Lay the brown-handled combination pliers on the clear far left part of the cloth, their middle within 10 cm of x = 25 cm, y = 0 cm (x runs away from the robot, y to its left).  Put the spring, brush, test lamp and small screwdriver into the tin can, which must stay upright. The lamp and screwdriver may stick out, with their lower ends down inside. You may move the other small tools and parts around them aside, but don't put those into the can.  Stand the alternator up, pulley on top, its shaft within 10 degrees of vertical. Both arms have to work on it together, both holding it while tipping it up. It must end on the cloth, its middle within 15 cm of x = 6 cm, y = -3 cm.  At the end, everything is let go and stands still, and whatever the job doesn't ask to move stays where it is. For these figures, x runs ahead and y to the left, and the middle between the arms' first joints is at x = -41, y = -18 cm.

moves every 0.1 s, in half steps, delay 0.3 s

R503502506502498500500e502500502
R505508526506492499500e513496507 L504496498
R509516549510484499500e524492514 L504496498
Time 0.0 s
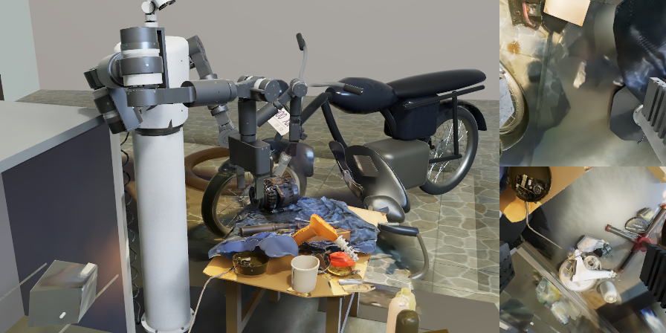C520 R501648598504600501556499417080e446561531 L547692817498600502492502400080e482670795

R515522571516476496500e536488520
R517526587519470494500e543486526
R514528599521468494500e549486531
R515526607521468492500e554486537
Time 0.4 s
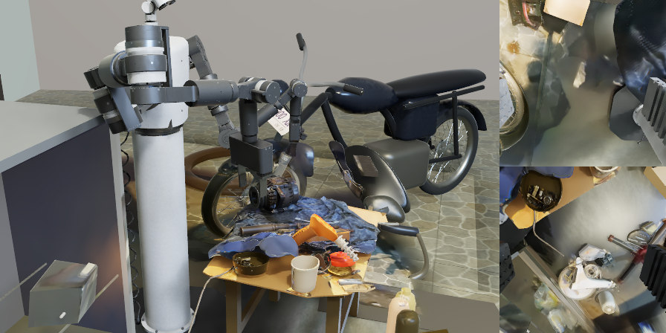C520 R503649604506600506562501422080e448560532 L547692817498600502492502400080e482670795

R515524609523466490500e556484541
R511524607523468488500e555484543
R510522601521472486500e553486545
R509518594519474486500e551486545
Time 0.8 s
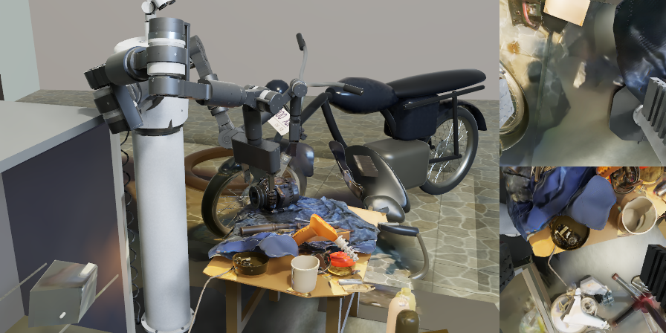C520 R508653625510596525580507440080e457557538 L547692817498600502492502400080e482670795

R510514579517478486500e545488544
R509512565515482486500e538490538
R507510554511486489500e534492535
R506510538507490491500e525496528
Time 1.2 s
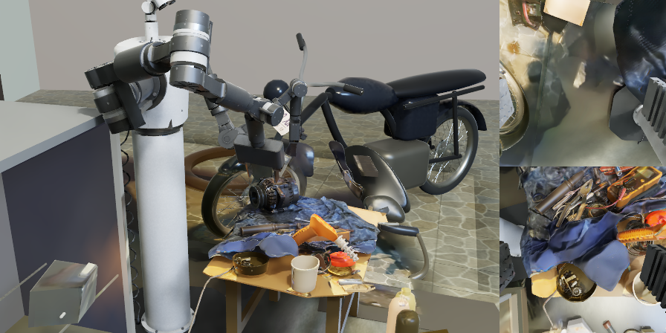C520 R512657651514587547593505464080e469554548 L547692817498600502492502400080e482670795

R502508520504496496500e516498516
R498506504e507500507
R500504500
R500504500
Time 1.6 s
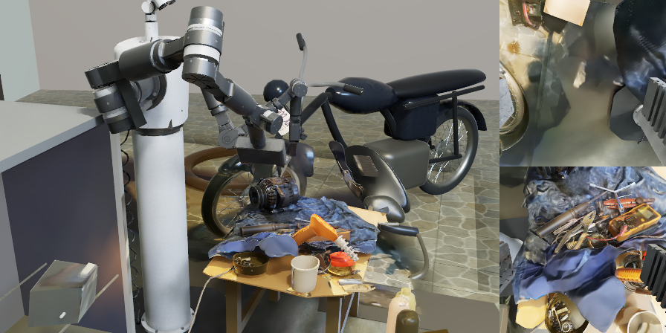C520 R514657661517582555596499473080e474552553 L547692817498600502492502400080e482670795

R498504500
R498504498
hold
hold
L505500493500506500500e500500500
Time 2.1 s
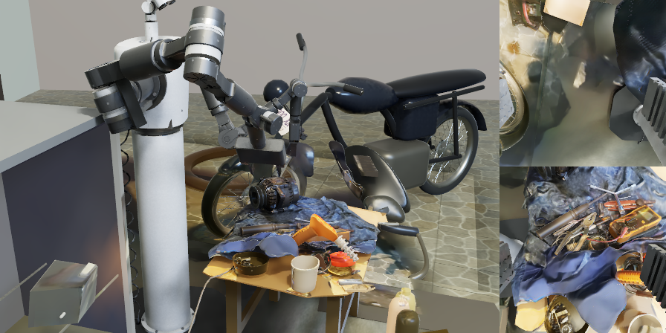C520 R514658662517581556596499473080e475552554 L547692817498600502492502400080e482670794

L519502470500520498500e502498498
L538504436499536494500e503498492
L548506401501554494500e505496487
L551510368501570494500e506494483
L546512339501580492500e508492479
L532516316501588492500e508490477
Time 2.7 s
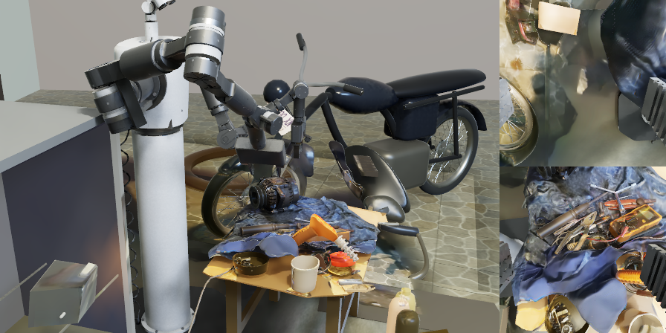C520 R514658662517582555596499473080e475552554 L553693807502600502471502404080e483669793

L512520298501594494500e507488473
L487526290503596494500e509486471
L461532291504596496500e507488469
L438538303506594497500e505486467
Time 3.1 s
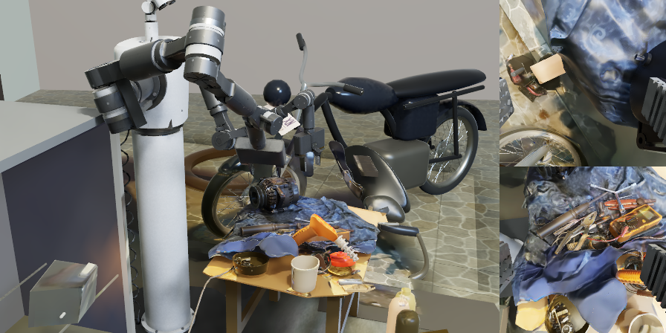C520 R514658662517582555596499473080e475552554 L562695777508600500426506433080e484668790

L422542323506588497500e503486468
L412546348506580497500e501488470
L409546375506572497500e499490472
L413544400506562499500e497490474
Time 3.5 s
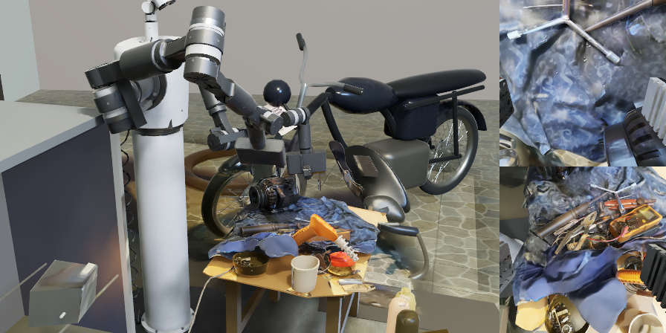C520 R514658662517582555596499473080e475552554 L553703727509599494401510509080e486665783

L426538427506548499500e498490478
L445528449504534500500e498494484
L469516473502520500500e499496492
L489506491502506500500e500498496
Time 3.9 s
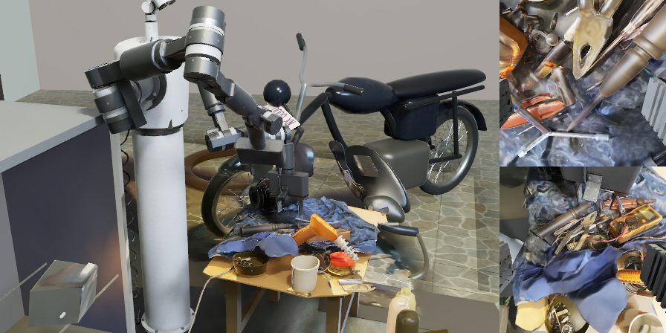C520 R514658662517582555596499473080e475552554 L534713702507600494418509557080e486663777

hold
hold
hold
hold
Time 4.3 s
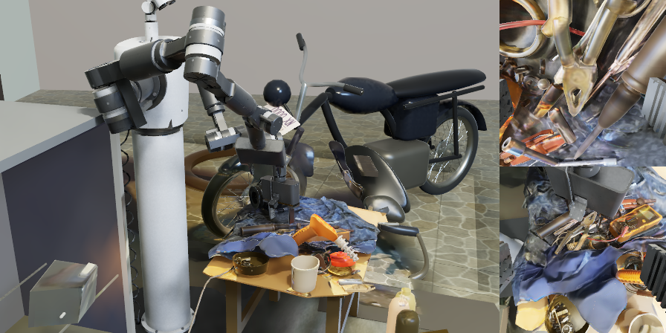C520 R514658662517582555596499473080e475552554 L529716697506600494426508567080e486662775

L497510494500502500465
L497522490500502500465
L499516494500502500481
L500518498500502500495
L502524498
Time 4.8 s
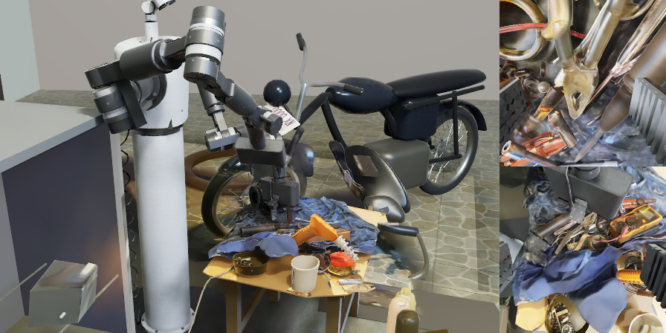C520 R514658662517582555596499473080e475552554 L528716696506600494426508567064e486662775

L500520500
L500520500
L500526500
L500526500
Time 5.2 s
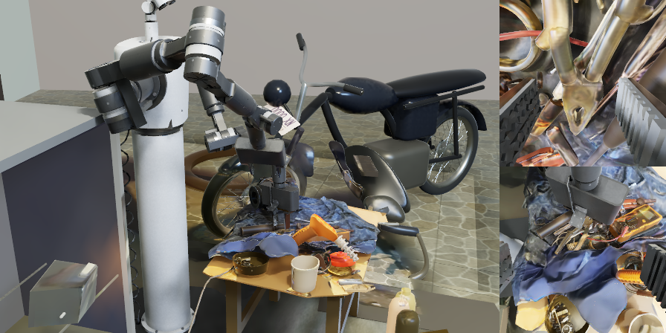C520 R514658662517582555596499473080e475552554 L528721695506600494427508568046e485662775

L500524500
L500520500
L500510500500500500460
L500502500500500500460
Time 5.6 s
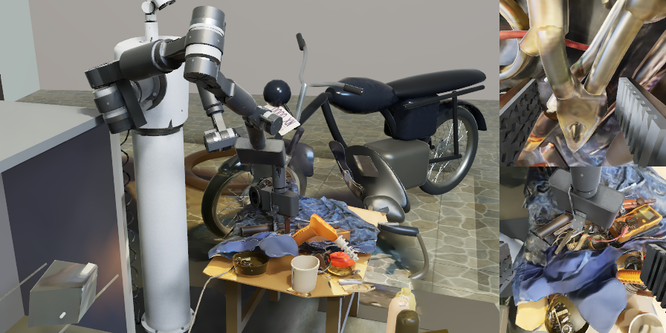C520 R514658662517582555596499473080e475552554 L528726695506600494427508568046e484662775

L500502500500500500466
L500500500500500500466
L500500500500500500467
L500490500
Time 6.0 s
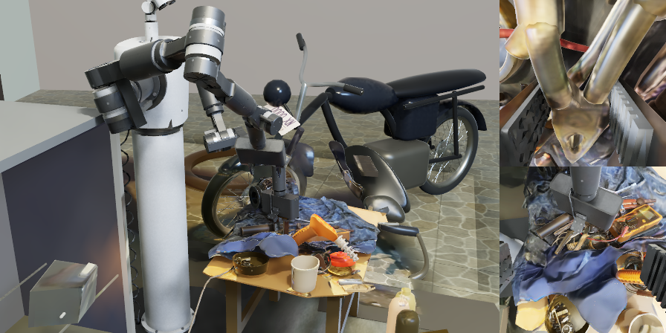C520 R514658662517582555596499473080e475552554 L529728695506600494427508568034e484663775

L498476502
L498472502
L500472500
L500472500
L500472500
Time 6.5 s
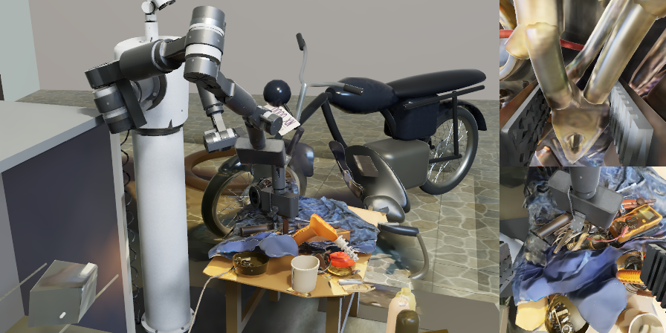C520 R514658662517582555596499473080e475552554 L528726695506600494427508568034e484663775

L500472502
L500472502
L500484500
L502496498
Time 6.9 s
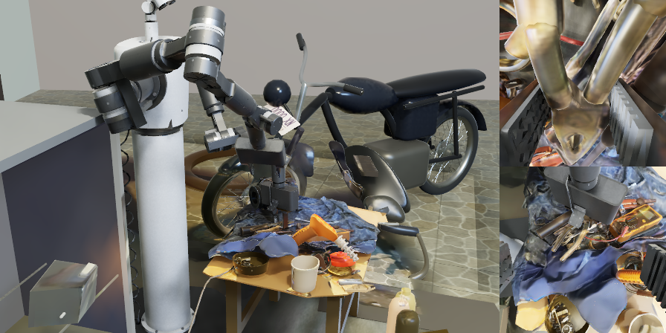C520 R514658662517582555596499473080e475552554 L528720695506600495428508568034e485662775

hold
hold
L517498510500492500490e511496507
L556494539502472500490e537484524
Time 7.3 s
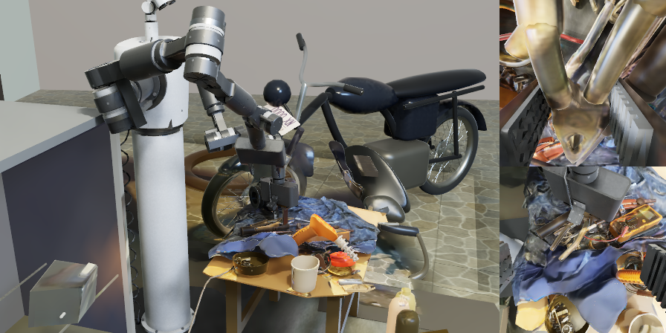C520 R514658662517582555596499473080e475552554 L528717695506600494428508568034e486661775

L604486570502450498490e563470544
L638474593501436494490e578458558
L645460600499434492490e581448562
L628456590499442494490e570450557
L585466562500464496490e546462536
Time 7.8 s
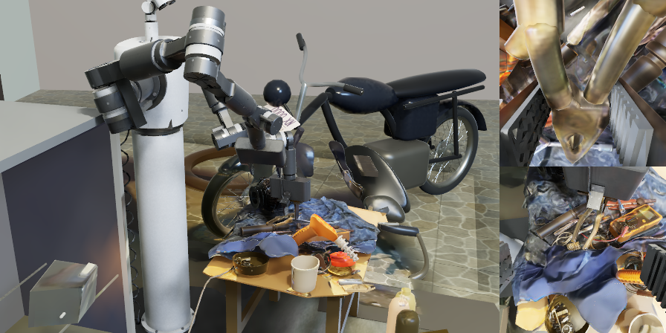C520 R514658662517582555596499473080e475552554 L541715704507600496411508546034e494657780

L537482526500486496490e518486516
L511494507
hold
hold
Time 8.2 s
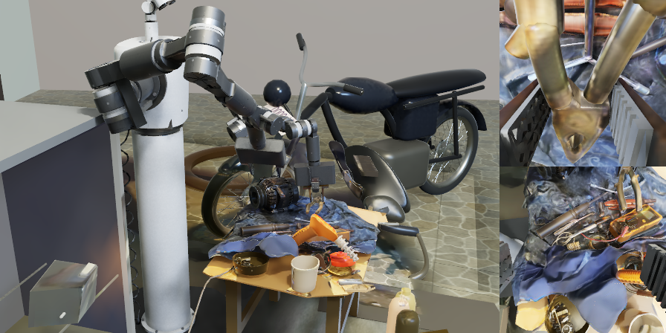C520 R514658662517582555596499473080e475552554 L563709720511599499401511512034e506649790

hold
L505506510500496502490e503498506
L515518533498480504490e508496519
L531530563499460506490e516494537
L541540590499446510490e521490550
L547540606499440512490e524488558
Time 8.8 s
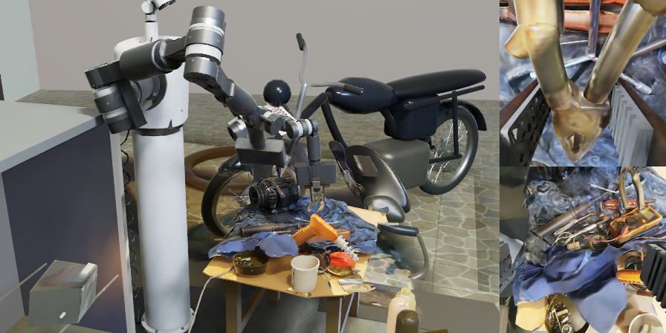C520 R514658662517582555596499473080e475552554 L564709721511599499401511508034e507649792

L550534612499438510490e522486560
L545528604499440508490e520486558
L537522587501452506490e515488549
L524510556500472502490e509492529
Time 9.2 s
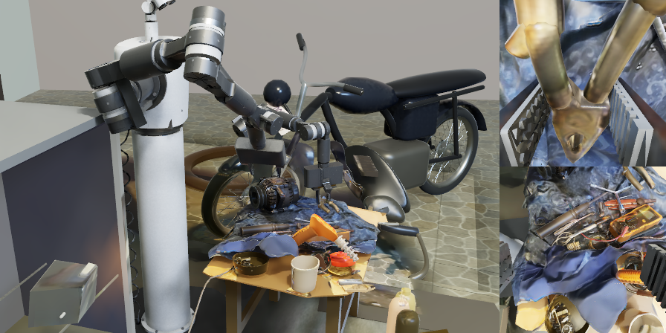C520 R514658662517582555596499473080e475552554 L572717739503600500406503467034e511647801

L510502523500490500490e503498514
L503500506
hold
hold
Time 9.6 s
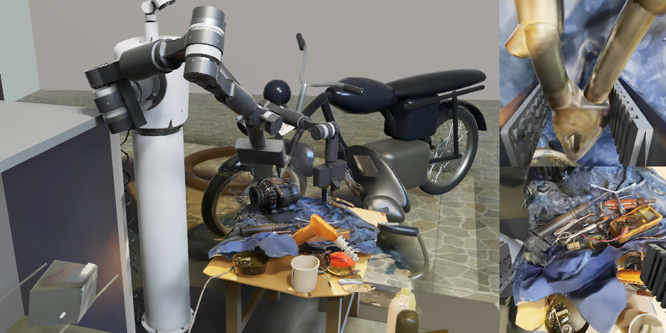C520 R514658662517582555596499473080e475552554 L578721754499600501419500441034e513645810

hold
L500512500
L500524500
L498528500
L498526500
L498518500
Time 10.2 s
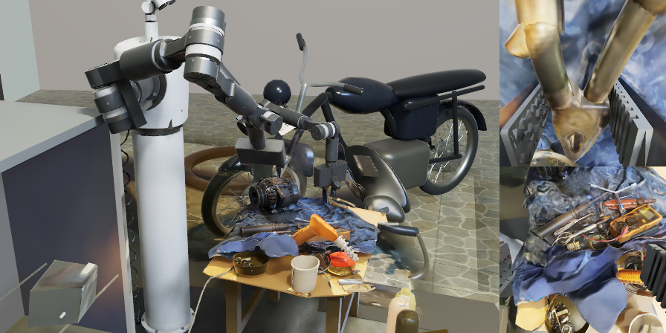C520 R514658662517582555596499473080e475552554 L578722754500600500420500440034e513645810

L498516500
L500518500
L498510498
L498502498500500500517
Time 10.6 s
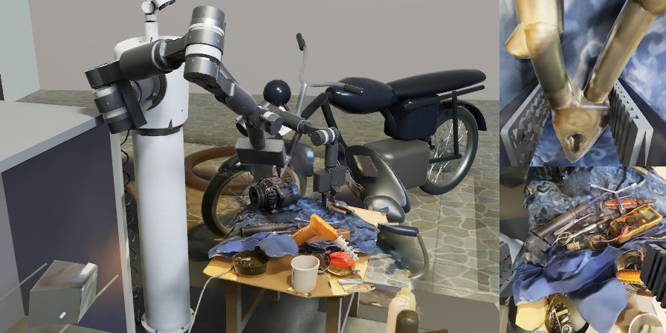C520 R514658662517582555596499473080e475552554 L578727754499600500420499440034e512646809

L500500500500500500517
L500502500500500500511
hold
hold
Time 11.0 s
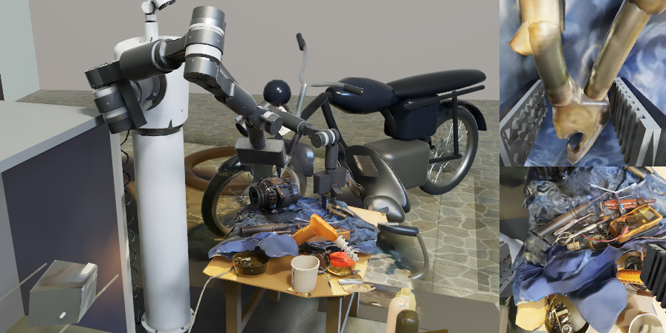C520 R514658662517582555596499473080e475552554 L578728754500600500420500440045e512646808

hold
L500488500
L500476500
L502472500
L502472502
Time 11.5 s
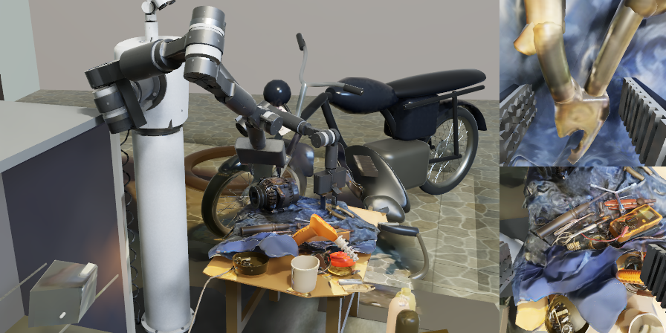C520 R514658662517582555596499473080e475552554 L578728754500600500420499440051e512646808

L502472502
L502474502
L502486500
L502496500
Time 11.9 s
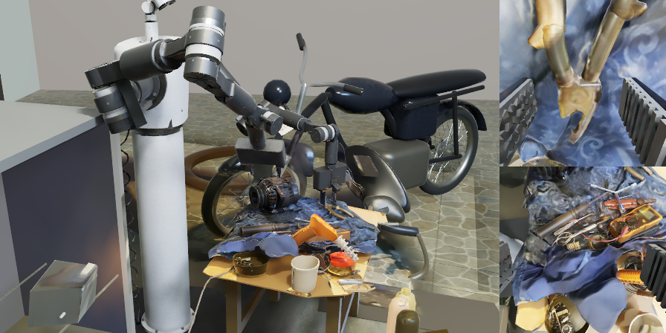C520 R514658662517582555596499473080e475552554 L578723754500600500419500441051e513646810

hold
hold
L498498496500504500500e500500496
L492496483500516500500e497502490
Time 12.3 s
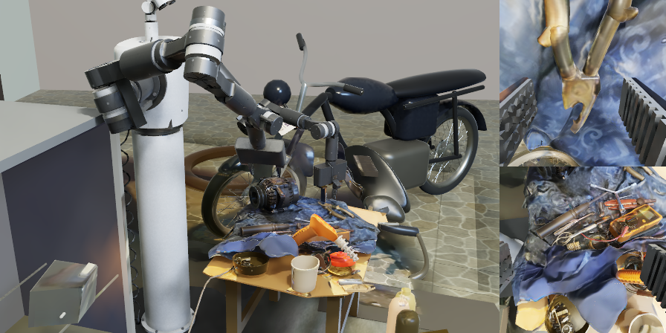C520 R514658662517582555596499473080e475552554 L578720754500600500419500441051e513645810

L484494465500532498500e494506481
L479490448500546496500e491508473
L471486437502556496500e488510465
L469482431502560496500e486512461
L466480427499562494500e484512461
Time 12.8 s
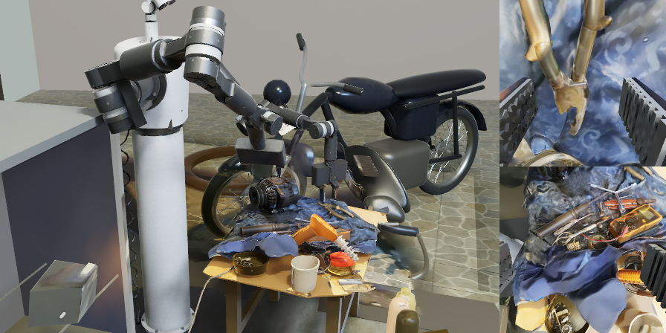C520 R514658662517582555596499473080e475552554 L576719749501600500410501456051e513646808

L465478429499562494500e484512465
L467480437501556494500e484510465
L474480444500546496500e487508469
L478484458500536496500e489506475
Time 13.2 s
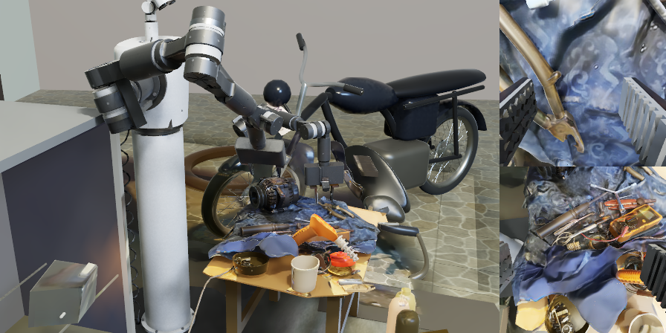C520 R514658662517582555596499473080e475552554 L570715736505600500400505502051e510648800

L485490473500520498500e493504487
L493498489500506500500e497500492
hold
hold
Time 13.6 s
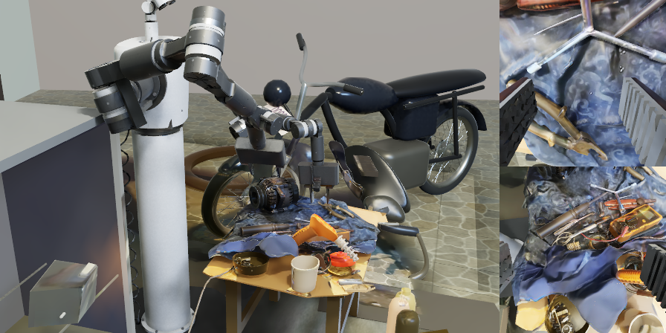C520 R514658662517582555596499473080e475552554 L565711726508600498406509533051e507649795

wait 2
L496502496500504500500e498502498
L478508486502516502500e491510491
L459516474502532502500e480518482
L442522462502544504500e472526477
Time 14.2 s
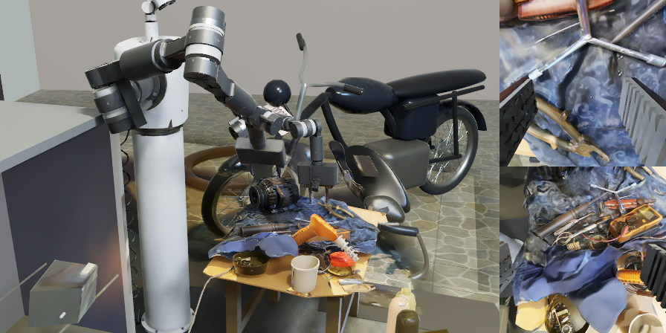C520 R514658662517582555596499473080e475552554 L565711725508600498407509535051e507650794

L427526453505552506500e465528469
L418522448502558504500e458530466
L414520446500558504500e456532466
L416518448501556506500e456528466
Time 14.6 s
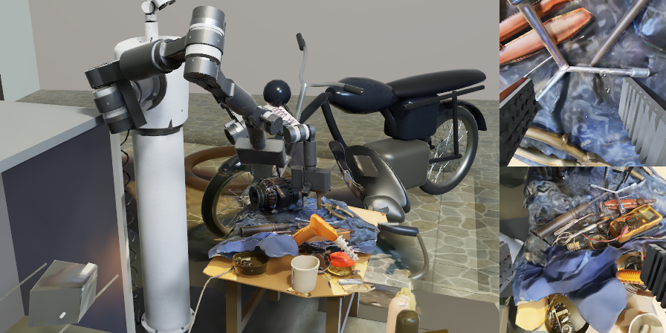C520 R514658662517582555596499473080e475552554 L556714719506600498420506559051e502653790

L423512454501552506500e459524468
L433508459498544504500e463520474
L449506469498534502500e470516481
L468504481498520502500e483510490
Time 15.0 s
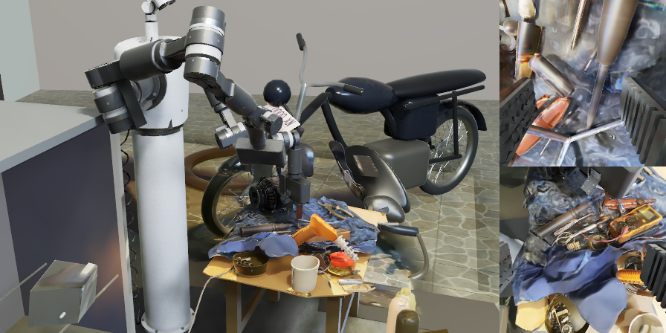C520 R514658662517582555596499473080e475552554 L539718709502600498453503588051e494659784

L487502491498506500500e494504497
hold
hold
hold
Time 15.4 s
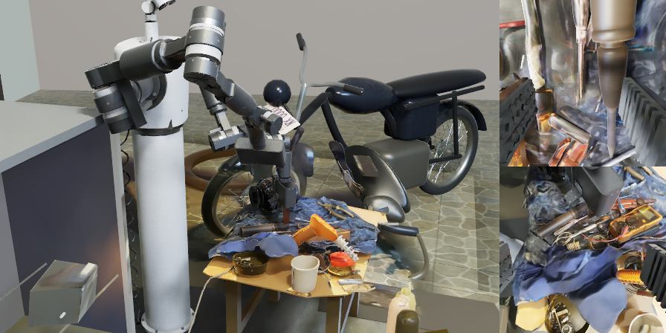C520 R514658662517582555596499473080e475552554 L530719704500600497473503596051e489662780

hold
L500510500500502500462
L502522500500502500462
L502516500502502500478
L500518502502500500495
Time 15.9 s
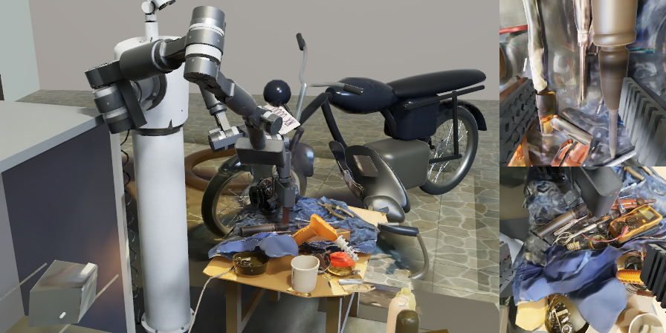C520 R514658662517582555596499473080e475552554 L530719703500600496473504596042e489662780

L500524498
L500520500
L500520502
L500526500
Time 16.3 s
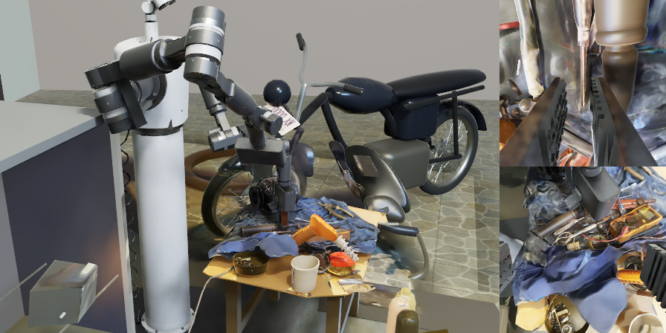C520 R514658662517582555596499473080e475552554 L530723703501600497474503596014e488662780

L500528500
L498516500
L498512500
L500516500
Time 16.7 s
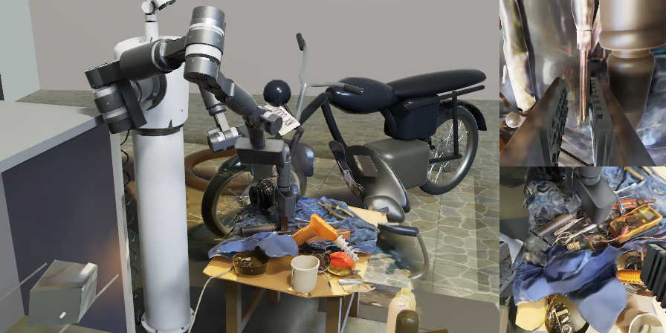C520 R514658662517582555596499473080e475552554 L531728703501600497474503596014e488663780

L500510500500500502487
L500504500500500502487
hold
hold
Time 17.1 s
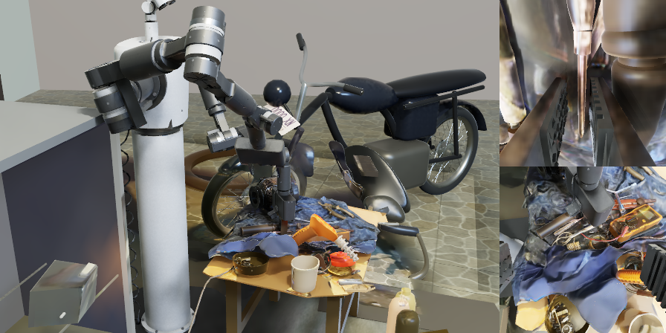C520 R514658662517582555596499473080e475552554 L530731703500600497474503596008e487663780

hold
L500488500
L500476500
L500470500
L500474500
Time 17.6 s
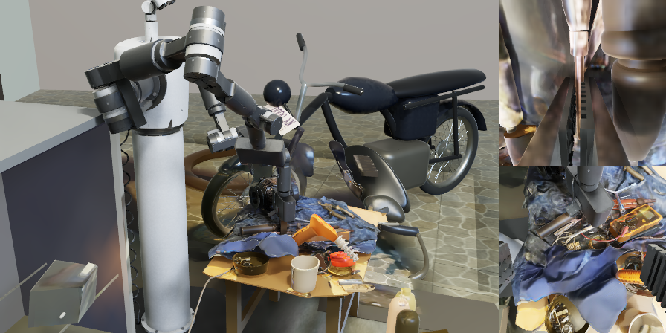C520 R514658662517582555596499473080e475552554 L530732703500600497474503596003e487663780

L502476500
L500474500
L500472500
L502476500
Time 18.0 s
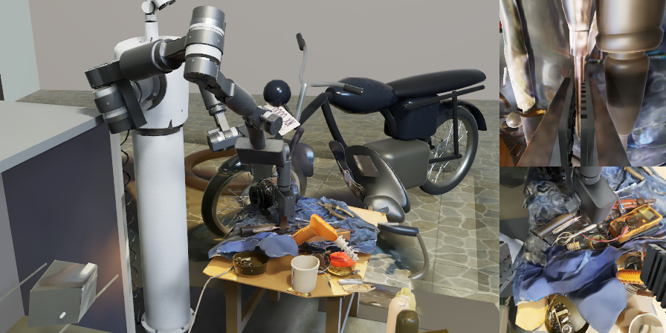C520 R514658662517582555596499473080e475552554 L530726703500600497474503597003e488662780

L502488500
hold
hold
hold
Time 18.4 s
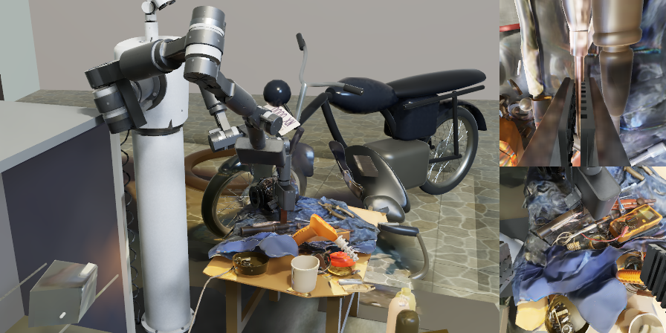C520 R514658662517582555596499473080e475552554 L530721703500600497474503597003e489662780

L498498496498498500497e500502504
L495496486490492503497e501504508
L491494475483482508497e502506516
L486488465477472510497e504508522
L484476457471466515497e505510530
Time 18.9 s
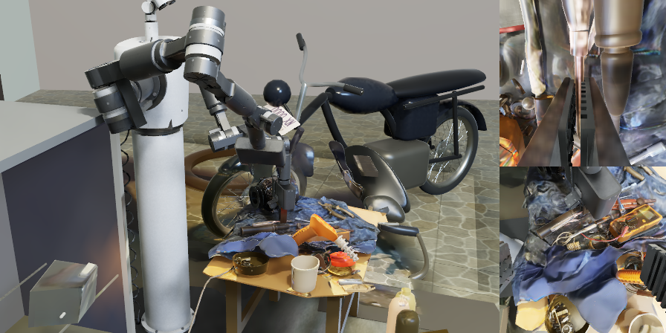C520 R514658662517582555596499473080e475552554 L530721703499600495472504596004e489662780

L479466454466462522497e505512534
L477456450464458526497e504512538
L477446452465458530497e504512540
L477434454463458534497e504510542
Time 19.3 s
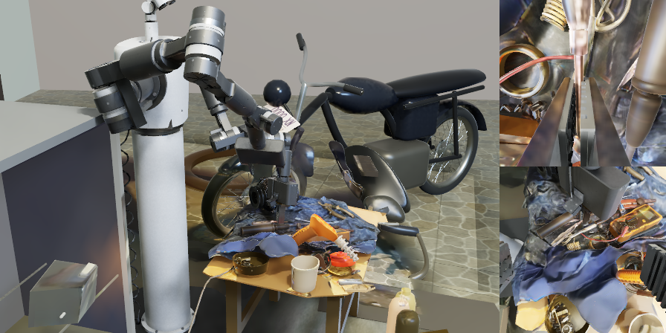C520 R514658662517582555596499473080e475552554 L526716693493596474450519584004e490663785

L480426462466460538497e504510542
L481422470470464539497e504508540
L481420476472466537497e504508536
L484426484477474534497e501508534
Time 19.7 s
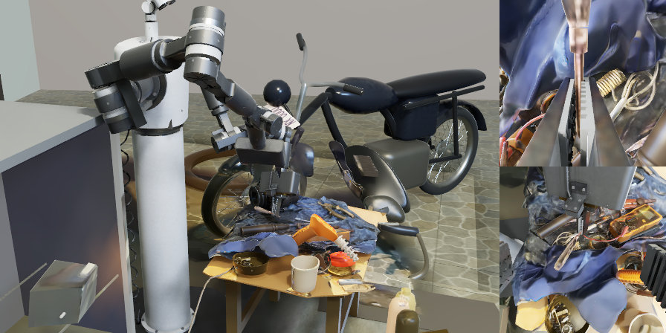C520 R514658662517582555596499473080e475552554 L521703682484582445420522556003e490666793

L487438489481480530497e503504526
L493452493486484522497e500504520
L496474500493492513497e499502512
L498492502e501500506
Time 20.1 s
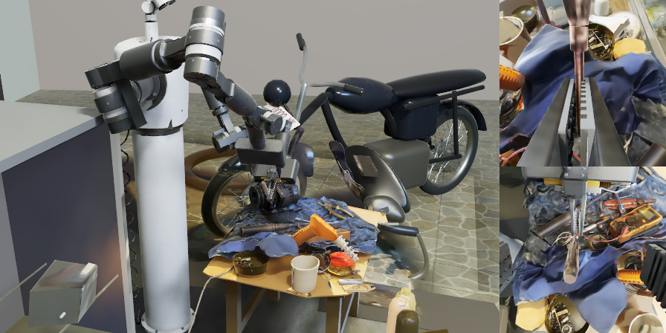C520 R514658662517582555596499473080e475552554 L517686676478563426406506532004e491667800

hold
hold
hold
hold
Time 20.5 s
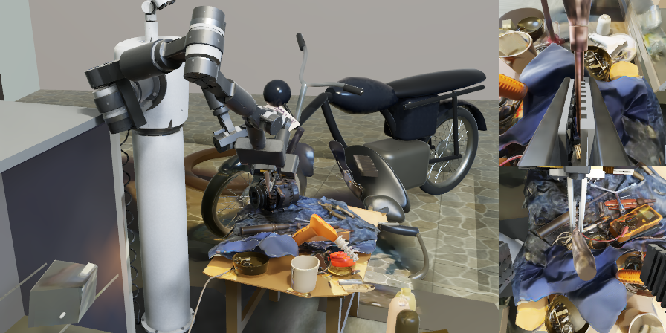C520 R514658662517582555596499473080e475552554 L516681675478558421404499527004e491668802

R500500500500500500460 L498500500
R500500500500500500460 L496500500
R502500500500500500477
R500500500500500500460
R500500500500500500460
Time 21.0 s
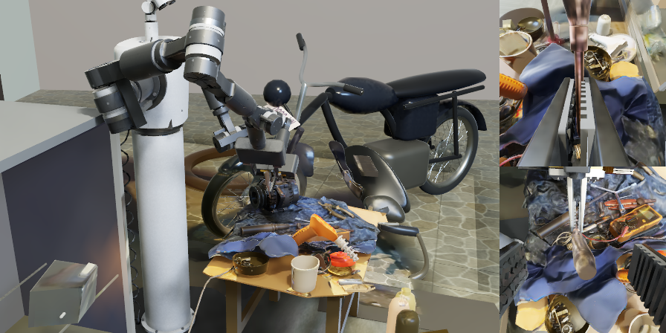C520 R514658662517582555596499473055e475552554 L516681675478558421404499527004e491668803

R500500500500500500474
R500500500500500500489
R500500500500500500489
R500500500500500500489
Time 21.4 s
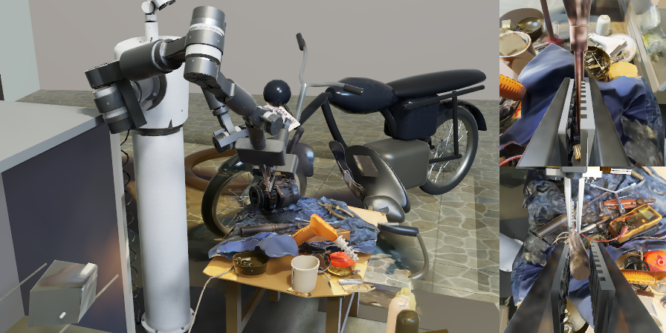C520 R514658662517582555596499473012e475552554 L516681675478558421404499527003e491668803

L498500500500500500540
L500500500500500500540
L500500500500500500539
L500500500500500500518
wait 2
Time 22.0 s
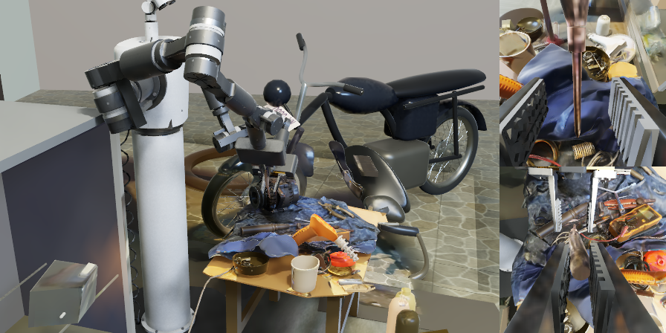C520 R514658662517582555596499473012e475552554 L515681675478558421404499527045e491668803

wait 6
R507512485490492497490e507492511
R525540445463474490490e522472540
R552556394436456484490e536448575
R578542355418444484490e539430603
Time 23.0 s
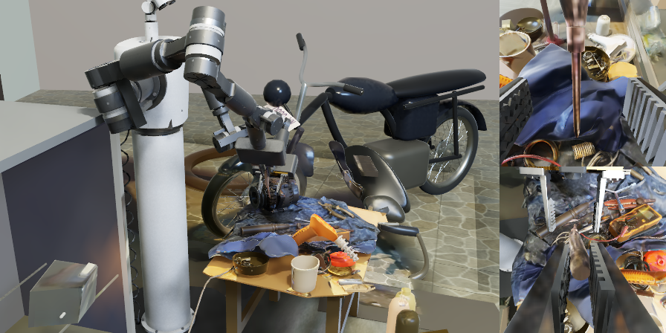C520 R514659661516582554597498474012e476551556 L515681675478558421404499527056e491668803

R592508338412444487490e532426613
R589472362427456491490e520436600
R560466414453474495490e509460567
R525482471481490496490e503484530
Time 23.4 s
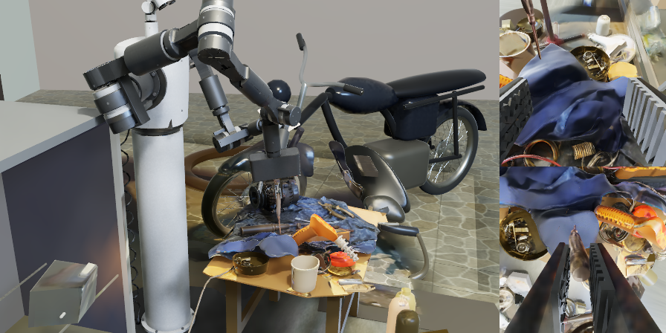C520 R525669635512598513598486513012e481542569 L515681675478558421404499527056e491668803

R504496498
hold
hold
hold
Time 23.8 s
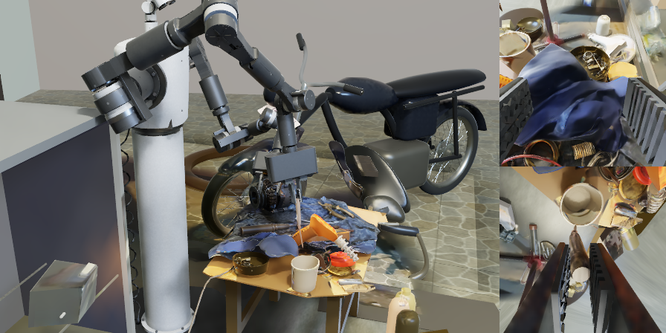C520 R536664620516598486594489534012e485535583 L515681675478558421404499527056e491668803

R510544499494492503490e527522525
R524638502484472504490e579574582
R524704516481454506490e605618624
R505674528485458508490e580608611
R494584517492482505490e536556555
R491520507
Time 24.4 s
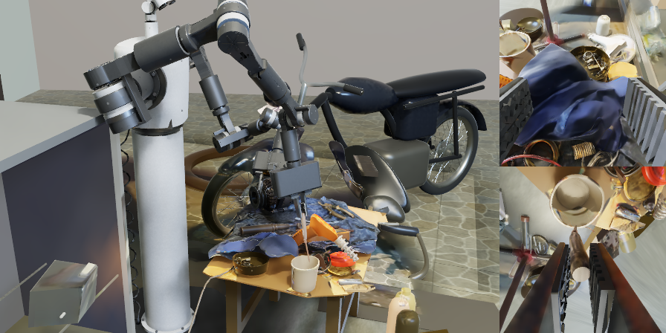C520 R540681620518597482588492547012e492542591 L515681675478558421404499527056e491668803

hold
hold
hold
R502500500500500500540
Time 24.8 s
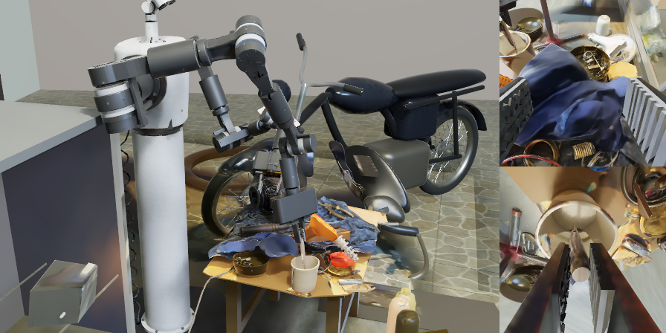C520 R540698623518596480581497558012e501554603 L515681675478558421404499527056e491668803

R500500500500500500540
R500500500500500500528
R500500500500500500508
hold
hold
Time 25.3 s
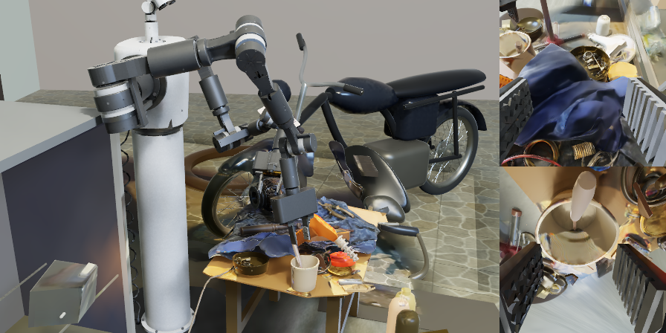C520 R540698623518596480581497558048e501554603 L515681675478558421404499527056e491668803

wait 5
Le500500500
L502506500502498504500e500500498
L502512500507494507500e500500496
L502514500509490509500e499498492
L504518500511488513500e499498490
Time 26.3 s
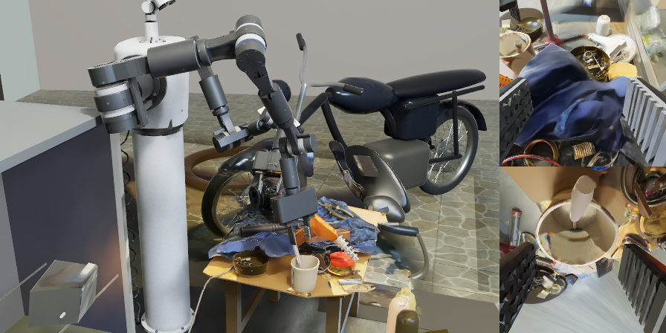C520 R540698623518596480581497558052e501554603 L515681676478558421404499527056e491668803

L504524500514486515500e501498486
L506526499516484516500e498498484
L504530502520480520500e500496482
L506532501520476520500e500496482
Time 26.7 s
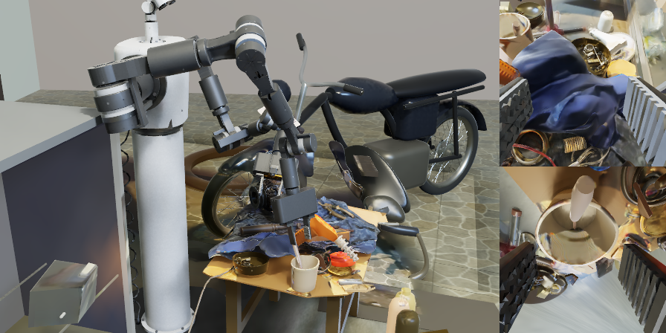C520 R540698623518596480581497558052e501554603 L516684676479561424402488518056e491668801

L506534501522476520500e498496480
L507536505524474522500e498496478
L509534505524470522500e498496478
L509536505524466522500e498496478
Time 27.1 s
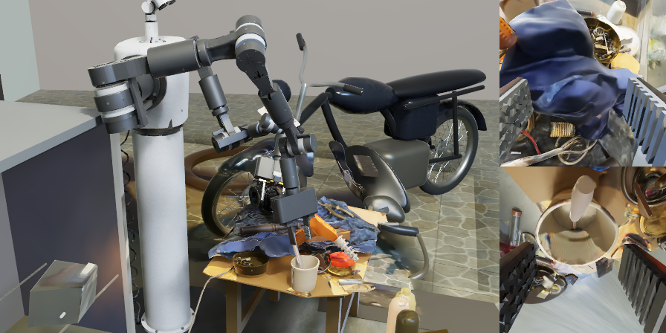C520 R540698623518596480581497558052e501554603 L518692677481570431404471498056e490667798

L507536507524464522500e498494478
L507534509524464520500e498494476
L509532511526462517500e497492474
L509532511526460517500e497492472
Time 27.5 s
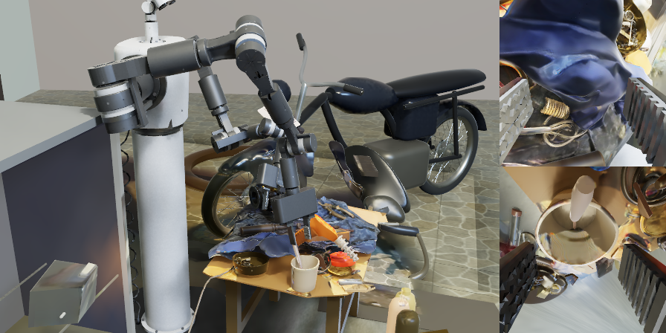C520 R540698623518596480581497558052e501554603 L519700678483579441415458468056e490666793

L509528511524458518500e497492474
L509526513524458516500e497492474
L510524515523458512500e497492474
L509522513523458510500e498492476
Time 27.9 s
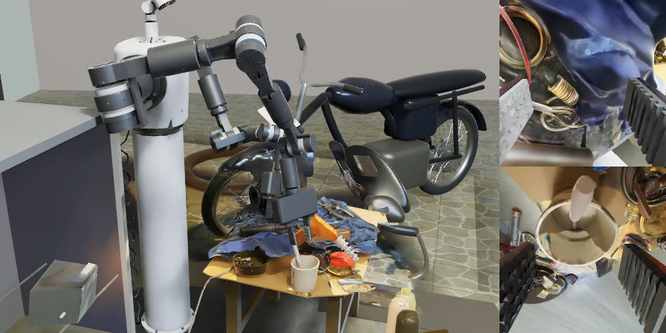C520 R540698623518596480581497558052e501554603 L522708682487588454437457436056e489665788

L510520515521460508500e498490476
L510516515521460506500e498492478
L508514515519460504500e498492478
L507512513516464502500e496492480
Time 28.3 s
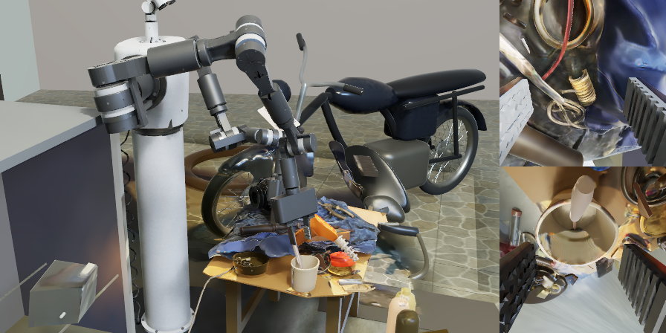C520 R540698623518596480581497558052e501554603 L524714686492594467466467412056e489663783

L508510515516466502500e498492480
L507506513514468503500e498492482
L507504509510472501500e498494484
L505504508510476499500e497496488
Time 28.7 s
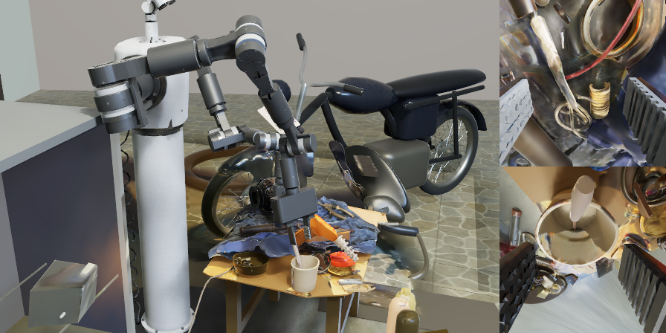C520 R540698623518596480581497558052e501554603 L526717690497598480496480402056e488662779

L503504510508480499500e499496490
L503500506506484499500e499496492
L502500504506488499500e499496492
L502500502502494500500e500498496
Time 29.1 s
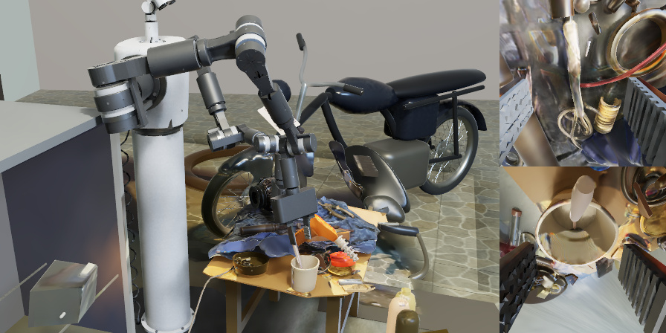C520 R540698623518596480581497558052e501554603 L527718692500599488515488402056e488661776

Le500500500
hold
hold
hold
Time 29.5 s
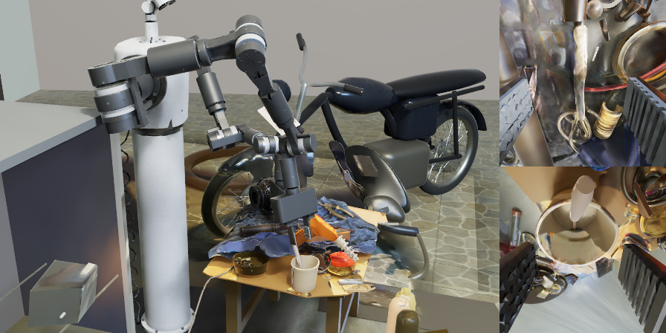C520 R540698623518596480581497558052e501554602 L528719693501600491524491403056e488660775

hold
R487500507506506501500e497498486
R455494533525526506500e487494447
R422476568549548509500e470490399
R411442597567564509500e448488361
R415400615576570512500e428492344
R434364619576568514500e414496346
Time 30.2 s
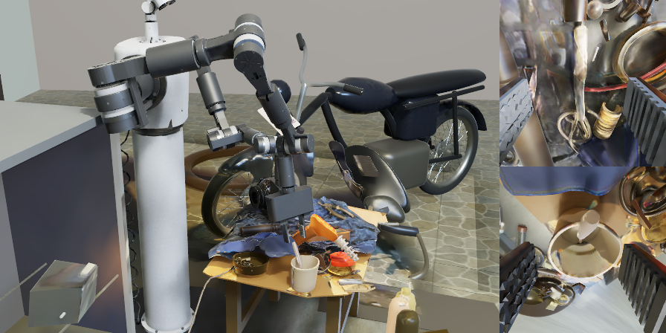C520 R533697628513599490589493546052e498553595 L528719693501600491524491403056e488660775

R456346603570560513500e412502366
R471358575557546510500e419504394
R486408540535526505500e447504437
R497464512514510501500e477502476
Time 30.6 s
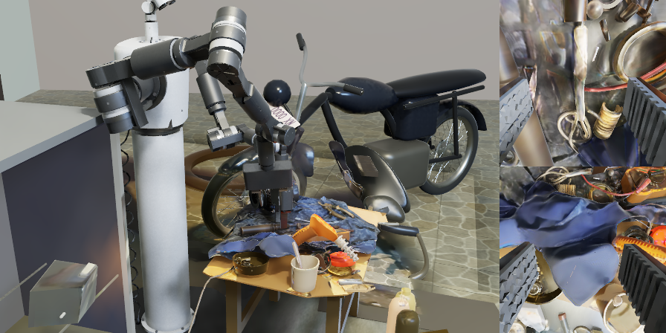C520 R517675653511592538599492491052e485552567 L528719693501600491524491403056e488660775

R500492500
hold
hold
hold
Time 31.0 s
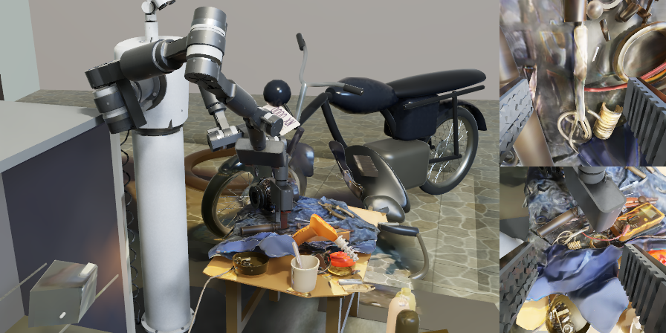C520 R514659662516582555596500473052e475553555 L528719693501600491524491403056e488660775

L502512500500502500465
L504524500500506500465
L504516500500504500481
L502516500502502500495
L500524500
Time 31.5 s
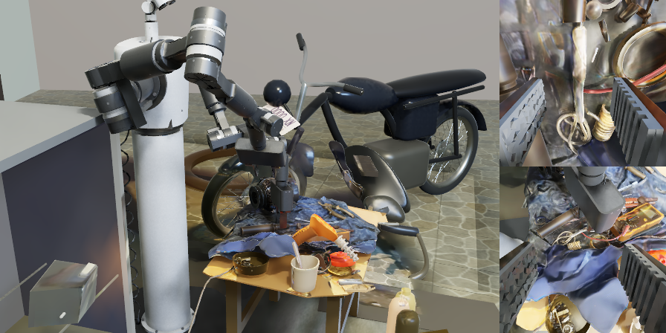C520 R514659662516582555596500473052e475553554 L528720693501600491523491403033e488660775

L500520500
L498520498
L500526498
L500528498
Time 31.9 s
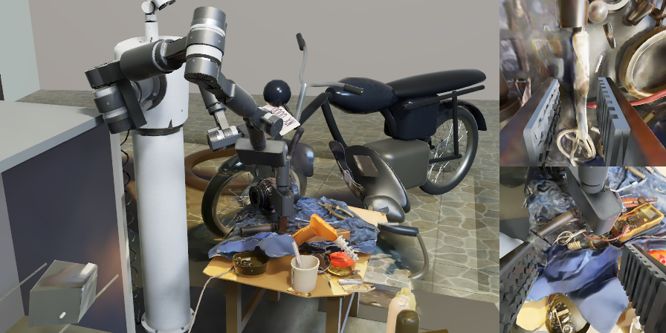C520 R514659662516582555596500473052e475553554 L529724693501600492522492403022e488660775

L500516500
L498512500
L498516498
L498512498500500500478
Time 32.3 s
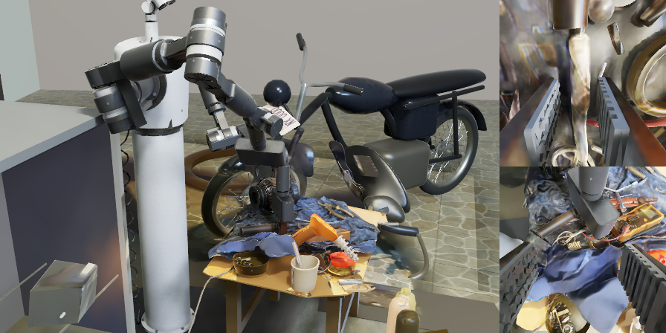C520 R514659662516582555596500473052e475553554 L529729693501600492522492403022e487660774

L500504500500500500478
L500500500500500500491
L500500500500500500491
L500500500500500500491
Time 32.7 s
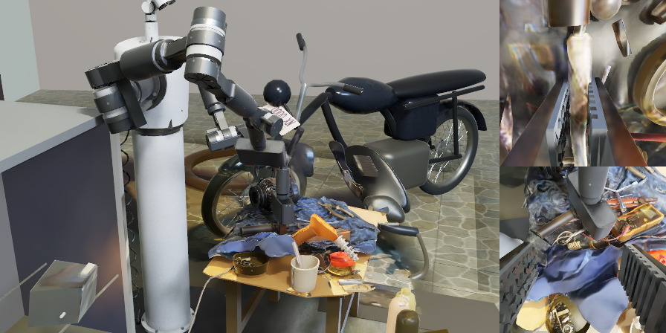C520 R514659662516582555596500473052e475553554 L529731693501600492522492403010e487660774

L500488500
L498476502
L500472502
L500476500
L500476502
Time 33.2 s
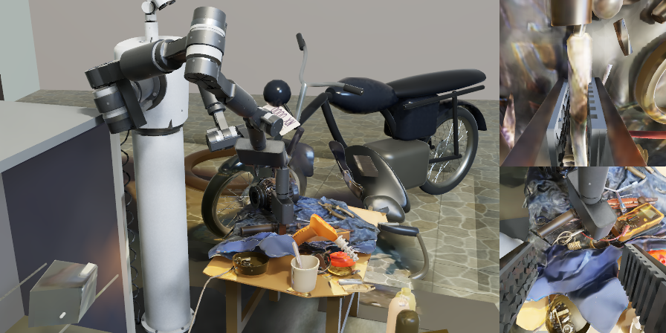C520 R514659662516582555596500473052e475553554 L529730693501600492521492403010e487660774

L500474502
L502472502
L502476502
L502488502
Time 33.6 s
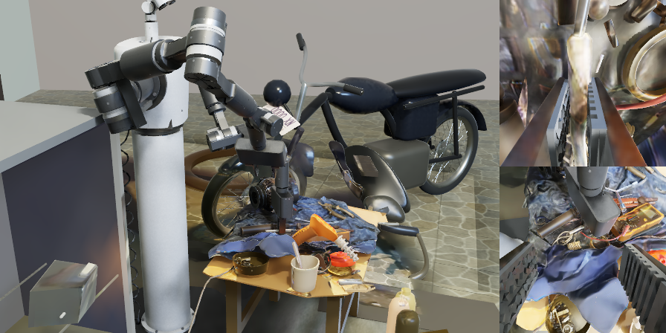C520 R514659662516582555596500473052e475553554 L528725693501600492521492403010e487660774

hold
hold
hold
hold
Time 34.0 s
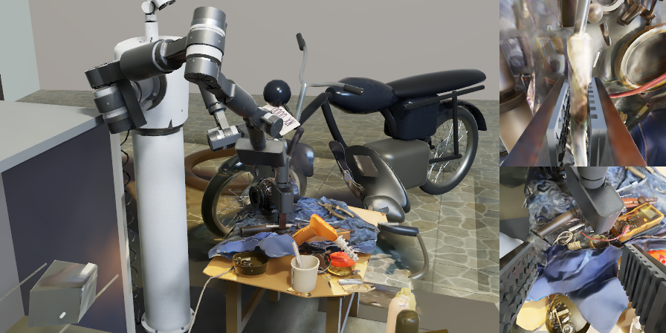C520 R514659662516582555596500473052e475553554 L529721693501600492521492403010e488660775

L498498496498502500491e500502502
L495494488494512501491e500502504
L488488481490524501491e501502506
L483484472486532501491e503502506
L478478466482540500491e503502508
L476472462480548498491e503502510
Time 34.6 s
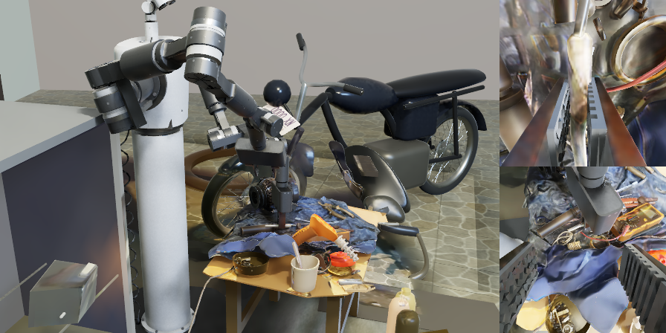C520 R514659662516582555596500473052e475553554 L528720692500599489515489402010e488660775

L472468459478550496491e505502510
L468462459475552494491e505502512
L468460461475552492491e503502512
L470460463475548492491e503502510
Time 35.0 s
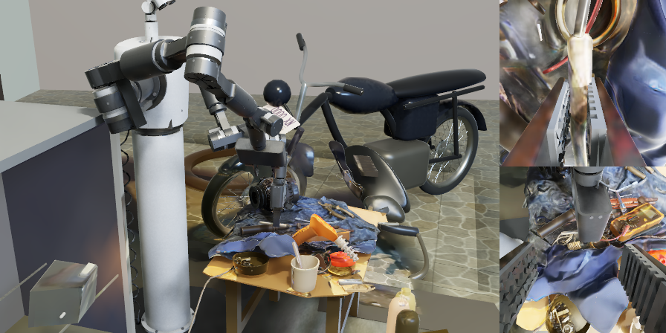C520 R514659662516582555596500473052e475553554 L523714684494597475481475405010e489660777

L470460467475544490491e503502510
L473462473477540490491e503504512
L476468480481532492491e503502510
L482476486485522493491e503502506
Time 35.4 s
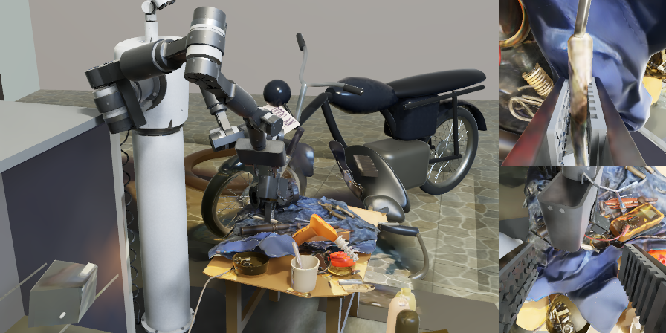C520 R514659662516582555596500473052e475553554 L515706675487591460446460426010e489661779

L491488491492514497491e500500504
L496496496e500500500
hold
hold
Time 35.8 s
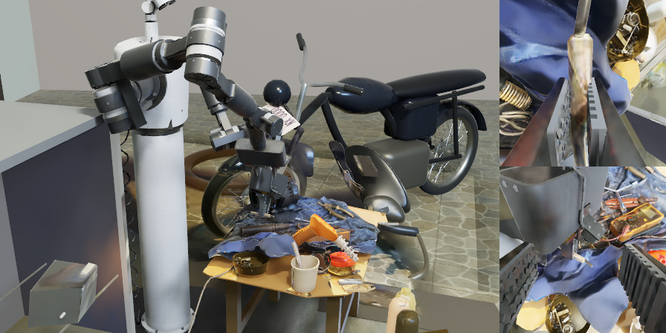C520 R514659662516582555596500473052e475553554 L511699670482586452429455446010e490661781

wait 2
L502498500498502498491e500500502
L504488496493508495491e503500506
L503478492487516491491e507498507
L505468491482524486491e509498513
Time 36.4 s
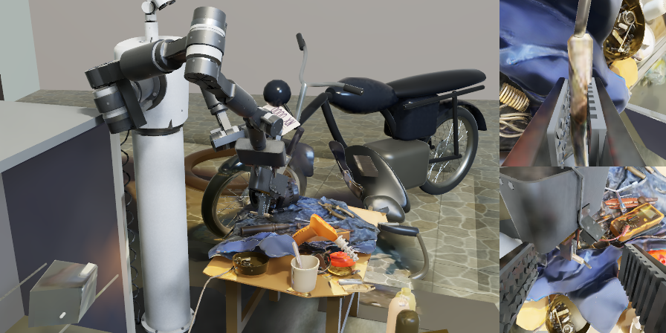C520 R514659662516582555596500473052e475553554 L511699670482585451428455448009e490661781

L507460491478530482491e512498517
L509450489474532481491e514496519
L509444489472534477491e514496521
L509440491471534473491e514496523
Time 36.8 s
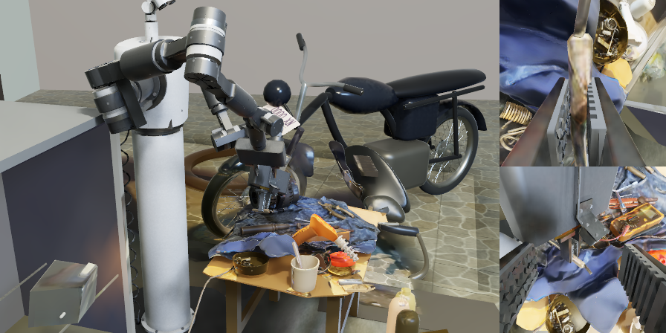C520 R514659662516582555596500473052e475553554 L511695668481582446419456461009e491661783

L509438493471532471491e516496522
L510438495471530471491e514496523
L510442497473528473491e514496521
L508448497475524474491e512496519
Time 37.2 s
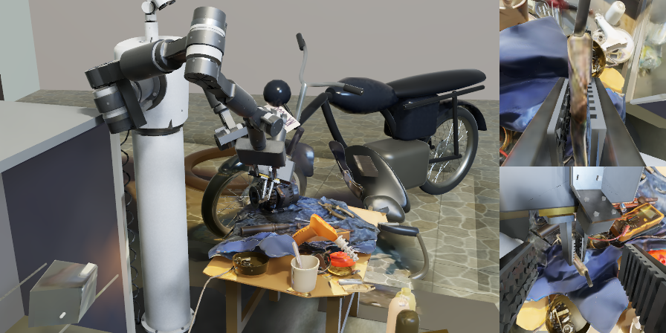C520 R514659662516582555596500473052e475553554 L512681665479571433405469498009e494660787

L506454499480518478491e510496517
L504468502484512484491e507498513
L502482502491508491491e505498508
L500494502e502498502
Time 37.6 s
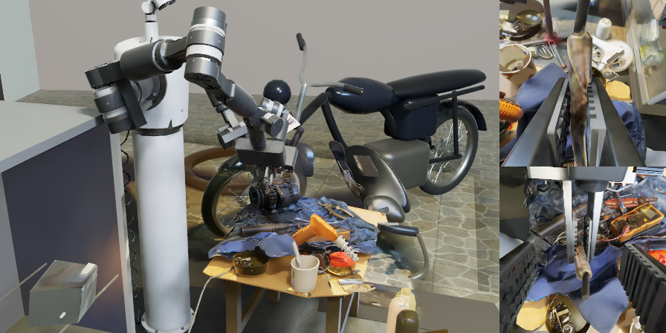C520 R514659662516582555596500473052e475553554 L514669664478561424403492522009e497659791

hold
hold
hold
hold
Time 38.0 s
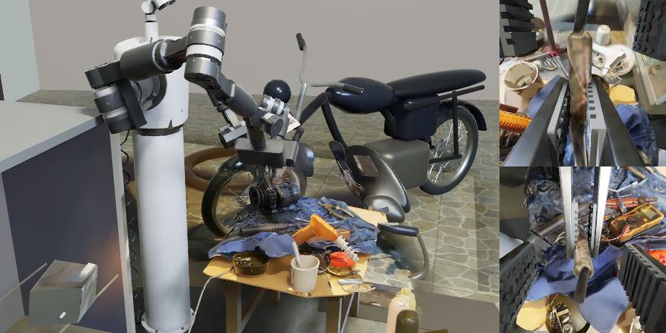C520 R514659662516582555596500473052e475553554 L514665664477557421404499527009e498659793

R500500500498500500489 L498500500
R500500500500500500489 L496498500
R500500502500500500460
R500500500500500500460
R500500500500500500475
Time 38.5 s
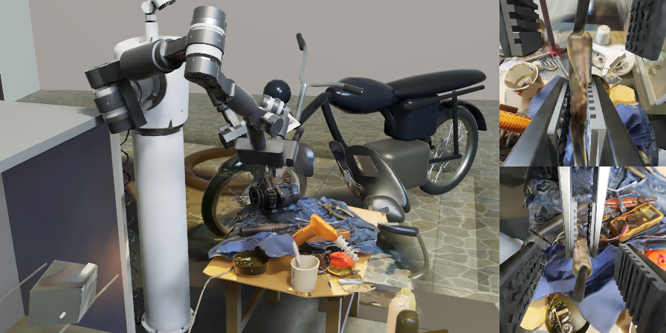C520 R514659661516582555596499473044e475552555 L514665664477557421404499527009e498659793

R500500500500500500491
R500500500500500500491
R500500500500500500492
L500502500500500500514
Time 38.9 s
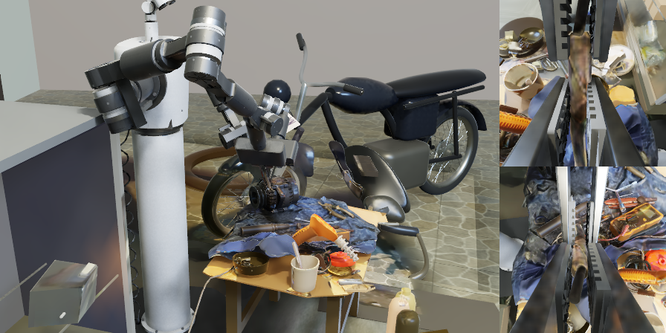C520 R514659661516582555596499473010e475552555 L514664664477557421404499527009e498659793

L500500500500500500514
L500500500500500500506
hold
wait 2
L500498504500500500533
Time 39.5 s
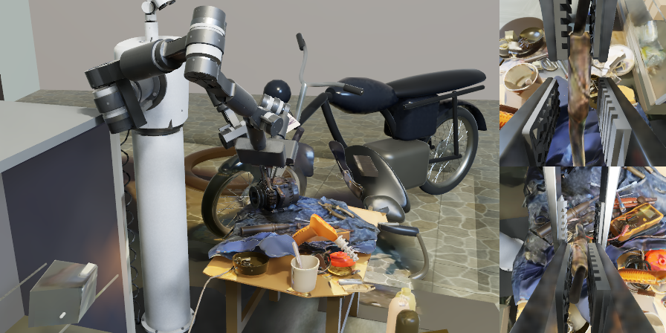C520 R514659661516582555596499473010e475552555 L514664664477557421404499527023e498659793

L503494508500500500533
L503494508500500500517
L503496506
L503496506
L503496506
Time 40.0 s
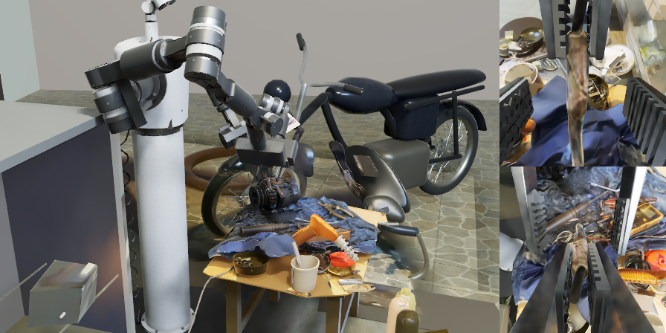C520 R514659661516582555596499473010e475552555 L514664665477557421404499527056e498659793

L503496506
L503496506
L501498506
L502498504
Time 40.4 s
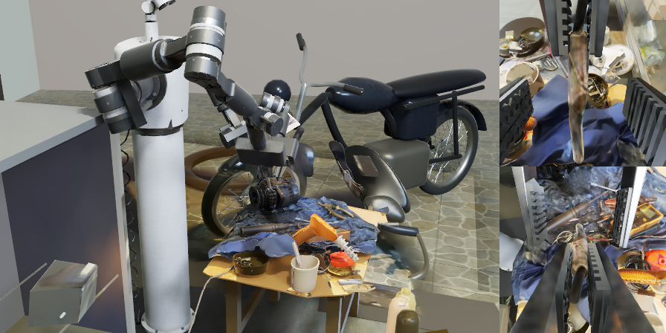C520 R514659661516582555596499473010e475552555 L514663666477557421404499527056e499659794

L502498504
L502498504
Re503492506 L500496504
Re501490506 L500496504
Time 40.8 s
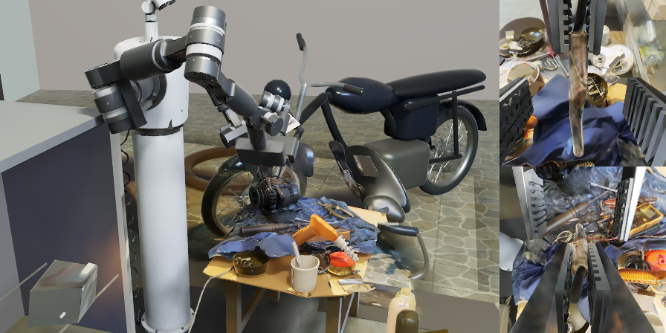C520 R514659661516582555596499473010e475552555 L515662667477557421404499527056e499659795

L502498504
L502498504
L502498504
L502498504
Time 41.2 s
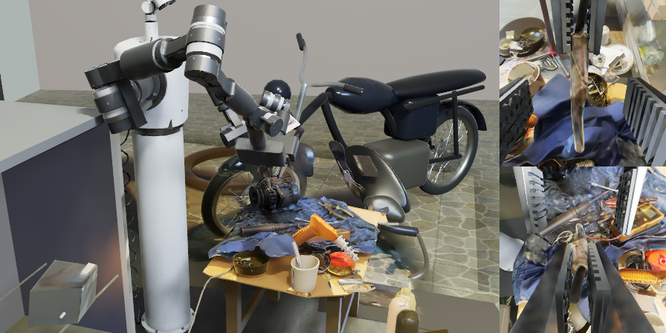C520 R514659661516582555596500473010e475551555 L515662668477557421404499527056e499659795

L500498504
hold
hold
hold
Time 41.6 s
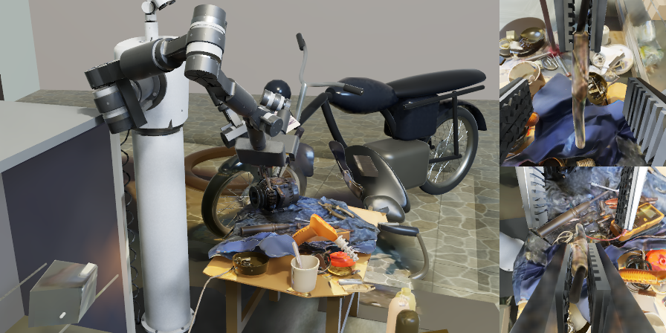C520 R514659661516582555596500473010e475551555 L515661668477557421404499527056e499659795

hold
R505512491492494499492e507496509
R522540464473482495492e523488532
R547566429453468491492e540480560
R568572401439454490492e551476585
R581558385431448491492e554474601
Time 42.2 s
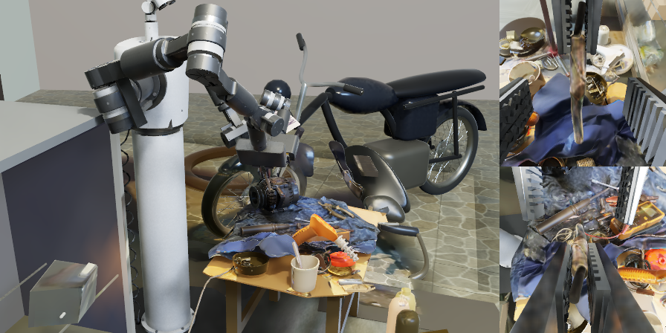C520 R514660661515583554597499475010e476551556 L515661669477557421404499527056e499659796

R589532382429450493492e551476607
R588506395434454499492e543480604
R573486424448466501492e531486587
R546484459470480501492e516490555
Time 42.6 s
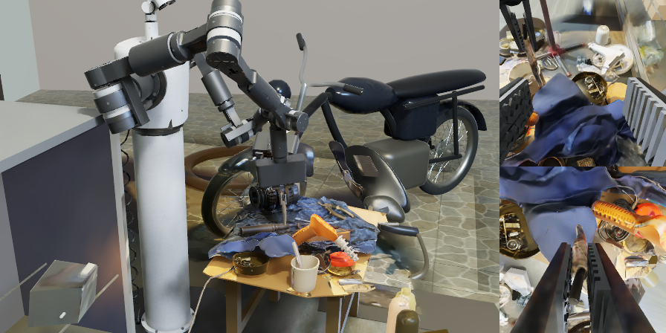C520 R529674636509599511598489516010e486546574 L515661669477557421404499527056e499659796

R519492488490492499492e506496521
R504498500
hold
hold
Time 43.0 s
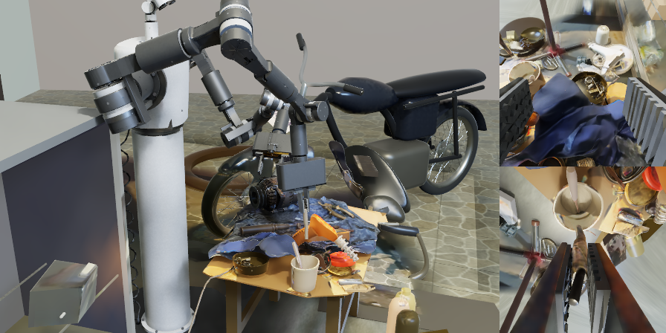C520 R542673622510598481592498539010e492543589 L515661669477557421404499527056e499659796

hold
R502510500500498500492e503502506
R504534496498490496491e510506521
R505562491495480494491e520512540
R503582492493472493491e526518560
R501590488493468493491e529522571
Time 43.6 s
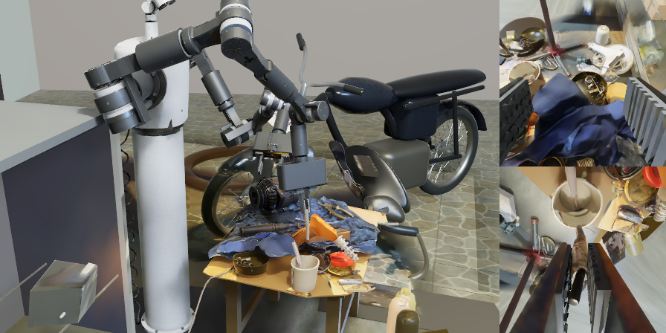C520 R543674621512597481591497541010e493543591 L515661669477557421404499527056e499659796

R493588493495462494492e528524578
R491578495496460496492e524524578
R488562497496464498492e519524572
R488544499498472500492e514518557
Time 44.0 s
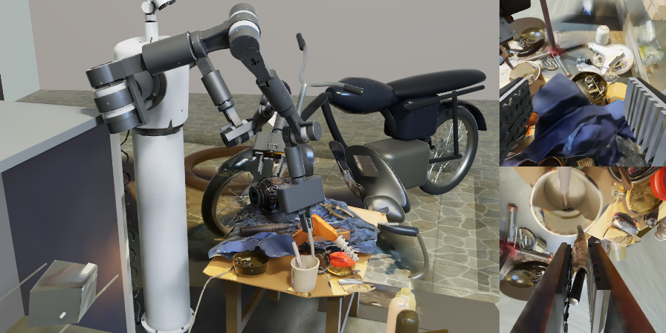C520 R545690620522596482580492559010e498546603 L515661669477557421404499527056e499659796

R490526499500484500492e508512535
R496510496e503506514
hold
hold
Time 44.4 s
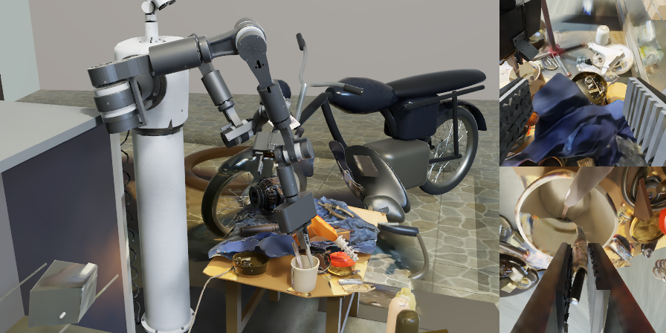C520 R543702620528595487564492577009e501550615 L515661669477557421404499527056e499659796

hold
hold
R500500500498500502540
R498500500500500502540
R500500502502500500530
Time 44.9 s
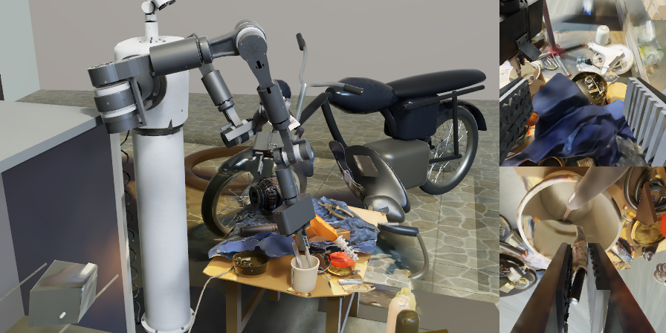C520 R543703620528595487563492577010e502551617 L515661669477557421404499527056e499659796

R500500498498500500510
hold
hold
hold
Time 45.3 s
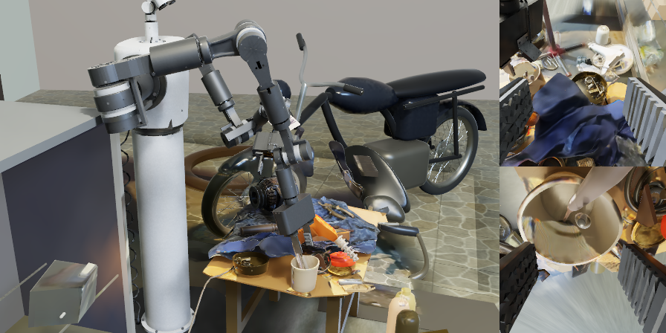C520 R543703620528595487563492578051e502551616 L515661669477557421404499527056e499659796

hold
hold
hold
hold
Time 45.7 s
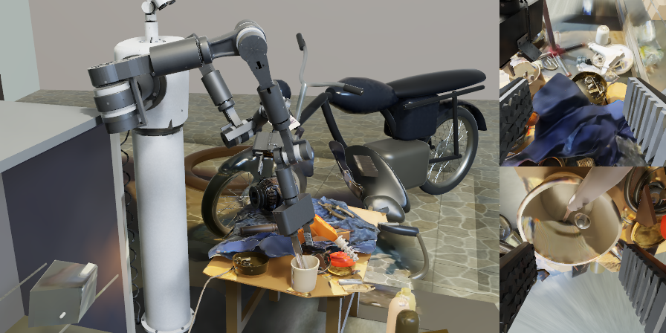C520 R543703620528595487562493578052e502551616 L515661669477557421404499527056e499659796

hold
L502504500502500498500e500500500
L510514501503502492500e500498496
L518528502505506485500e499498494
L526542503508510481500e501496490
L533554505512512475500e503492486
L539562508515516470500e502492484
L542568514519520468500e502490480
L544572520519524468500e502490480
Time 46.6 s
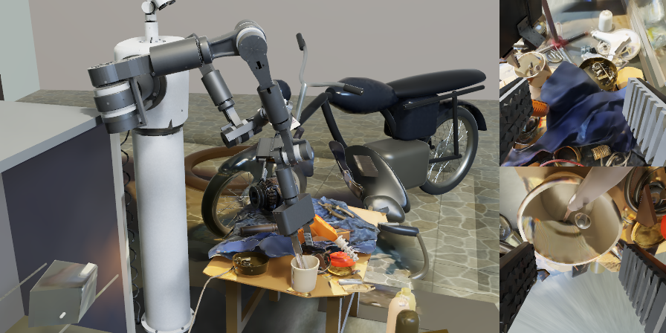C520 R543703620528595487562493578052e502551616 L520668670481564425406510533056e500658794

L545576526523526468500e502490480
L545576532525528467500e504488479
L544574536525532469500e504488479
L542570542527534471500e502488478
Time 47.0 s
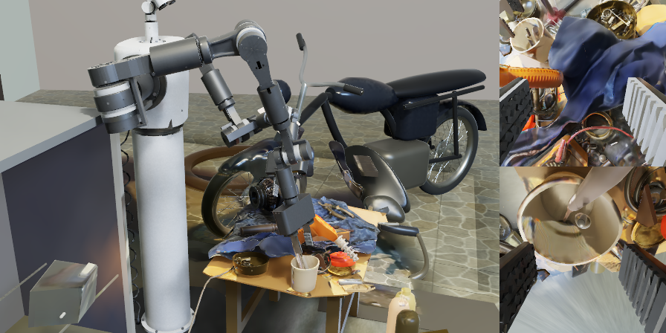C520 R543703620528595487562493578052e502551616 L529684674487578438418527551056e500656791

L539564544527536473500e502488476
L537558545528536477500e502488478
L533552547526534481500e502486478
L529546545525532485500e502488482
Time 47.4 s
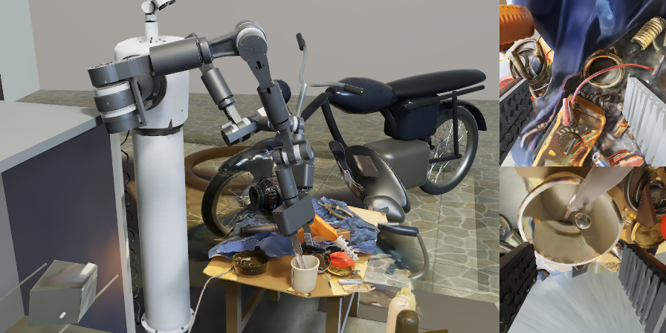C520 R543703620528595487562493578052e502551616 L539701683494591458442531575056e501654786

L523538544523528490500e502488482
L518528538521524492500e500490484
L515522531517522492500e501492486
L512514521512516495500e499494492
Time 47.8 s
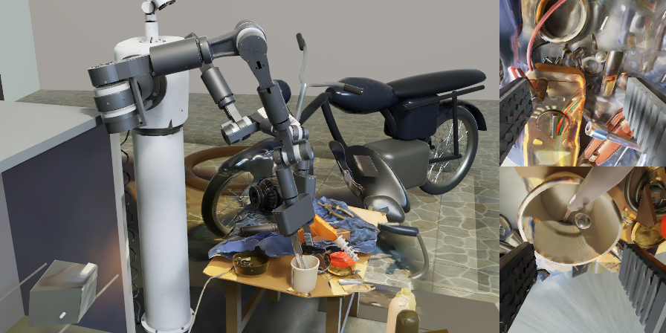C520 R543703620528595487562493578052e502551616 L546712694499597478468521592056e501651782

L505508512506508497500e499496494
Le500498498
hold
hold
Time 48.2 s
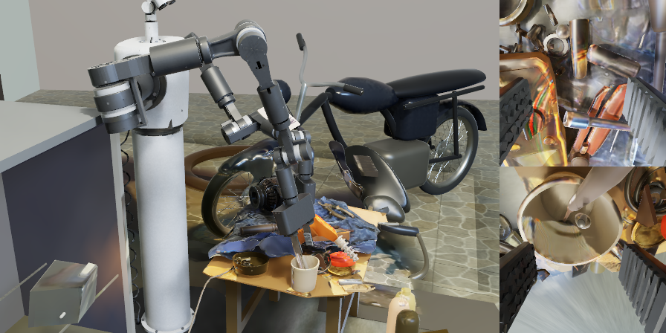C520 R543703620528595487562493578052e502551616 L549716700501599489482511598056e501650780

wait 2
R502496500500504500500e499498494
R504482500500512500500e496492478
R506464499500524500500e490484457
R510446501502534502500e484478437
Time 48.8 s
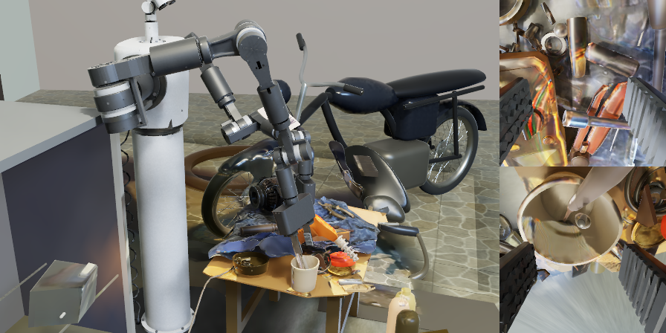C520 R542703620527595486563493577052e502551615 L549716700501599489483511598056e501650780

R509428505502536504500e478476426
R505416508505538506500e474474422
R503410512507536505500e470476425
R501412512507530505500e471480433
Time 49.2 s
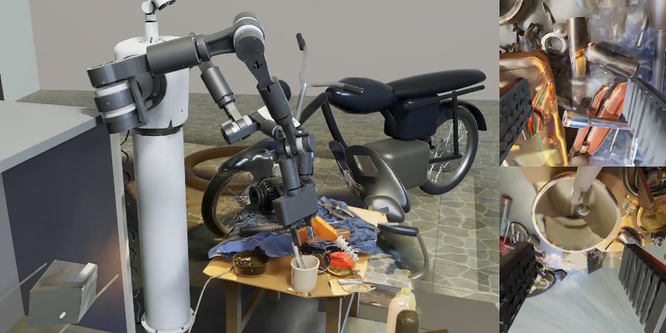C520 R542695619522596481577496564052e499548607 L549716700501599489483511598056e501650780

R499424510509522505500e475484448
R499452506506514503500e483488468
R502480502502506500500e495496488
R502496502
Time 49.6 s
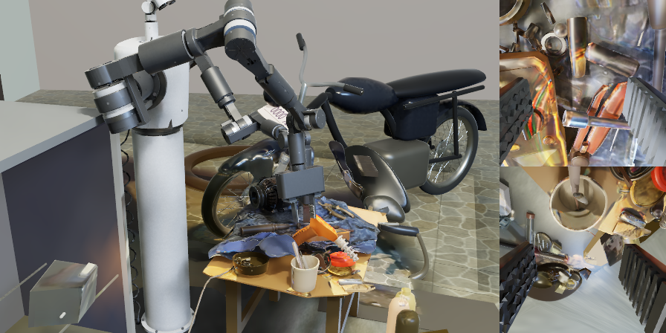C520 R542677621512597479590498544052e494544593 L549716700501599489483511598056e501650780

hold
hold
hold
R493504509506504499500e497502492
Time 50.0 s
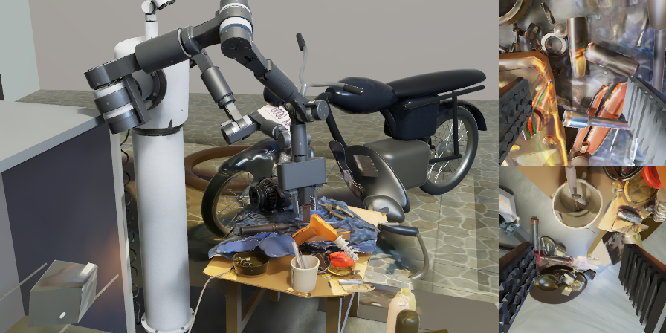C520 R542673622511598481592498540052e492543589 L549716700501599489483511598056e501650780

R473512531520514500500e491508469
R450516559536526500500e482514440
R430508583552536499500e471520416
R420490601561544502500e460522402
R418464607565546505500e451528398
R426442602565544507500e448528403
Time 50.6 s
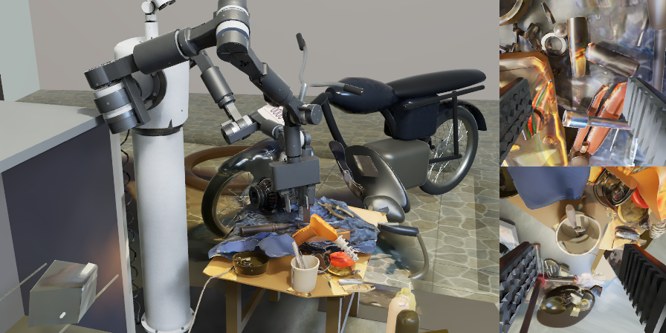C520 R535674631510599499596490524052e489545581 L549716700501599489483511598056e501650780

R438430587559542510500e447526415
R454436565545532509500e457522436
R473458535527518505500e472514463
R489482511510506503500e488506485
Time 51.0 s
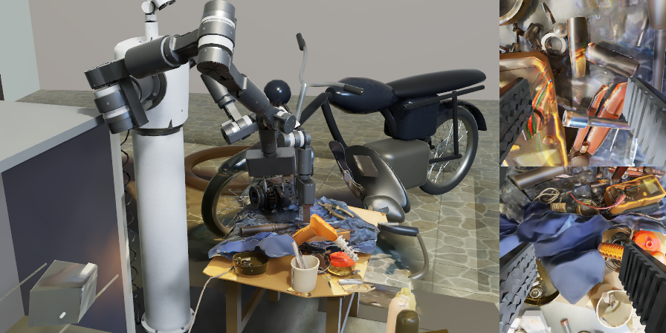C520 R519666655514590542599492486052e480549562 L549716700501599489483511598056e501650780

R498496500
hold
hold
hold
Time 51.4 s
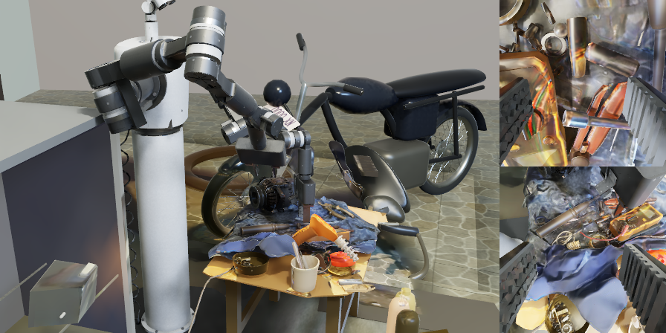C520 R514658661516582555596499473052e475552555 L549716700501599489483511598056e501650780

L506510497500502500464
L511520493500504500464
L508516495500504502480
L502516498500502502495
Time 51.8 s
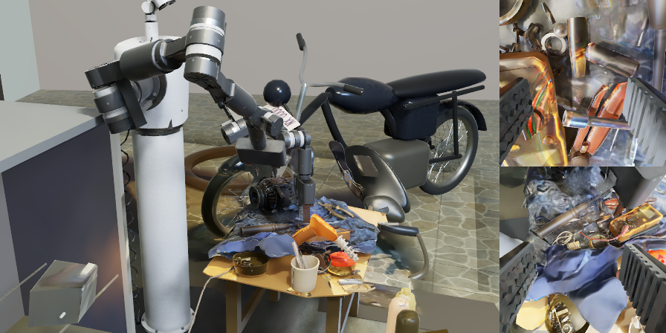C520 R514658661516582555596499473052e475552554 L549717700501599489484511598048e501650780

L502522498
L500526498
L500518498
L498520498
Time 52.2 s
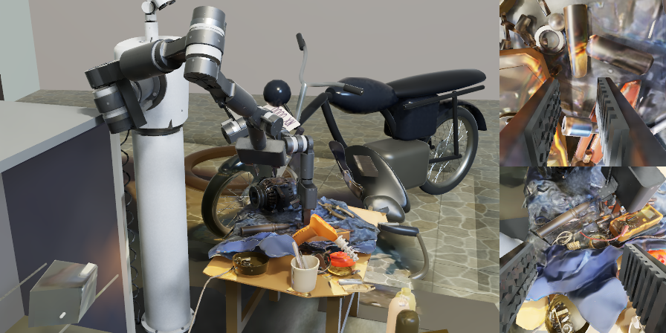C520 R514658661516582555596499473052e475552554 L551721700501599489486511598021e501648778

L500526496
L498528496
L498526498
L500522498
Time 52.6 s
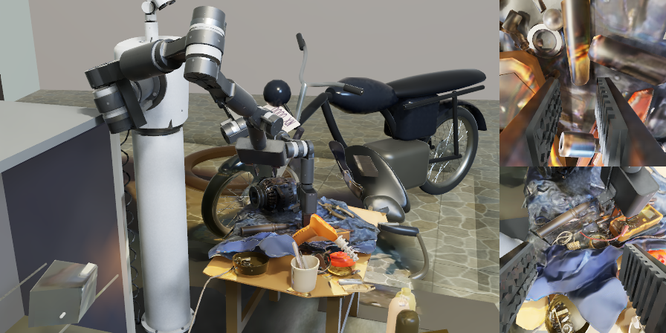C520 R514658661516582555596499473052e475552554 L551725699500599489486511598021e501648777

L500520498
L500510498500500500479
L498502498500500500479
L498500500500500500488
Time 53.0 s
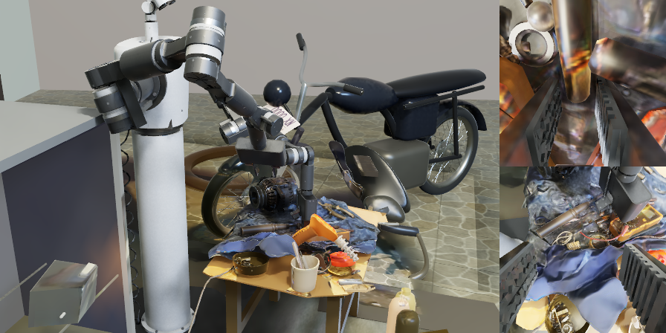C520 R514658661516582555596499473052e475552554 L551731698500599489486511598021e500648775

L500500500500500500488
L500500500500500500488
L500488502
L500476502
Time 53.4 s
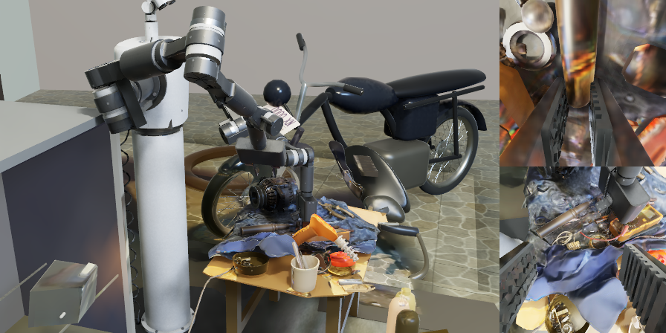C520 R514658661516582555596499473052e475552554 L550732698500599489486511598013e500648775

L500474502
L500472504
L502478504
L502478502
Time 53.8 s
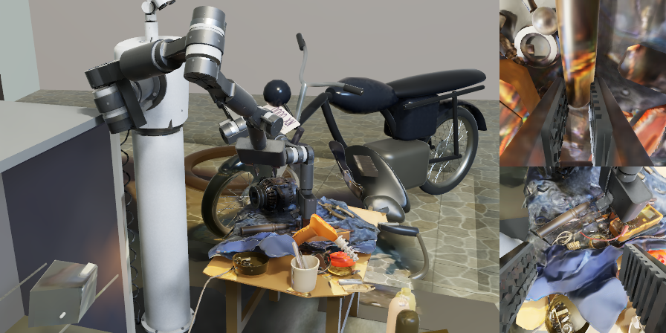C520 R514658661516582555596499473052e475552554 L550729698500599489486511598013e500649776

L500474502
L502472504
L502472504
L502478502
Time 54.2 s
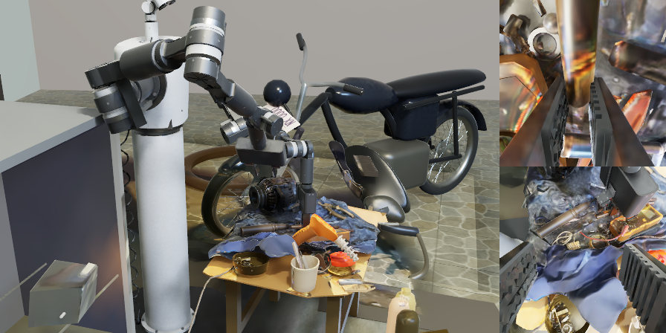C520 R514658661516582555596499473052e475552554 L550724699500599490486510598013e501649777

L502490502
hold
hold
hold
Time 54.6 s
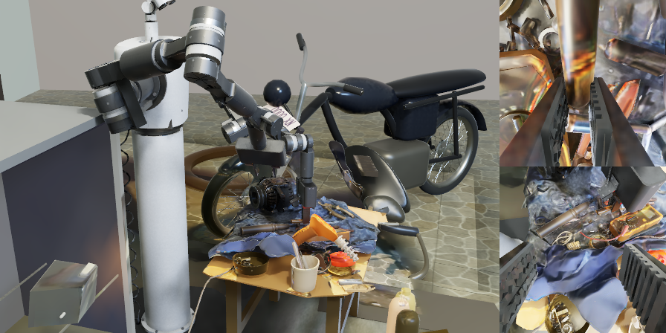C520 R514658661516582555596499473052e475552554 L550719699500599489486510598013e501648778

hold
L498498496500498500490e500500500
L495496488496492500490e498504502
L490488479490486503490e499508506
L483482470484482506490e499510510
L478478462481476508490e497512514
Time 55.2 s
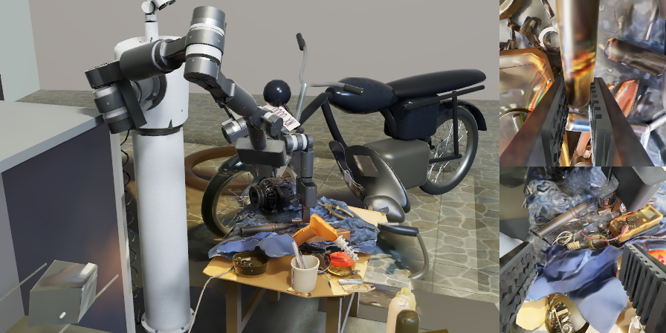C520 R514658661516582555596499473052e475552554 L550718699501599489484511598013e502648779

L474472458479472512490e498514516
L469464453475468515490e496514517
L465458451474466519490e494518521
L461452452472466523490e494518521
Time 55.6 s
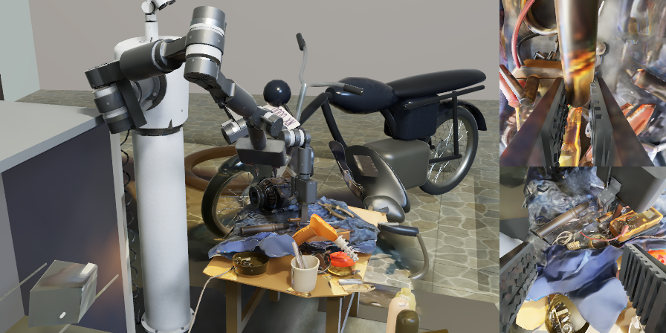C520 R514658661516582555596499473052e475552554 L546714692498597477467521592013e501650781

L457444452472464525490e494518523
L455438456475464529490e494518523
L454434460475468531490e492518523
L452432465475470533490e492518523
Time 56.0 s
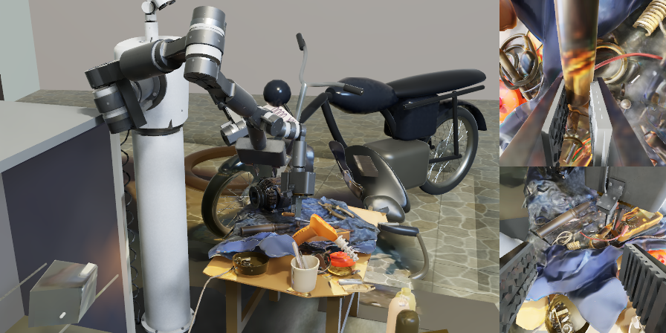C520 R514658661516582555596499473052e475552554 L538703680493590456439531573013e500654785

L453430471477472534490e492518525
L456430478479474534490e492516523
L456434484481478532490e492516521
L459442488485482530490e492514519
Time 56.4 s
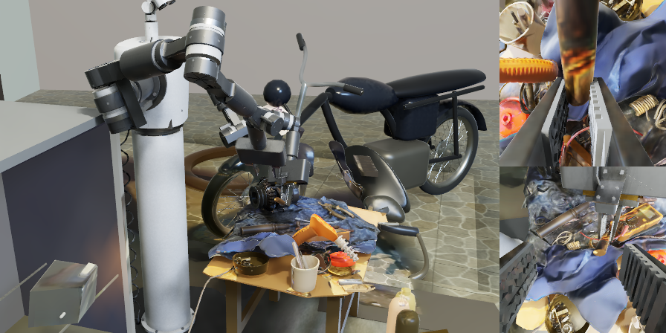C520 R514658661516582555596499473052e475552554 L528688671486577438416524549013e499657789

L465448491487486525490e493512515
L471456495490490521490e495510513
L480470498494492517490e497506510
L488482499495496509490e499504506
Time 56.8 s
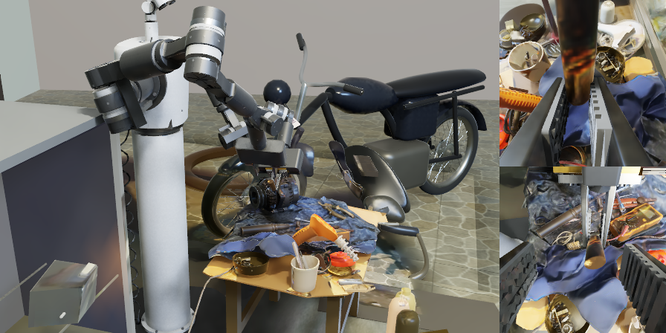C520 R514658661516582555596499473052e475552554 L520676668481565426406509533012e498660793

L496496500e498502504
hold
hold
hold
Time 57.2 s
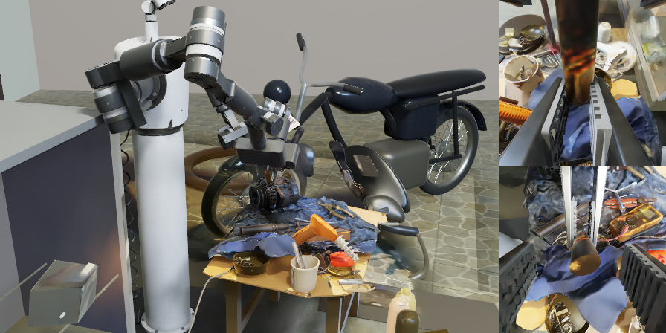C520 R514658661516582555596499473052e475552554 L515668667478557421404500527012e497661795

hold
R498500500500500500488 L498500500
R500500500500500500488 L496500502
R500500500500500500495 L494500503
hold
R500500500500500500460
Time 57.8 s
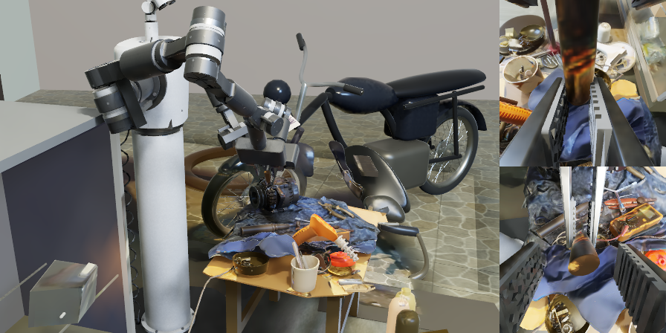C520 R514658661516582555596499473044e475552554 L515668667478557421404499527012e497661795

R500500500500500500460
R500500500500500500476
R500500500500500500488
R500500500500500500488
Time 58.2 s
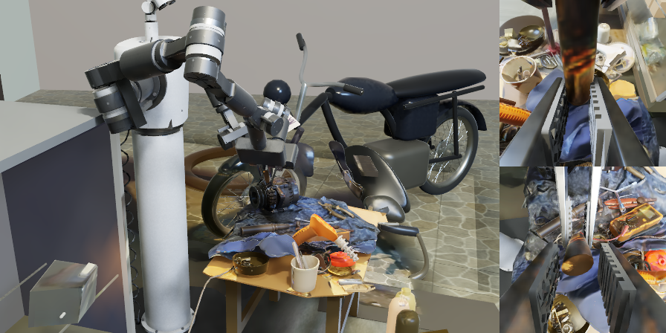C520 R514658661516582555596499473019e475552554 L515668667478557421404499527012e496661795

R500500500500500500488
L500500500500500500540
L500500500500500500540
L500500500500500500532
L500500500500500500511
hold
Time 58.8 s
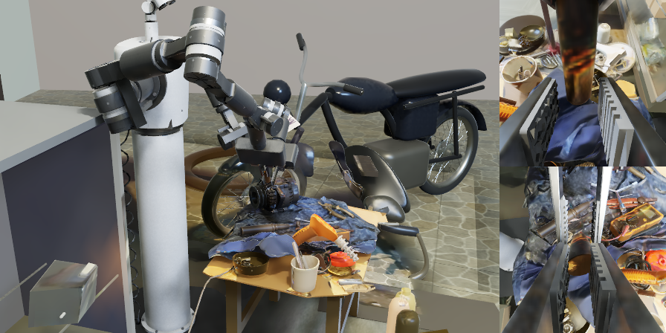C520 R514658661516582555596500473013e475552554 L515668667478557421404499527034e496661795

hold
hold
hold
hold
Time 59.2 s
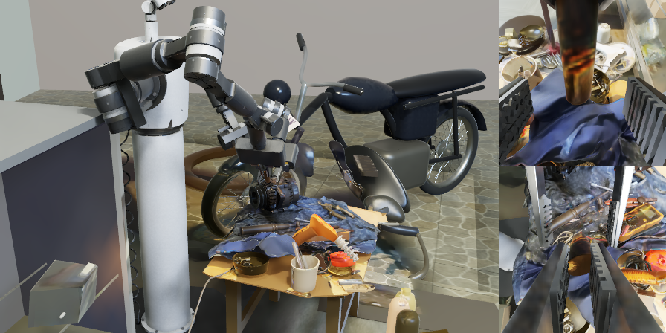C520 R514658661516582555596500473013e476552555 L515668667478557421404499527056e496661795

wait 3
R501514492493494495490e507492511
R509552465476482486490e522480536
R519590428457466476490e539466564
R533604394442450468490e547454590
R549596366432440465490e549448610
R568568354428434467490e542448618
R577534364435438470490e532454613
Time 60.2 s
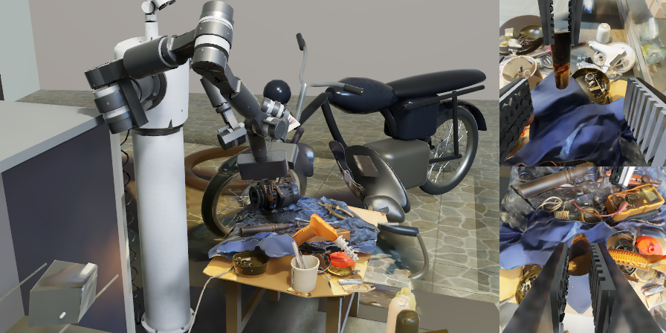C520 R517672650519590539598482494013e480548564 L515668667478557421404499527056e496661795

R571508392447450477490e522464594
R545496433465468488490e512478563
R518496478487488495490e505490526
R504498496
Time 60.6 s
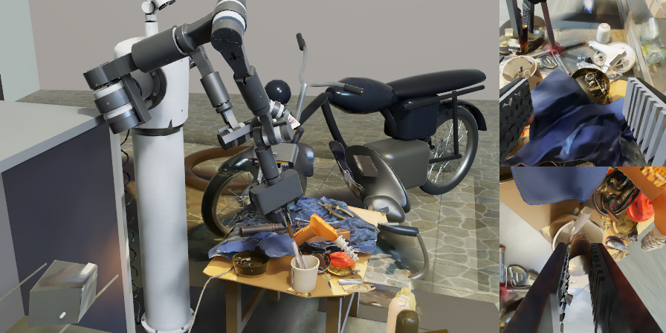C520 R531684621532595505582470549013e488538584 L515668667478557421404499527056e496661795

hold
hold
hold
hold
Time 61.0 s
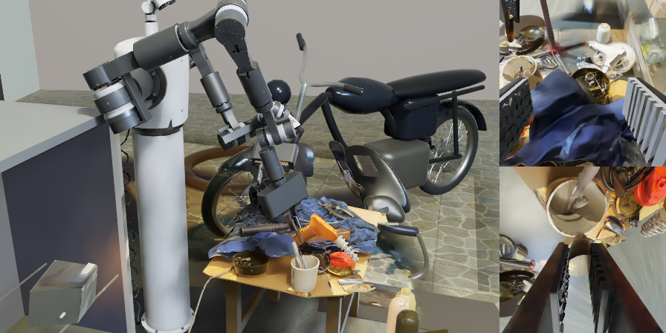C520 R535684615535594498576473560013e490536592 L515668667478557421404499527056e496661795

R504514498498492500490e509510509
R509548491490470499490e530532533
R511582489482448502490e548556557
R500602496481436506490e555572571
R490596501483440508490e547570570
R484566504489460507490e531550549
R492530501494484505490e512522521
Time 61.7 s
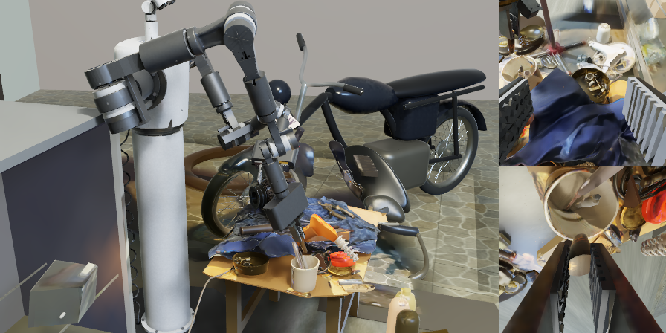C520 R539694614536593500555478581013e495542599 L515668667478557421404499527056e496661795

R496508502
hold
hold
hold
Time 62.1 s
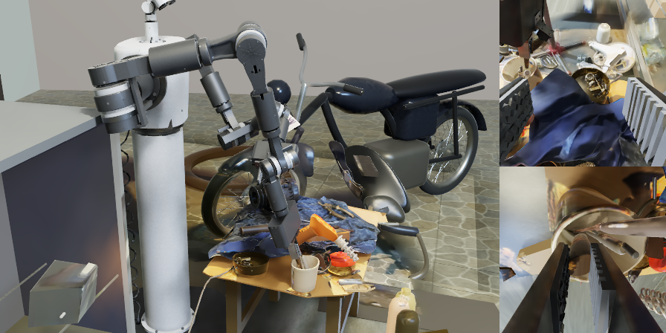C520 R536706614532595502535487593013e501552607 L515668667478557421404499527056e496661795

R500500500500500500531
R500500500500500500531
R500500500500500500519
hold
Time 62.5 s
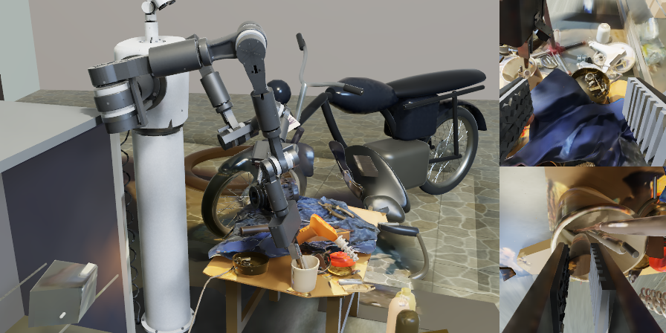C520 R536706614532595502535487593018e501552607 L515668667478557421404499527056e496661795

hold
hold
hold
hold
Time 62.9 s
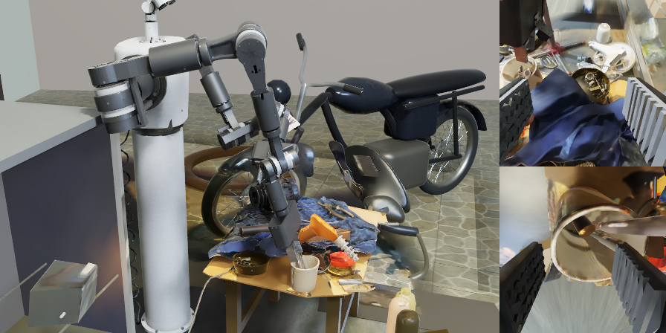C520 R536706614532595502535487593043e501552607 L515668667478557421404499527056e496661795

hold
hold
hold
hold
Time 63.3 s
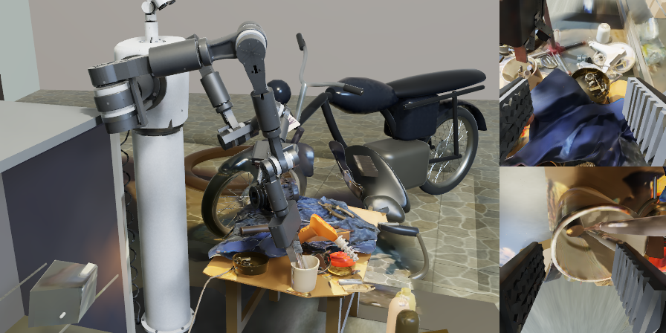C520 R536706614532595502535487593043e501552607 L515668667478557421404499527056e496661795

hold
L500504500502502498500e500500498
L502516500503506492500e497500494
L504532500506510483500e495502490
L502546502510514475500e492504485
L502558502511520471500e488504481
L502568504513526467500e485504475
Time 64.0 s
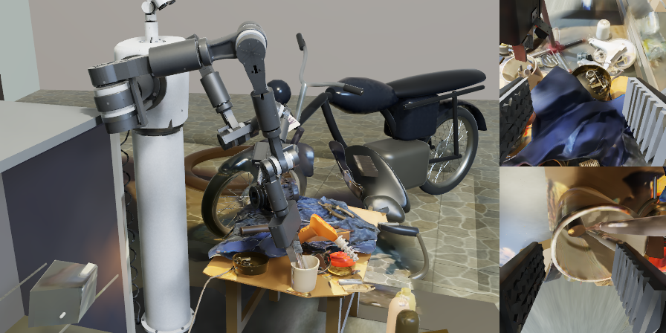C520 R536706614532595502535487593043e501552607 L515671667478559423405504530056e496662795

L503572508516530464500e485504473
L501574512518534462500e483502470
L503574514520538462500e483502470
L500574518522540464500e483502468
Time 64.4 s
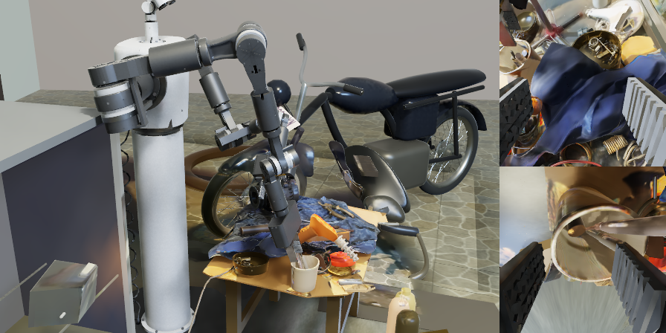C520 R536706614532595502535487593043e501552607 L516684669482572433415523547056e494662790

L500570522522542464500e481502470
L500562522523542468500e481502470
L500556524523542473500e483500470
L500548524522542476500e483500472
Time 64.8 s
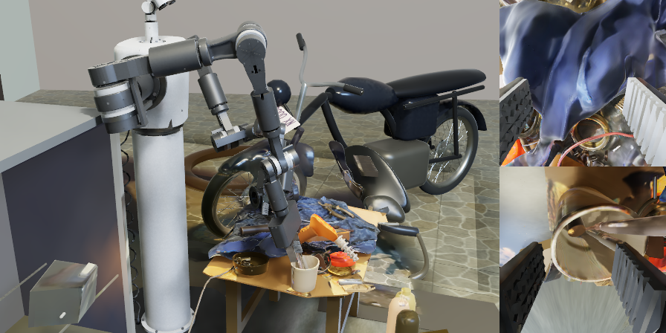C520 R536706614532595502535487593043e501552607 L517699673487584448438535571056e491663785

L500538522520538480500e483500476
L500530520518532482500e486498477
L498522516515526486500e488500483
L497516510511520493500e493498487
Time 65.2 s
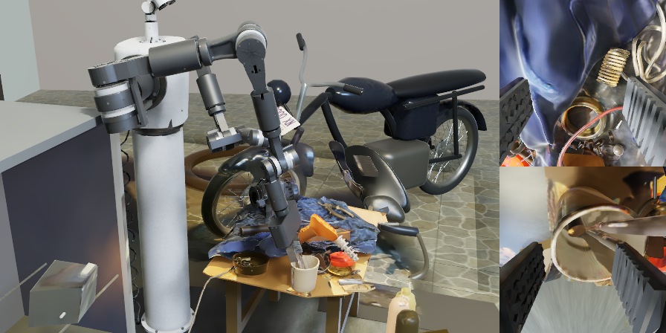C520 R536706614532595502535487593043e501552607 L518712679494594467474531592056e487663779

L498508504506510495500e495498490
Le498500496
hold
hold
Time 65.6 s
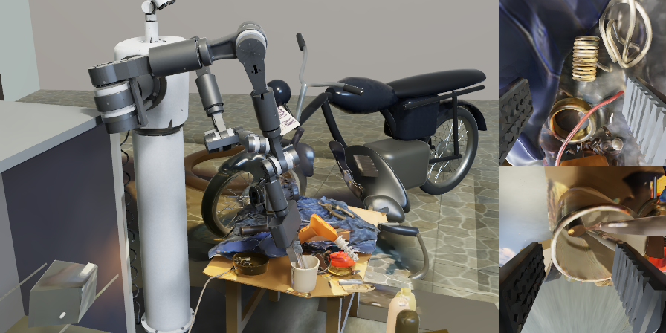C520 R536706614532595502535487593043e501552607 L519717683499598479497520598056e485662775

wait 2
R502488498502510498500e494490482
R506454497510534495500e478466460
R506418499515556492500e460438442
R502400502518564494500e447428433
R495404511520556496500e445434437
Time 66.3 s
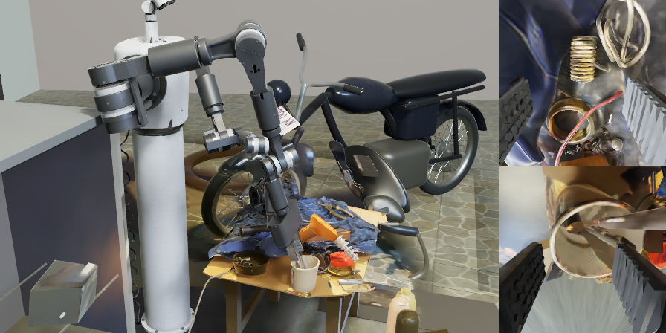C520 R537704614533594501541485590043e500549605 L518718683499598480498520598056e484663775

R495432511514536497500e460456458
R499470506506514499500e482482482
R502492502
R502500498
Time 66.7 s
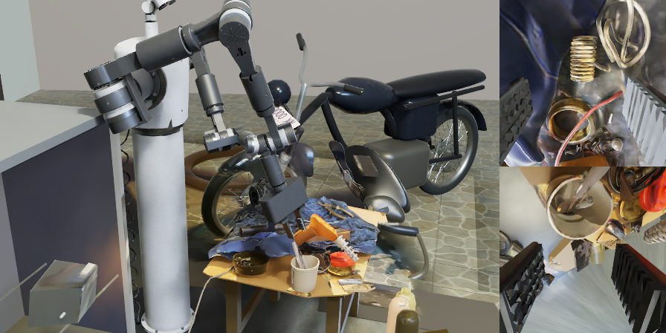C520 R536688615535594498571474565043e492538594 L518718683499598480498520598056e484663775

hold
hold
hold
R489502513506506501500e499504488
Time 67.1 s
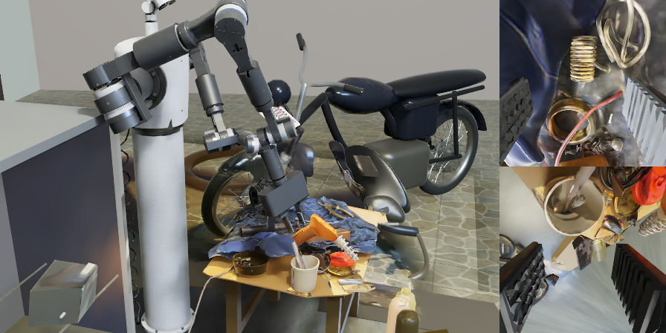C520 R536683615536593498575472560043e489536590 L518718683499598480498520598056e484663775

R463506552525524510500e494516458
R433500597546544519500e484530423
R423476630561560528500e473542396
R426444644568564535500e462550383
R444410640570562535500e452554384
R464392616564554532500e449550397
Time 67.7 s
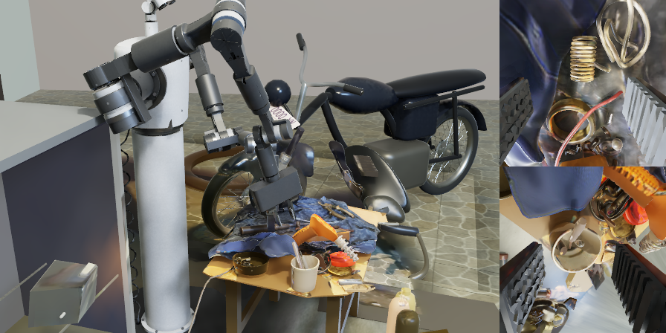C520 R527683630527595514590469532043e486540580 L518718683499598480498520598056e484663775

R478400583549540527500e456542420
R491432545530524517500e469526453
R499474514511508505500e488510481
R500494502
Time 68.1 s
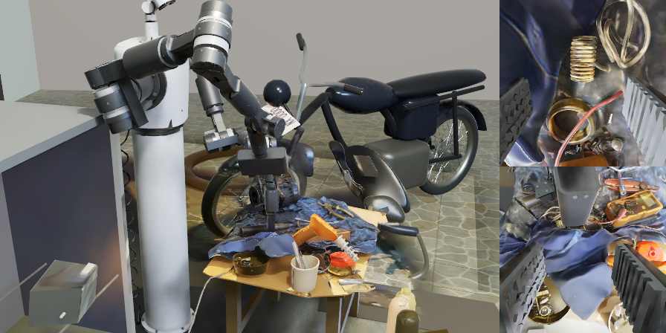C520 R515664658517586549598492481043e478549560 L518718683499598480498520598056e484663775

hold
hold
hold
L510504501502502500473
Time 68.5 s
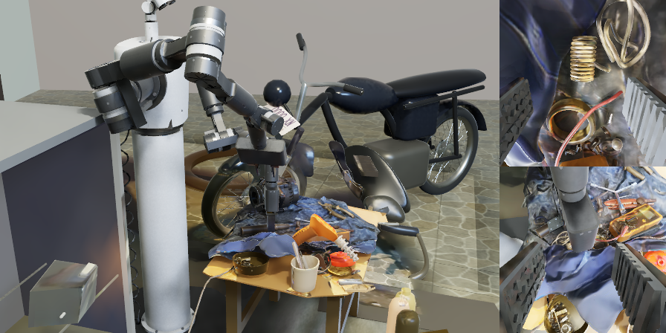C520 R514658662516582555596499473043e475552555 L518718683499598480498520598056e484662775

L520506502502504500473
L516514498500502498489
L506522495
L500528496
L500528496
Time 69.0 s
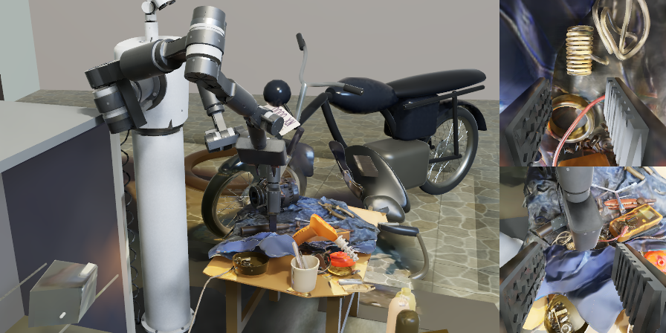C520 R514658662516582555596499473043e475552555 L520719684499598481500519598032e485662775

L500526496
L499526494
L497526494
L498516498
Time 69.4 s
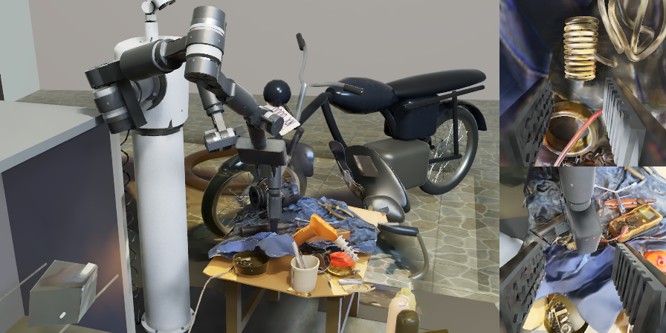C520 R514658662516582555596499473043e475552555 L521724682500598480500520598030e485662774

L500514500
L502516498
L500510498502500500470
L500502500502500500470
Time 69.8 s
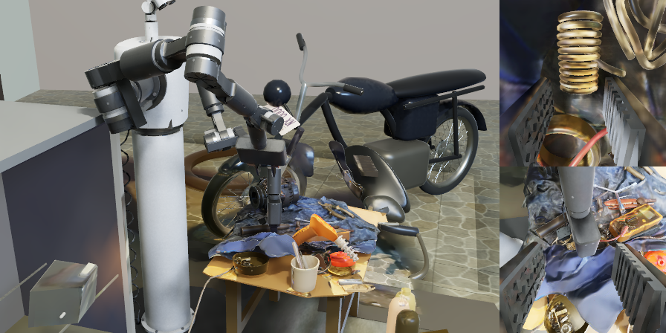C520 R514658662516582555596499473043e475552554 L521729682500598481500519598030e485662774

L502498500500500500479
L502500500500500500479
L502500500500500500479
L500488502
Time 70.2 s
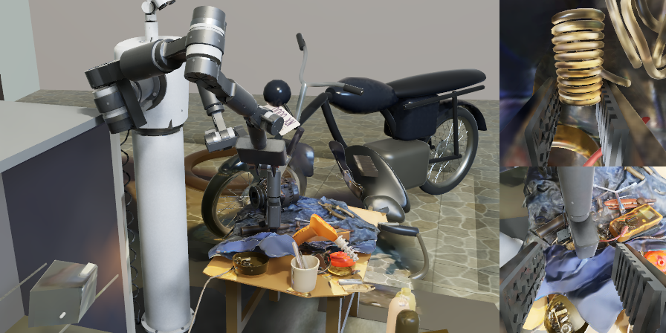C520 R514658662516582555596499473043e475552554 L521731681500598481500519598021e485661773

L500476504
L503472506
L502478504e492506499
L500480504e488508497
L496476502
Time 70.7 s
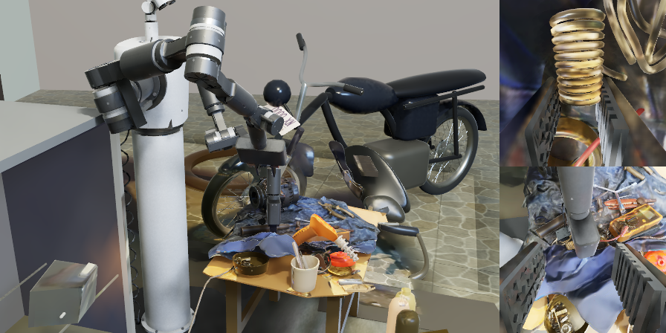C520 R514658662516582555596499473043e475552554 L521728682499598481500519598021e486661774

L498472502
L500478504
L502490502
hold
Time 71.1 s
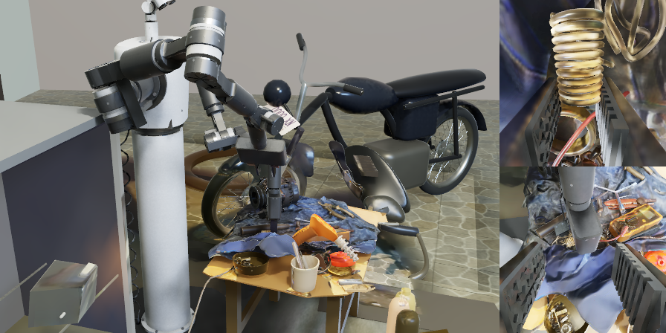C520 R514658662516582555596499473043e475552554 L521723683500598481500519598021e485662774

hold
hold
L502498498498496502490e502500504
L504492496491484507490e505502512
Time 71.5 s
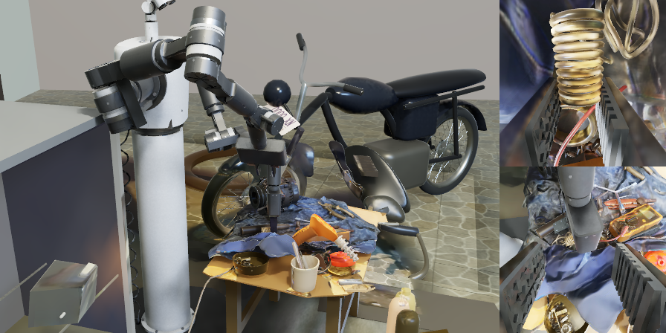C520 R514658662516582555596499473043e475552554 L521721683500598481500519598021e485662774

L509482493485468514490e510506523
L515472490480456520490e517504530
L521462488476448523490e520504536
L525456491476446525490e520504540
L525450493479450526490e520502538
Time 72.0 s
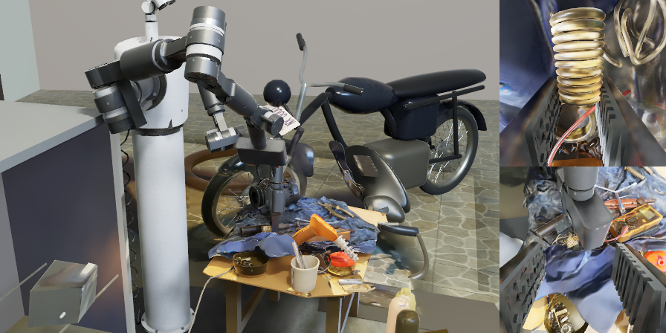C520 R514658662516582555596499473043e475552554 L522718681496596473481526595021e487662777

L524452496481458526490e518500534
L520460498484468520481e513500529
L514476501491480511482e508500519
L506490501496492504482e503500508
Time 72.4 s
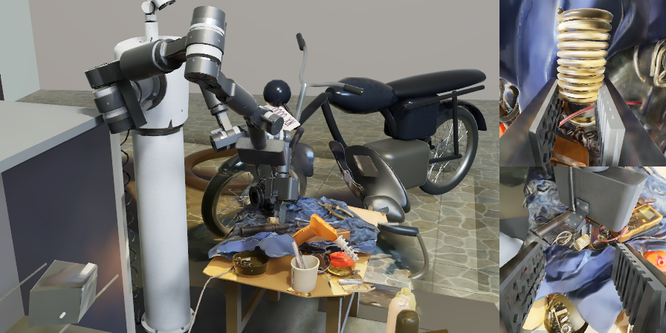C520 R514658662516582555596499473043e475552554 L526708679492589454441533574019e490663785

hold
hold
hold
hold
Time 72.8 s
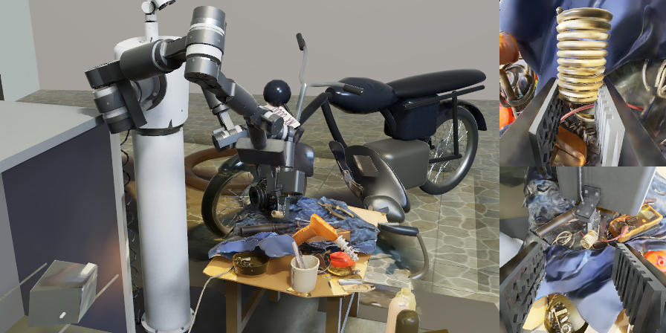C520 R514658662516582555596499473043e475552554 L528704678492585448431532564019e492663788

L498492496498496504490e502498502
L490472485491490511490e504498504
L483446472484482520490e507496509
L476426466481474528490e511494513
L470410465477472534490e514494517
L465402467478474538490e514494517
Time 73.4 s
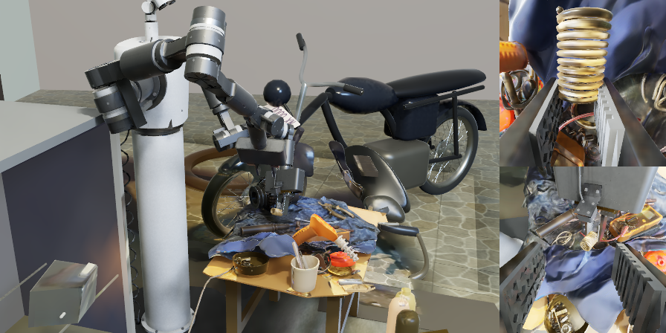C520 R514658662516582555596499473043e475552554 L526699676489582444424530558019e493663789

L463402474480476538490e514494517
L466412481484480536490e512494515
L471432489487488529490e509496513
L483458494492494517490e505498508
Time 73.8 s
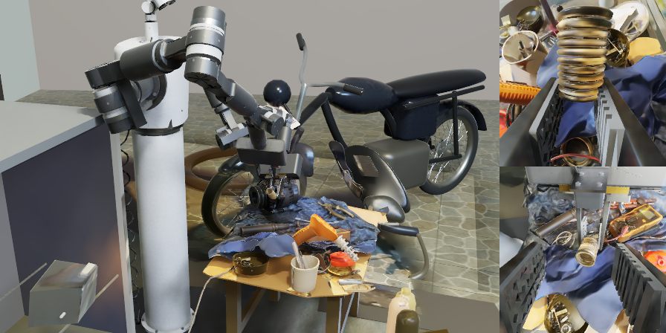C520 R514658662516582555596499473043e475552554 L519679668482567428408514536019e495661792

L496484500498496504490e502500504
hold
hold
hold
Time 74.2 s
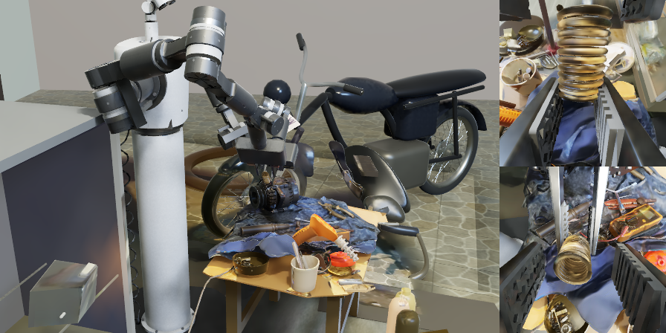C520 R514658662516582555596499473043e475552554 L514667666477558421404499527019e497661794

hold
L502500498
L504500498
R500500500500502500460
R500502500500500500460
R500500500500500500475
R500500500500500500482
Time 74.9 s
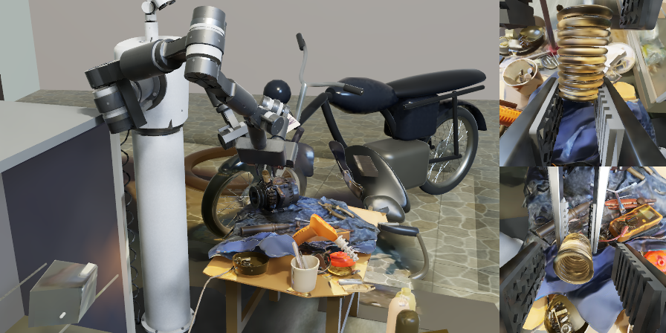C520 R514658662516582555596499473034e475552555 L514666666478558421404499527019e497660794

R500500500500500500482
R500500500500502500482
L500500500500500500514
L500500500500500500514
L500500500500500500508
hold
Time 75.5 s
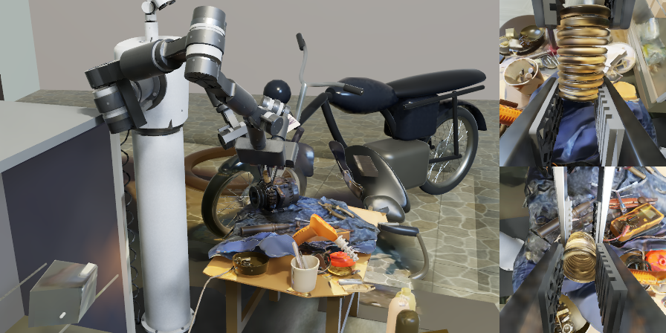C520 R514658662516582555596500473019e475552555 L515667666478558421404499526022e497660794

hold
hold
L502498504500500500523
L503494506500500500523
L503494508500500500508
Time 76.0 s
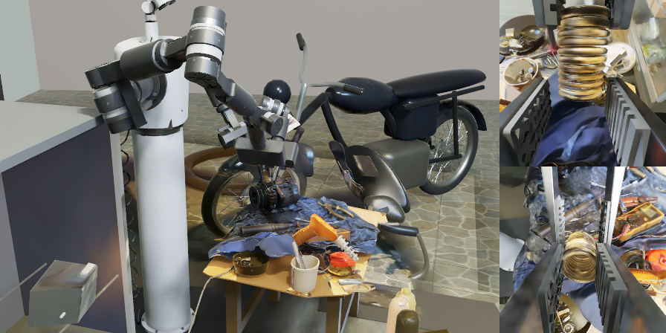C520 R514659662516582555596500472019e475552555 L515667666478558421404499527033e497660794

L503496508
L503496508
L503496506
L503496506
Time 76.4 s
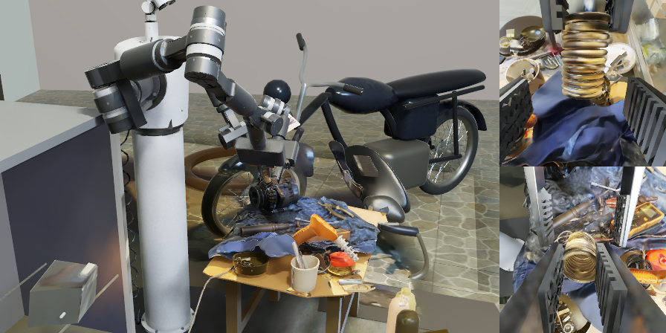C520 R514659662516582555596500472019e475552555 L515666666478557421404499526056e497660794

L501498506
L500498504
L502498504
L502498504
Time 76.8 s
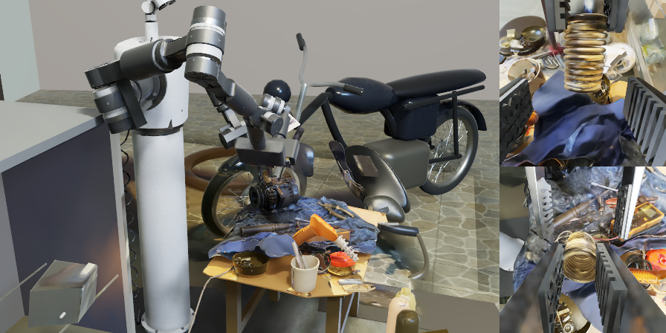C520 R514659662516582555596500472019e475552555 L516665668478557421404500527056e498660795

L500498504
L500498504
L502496504
L502496504
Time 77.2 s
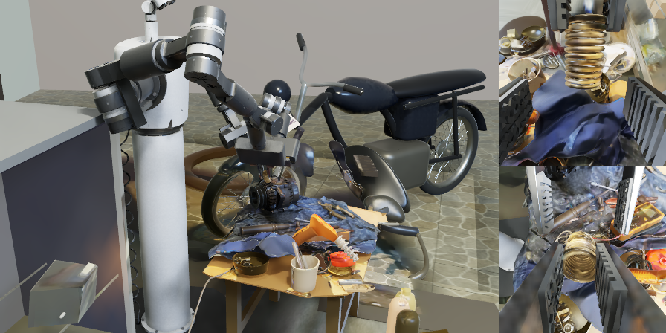C520 R514659662516582555596500472019e475552555 L516664668478557421404500527056e498660796

L502498504
L503498506
L501498506
hold
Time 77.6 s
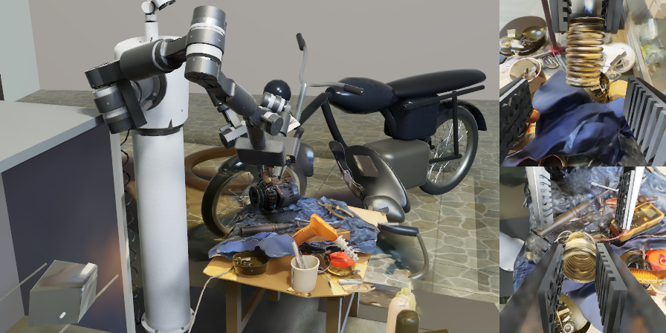C520 R514659662516582555596500472019e475552555 L516664669478557421404500527056e498660796

hold
hold
hold
hold
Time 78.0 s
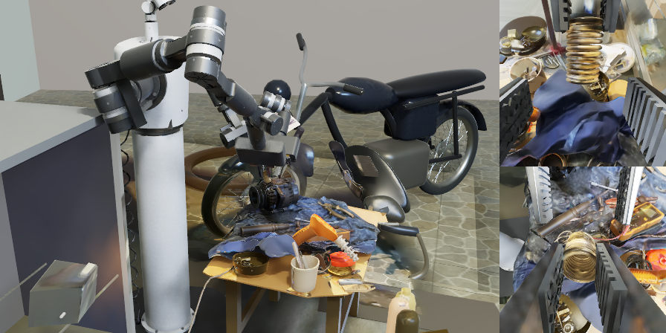C520 R514659662516582555596500472019e476552556 L516663670478557421404500527056e499660797

R503518492494492497490e507500507
R510560465476476486490e528492533
R523606429453456475490e549480569
R540626395434436466490e565472604
R561618373424420465490e567470626
R581586363422416468490e560472635
R594548376429422471490e545476630
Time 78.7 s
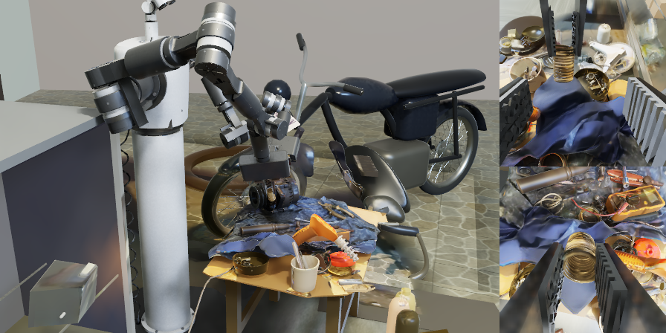C520 R517670653517589542599485492019e480550562 L516663670478557421404500527056e499660797

R587518403439436478490e531482607
R559502448463460488490e517490571
R522498484487486495490e507496529
R504500498
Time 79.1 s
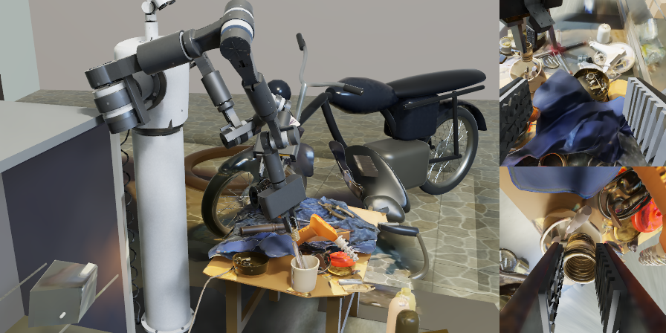C520 R536690623530595498572478566019e493544589 L516663670478557421404500527056e499660797

hold
hold
hold
R504506498498492500490e503504506
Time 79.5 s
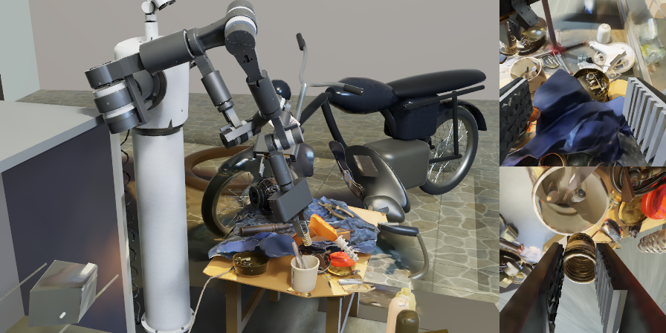C520 R541690618535593491563484576019e495543597 L516663670478557421404500527056e499660797

R515522492494474497490e512512519
R521542488491454495490e519524532
R511556489488440499490e524532542
R497558490486438503490e525534546
R489550493491446507490e520530540
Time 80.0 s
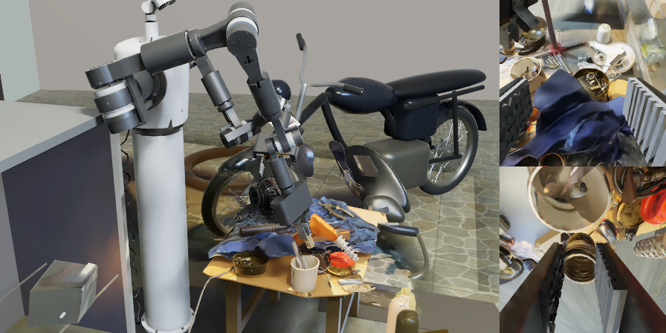C520 R544693617538592494551485585019e496544600 L516663670478557421404500527056e499660797

R487534495493466507490e513520527
R493514495496488502490e505510512
R498502498
hold
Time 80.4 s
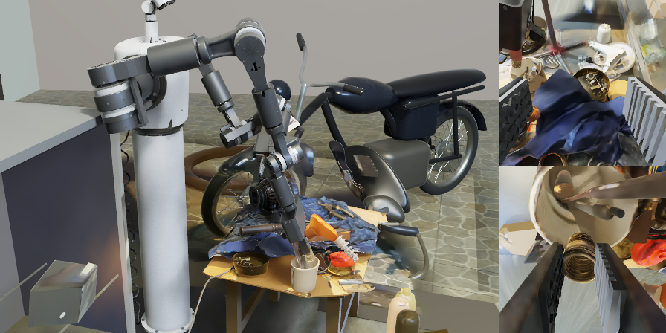C520 R544702616537593503515491599019e501550607 L516663670478557421404500527056e499660797

hold
hold
R500502500500500500540
R502500500500500500540
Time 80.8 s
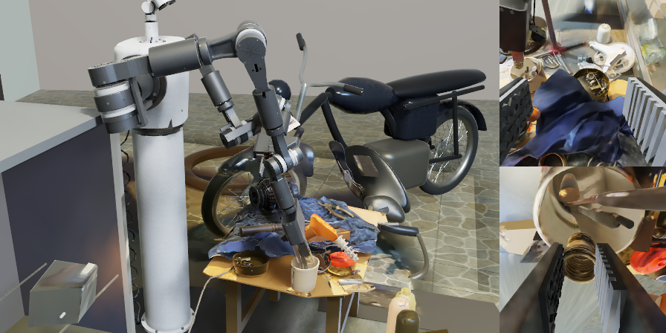C520 R543704615536593503509493599019e501551609 L516663670478557421404500527056e499660797

R500500500500500500540
R500500500500500500530
R500500502500500500514
hold
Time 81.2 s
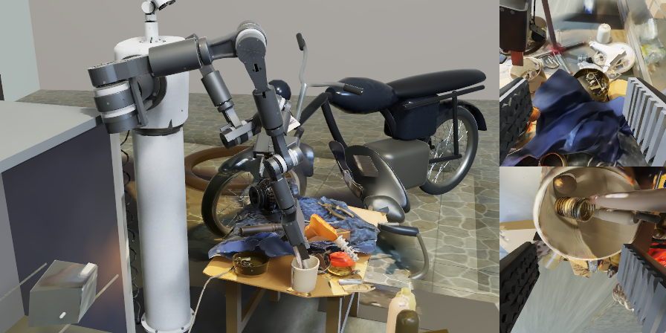C520 R543704615536593503509493599058e501551609 L516663670478557421404500527056e499660797

hold
hold
hold
hold
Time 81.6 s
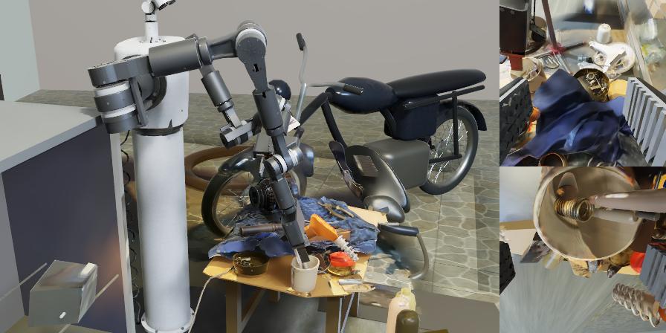C520 R543704615536593503509493599080e501551608 L516663670478557421404500527056e499660797

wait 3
R502494500502508498500e497496494
R508478501506528495500e492486479
R509458507510550495500e484474463
R505444506510562495500e477468454
R491442511512562499500e475468454
R482450516512550503500e476472460
R487466511506530503500e483482474
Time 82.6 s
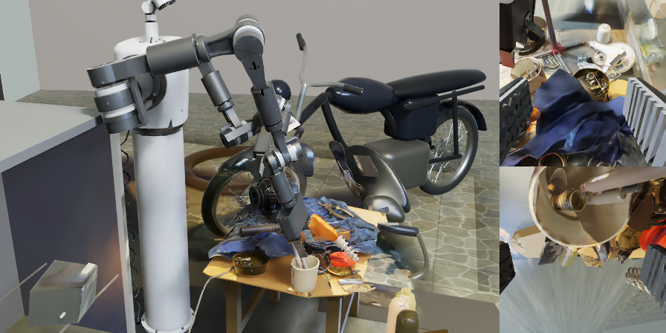C520 R544699616538592497535489593080e499548604 L516663670478557421404500527056e499660797

R496486504502512502500e493494489
hold
hold
hold
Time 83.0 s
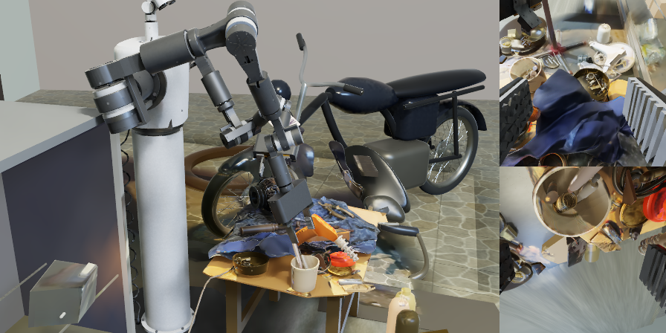C520 R541690618535593491562485577080e495543597 L516663670478557421404500527056e499660797

hold
L502508502502502498500e498500498
L503530506507506489500e493504495
L503558514514512478500e485510487
L502584522521518470500e476516482
L503600532527524465500e472520479
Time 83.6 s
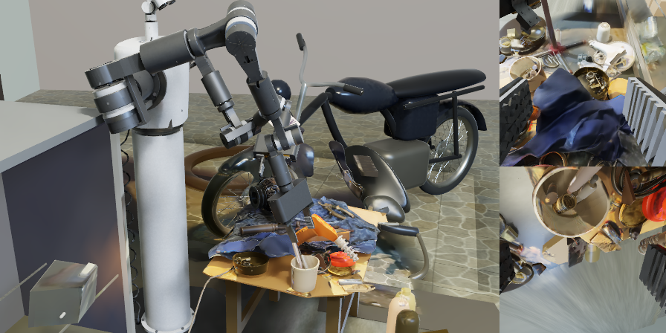C520 R541690618535593491562484577080e495543597 L516664671478559422404501528056e498660796

L500608542530530463500e465522475
L501610550534534460500e461524474
L498606559539538464500e461522472
L495594565539538470500e461520472
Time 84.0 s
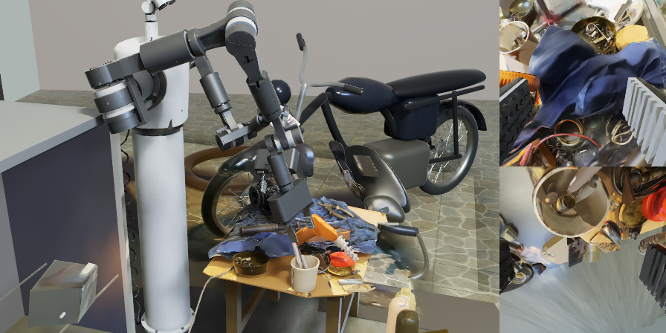C520 R541690618535593491562484577080e495543597 L518683678484576437413519545056e494663793

L493580567540538474500e459520474
L491566565538538478500e461516474
L490550557533534485500e466514477
L489536549529526489500e472510481
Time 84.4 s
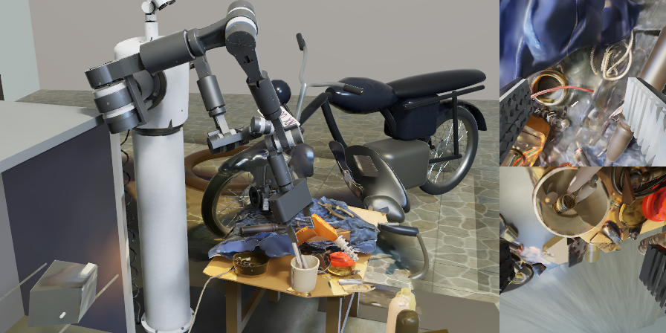C520 R541690618535593491562484577080e495543597 L519705692494594467436522574056e486667787

L491524535521520492500e478508486
L494512519512512497500e487504491
L494504505e496502496
hold
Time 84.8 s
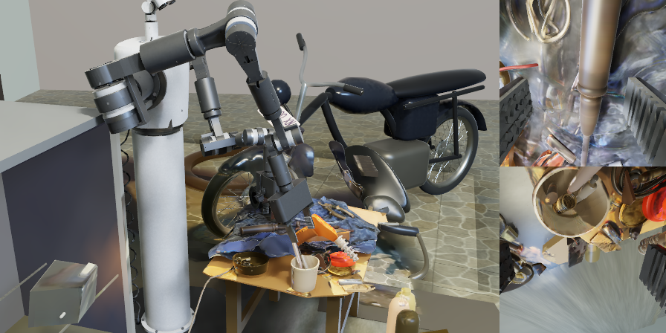C520 R541690618535593491562484577080e495543597 L518715705501600491458508590056e480670783

hold
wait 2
L502512500500500500491
L502524500500500500491
L500516502
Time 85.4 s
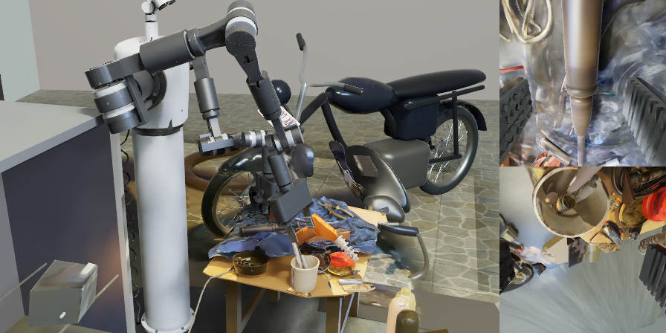C520 R541690618535593491562484577080e495543597 L517716706501600495461505592056e478670782

L500518502
L502526500
L500518502
L498518502
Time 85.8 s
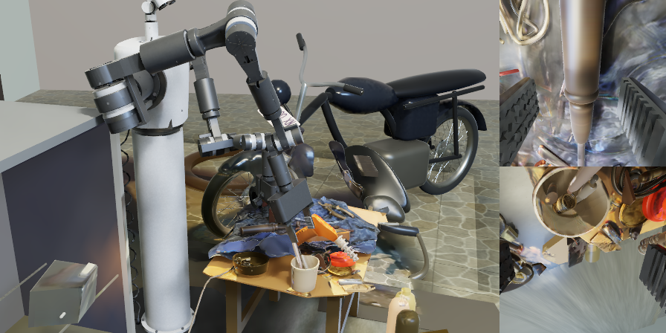C520 R541690618535593491562484577080e495543597 L517720706501600495461505592048e478671783

L500526498
L500528500
L500522502
L500520502
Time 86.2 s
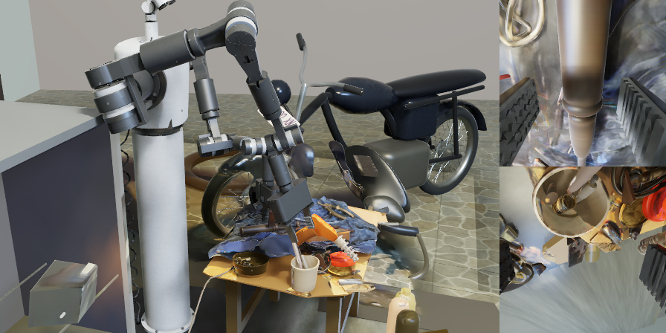C520 R541690618535593491562484577080e495543597 L517724705501600495461505592048e477671783

L500512500500500500460
L500504500500500500460
L500500502502500500469
L500500502500500500472
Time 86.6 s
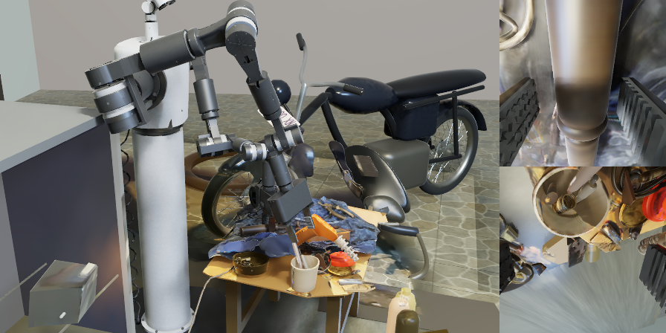C520 R541690618535593491562484577080e495543597 L517728705501600495461505592040e476672784

L500500500500500500472
L500500502500500500472
L496488498
L494478497
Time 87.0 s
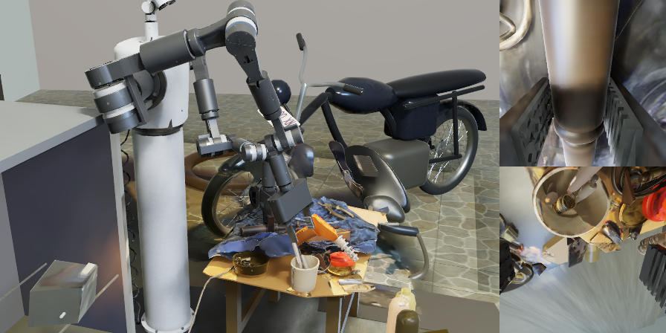C520 R541690618535593491562484577080e495543597 L517729705501600495462505592029e476672783

L493474493
L493472493
L493470493
L493470493500502500490
L495478494
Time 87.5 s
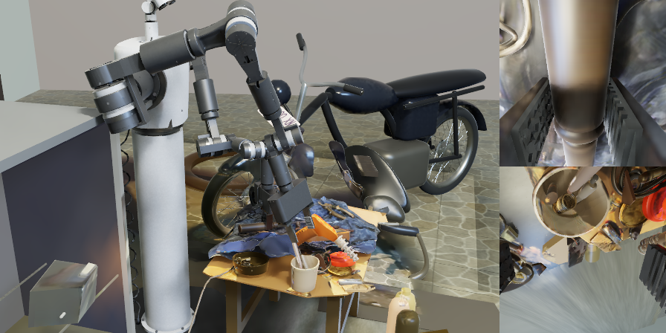C520 R541690618535593491562484577080e495543597 L516726706500600496462504592029e476672783

L494488484496508498490
L491494475494512499490
L489494473496514498490
L490494477496512498490
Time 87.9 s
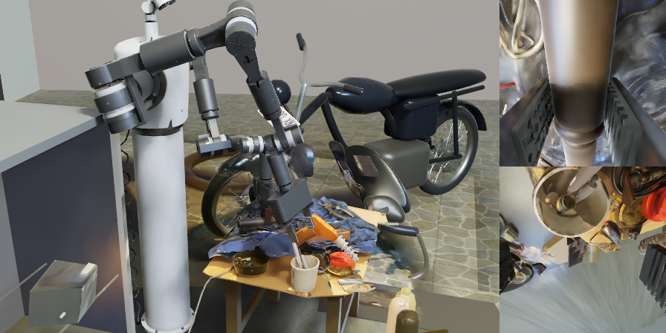C520 R541690618535593491562484577080e495543597 L515721705501600496463504593029e476671781

L492496477496512498490
L491500475496514498490
L491502473496514498490
L489502473496514498490
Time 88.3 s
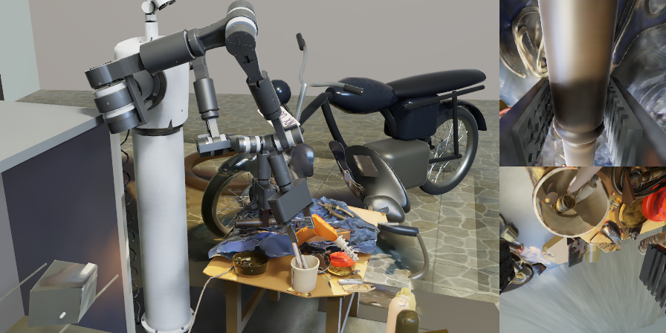C520 R541690618535593491562484577080e495543597 L513720700501600492472508596029e477670780

L494500482496508498490
L497510490498504500490
L497520492498506500490e483506494
L495522492e481508494
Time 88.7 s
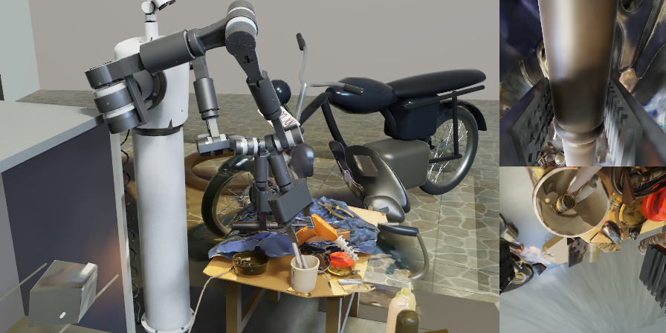C520 R541690618535593491562484577080e495543597 L511721694501599489482511598029e477670779

L493522489498504500490
L497516492
L498512498
L498512500
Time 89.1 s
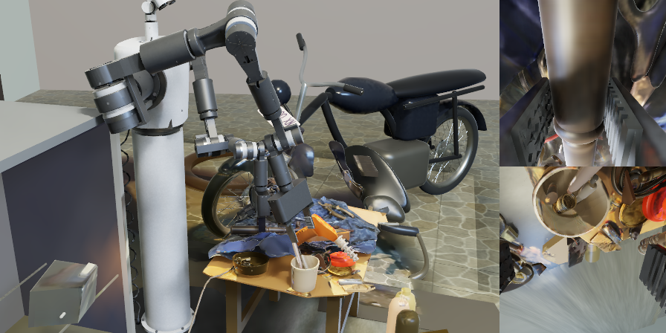C520 R541690618535593491562484577080e495543597 L510725693501599487486513598029e475671778

L500506500500500500528
L500500500500500500528e491502495
L500500500500500500520e489502495
hold
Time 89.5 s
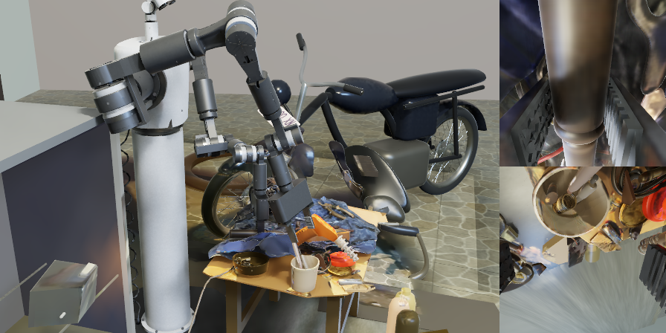C520 R541690618535593491562484577080e495543597 L509727692501599487487513598032e474671778

hold
hold
hold
L500488500
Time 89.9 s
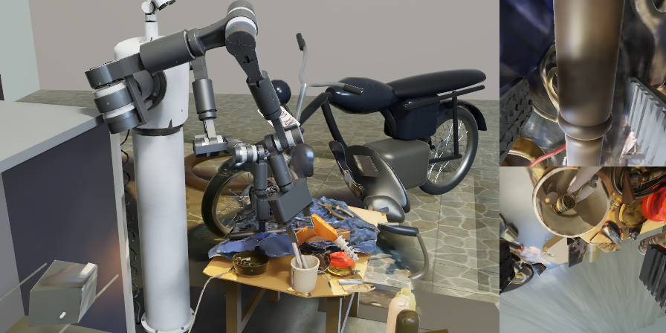C520 R541690618535593491562484577080e495543597 L510727691501599486487514598056e473671778

L500476500
L500472498
L500472498
L502470498
L502472498
L500484498
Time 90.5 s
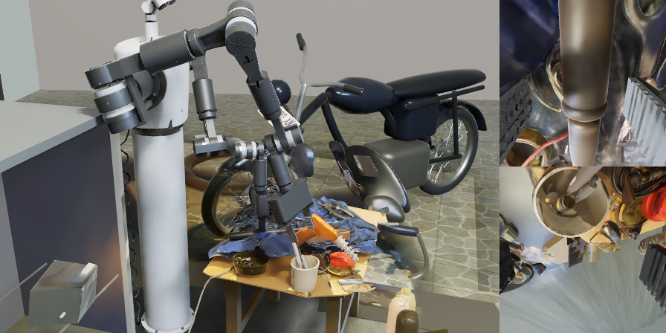C520 R541690618535593491562484577080e495543597 L510723692501599487487513598056e474671777

L500496500
hold
hold
hold
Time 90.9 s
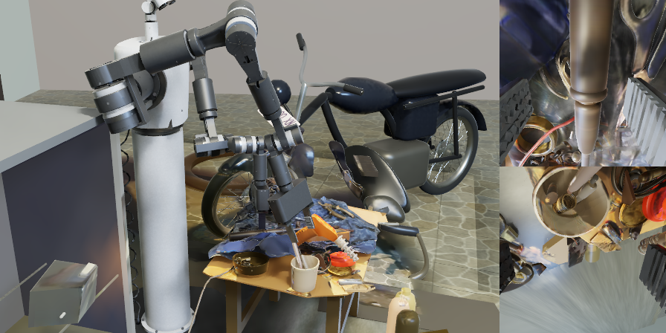C520 R541690618535593491562484577080e495543597 L510719691502599487487513598056e474670776

Le500500500
L502498504500494502500e502502504
L505496510498486502500e503504510
L510494515498480502500e502506516
L512496523498474504500e504506518
L513494527496468504500e504508522
L515492531496464504500e505510526
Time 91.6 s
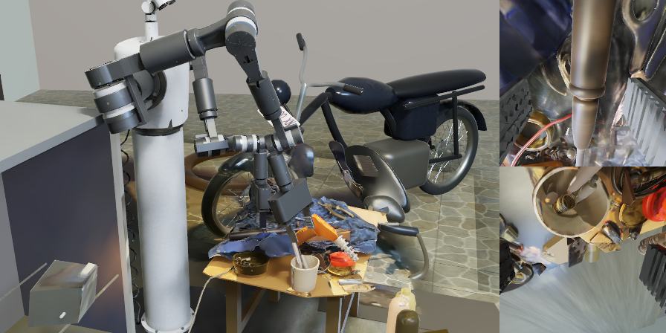C520 R541690618535593491562484577080e495543597 L510718692501599486479514597056e475670778

L516490535497460506500e505508528
L518488538497456506500e507508529
L520486542497454506500e507508531
L521486546497452506500e507508533
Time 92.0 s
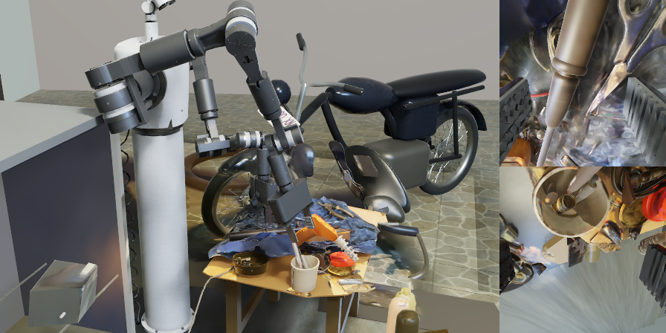C520 R541690618535593491562484577080e495543597 L513716698502599484454515588056e475672782

L521484548497450506500e508508535
L521482548497450506500e508508537
L523480548495448507500e508506537
L521480550495448507500e506506540
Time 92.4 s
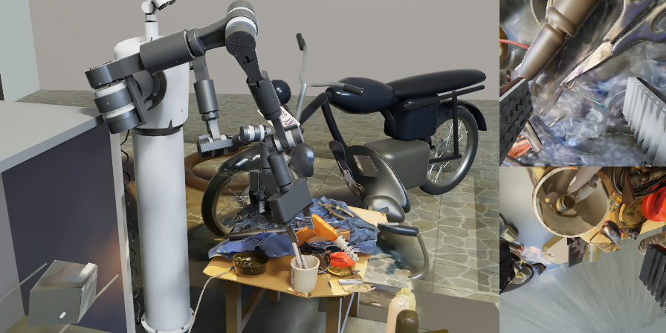C520 R541690618535593491562484577080e495543597 L517713707502598482425514564056e477674789

L519480552495450509500e506506538
L519480550495450507500e506504538
L519478548495452507500e506504538
L517478549495456507500e506502536
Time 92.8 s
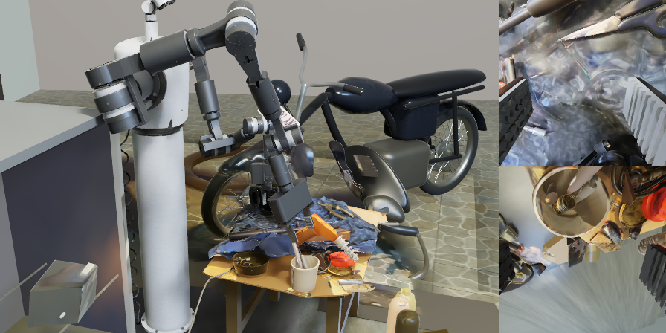C520 R541690618535593491562484577080e495543597 L521708717504598480405510529056e478675797

L517480547496456504500e503502534
L514480543496460504500e503502530
L510482537494466505500e503502528
L509484533494470505500e503500526
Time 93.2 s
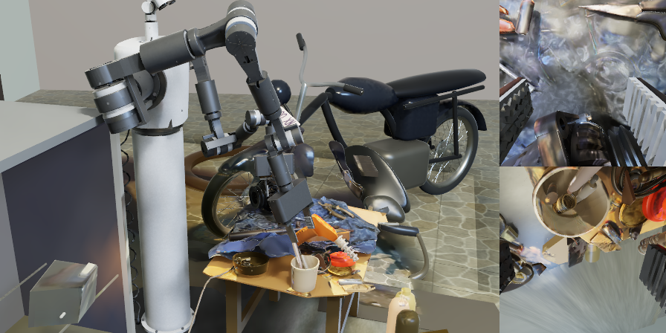C520 R541690618535593491562484577080e495543597 L525703727507597478400505491056e479676805

L509486529496474504500e504500522
L506488523498480502500e504500516
L504492516498486500500e501500512
L503496510498492500500e501500508
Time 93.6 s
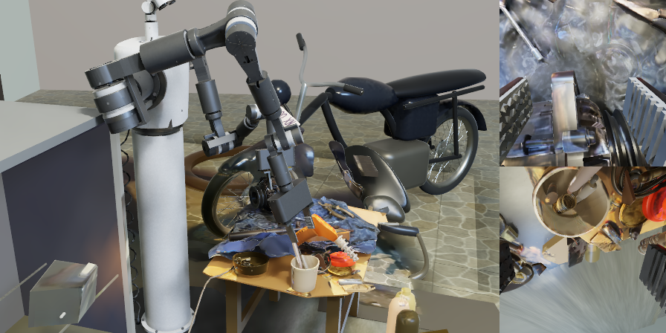C520 R541690618535593491562484577080e495543597 L527699735509597477406501466056e479676810

L500500504e500500502
L500500502
hold
hold
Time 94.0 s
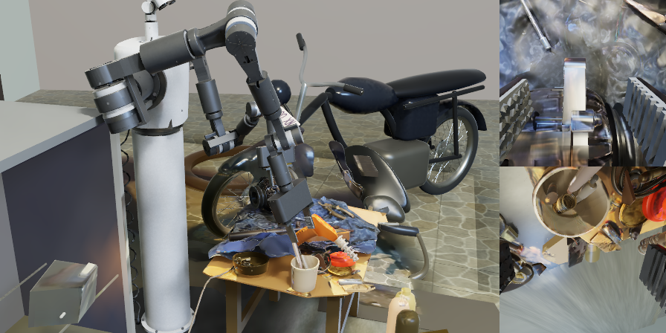C520 R541690618535593491562484577080e495543597 L528698737511597476409500458056e480677812

hold
L502512498
L502524496
L500528498
L500528498502498500500
L500530498
L500530498
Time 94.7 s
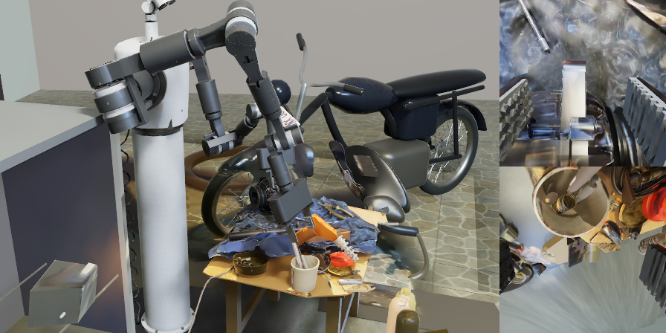C520 R541690618535593491562484577080e495543597 L528700737511596476410499457056e479677813

L500528500e479510494
L498528496e479510490
L495528490
L497528492
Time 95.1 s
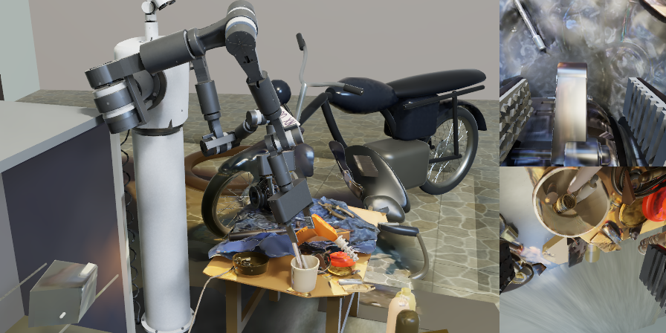C520 R541690618535593491562484577080e495543597 L528706737511597477410500456056e476678814

L499528492
L497520494
L491512493
L485510489
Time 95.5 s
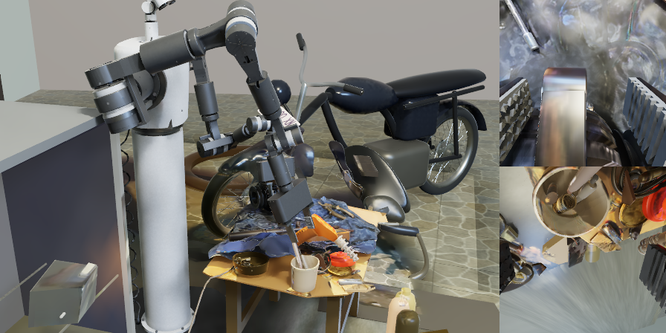C520 R541690618535593491562484577080e495543597 L528712735511597477410500456056e473680813

L477506494500512502500
L472502499500526502500
L480500502500522500500e490504505
L480500504500522500500e486506501
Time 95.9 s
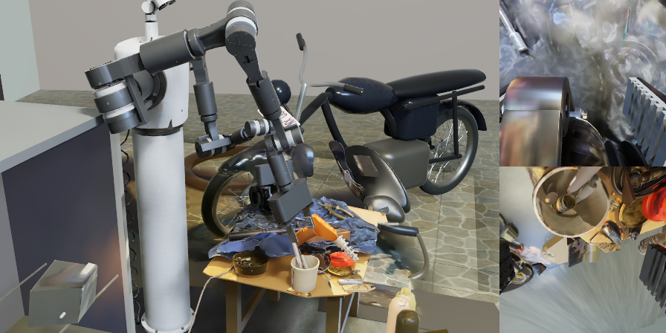C520 R541690618535593491562484577080e495543597 L526715734511597477409500458056e472681813

L470500503498526500500
L476500504500522500500
L479502508500522500500
L477500508500526500500e493504509
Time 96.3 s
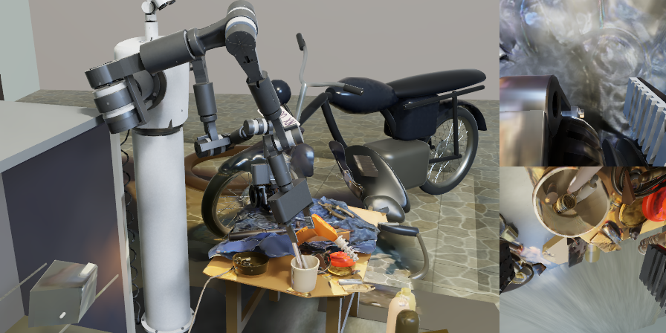C520 R541690618535593491562484577080e495543597 L521715734506597475403500476057e471681814

L481502508502522500500e488506499
L479502506500520500500
L475500511500526500500
L479502512500522500500
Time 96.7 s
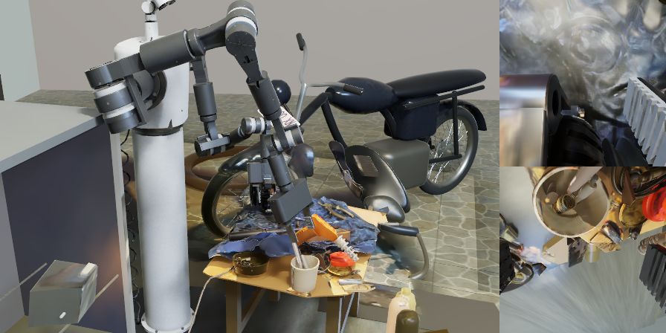C520 R541690618535593491562484577080e495543597 L517715735502597474400500495057e471681818

L483500514500522500500e493504507
L480500516500526500500e490504505
L481500512500520502500
L482502516500522500500
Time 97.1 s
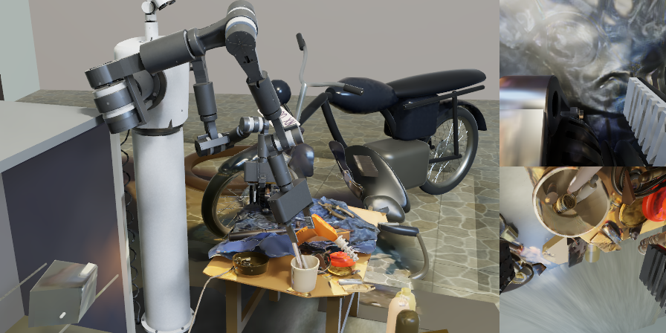C520 R541690618535593491562484577080e495543597 L512715737497597474401501513057e471681820

L482502518500526500500
L484502518502522500500e492502505
L488500519502522500500e490504501
L482500518500526502500
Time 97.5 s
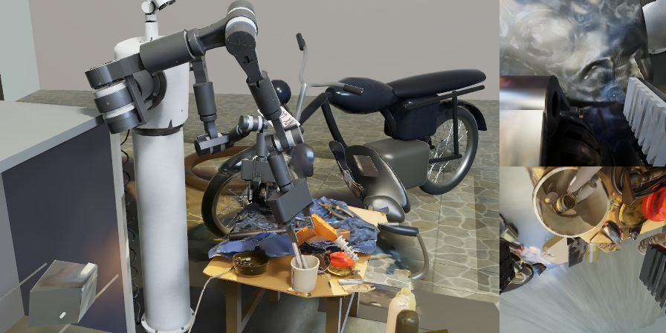C520 R541690618535593491562484577080e495543597 L507715739492596474405500531057e470681822

L486500518500522500500
L490500519500522498500
L486502524500526500500e497500512
L490502521500520500500e495502507
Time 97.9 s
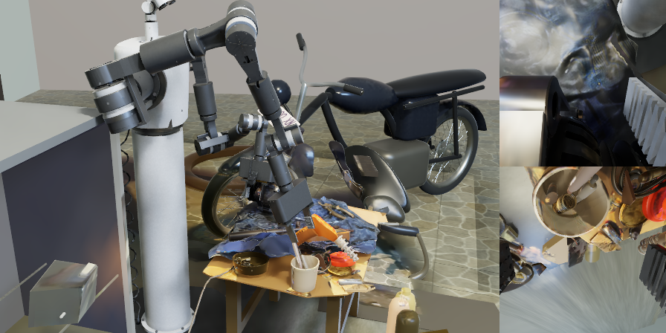C520 R541690618535593491562484577080e495543597 L504715743487596477412500548057e470681825

L490500519500520500500
L489500527500528500500
L495500527502522498500e582440576
L501500534504522496500e580434570
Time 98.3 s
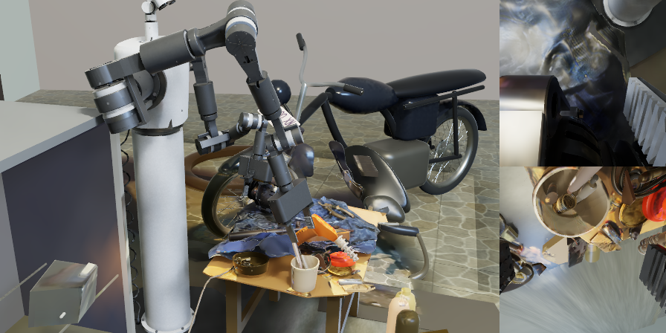C520 R541690618535593491562484577080e495543597 L501715747483596479422500563057e473679829

L504502542504528496500e551452547
L503500532502522498500e523476524
L501500526502520500500e512486515
L499500530502526500500e507490511
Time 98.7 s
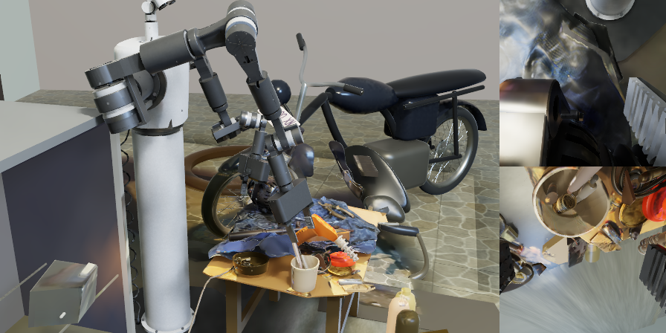C520 R541690618535593491562484577080e495543597 L498715751479596482436501577057e487668843

L498500522500520500500
L503502526502520500500
L503502530502526500500e497500506
L503500526502522500500e490508503
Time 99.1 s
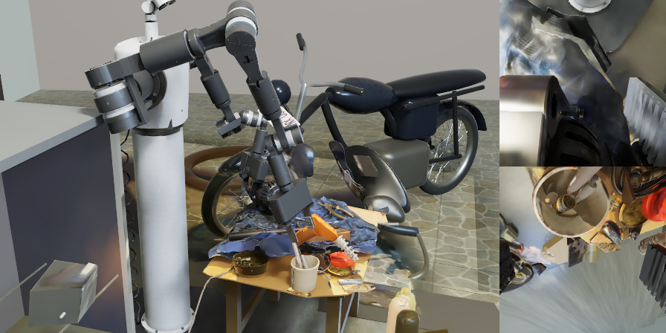C520 R541690618535593491562484577080e495543597 L498715756477596486452501587057e492663847

L500500522500520500500
L503500528500526500500
L504502524502520500500e484514498
L506502523502520500500e475524490
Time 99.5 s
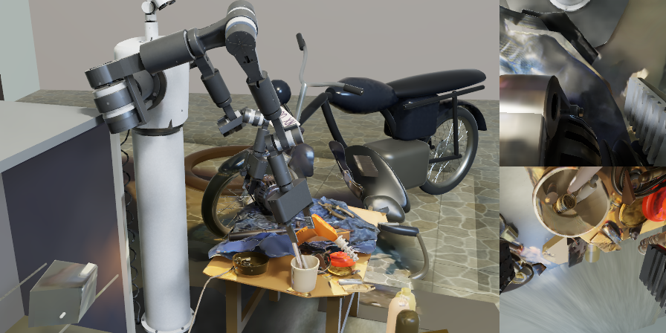C520 R541690618535593491562484577080e495543597 L498715762475596491469501595057e492662849

L502502520498524502500
L504502520500520500500
L508500523502520500500e481518492
L513500527502526500500e477524488
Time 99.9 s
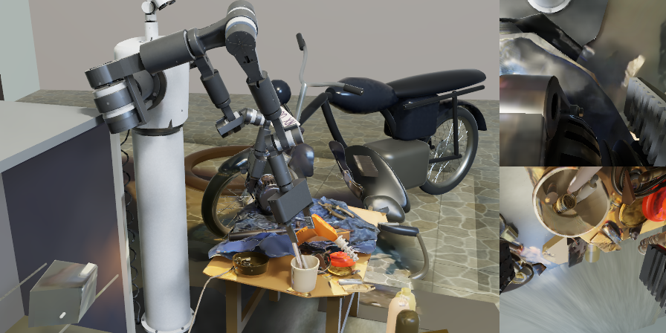C520 R541690618535593491562484577080e495543597 L498715767474596496488501599057e491663849

L506502516498518500500
L504490504500508500500
L506478497e487522471
L509474491e500510476
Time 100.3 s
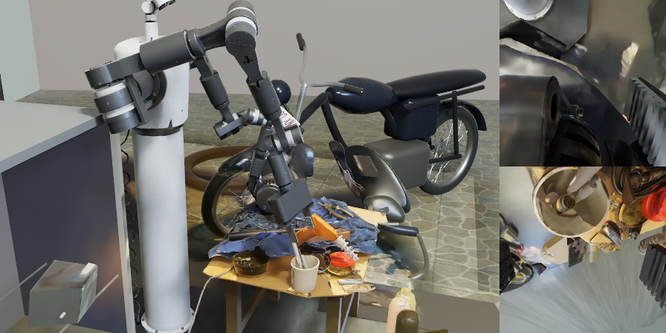C520 R541690618535593491562484577080e495543597 L500715772474596501506501600057e489665848

L504476483
L509474493
L510472499
L515472505e561426530
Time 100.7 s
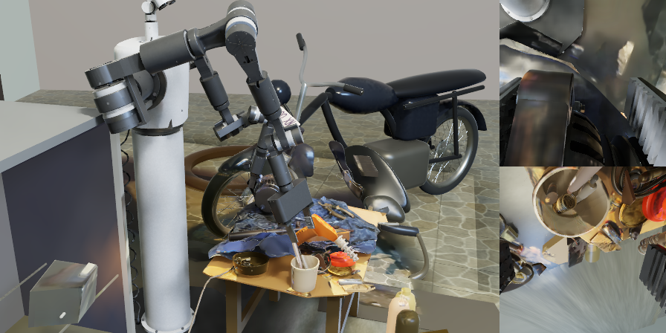C520 R541690618535593491562484577080e495543597 L501711772473596503507499600057e490665846

L517470506
L515470505
L514470503
L512472499
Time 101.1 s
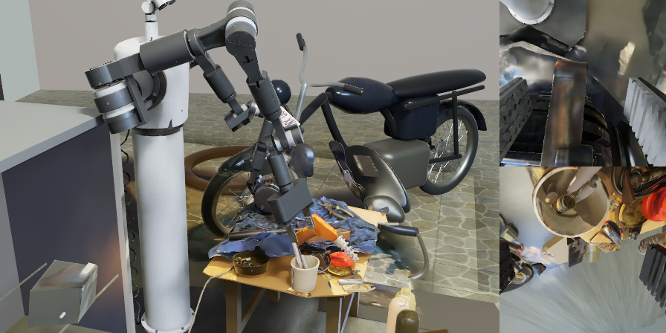C520 R541690618535593491562484577080e495543597 L502706771473596502507500600057e501653850

L510472499
L506482499
L504494500
hold
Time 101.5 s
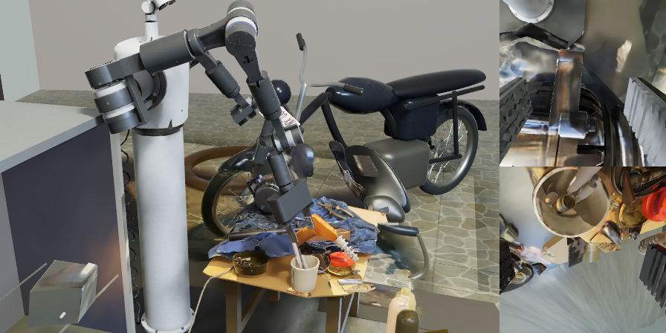C520 R541690618535593491562484577080e495543597 L505700771473596503507499600057e506646851

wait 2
L506498497498498500500e498502500
L523494494496490500500e494508501
L545490489492480503500e486516501
L565488487486470503500e478526502
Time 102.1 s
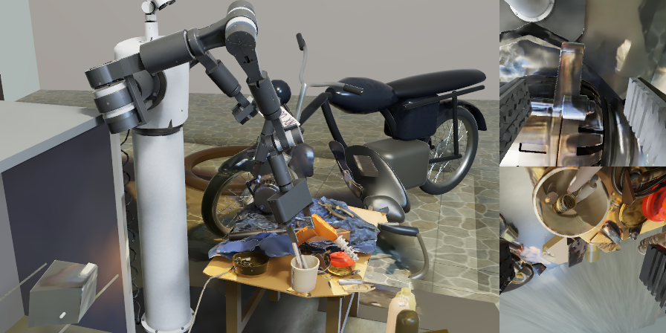C520 R541690618535593491562484577080e495543597 L506698771473596502507500600057e507645851

L578486492482462506500e472532503
L583484502481458508500e468536501
L588486513481456510500e464538500
L581492526479456512500e462538498
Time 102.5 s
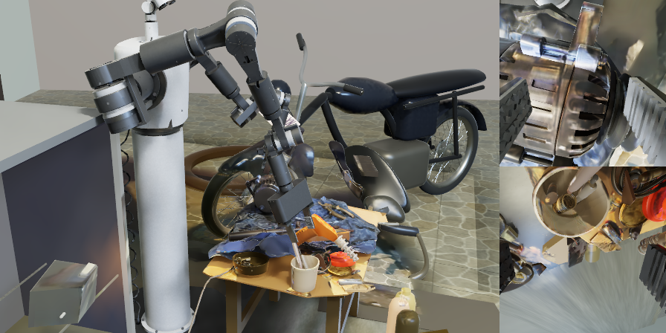C520 R541690618535593491562484577080e495543597 L517695769473596490489507599057e504648852

L574494535479456512500e460536500
L562498540481460512500e462534500
L548502539483466510500e468528497
L533506533487474509500e474522499
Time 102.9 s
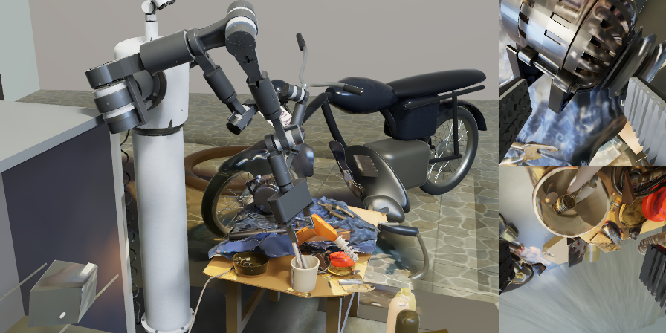C520 R541690618535593491562484577080e495543597 L535693773473590467457519588057e497656852

L516506520493486507500e484514498
L505502506e494506499
hold
hold
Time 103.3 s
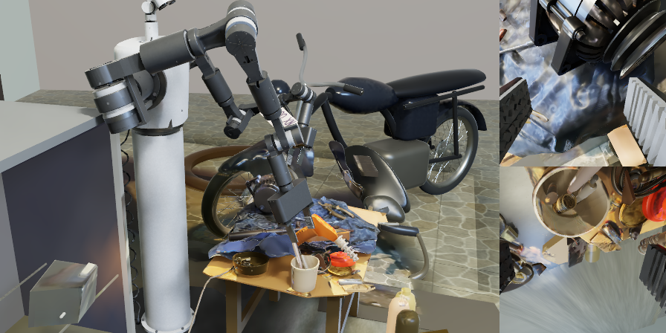C520 R541690618535593491562484577080e495543597 L545693780475584452438524574057e491661852

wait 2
L500504502498496502500e494506499
L498514504493490507500e481518492
L495528509485482516500e466534481
L487542513478474524500e451546471
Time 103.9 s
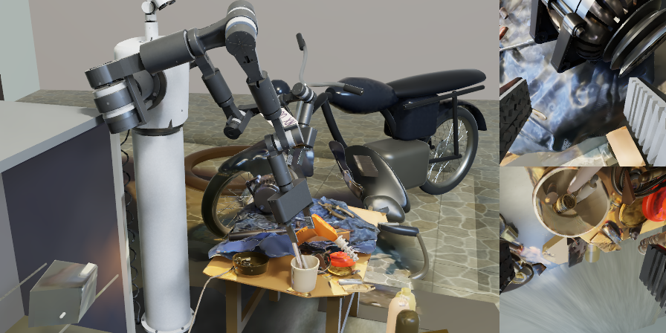C520 R541690618535593491562484577080e495543597 L545693781475583451436524573057e490662851

L478556516473468531500e436554462
L466566520469464535500e425556455
L456574523468460537500e419554452
L448576521468460537500e417548452
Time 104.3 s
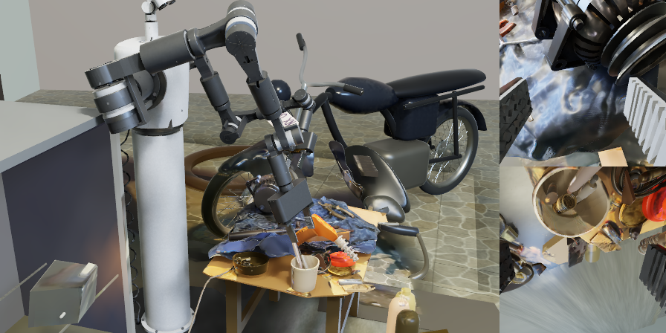C520 R541690618535593491562484577080e495543597 L544700784474573437423523559057e482669847

L442572518469464535500e421540454
L441562514473468531500e429532459
L451546511478476522500e444522467
L469530507487486513500e466512479
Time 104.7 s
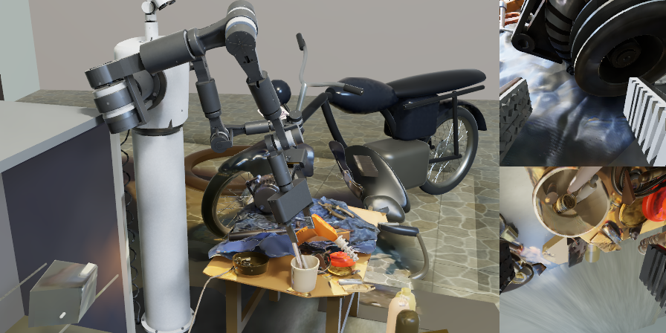C520 R541690618535593491562484577080e495543597 L534714788478549415405511530057e466679838

L486512501497494506500e485506491
L496502498
hold
hold
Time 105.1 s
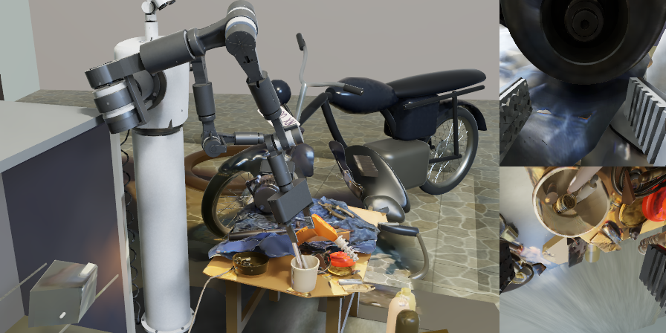C520 R541690618535593491562484577080e495543597 L526723791486534407401500515057e456683832

hold
R502500502e500500498
R507498505504502498500e500500500
R513496511506504495500e500498504
R520492514505504493500e501498506
R528488521509506489500e501496508
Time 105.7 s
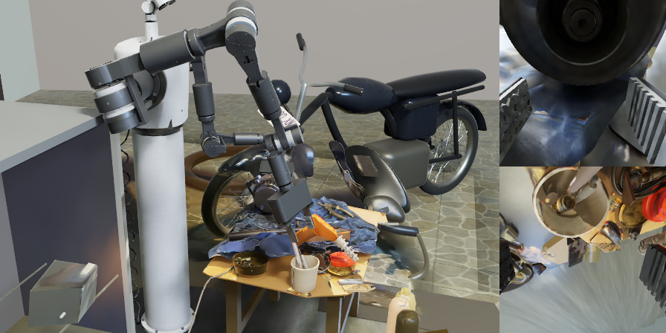C520 R541690618535593491563484576080e495543597 L525723790486534407401499515057e456683831

R533486527511508489500e501496512
R535484533511508489500e501496512
R540480536515508486500e501496514
R538478542517508486500e500494516
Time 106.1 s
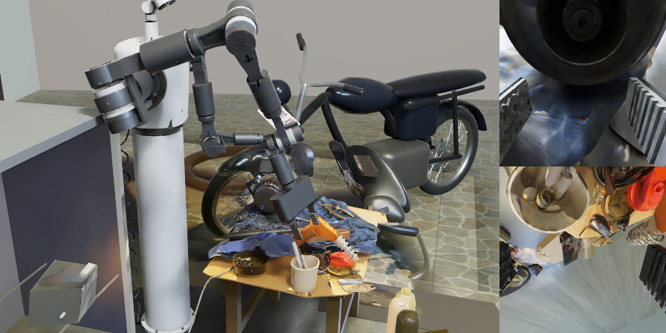C520 R546688621540591494565476572080e495543598 L525723790486534407401499515057e456683831

R539476544517508486500e500494518
R539474552521508488500e500494518
R538474554521506490500e500494518
R536472557521506492500e500494520
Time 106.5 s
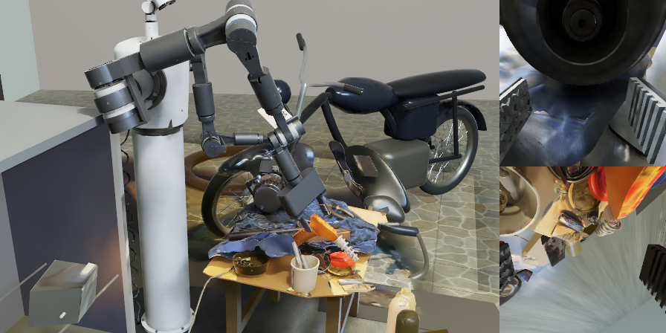C520 R554684629549587502567461563080e495542601 L525723790486534407401499515057e456683831

R534472559523506492500e500494520
R530472559523506494500e500496520
R524474560524506496500e500494520
R522472560524506498500e500494520
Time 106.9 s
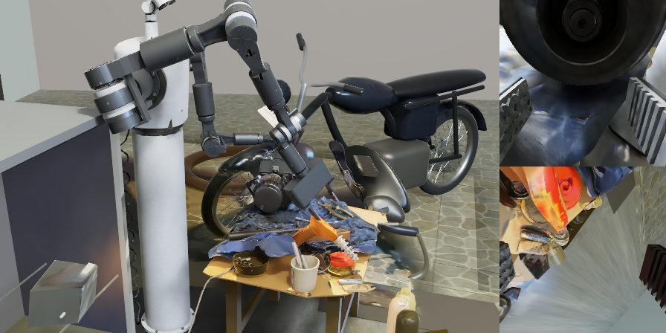C520 R562679641556582513567446551080e495541605 L525723790486534407401499515057e456683831

R516474559522502500500e498494518
R516476555520504502500e498496518
R511478553518502502500e500496518
R509478551518502502500e500496516
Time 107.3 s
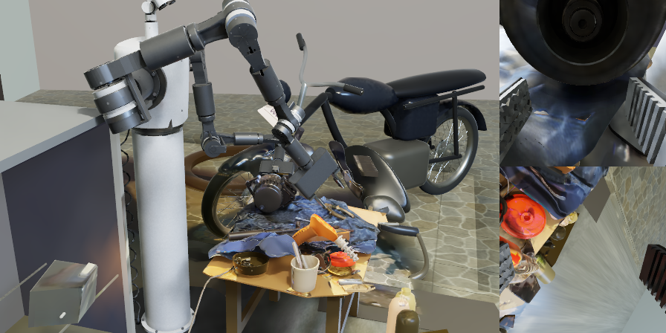C520 R567673654559577525568436536080e495540609 L525723790486534407401499515057e456683831

R505482546517502504500e500496516
R504484540515502505500e499496514
R503486534510502503500e499498512
R503488528508502503500e499498510
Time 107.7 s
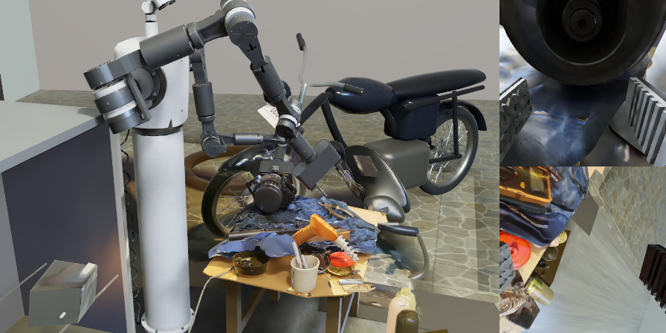C520 R569668665557574535571434524080e495539612 L525723790486534407401499515057e456683831

R502490524506500503500e499498508
R502494518504500502500e499498506
R501496510e500500504
R500498504e500500502
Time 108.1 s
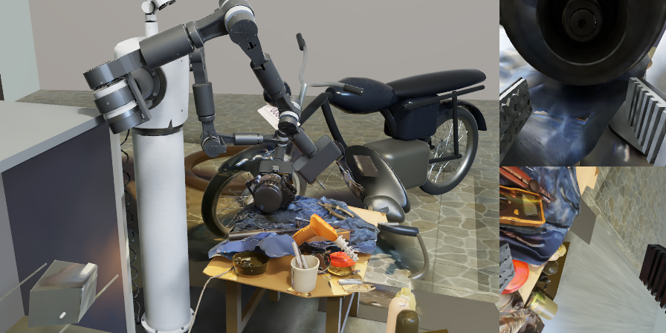C520 R569666672555573540573434518080e495538615 L525723790486534407401499515057e456683831

hold
hold
hold
hold
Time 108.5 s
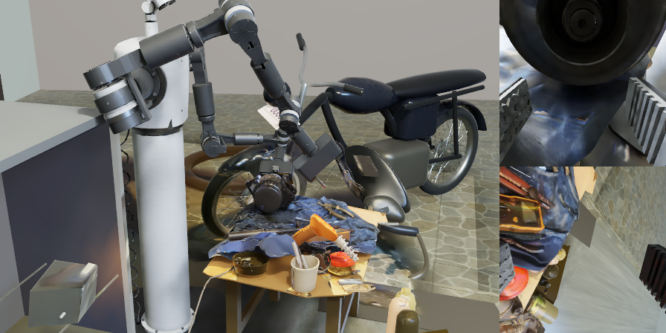C520 R569665673555572542574434517080e495538616 L525723790486534407401499515057e456683831

R500500502502500500500e502502496
R497502508504500502500e502502498
R490504517505500506500e503502506
R487506525507500507500e503504508
R483506534507500507500e503506510
R478508538509500511500e503504514
R474510545511500513500e504506516
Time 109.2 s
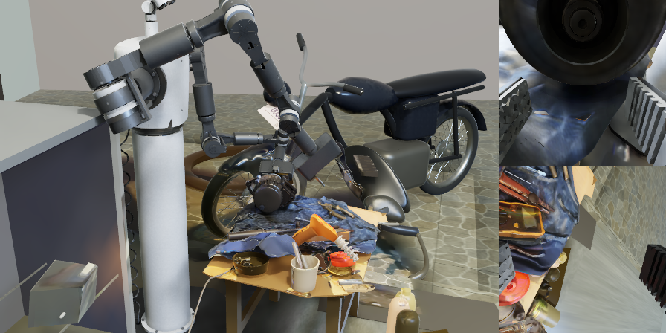C520 R569665676554572543575435515080e495538616 L525723790486534407401499515057e456683831

R469512547509498513500e504508518
R463514550510500517500e504508520
R461516552510500519500e504510522
R459518554510500519500e504512524
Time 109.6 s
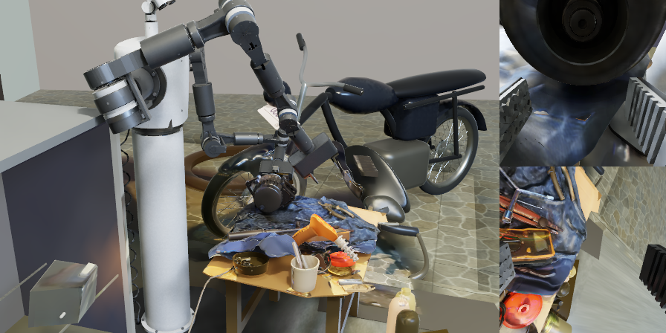C520 R564666684548573548580441510080e495539619 L525723790486534407401499515057e456683831

R455518553508500519500e505512526
R451518553506502521500e503510528
R449520553504502524500e503512528
R449520551504502524500e505514526
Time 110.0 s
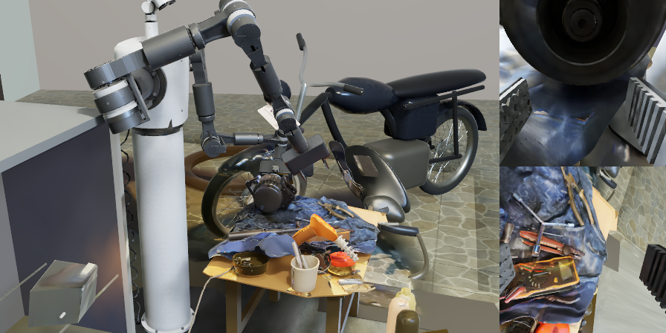C520 R556670695537576554588453505080e496541624 L525723790486534407401499515057e456683831

R447520548502502522500e504514522
R448520543500504522500e502514524
R448522539500504522500e502514522
R450520537498504520500e502514522
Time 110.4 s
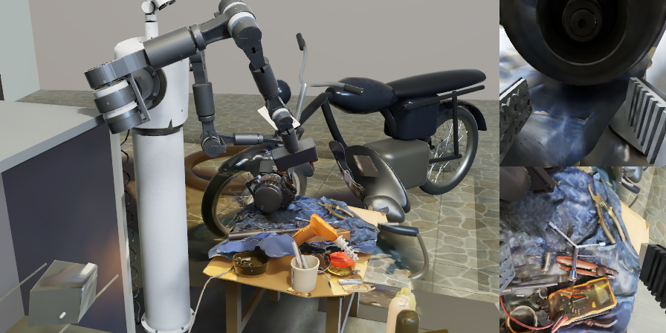C520 R545674706525579556595469502080e497543630 L525723790486534407401499515057e456683831

R451518535496506519500e500512524
R453518531496504517500e500512522
R457518529496504517500e502512520
R462516526495506515500e500512520
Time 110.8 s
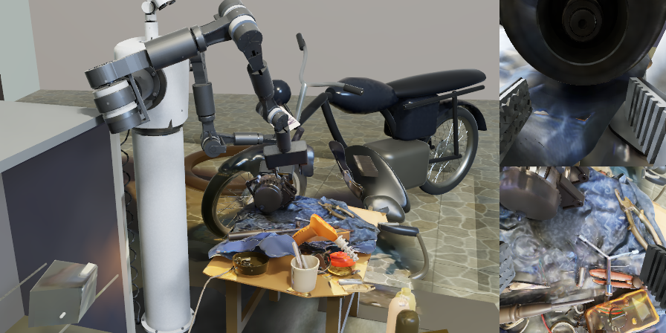C520 R534678714514583554599485497080e497546635 L525723790486534407401499515057e456683831

R466514524495506513500e500510518
R470512519495506511500e500508516
R474510517497506508500e499506514
R477508514497504506500e499506512
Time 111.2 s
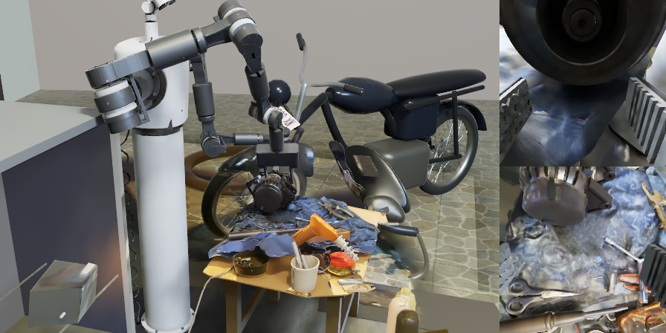C520 R526682719506586551600496494080e497548639 L525723790486534407401499515057e456683831

R483506510496502504500e499506510
R489504507498502504500e501504506
R494502505e500502504
Re500502502
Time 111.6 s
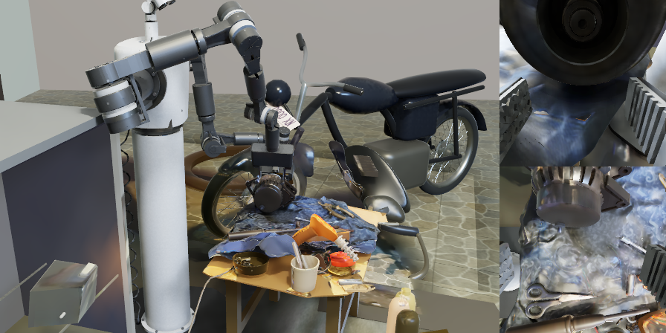C520 R520684723503588548599503489080e497549642 L525723790486534407401499515057e456683831

hold
hold
hold
hold
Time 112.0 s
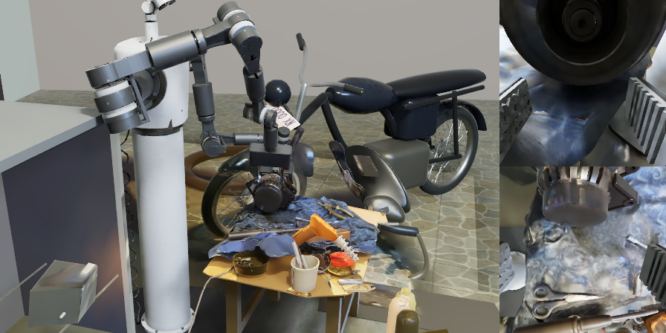C520 R519685723501588547599505489080e497550643 L525723790486534407401499515057e456683831

L497506492500498500491
L492514483500496500491
L493510487
L495504488
L499500486
L498494484
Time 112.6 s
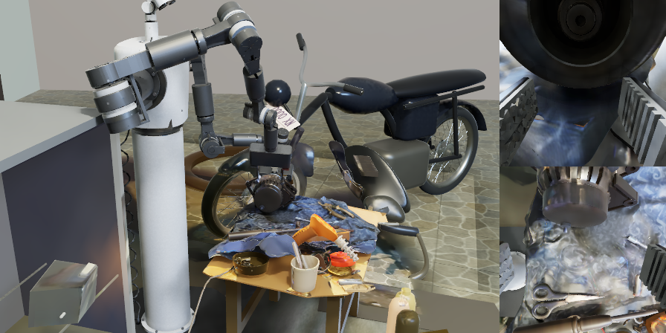C520 R519685723501588547599505489080e497550643 L524724788487534407401499514050e454684830

L496492484
L497484486
L497476486
L499484490
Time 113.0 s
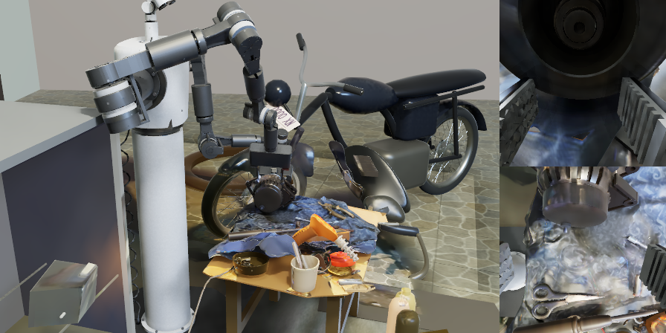C520 R519685724501588547599505489080e497550643 L524724786487534407401499513049e453685828

L499484490
L499478486
L499482488
L499488488
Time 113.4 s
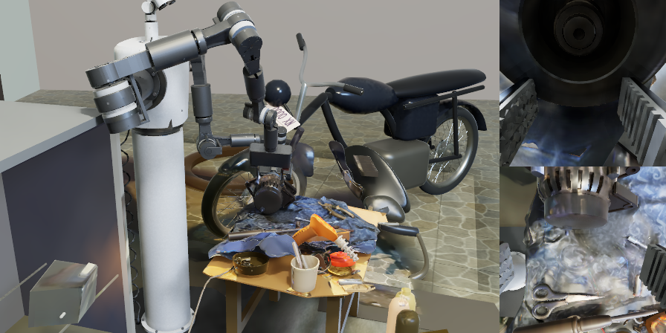C520 R519685724501588547599505489080e497550643 L523721784487534407401499513049e452685826

L496490484
L496492480
L498496478
L497496474
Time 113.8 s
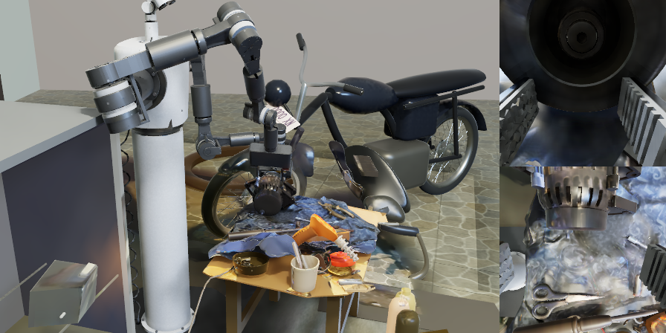C520 R519685724501588547599505489080e497550643 L523717781487535407401499513049e451685824

L495496470
L496498478
L496500480
L495500474
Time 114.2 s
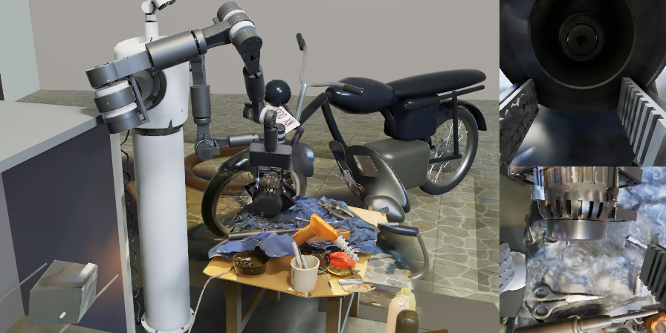C520 R519685724501588547599505489080e497550643 L523716777487535407401499513049e450686821

L495498470
L496498476
L496498476
L495498472e490502501
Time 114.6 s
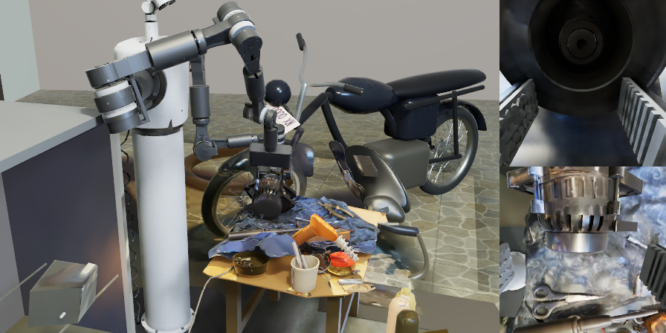C520 R519685724501588547599505489080e497550643 L522716772488535407401499513049e449686818

L495498470e488504503
L491500473
L494500477
L495500474
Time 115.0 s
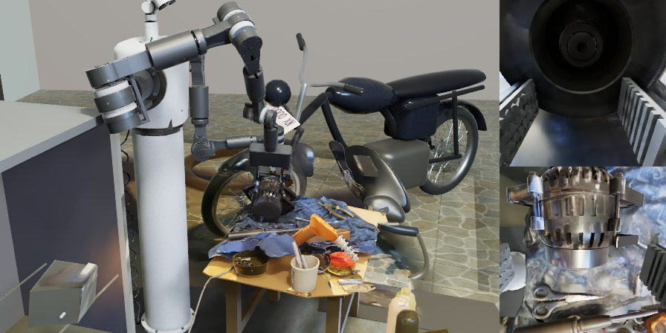C520 R519685724501588547599505489080e497550643 L522715767488535407401499513049e447686816

L495500472
L493498471e490502505
L493498471e491502511
L492502479
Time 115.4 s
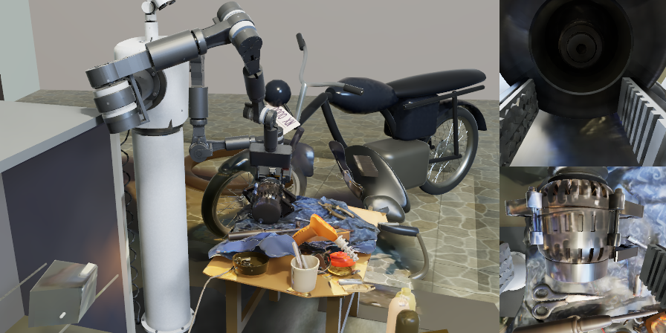C520 R519685724501588547599505489080e497550643 L521715762488535407401499513049e446687815

L498510496
L501518512
L501518514e503500528
L502520516e503500530
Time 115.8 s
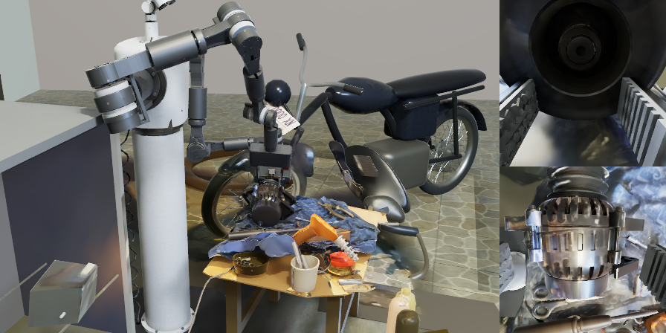C520 R519685724501588547599505489080e497550643 L520715757488534407401500513049e444687815

L500524518
L502524518
L501518514
L501520510500500500531
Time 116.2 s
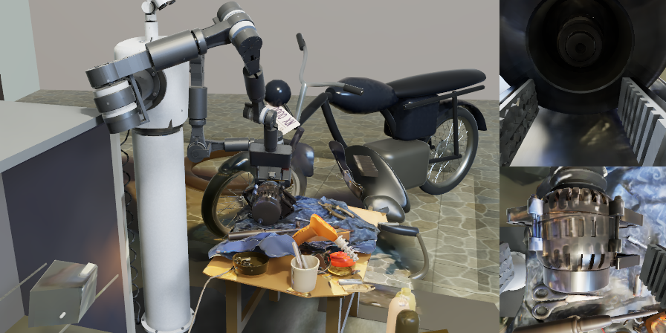C520 R519685724501588547599505489080e497550643 L521719759488534407401499513049e445687819

L501524512500500500531
L501518510500500500515
L500512500
L499510492
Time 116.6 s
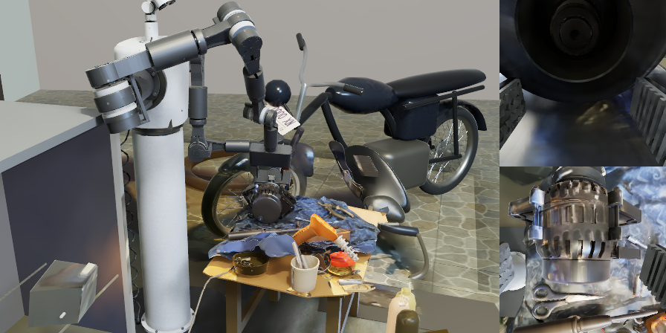C520 R519685724501588547599505489080e497550643 L520724762487534407401499513072e445687820

L498506482
L497502474
L495500470
L495498472
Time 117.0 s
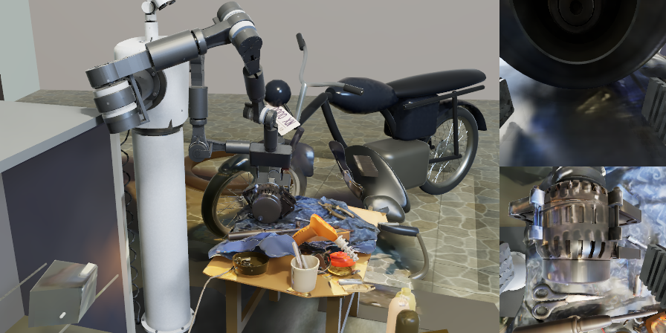C520 R519685724501588547599505489080e497550643 L520726762487534407401499513080e446687821

L496488478500500500495e494502501
L496478484500500500495e495502507
L495482492
L499482490
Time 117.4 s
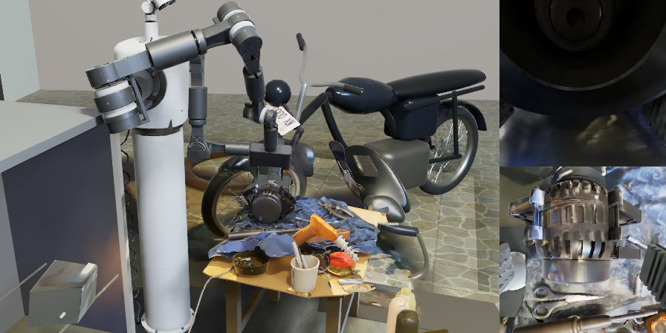C520 R519685724501588547599505489080e497550643 L520726756487534407401499513079e445687818

L499478486
L497478488500500500507
L499478488
L501476486500502500500e505500512
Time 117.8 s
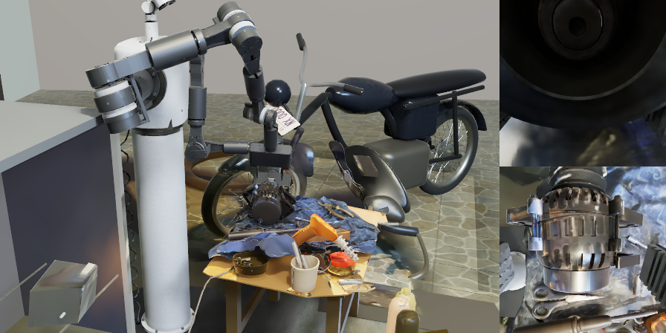C520 R519685724501588547599505489080e497550643 L520722754488535407401499513078e444687818

L501474486500504500500e508500515
L501480490
L503480488502502498500
L500476484502504498500
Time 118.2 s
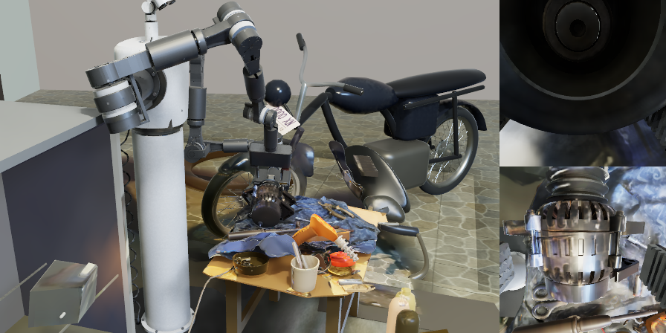C520 R519685724501588547599505489080e497550643 L519718751487535407401498513078e443688818

L502472482
L503480488502502498500
L501482486e507500509
L500478480502504498500e509500509
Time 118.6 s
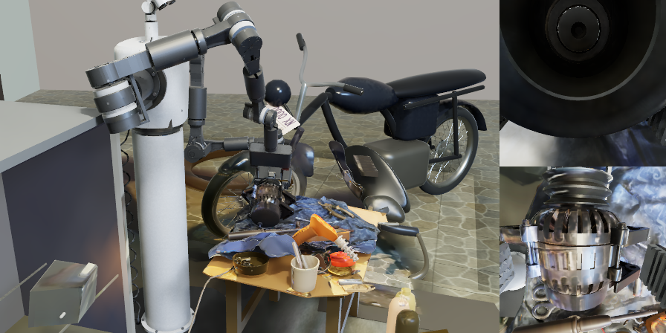C520 R519685724501588547599505489080e497550643 L519714749485536408401498515078e445687818

L498480482
L501484486
L500484484502502498500
L498480480
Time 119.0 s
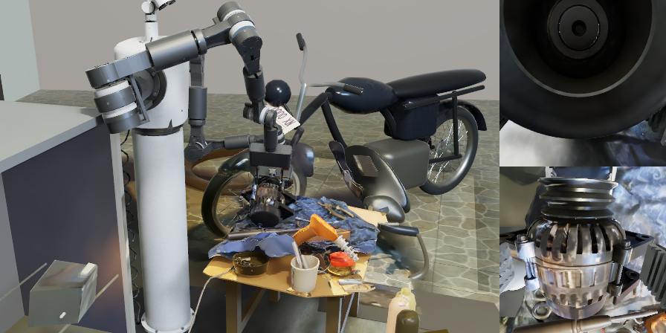C520 R519685724501588547599505489080e497550643 L520710746484538409401498517078e446687818

L498478476502504498500
L498484482e513498511
L499492492e508500515
hold
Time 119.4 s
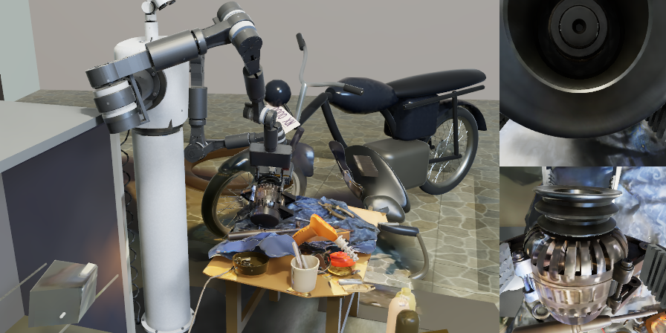C520 R519685724501588547599505489080e497550643 L519707742483540410402498518078e447687817

hold
hold
hold
R499508506500498500495 L500498498
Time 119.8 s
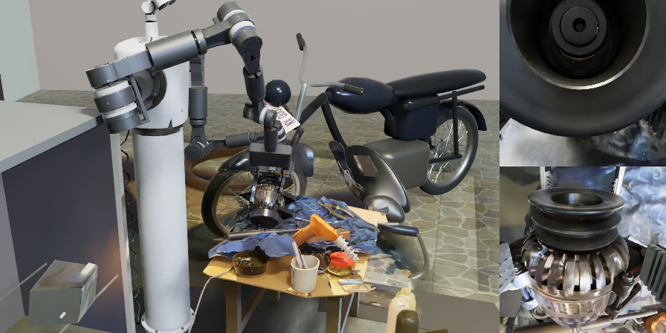C520 R519685724501588547599505489080e497550643 L519705740482540410402499519078e448687818

R497516510502496500495 L500498496
R497518512502496500495 L500498496
R497516510502498500495 L500498496
R497514508502498500495 L500496496
R498514504500498500495 L500496496e505500512
R500514504500500500495 L499496494e505500514
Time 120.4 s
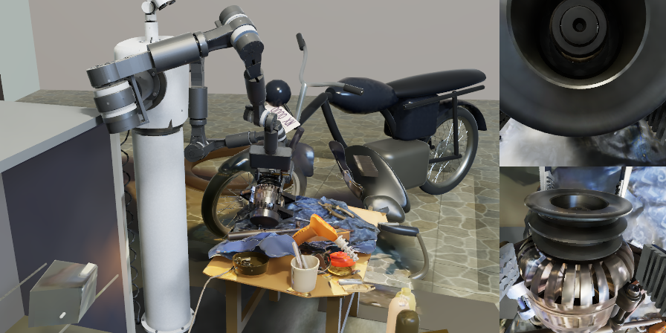C520 R518687726500588548599505491074e498553644 L519705740482540410402499519078e449687818

R498508502502500500495
R498502500500500502495
R502500500500500500495
R500500502500500500495
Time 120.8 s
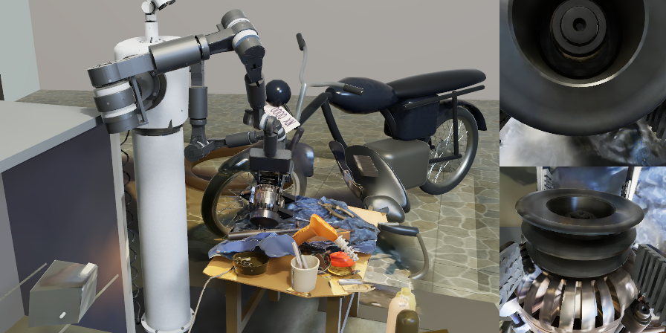C520 R518690727500587549600505492068e499556644 L519704739482540410402499520078e449687819

R498502500500500500495
R500500500500500500495
R500500498500500500495
R500500502500500500495
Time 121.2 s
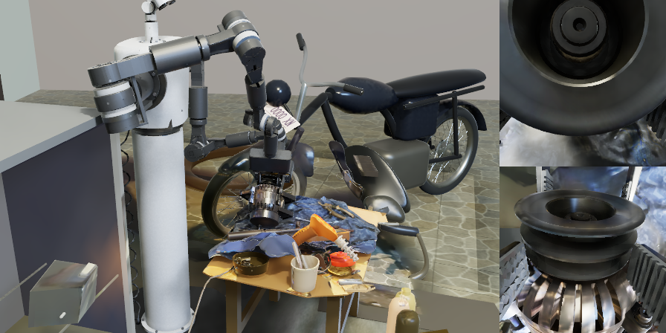C520 R518690727500587549600505492062e499557644 L519704739482540410402499520078e449687819

R500500498500500500495
R500500500500500500495
R500500500500500500495
R498500500500500500495
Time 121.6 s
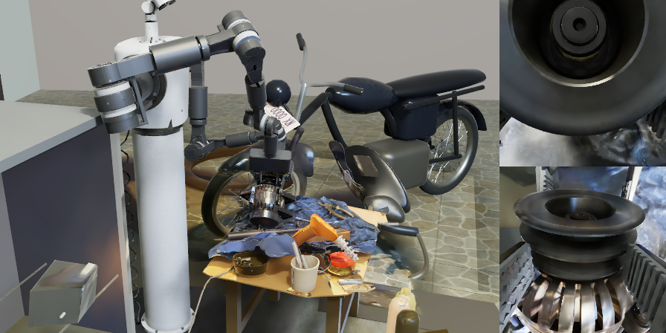C520 R518690727500587549600505492056e499557644 L519704739482540410402499520078e449687819

R500500500500500500495
R502500500500500500495
R499498494498500500508 L500498498502500500500
R497496492 L499496494
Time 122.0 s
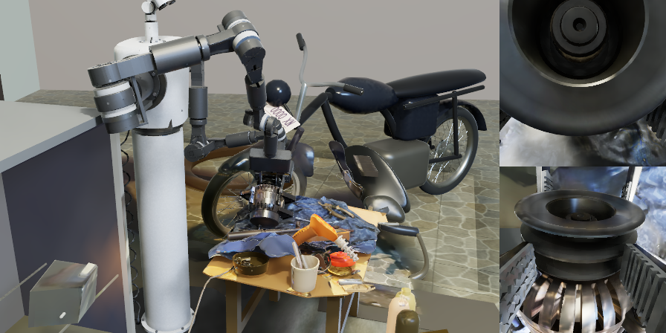C520 R518690727500587549600505492053e499556644 L519704739482540410402499519078e449687819

R499496492 L497494492
R499498490 L499494492
R499498490498500500500e495488509 L499496492
R499498492e493488511 L499496494
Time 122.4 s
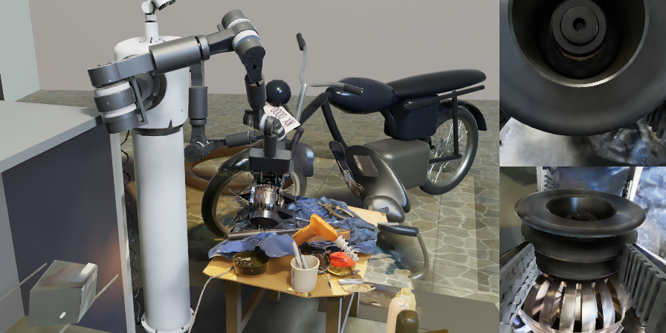C520 R518690726500587549600505492052e499556644 L519704739482541411402499520078e449687819

R500498496 L499496494
R500498496498500500500 L499498494502500500500
R497500494 L499498494e505500512
R498498496 L498496496e505500514
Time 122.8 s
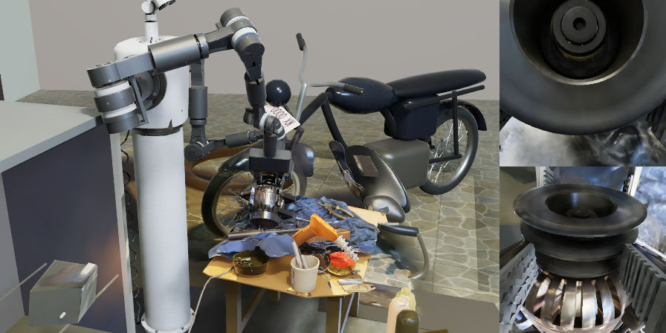C520 R518690724500588548600505492052e499554644 L519703737482541411402499519078e449687819

R500498496 L498498498
R500500496498500498500
R499500494 L500498496
R497498494 L499498494
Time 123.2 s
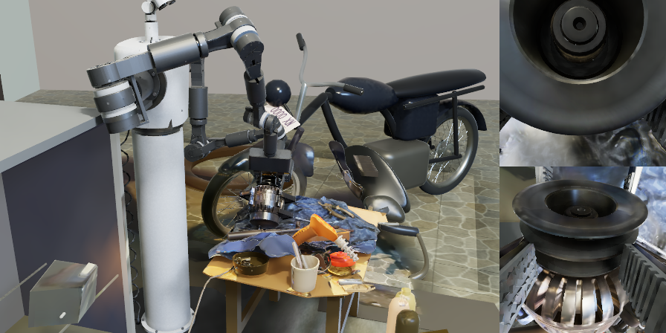C520 R518689723500588547600505492052e498553644 L519702736482542411402499519078e450687820

R499498494 L500498496
R500500496 L500498496
R498500496498500500500 L500498496
R497498494 L500498496
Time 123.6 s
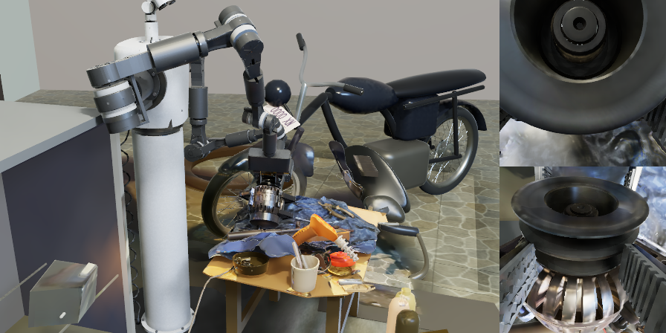C520 R517689722500589546600504491052e498552644 L519702736482542411402499519078e450687819

R500498496 L498496496
L498498496
Le505498510
Le505498512
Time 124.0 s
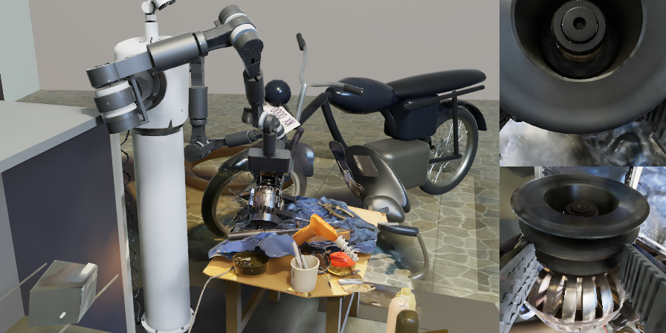C520 R517689721500589545600504492052e498552644 L518702735482542411402499519078e450687819

hold
hold
hold
R500500498500500500514
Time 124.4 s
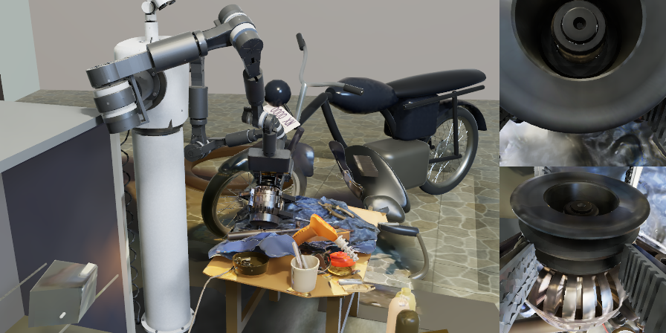C520 R517689721500589545600504492052e498552644 L518701735482542411402499519078e450687820

R500498498500500500505
R500506502500500500519
R501512506502500502521
R499516508502498502508
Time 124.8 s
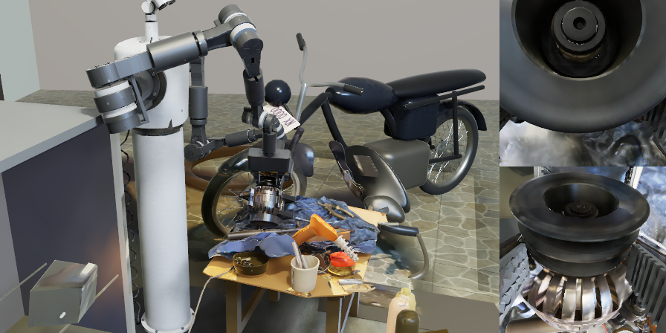C520 R517689721500589545600504492061e498552644 L518701735482542411402499519078e450687820

R499516508e505518506
R498510504500500500478 L500500500502500500490
R498504502500500500478
R498500500500500500482
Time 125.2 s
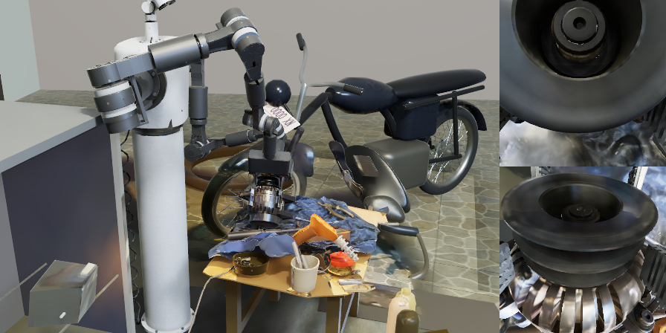C520 R517691722499589546600505492080e499554644 L518701735482542411402499519078e450687820

R500500498500500500482
R500500498500500500482
R500498498 L500496500
R498494498 L500492498
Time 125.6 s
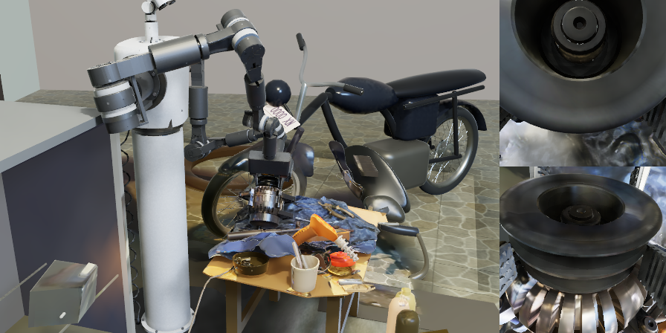C520 R517692723499589546600505492078e499555644 L518701735482543411402499520078e450687820

R500494502 L502490502
R503494506 L503490508
R501496506 L503492506
R500496504 L503492506
R500496504502500500490 L503490508502500500490
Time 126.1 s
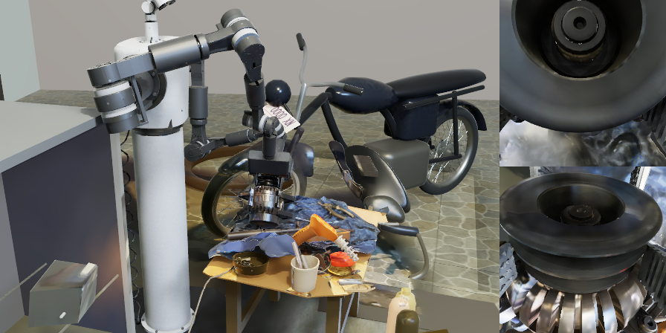C520 R517691723499589546600505493078e499555644 L518701735481543412402499520077e450687821

R502498504 L503492506
R500498504 L504492504
R501498506 L505492506
R503498506502502500490 L503492506
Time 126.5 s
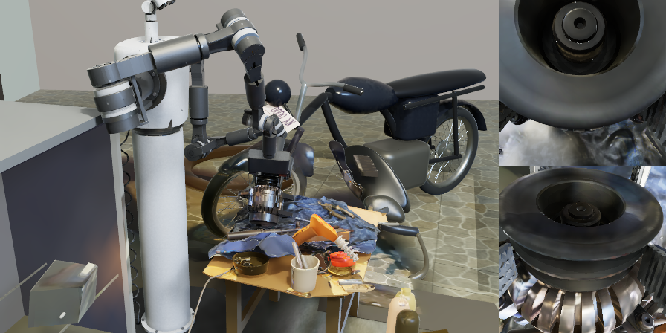C520 R517691724499588547600505493077e499555644 L518700737481544412402498520077e451687822

R500498502 L502494504
R500498500 L502494504
R500498502 L502494504502500500490
R500498504 L502492504
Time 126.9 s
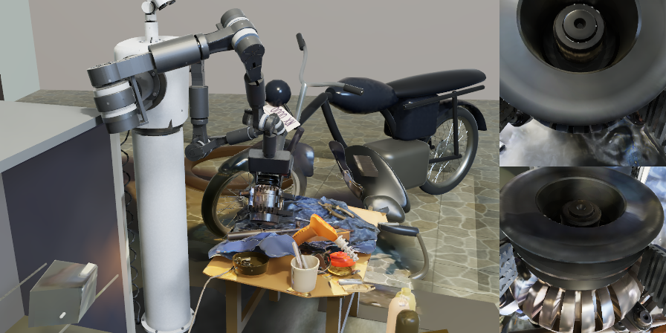C520 R517690724499588547600505493077e499555644 L518699738481544412402498520076e451687822

L502492502
R500498502 L502494502
L502494502
R500498502 L502494502
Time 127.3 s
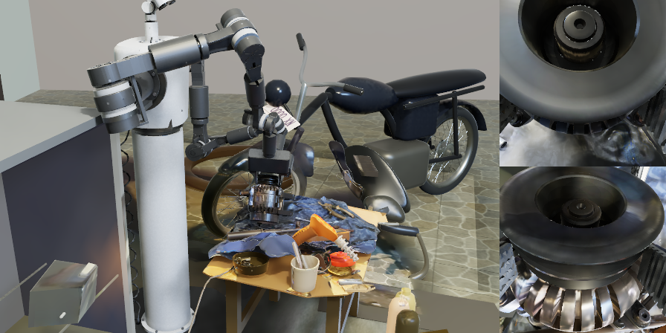C520 R517690725500588547600505492077e499555644 L518698739481545413402497520075e452686823

R500498502 L502492502502500498490
L502494502
R500498502 L502494502
L502492502
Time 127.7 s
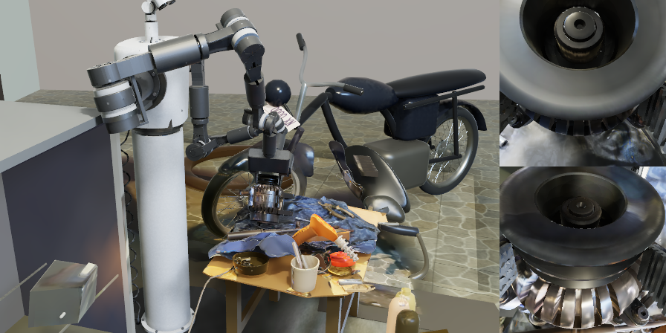C520 R517690725499588547600505492077e499555644 L519698739481546413402497520075e452686823

R500500502 L502492502
R502498502 L504494502
R500498502 L504494500
L502492500502500498490
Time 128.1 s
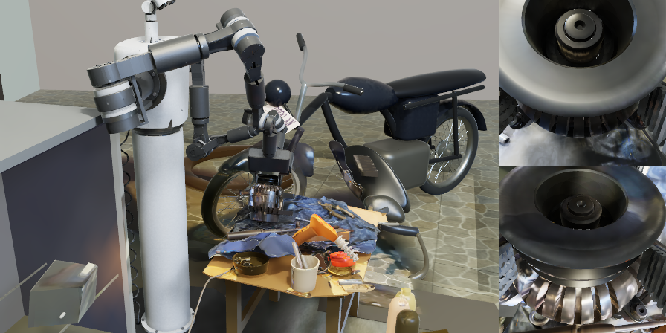C520 R517690725499588547600505492077e499555644 L519697740481546413402497520074e452686823

R500500502 L502492500
R500500502502500500504 L502494500500500500514
hold
R500500502500498500490 L500498500500500500495
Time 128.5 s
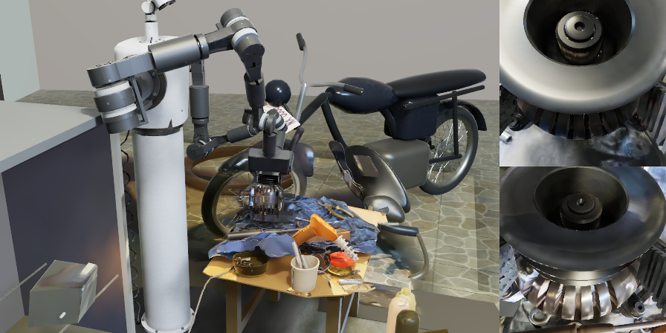C520 R517690725500588547600505492076e499555644 L519696740481547414402498520074e453686824

R500500502500498500504 L500500500500500500493
L502500500500498500494e497502490
L500500500500500500494e497502490
L500498498500500500494
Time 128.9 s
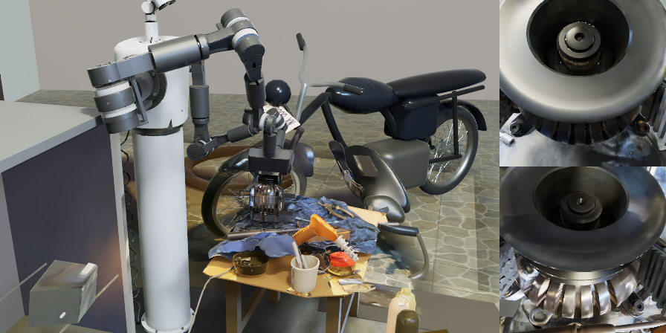C520 R517690725499588547600505492076e499555644 L519695740481547414402499520079e453686824

L502500500500500500504
hold
hold
hold
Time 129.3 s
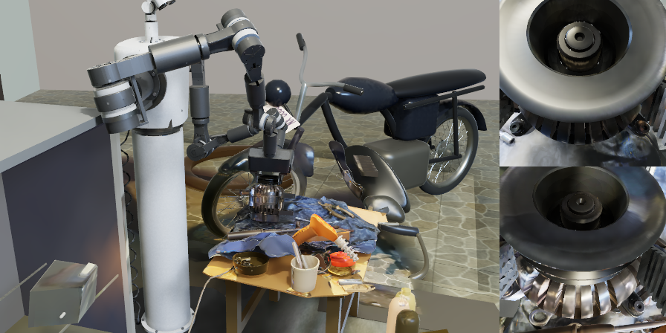C520 R517690725499588547600505492076e499555644 L519695740481547414402498520079e453686823

hold
R500498500500500500490 L500500500500500500490
hold
R502496502 L500496502
R502494504 L500494504
R501496506 L502496504
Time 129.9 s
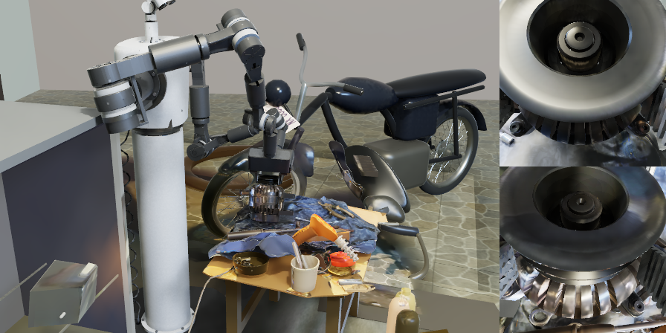C520 R517690725499588547600505492076e499555644 L519695740481547413402498520079e453686823

R501498506502500500490e497496508 L503496506
R501498506 L503496506
R503498506 L502498504
R503498506 L502498504
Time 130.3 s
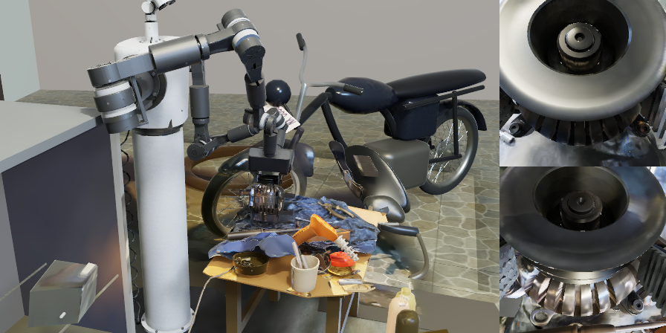C520 R517690725499588547600506492075e499555644 L519695741481547414402498521079e453686823

R501498506 L502498504
R501498506502500500490 L502498504
R501500506 L502498504
R501500506 L502498504
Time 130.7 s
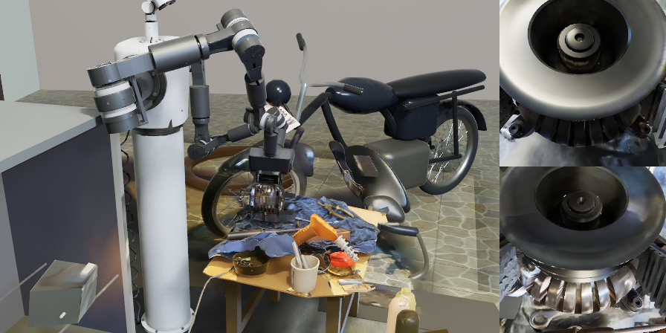C520 R518690726499588548599506492074e499555644 L519695742481547414402498520078e454686823

R500498504 L502498504
R501498506502500500490 L502498504
R501498506 L502498504e497500490
R501498506 L502496504e497500490
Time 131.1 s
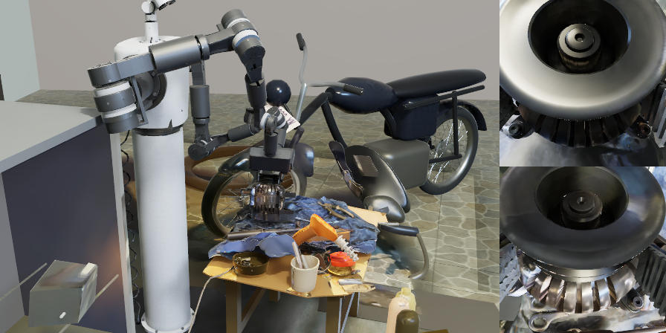C520 R518690727499587548599506492073e499556644 L520695743481547414402498520078e454686824

R501498506 L502496502
R500500504502500500507 L500498502500498500505
hold
hold
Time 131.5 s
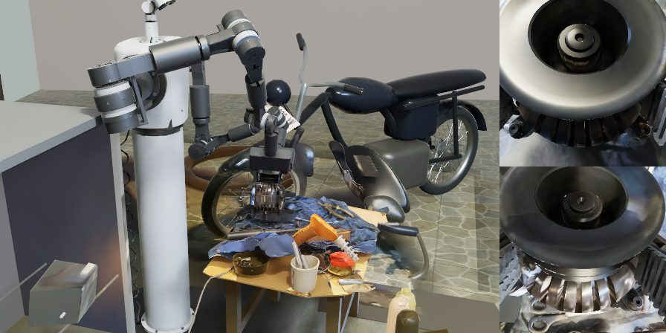C520 R518690728499587549599506491073e499556644 L520695744481547414402498520078e454686823

hold
hold
hold
hold
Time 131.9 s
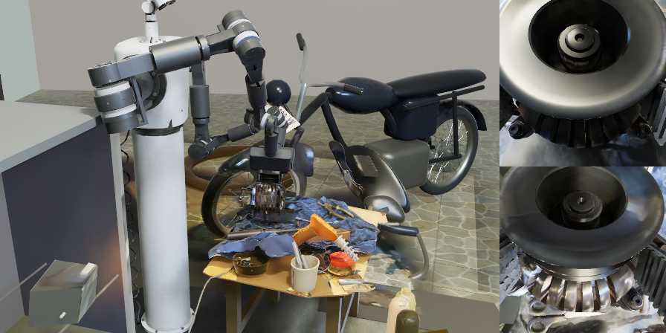C520 R518690728499587550600505492073e499557644 L520695744482547414402498520078e453686823

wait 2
R499500494 L499500494
R499502488498500500500 L499500488502500500500
R496504480494500501500 L496500480
R496506476494500501500 L496500476502502498500
R495508474494500501500 L495502474
R495508474 L495504474502500500500
R496506476496500500500 L494504477
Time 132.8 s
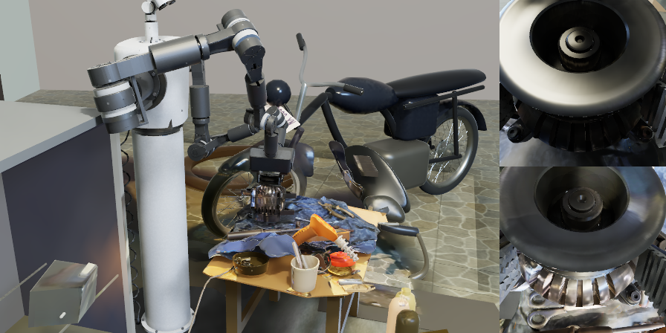C520 R518690725499588547600505492073e499555644 L520694741482548414402498519078e454686821

R496506476494500501500e495490507 L494502477502502500500
R496506478 L496502478
R496508480496500500500 L496502480502500500500
R496508482494500501500 L496504480
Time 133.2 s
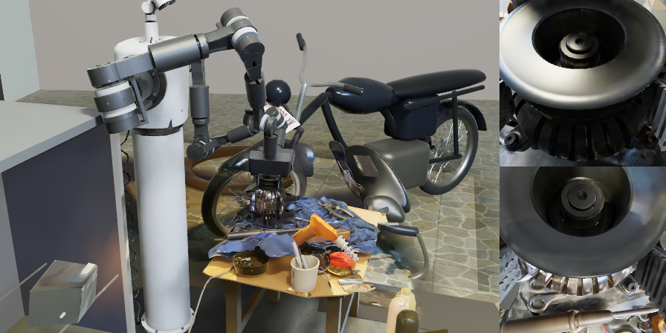C520 R517691719499590544600505492073e499554643 L519694736482549415402498519077e454686818

R496506482 L494506481504500500500
R499502488498500500514 L497504490502500500514e505500514
R499498494498500500507 L500500498e506500521
R499494492 L501504514
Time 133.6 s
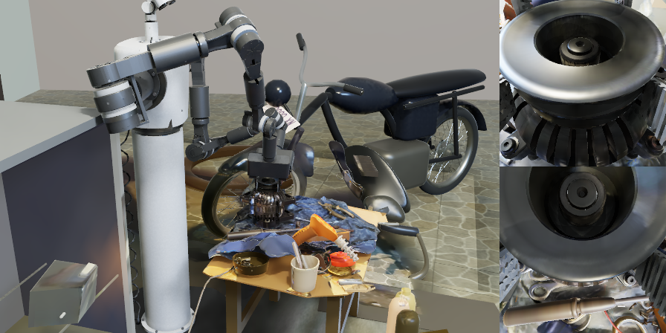C520 R516693715499591541600505492073e498553644 L518694732482550415402499520077e454686816

R498492484496500498500 L504502518
R498490484e491480507 L504502518
R500490484496502500500 L502500516
R501494488 L501502512
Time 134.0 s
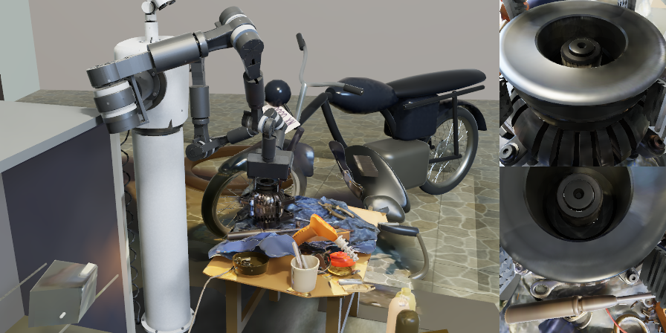C520 R516693714499591541600505492080e498552644 L518694731481550415402498521081e455686818

R501494490 L501502512
R499494488 L501498512
R499494488498500498500 L503498512
R499496490e491488509 L503498512
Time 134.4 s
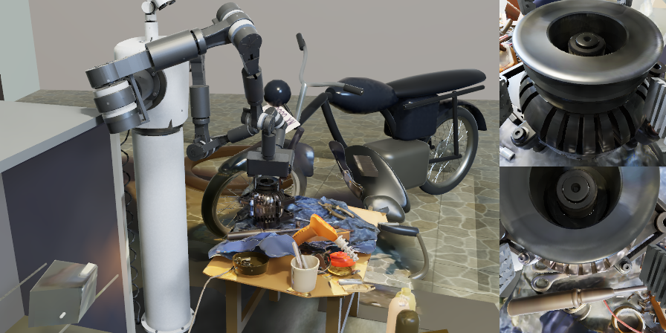C520 R516691712500592540599504491080e496549644 L519694734482550415402499520081e455686820

R501496490 L501500510
R499496492498502500500 L501500508
R499496492 L501500508
R499496492 L501500508
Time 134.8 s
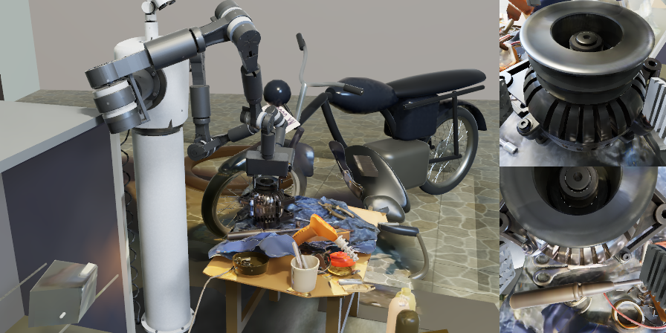C520 R515690710500592539599504491080e496547644 L519693736482550415402499520081e455686821

R499498492 L501500508
R499498494498500500500 L501500508
R499498494 L501502508
R501498494 L501502506
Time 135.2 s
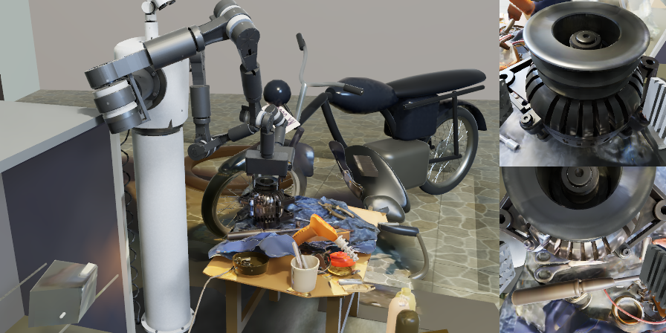C520 R515689709500593538599504490080e495546644 L519692737482550415402499520081e456686822

R501498494 L501500506
R499498494498500500500 L501500506
R499498494e493492509 L501502506
R499498494 L501502506
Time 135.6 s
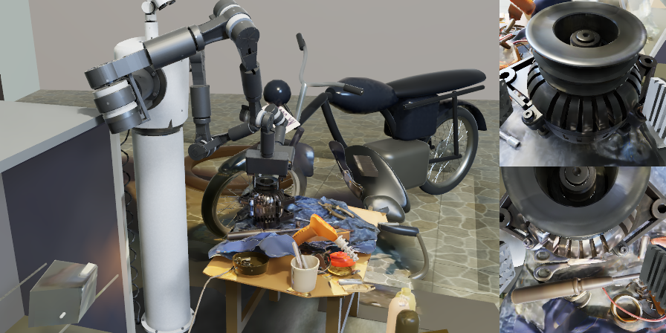C520 R515688709500593538599504490080e495545644 L520692738482550415402499520081e456685822

R499498494 L501500508
R499498494498502498500 L501500508
R499498494 L501502506
R499498494 L500502504
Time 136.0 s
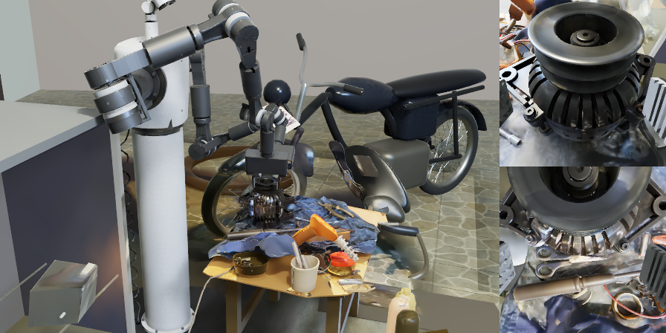C520 R515688708500593537599504490080e494544644 L520691738482550415402499520081e456685823

R500498496
hold
hold
hold
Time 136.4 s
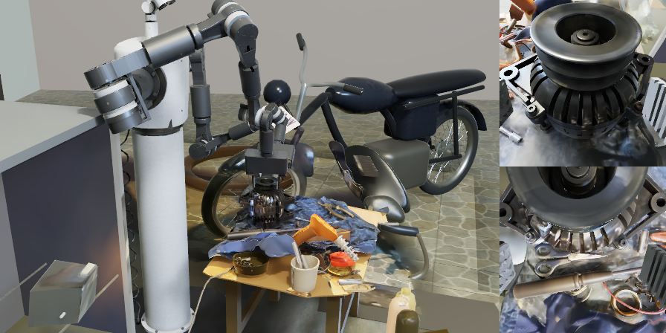C520 R515687707501593536599503489080e494543644 L520691739482550415402499520081e456685823

hold
hold
hold
hold
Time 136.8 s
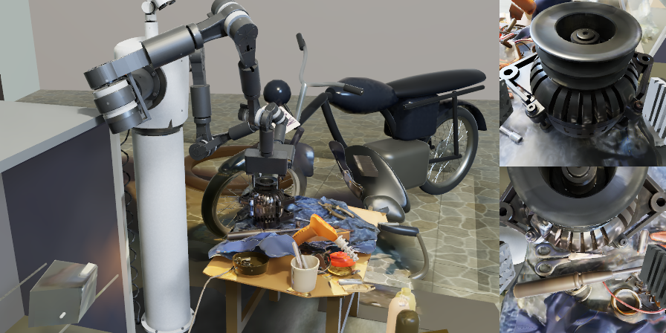C520 R515687707501593536599503489080e494543644 L520691740482550415402499520081e456685823

hold
hold
hold
hold
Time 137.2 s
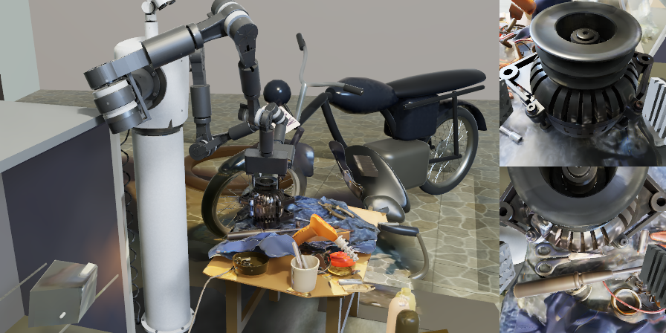C520 R515687707501593536599503489080e494543644 L520691740482550415402499520081e456685823

hold
hold
hold
hold
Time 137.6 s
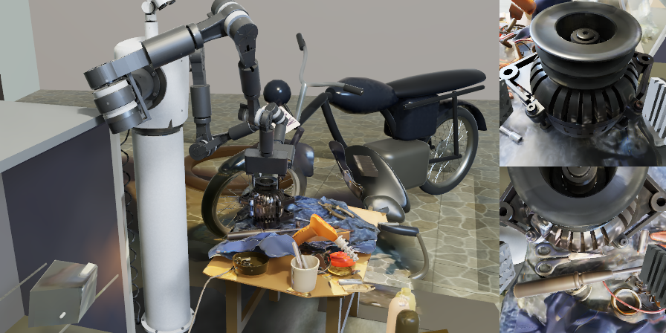C520 R515687707501593536599503489080e494543644 L520691740482550415402499520081e456685823

done
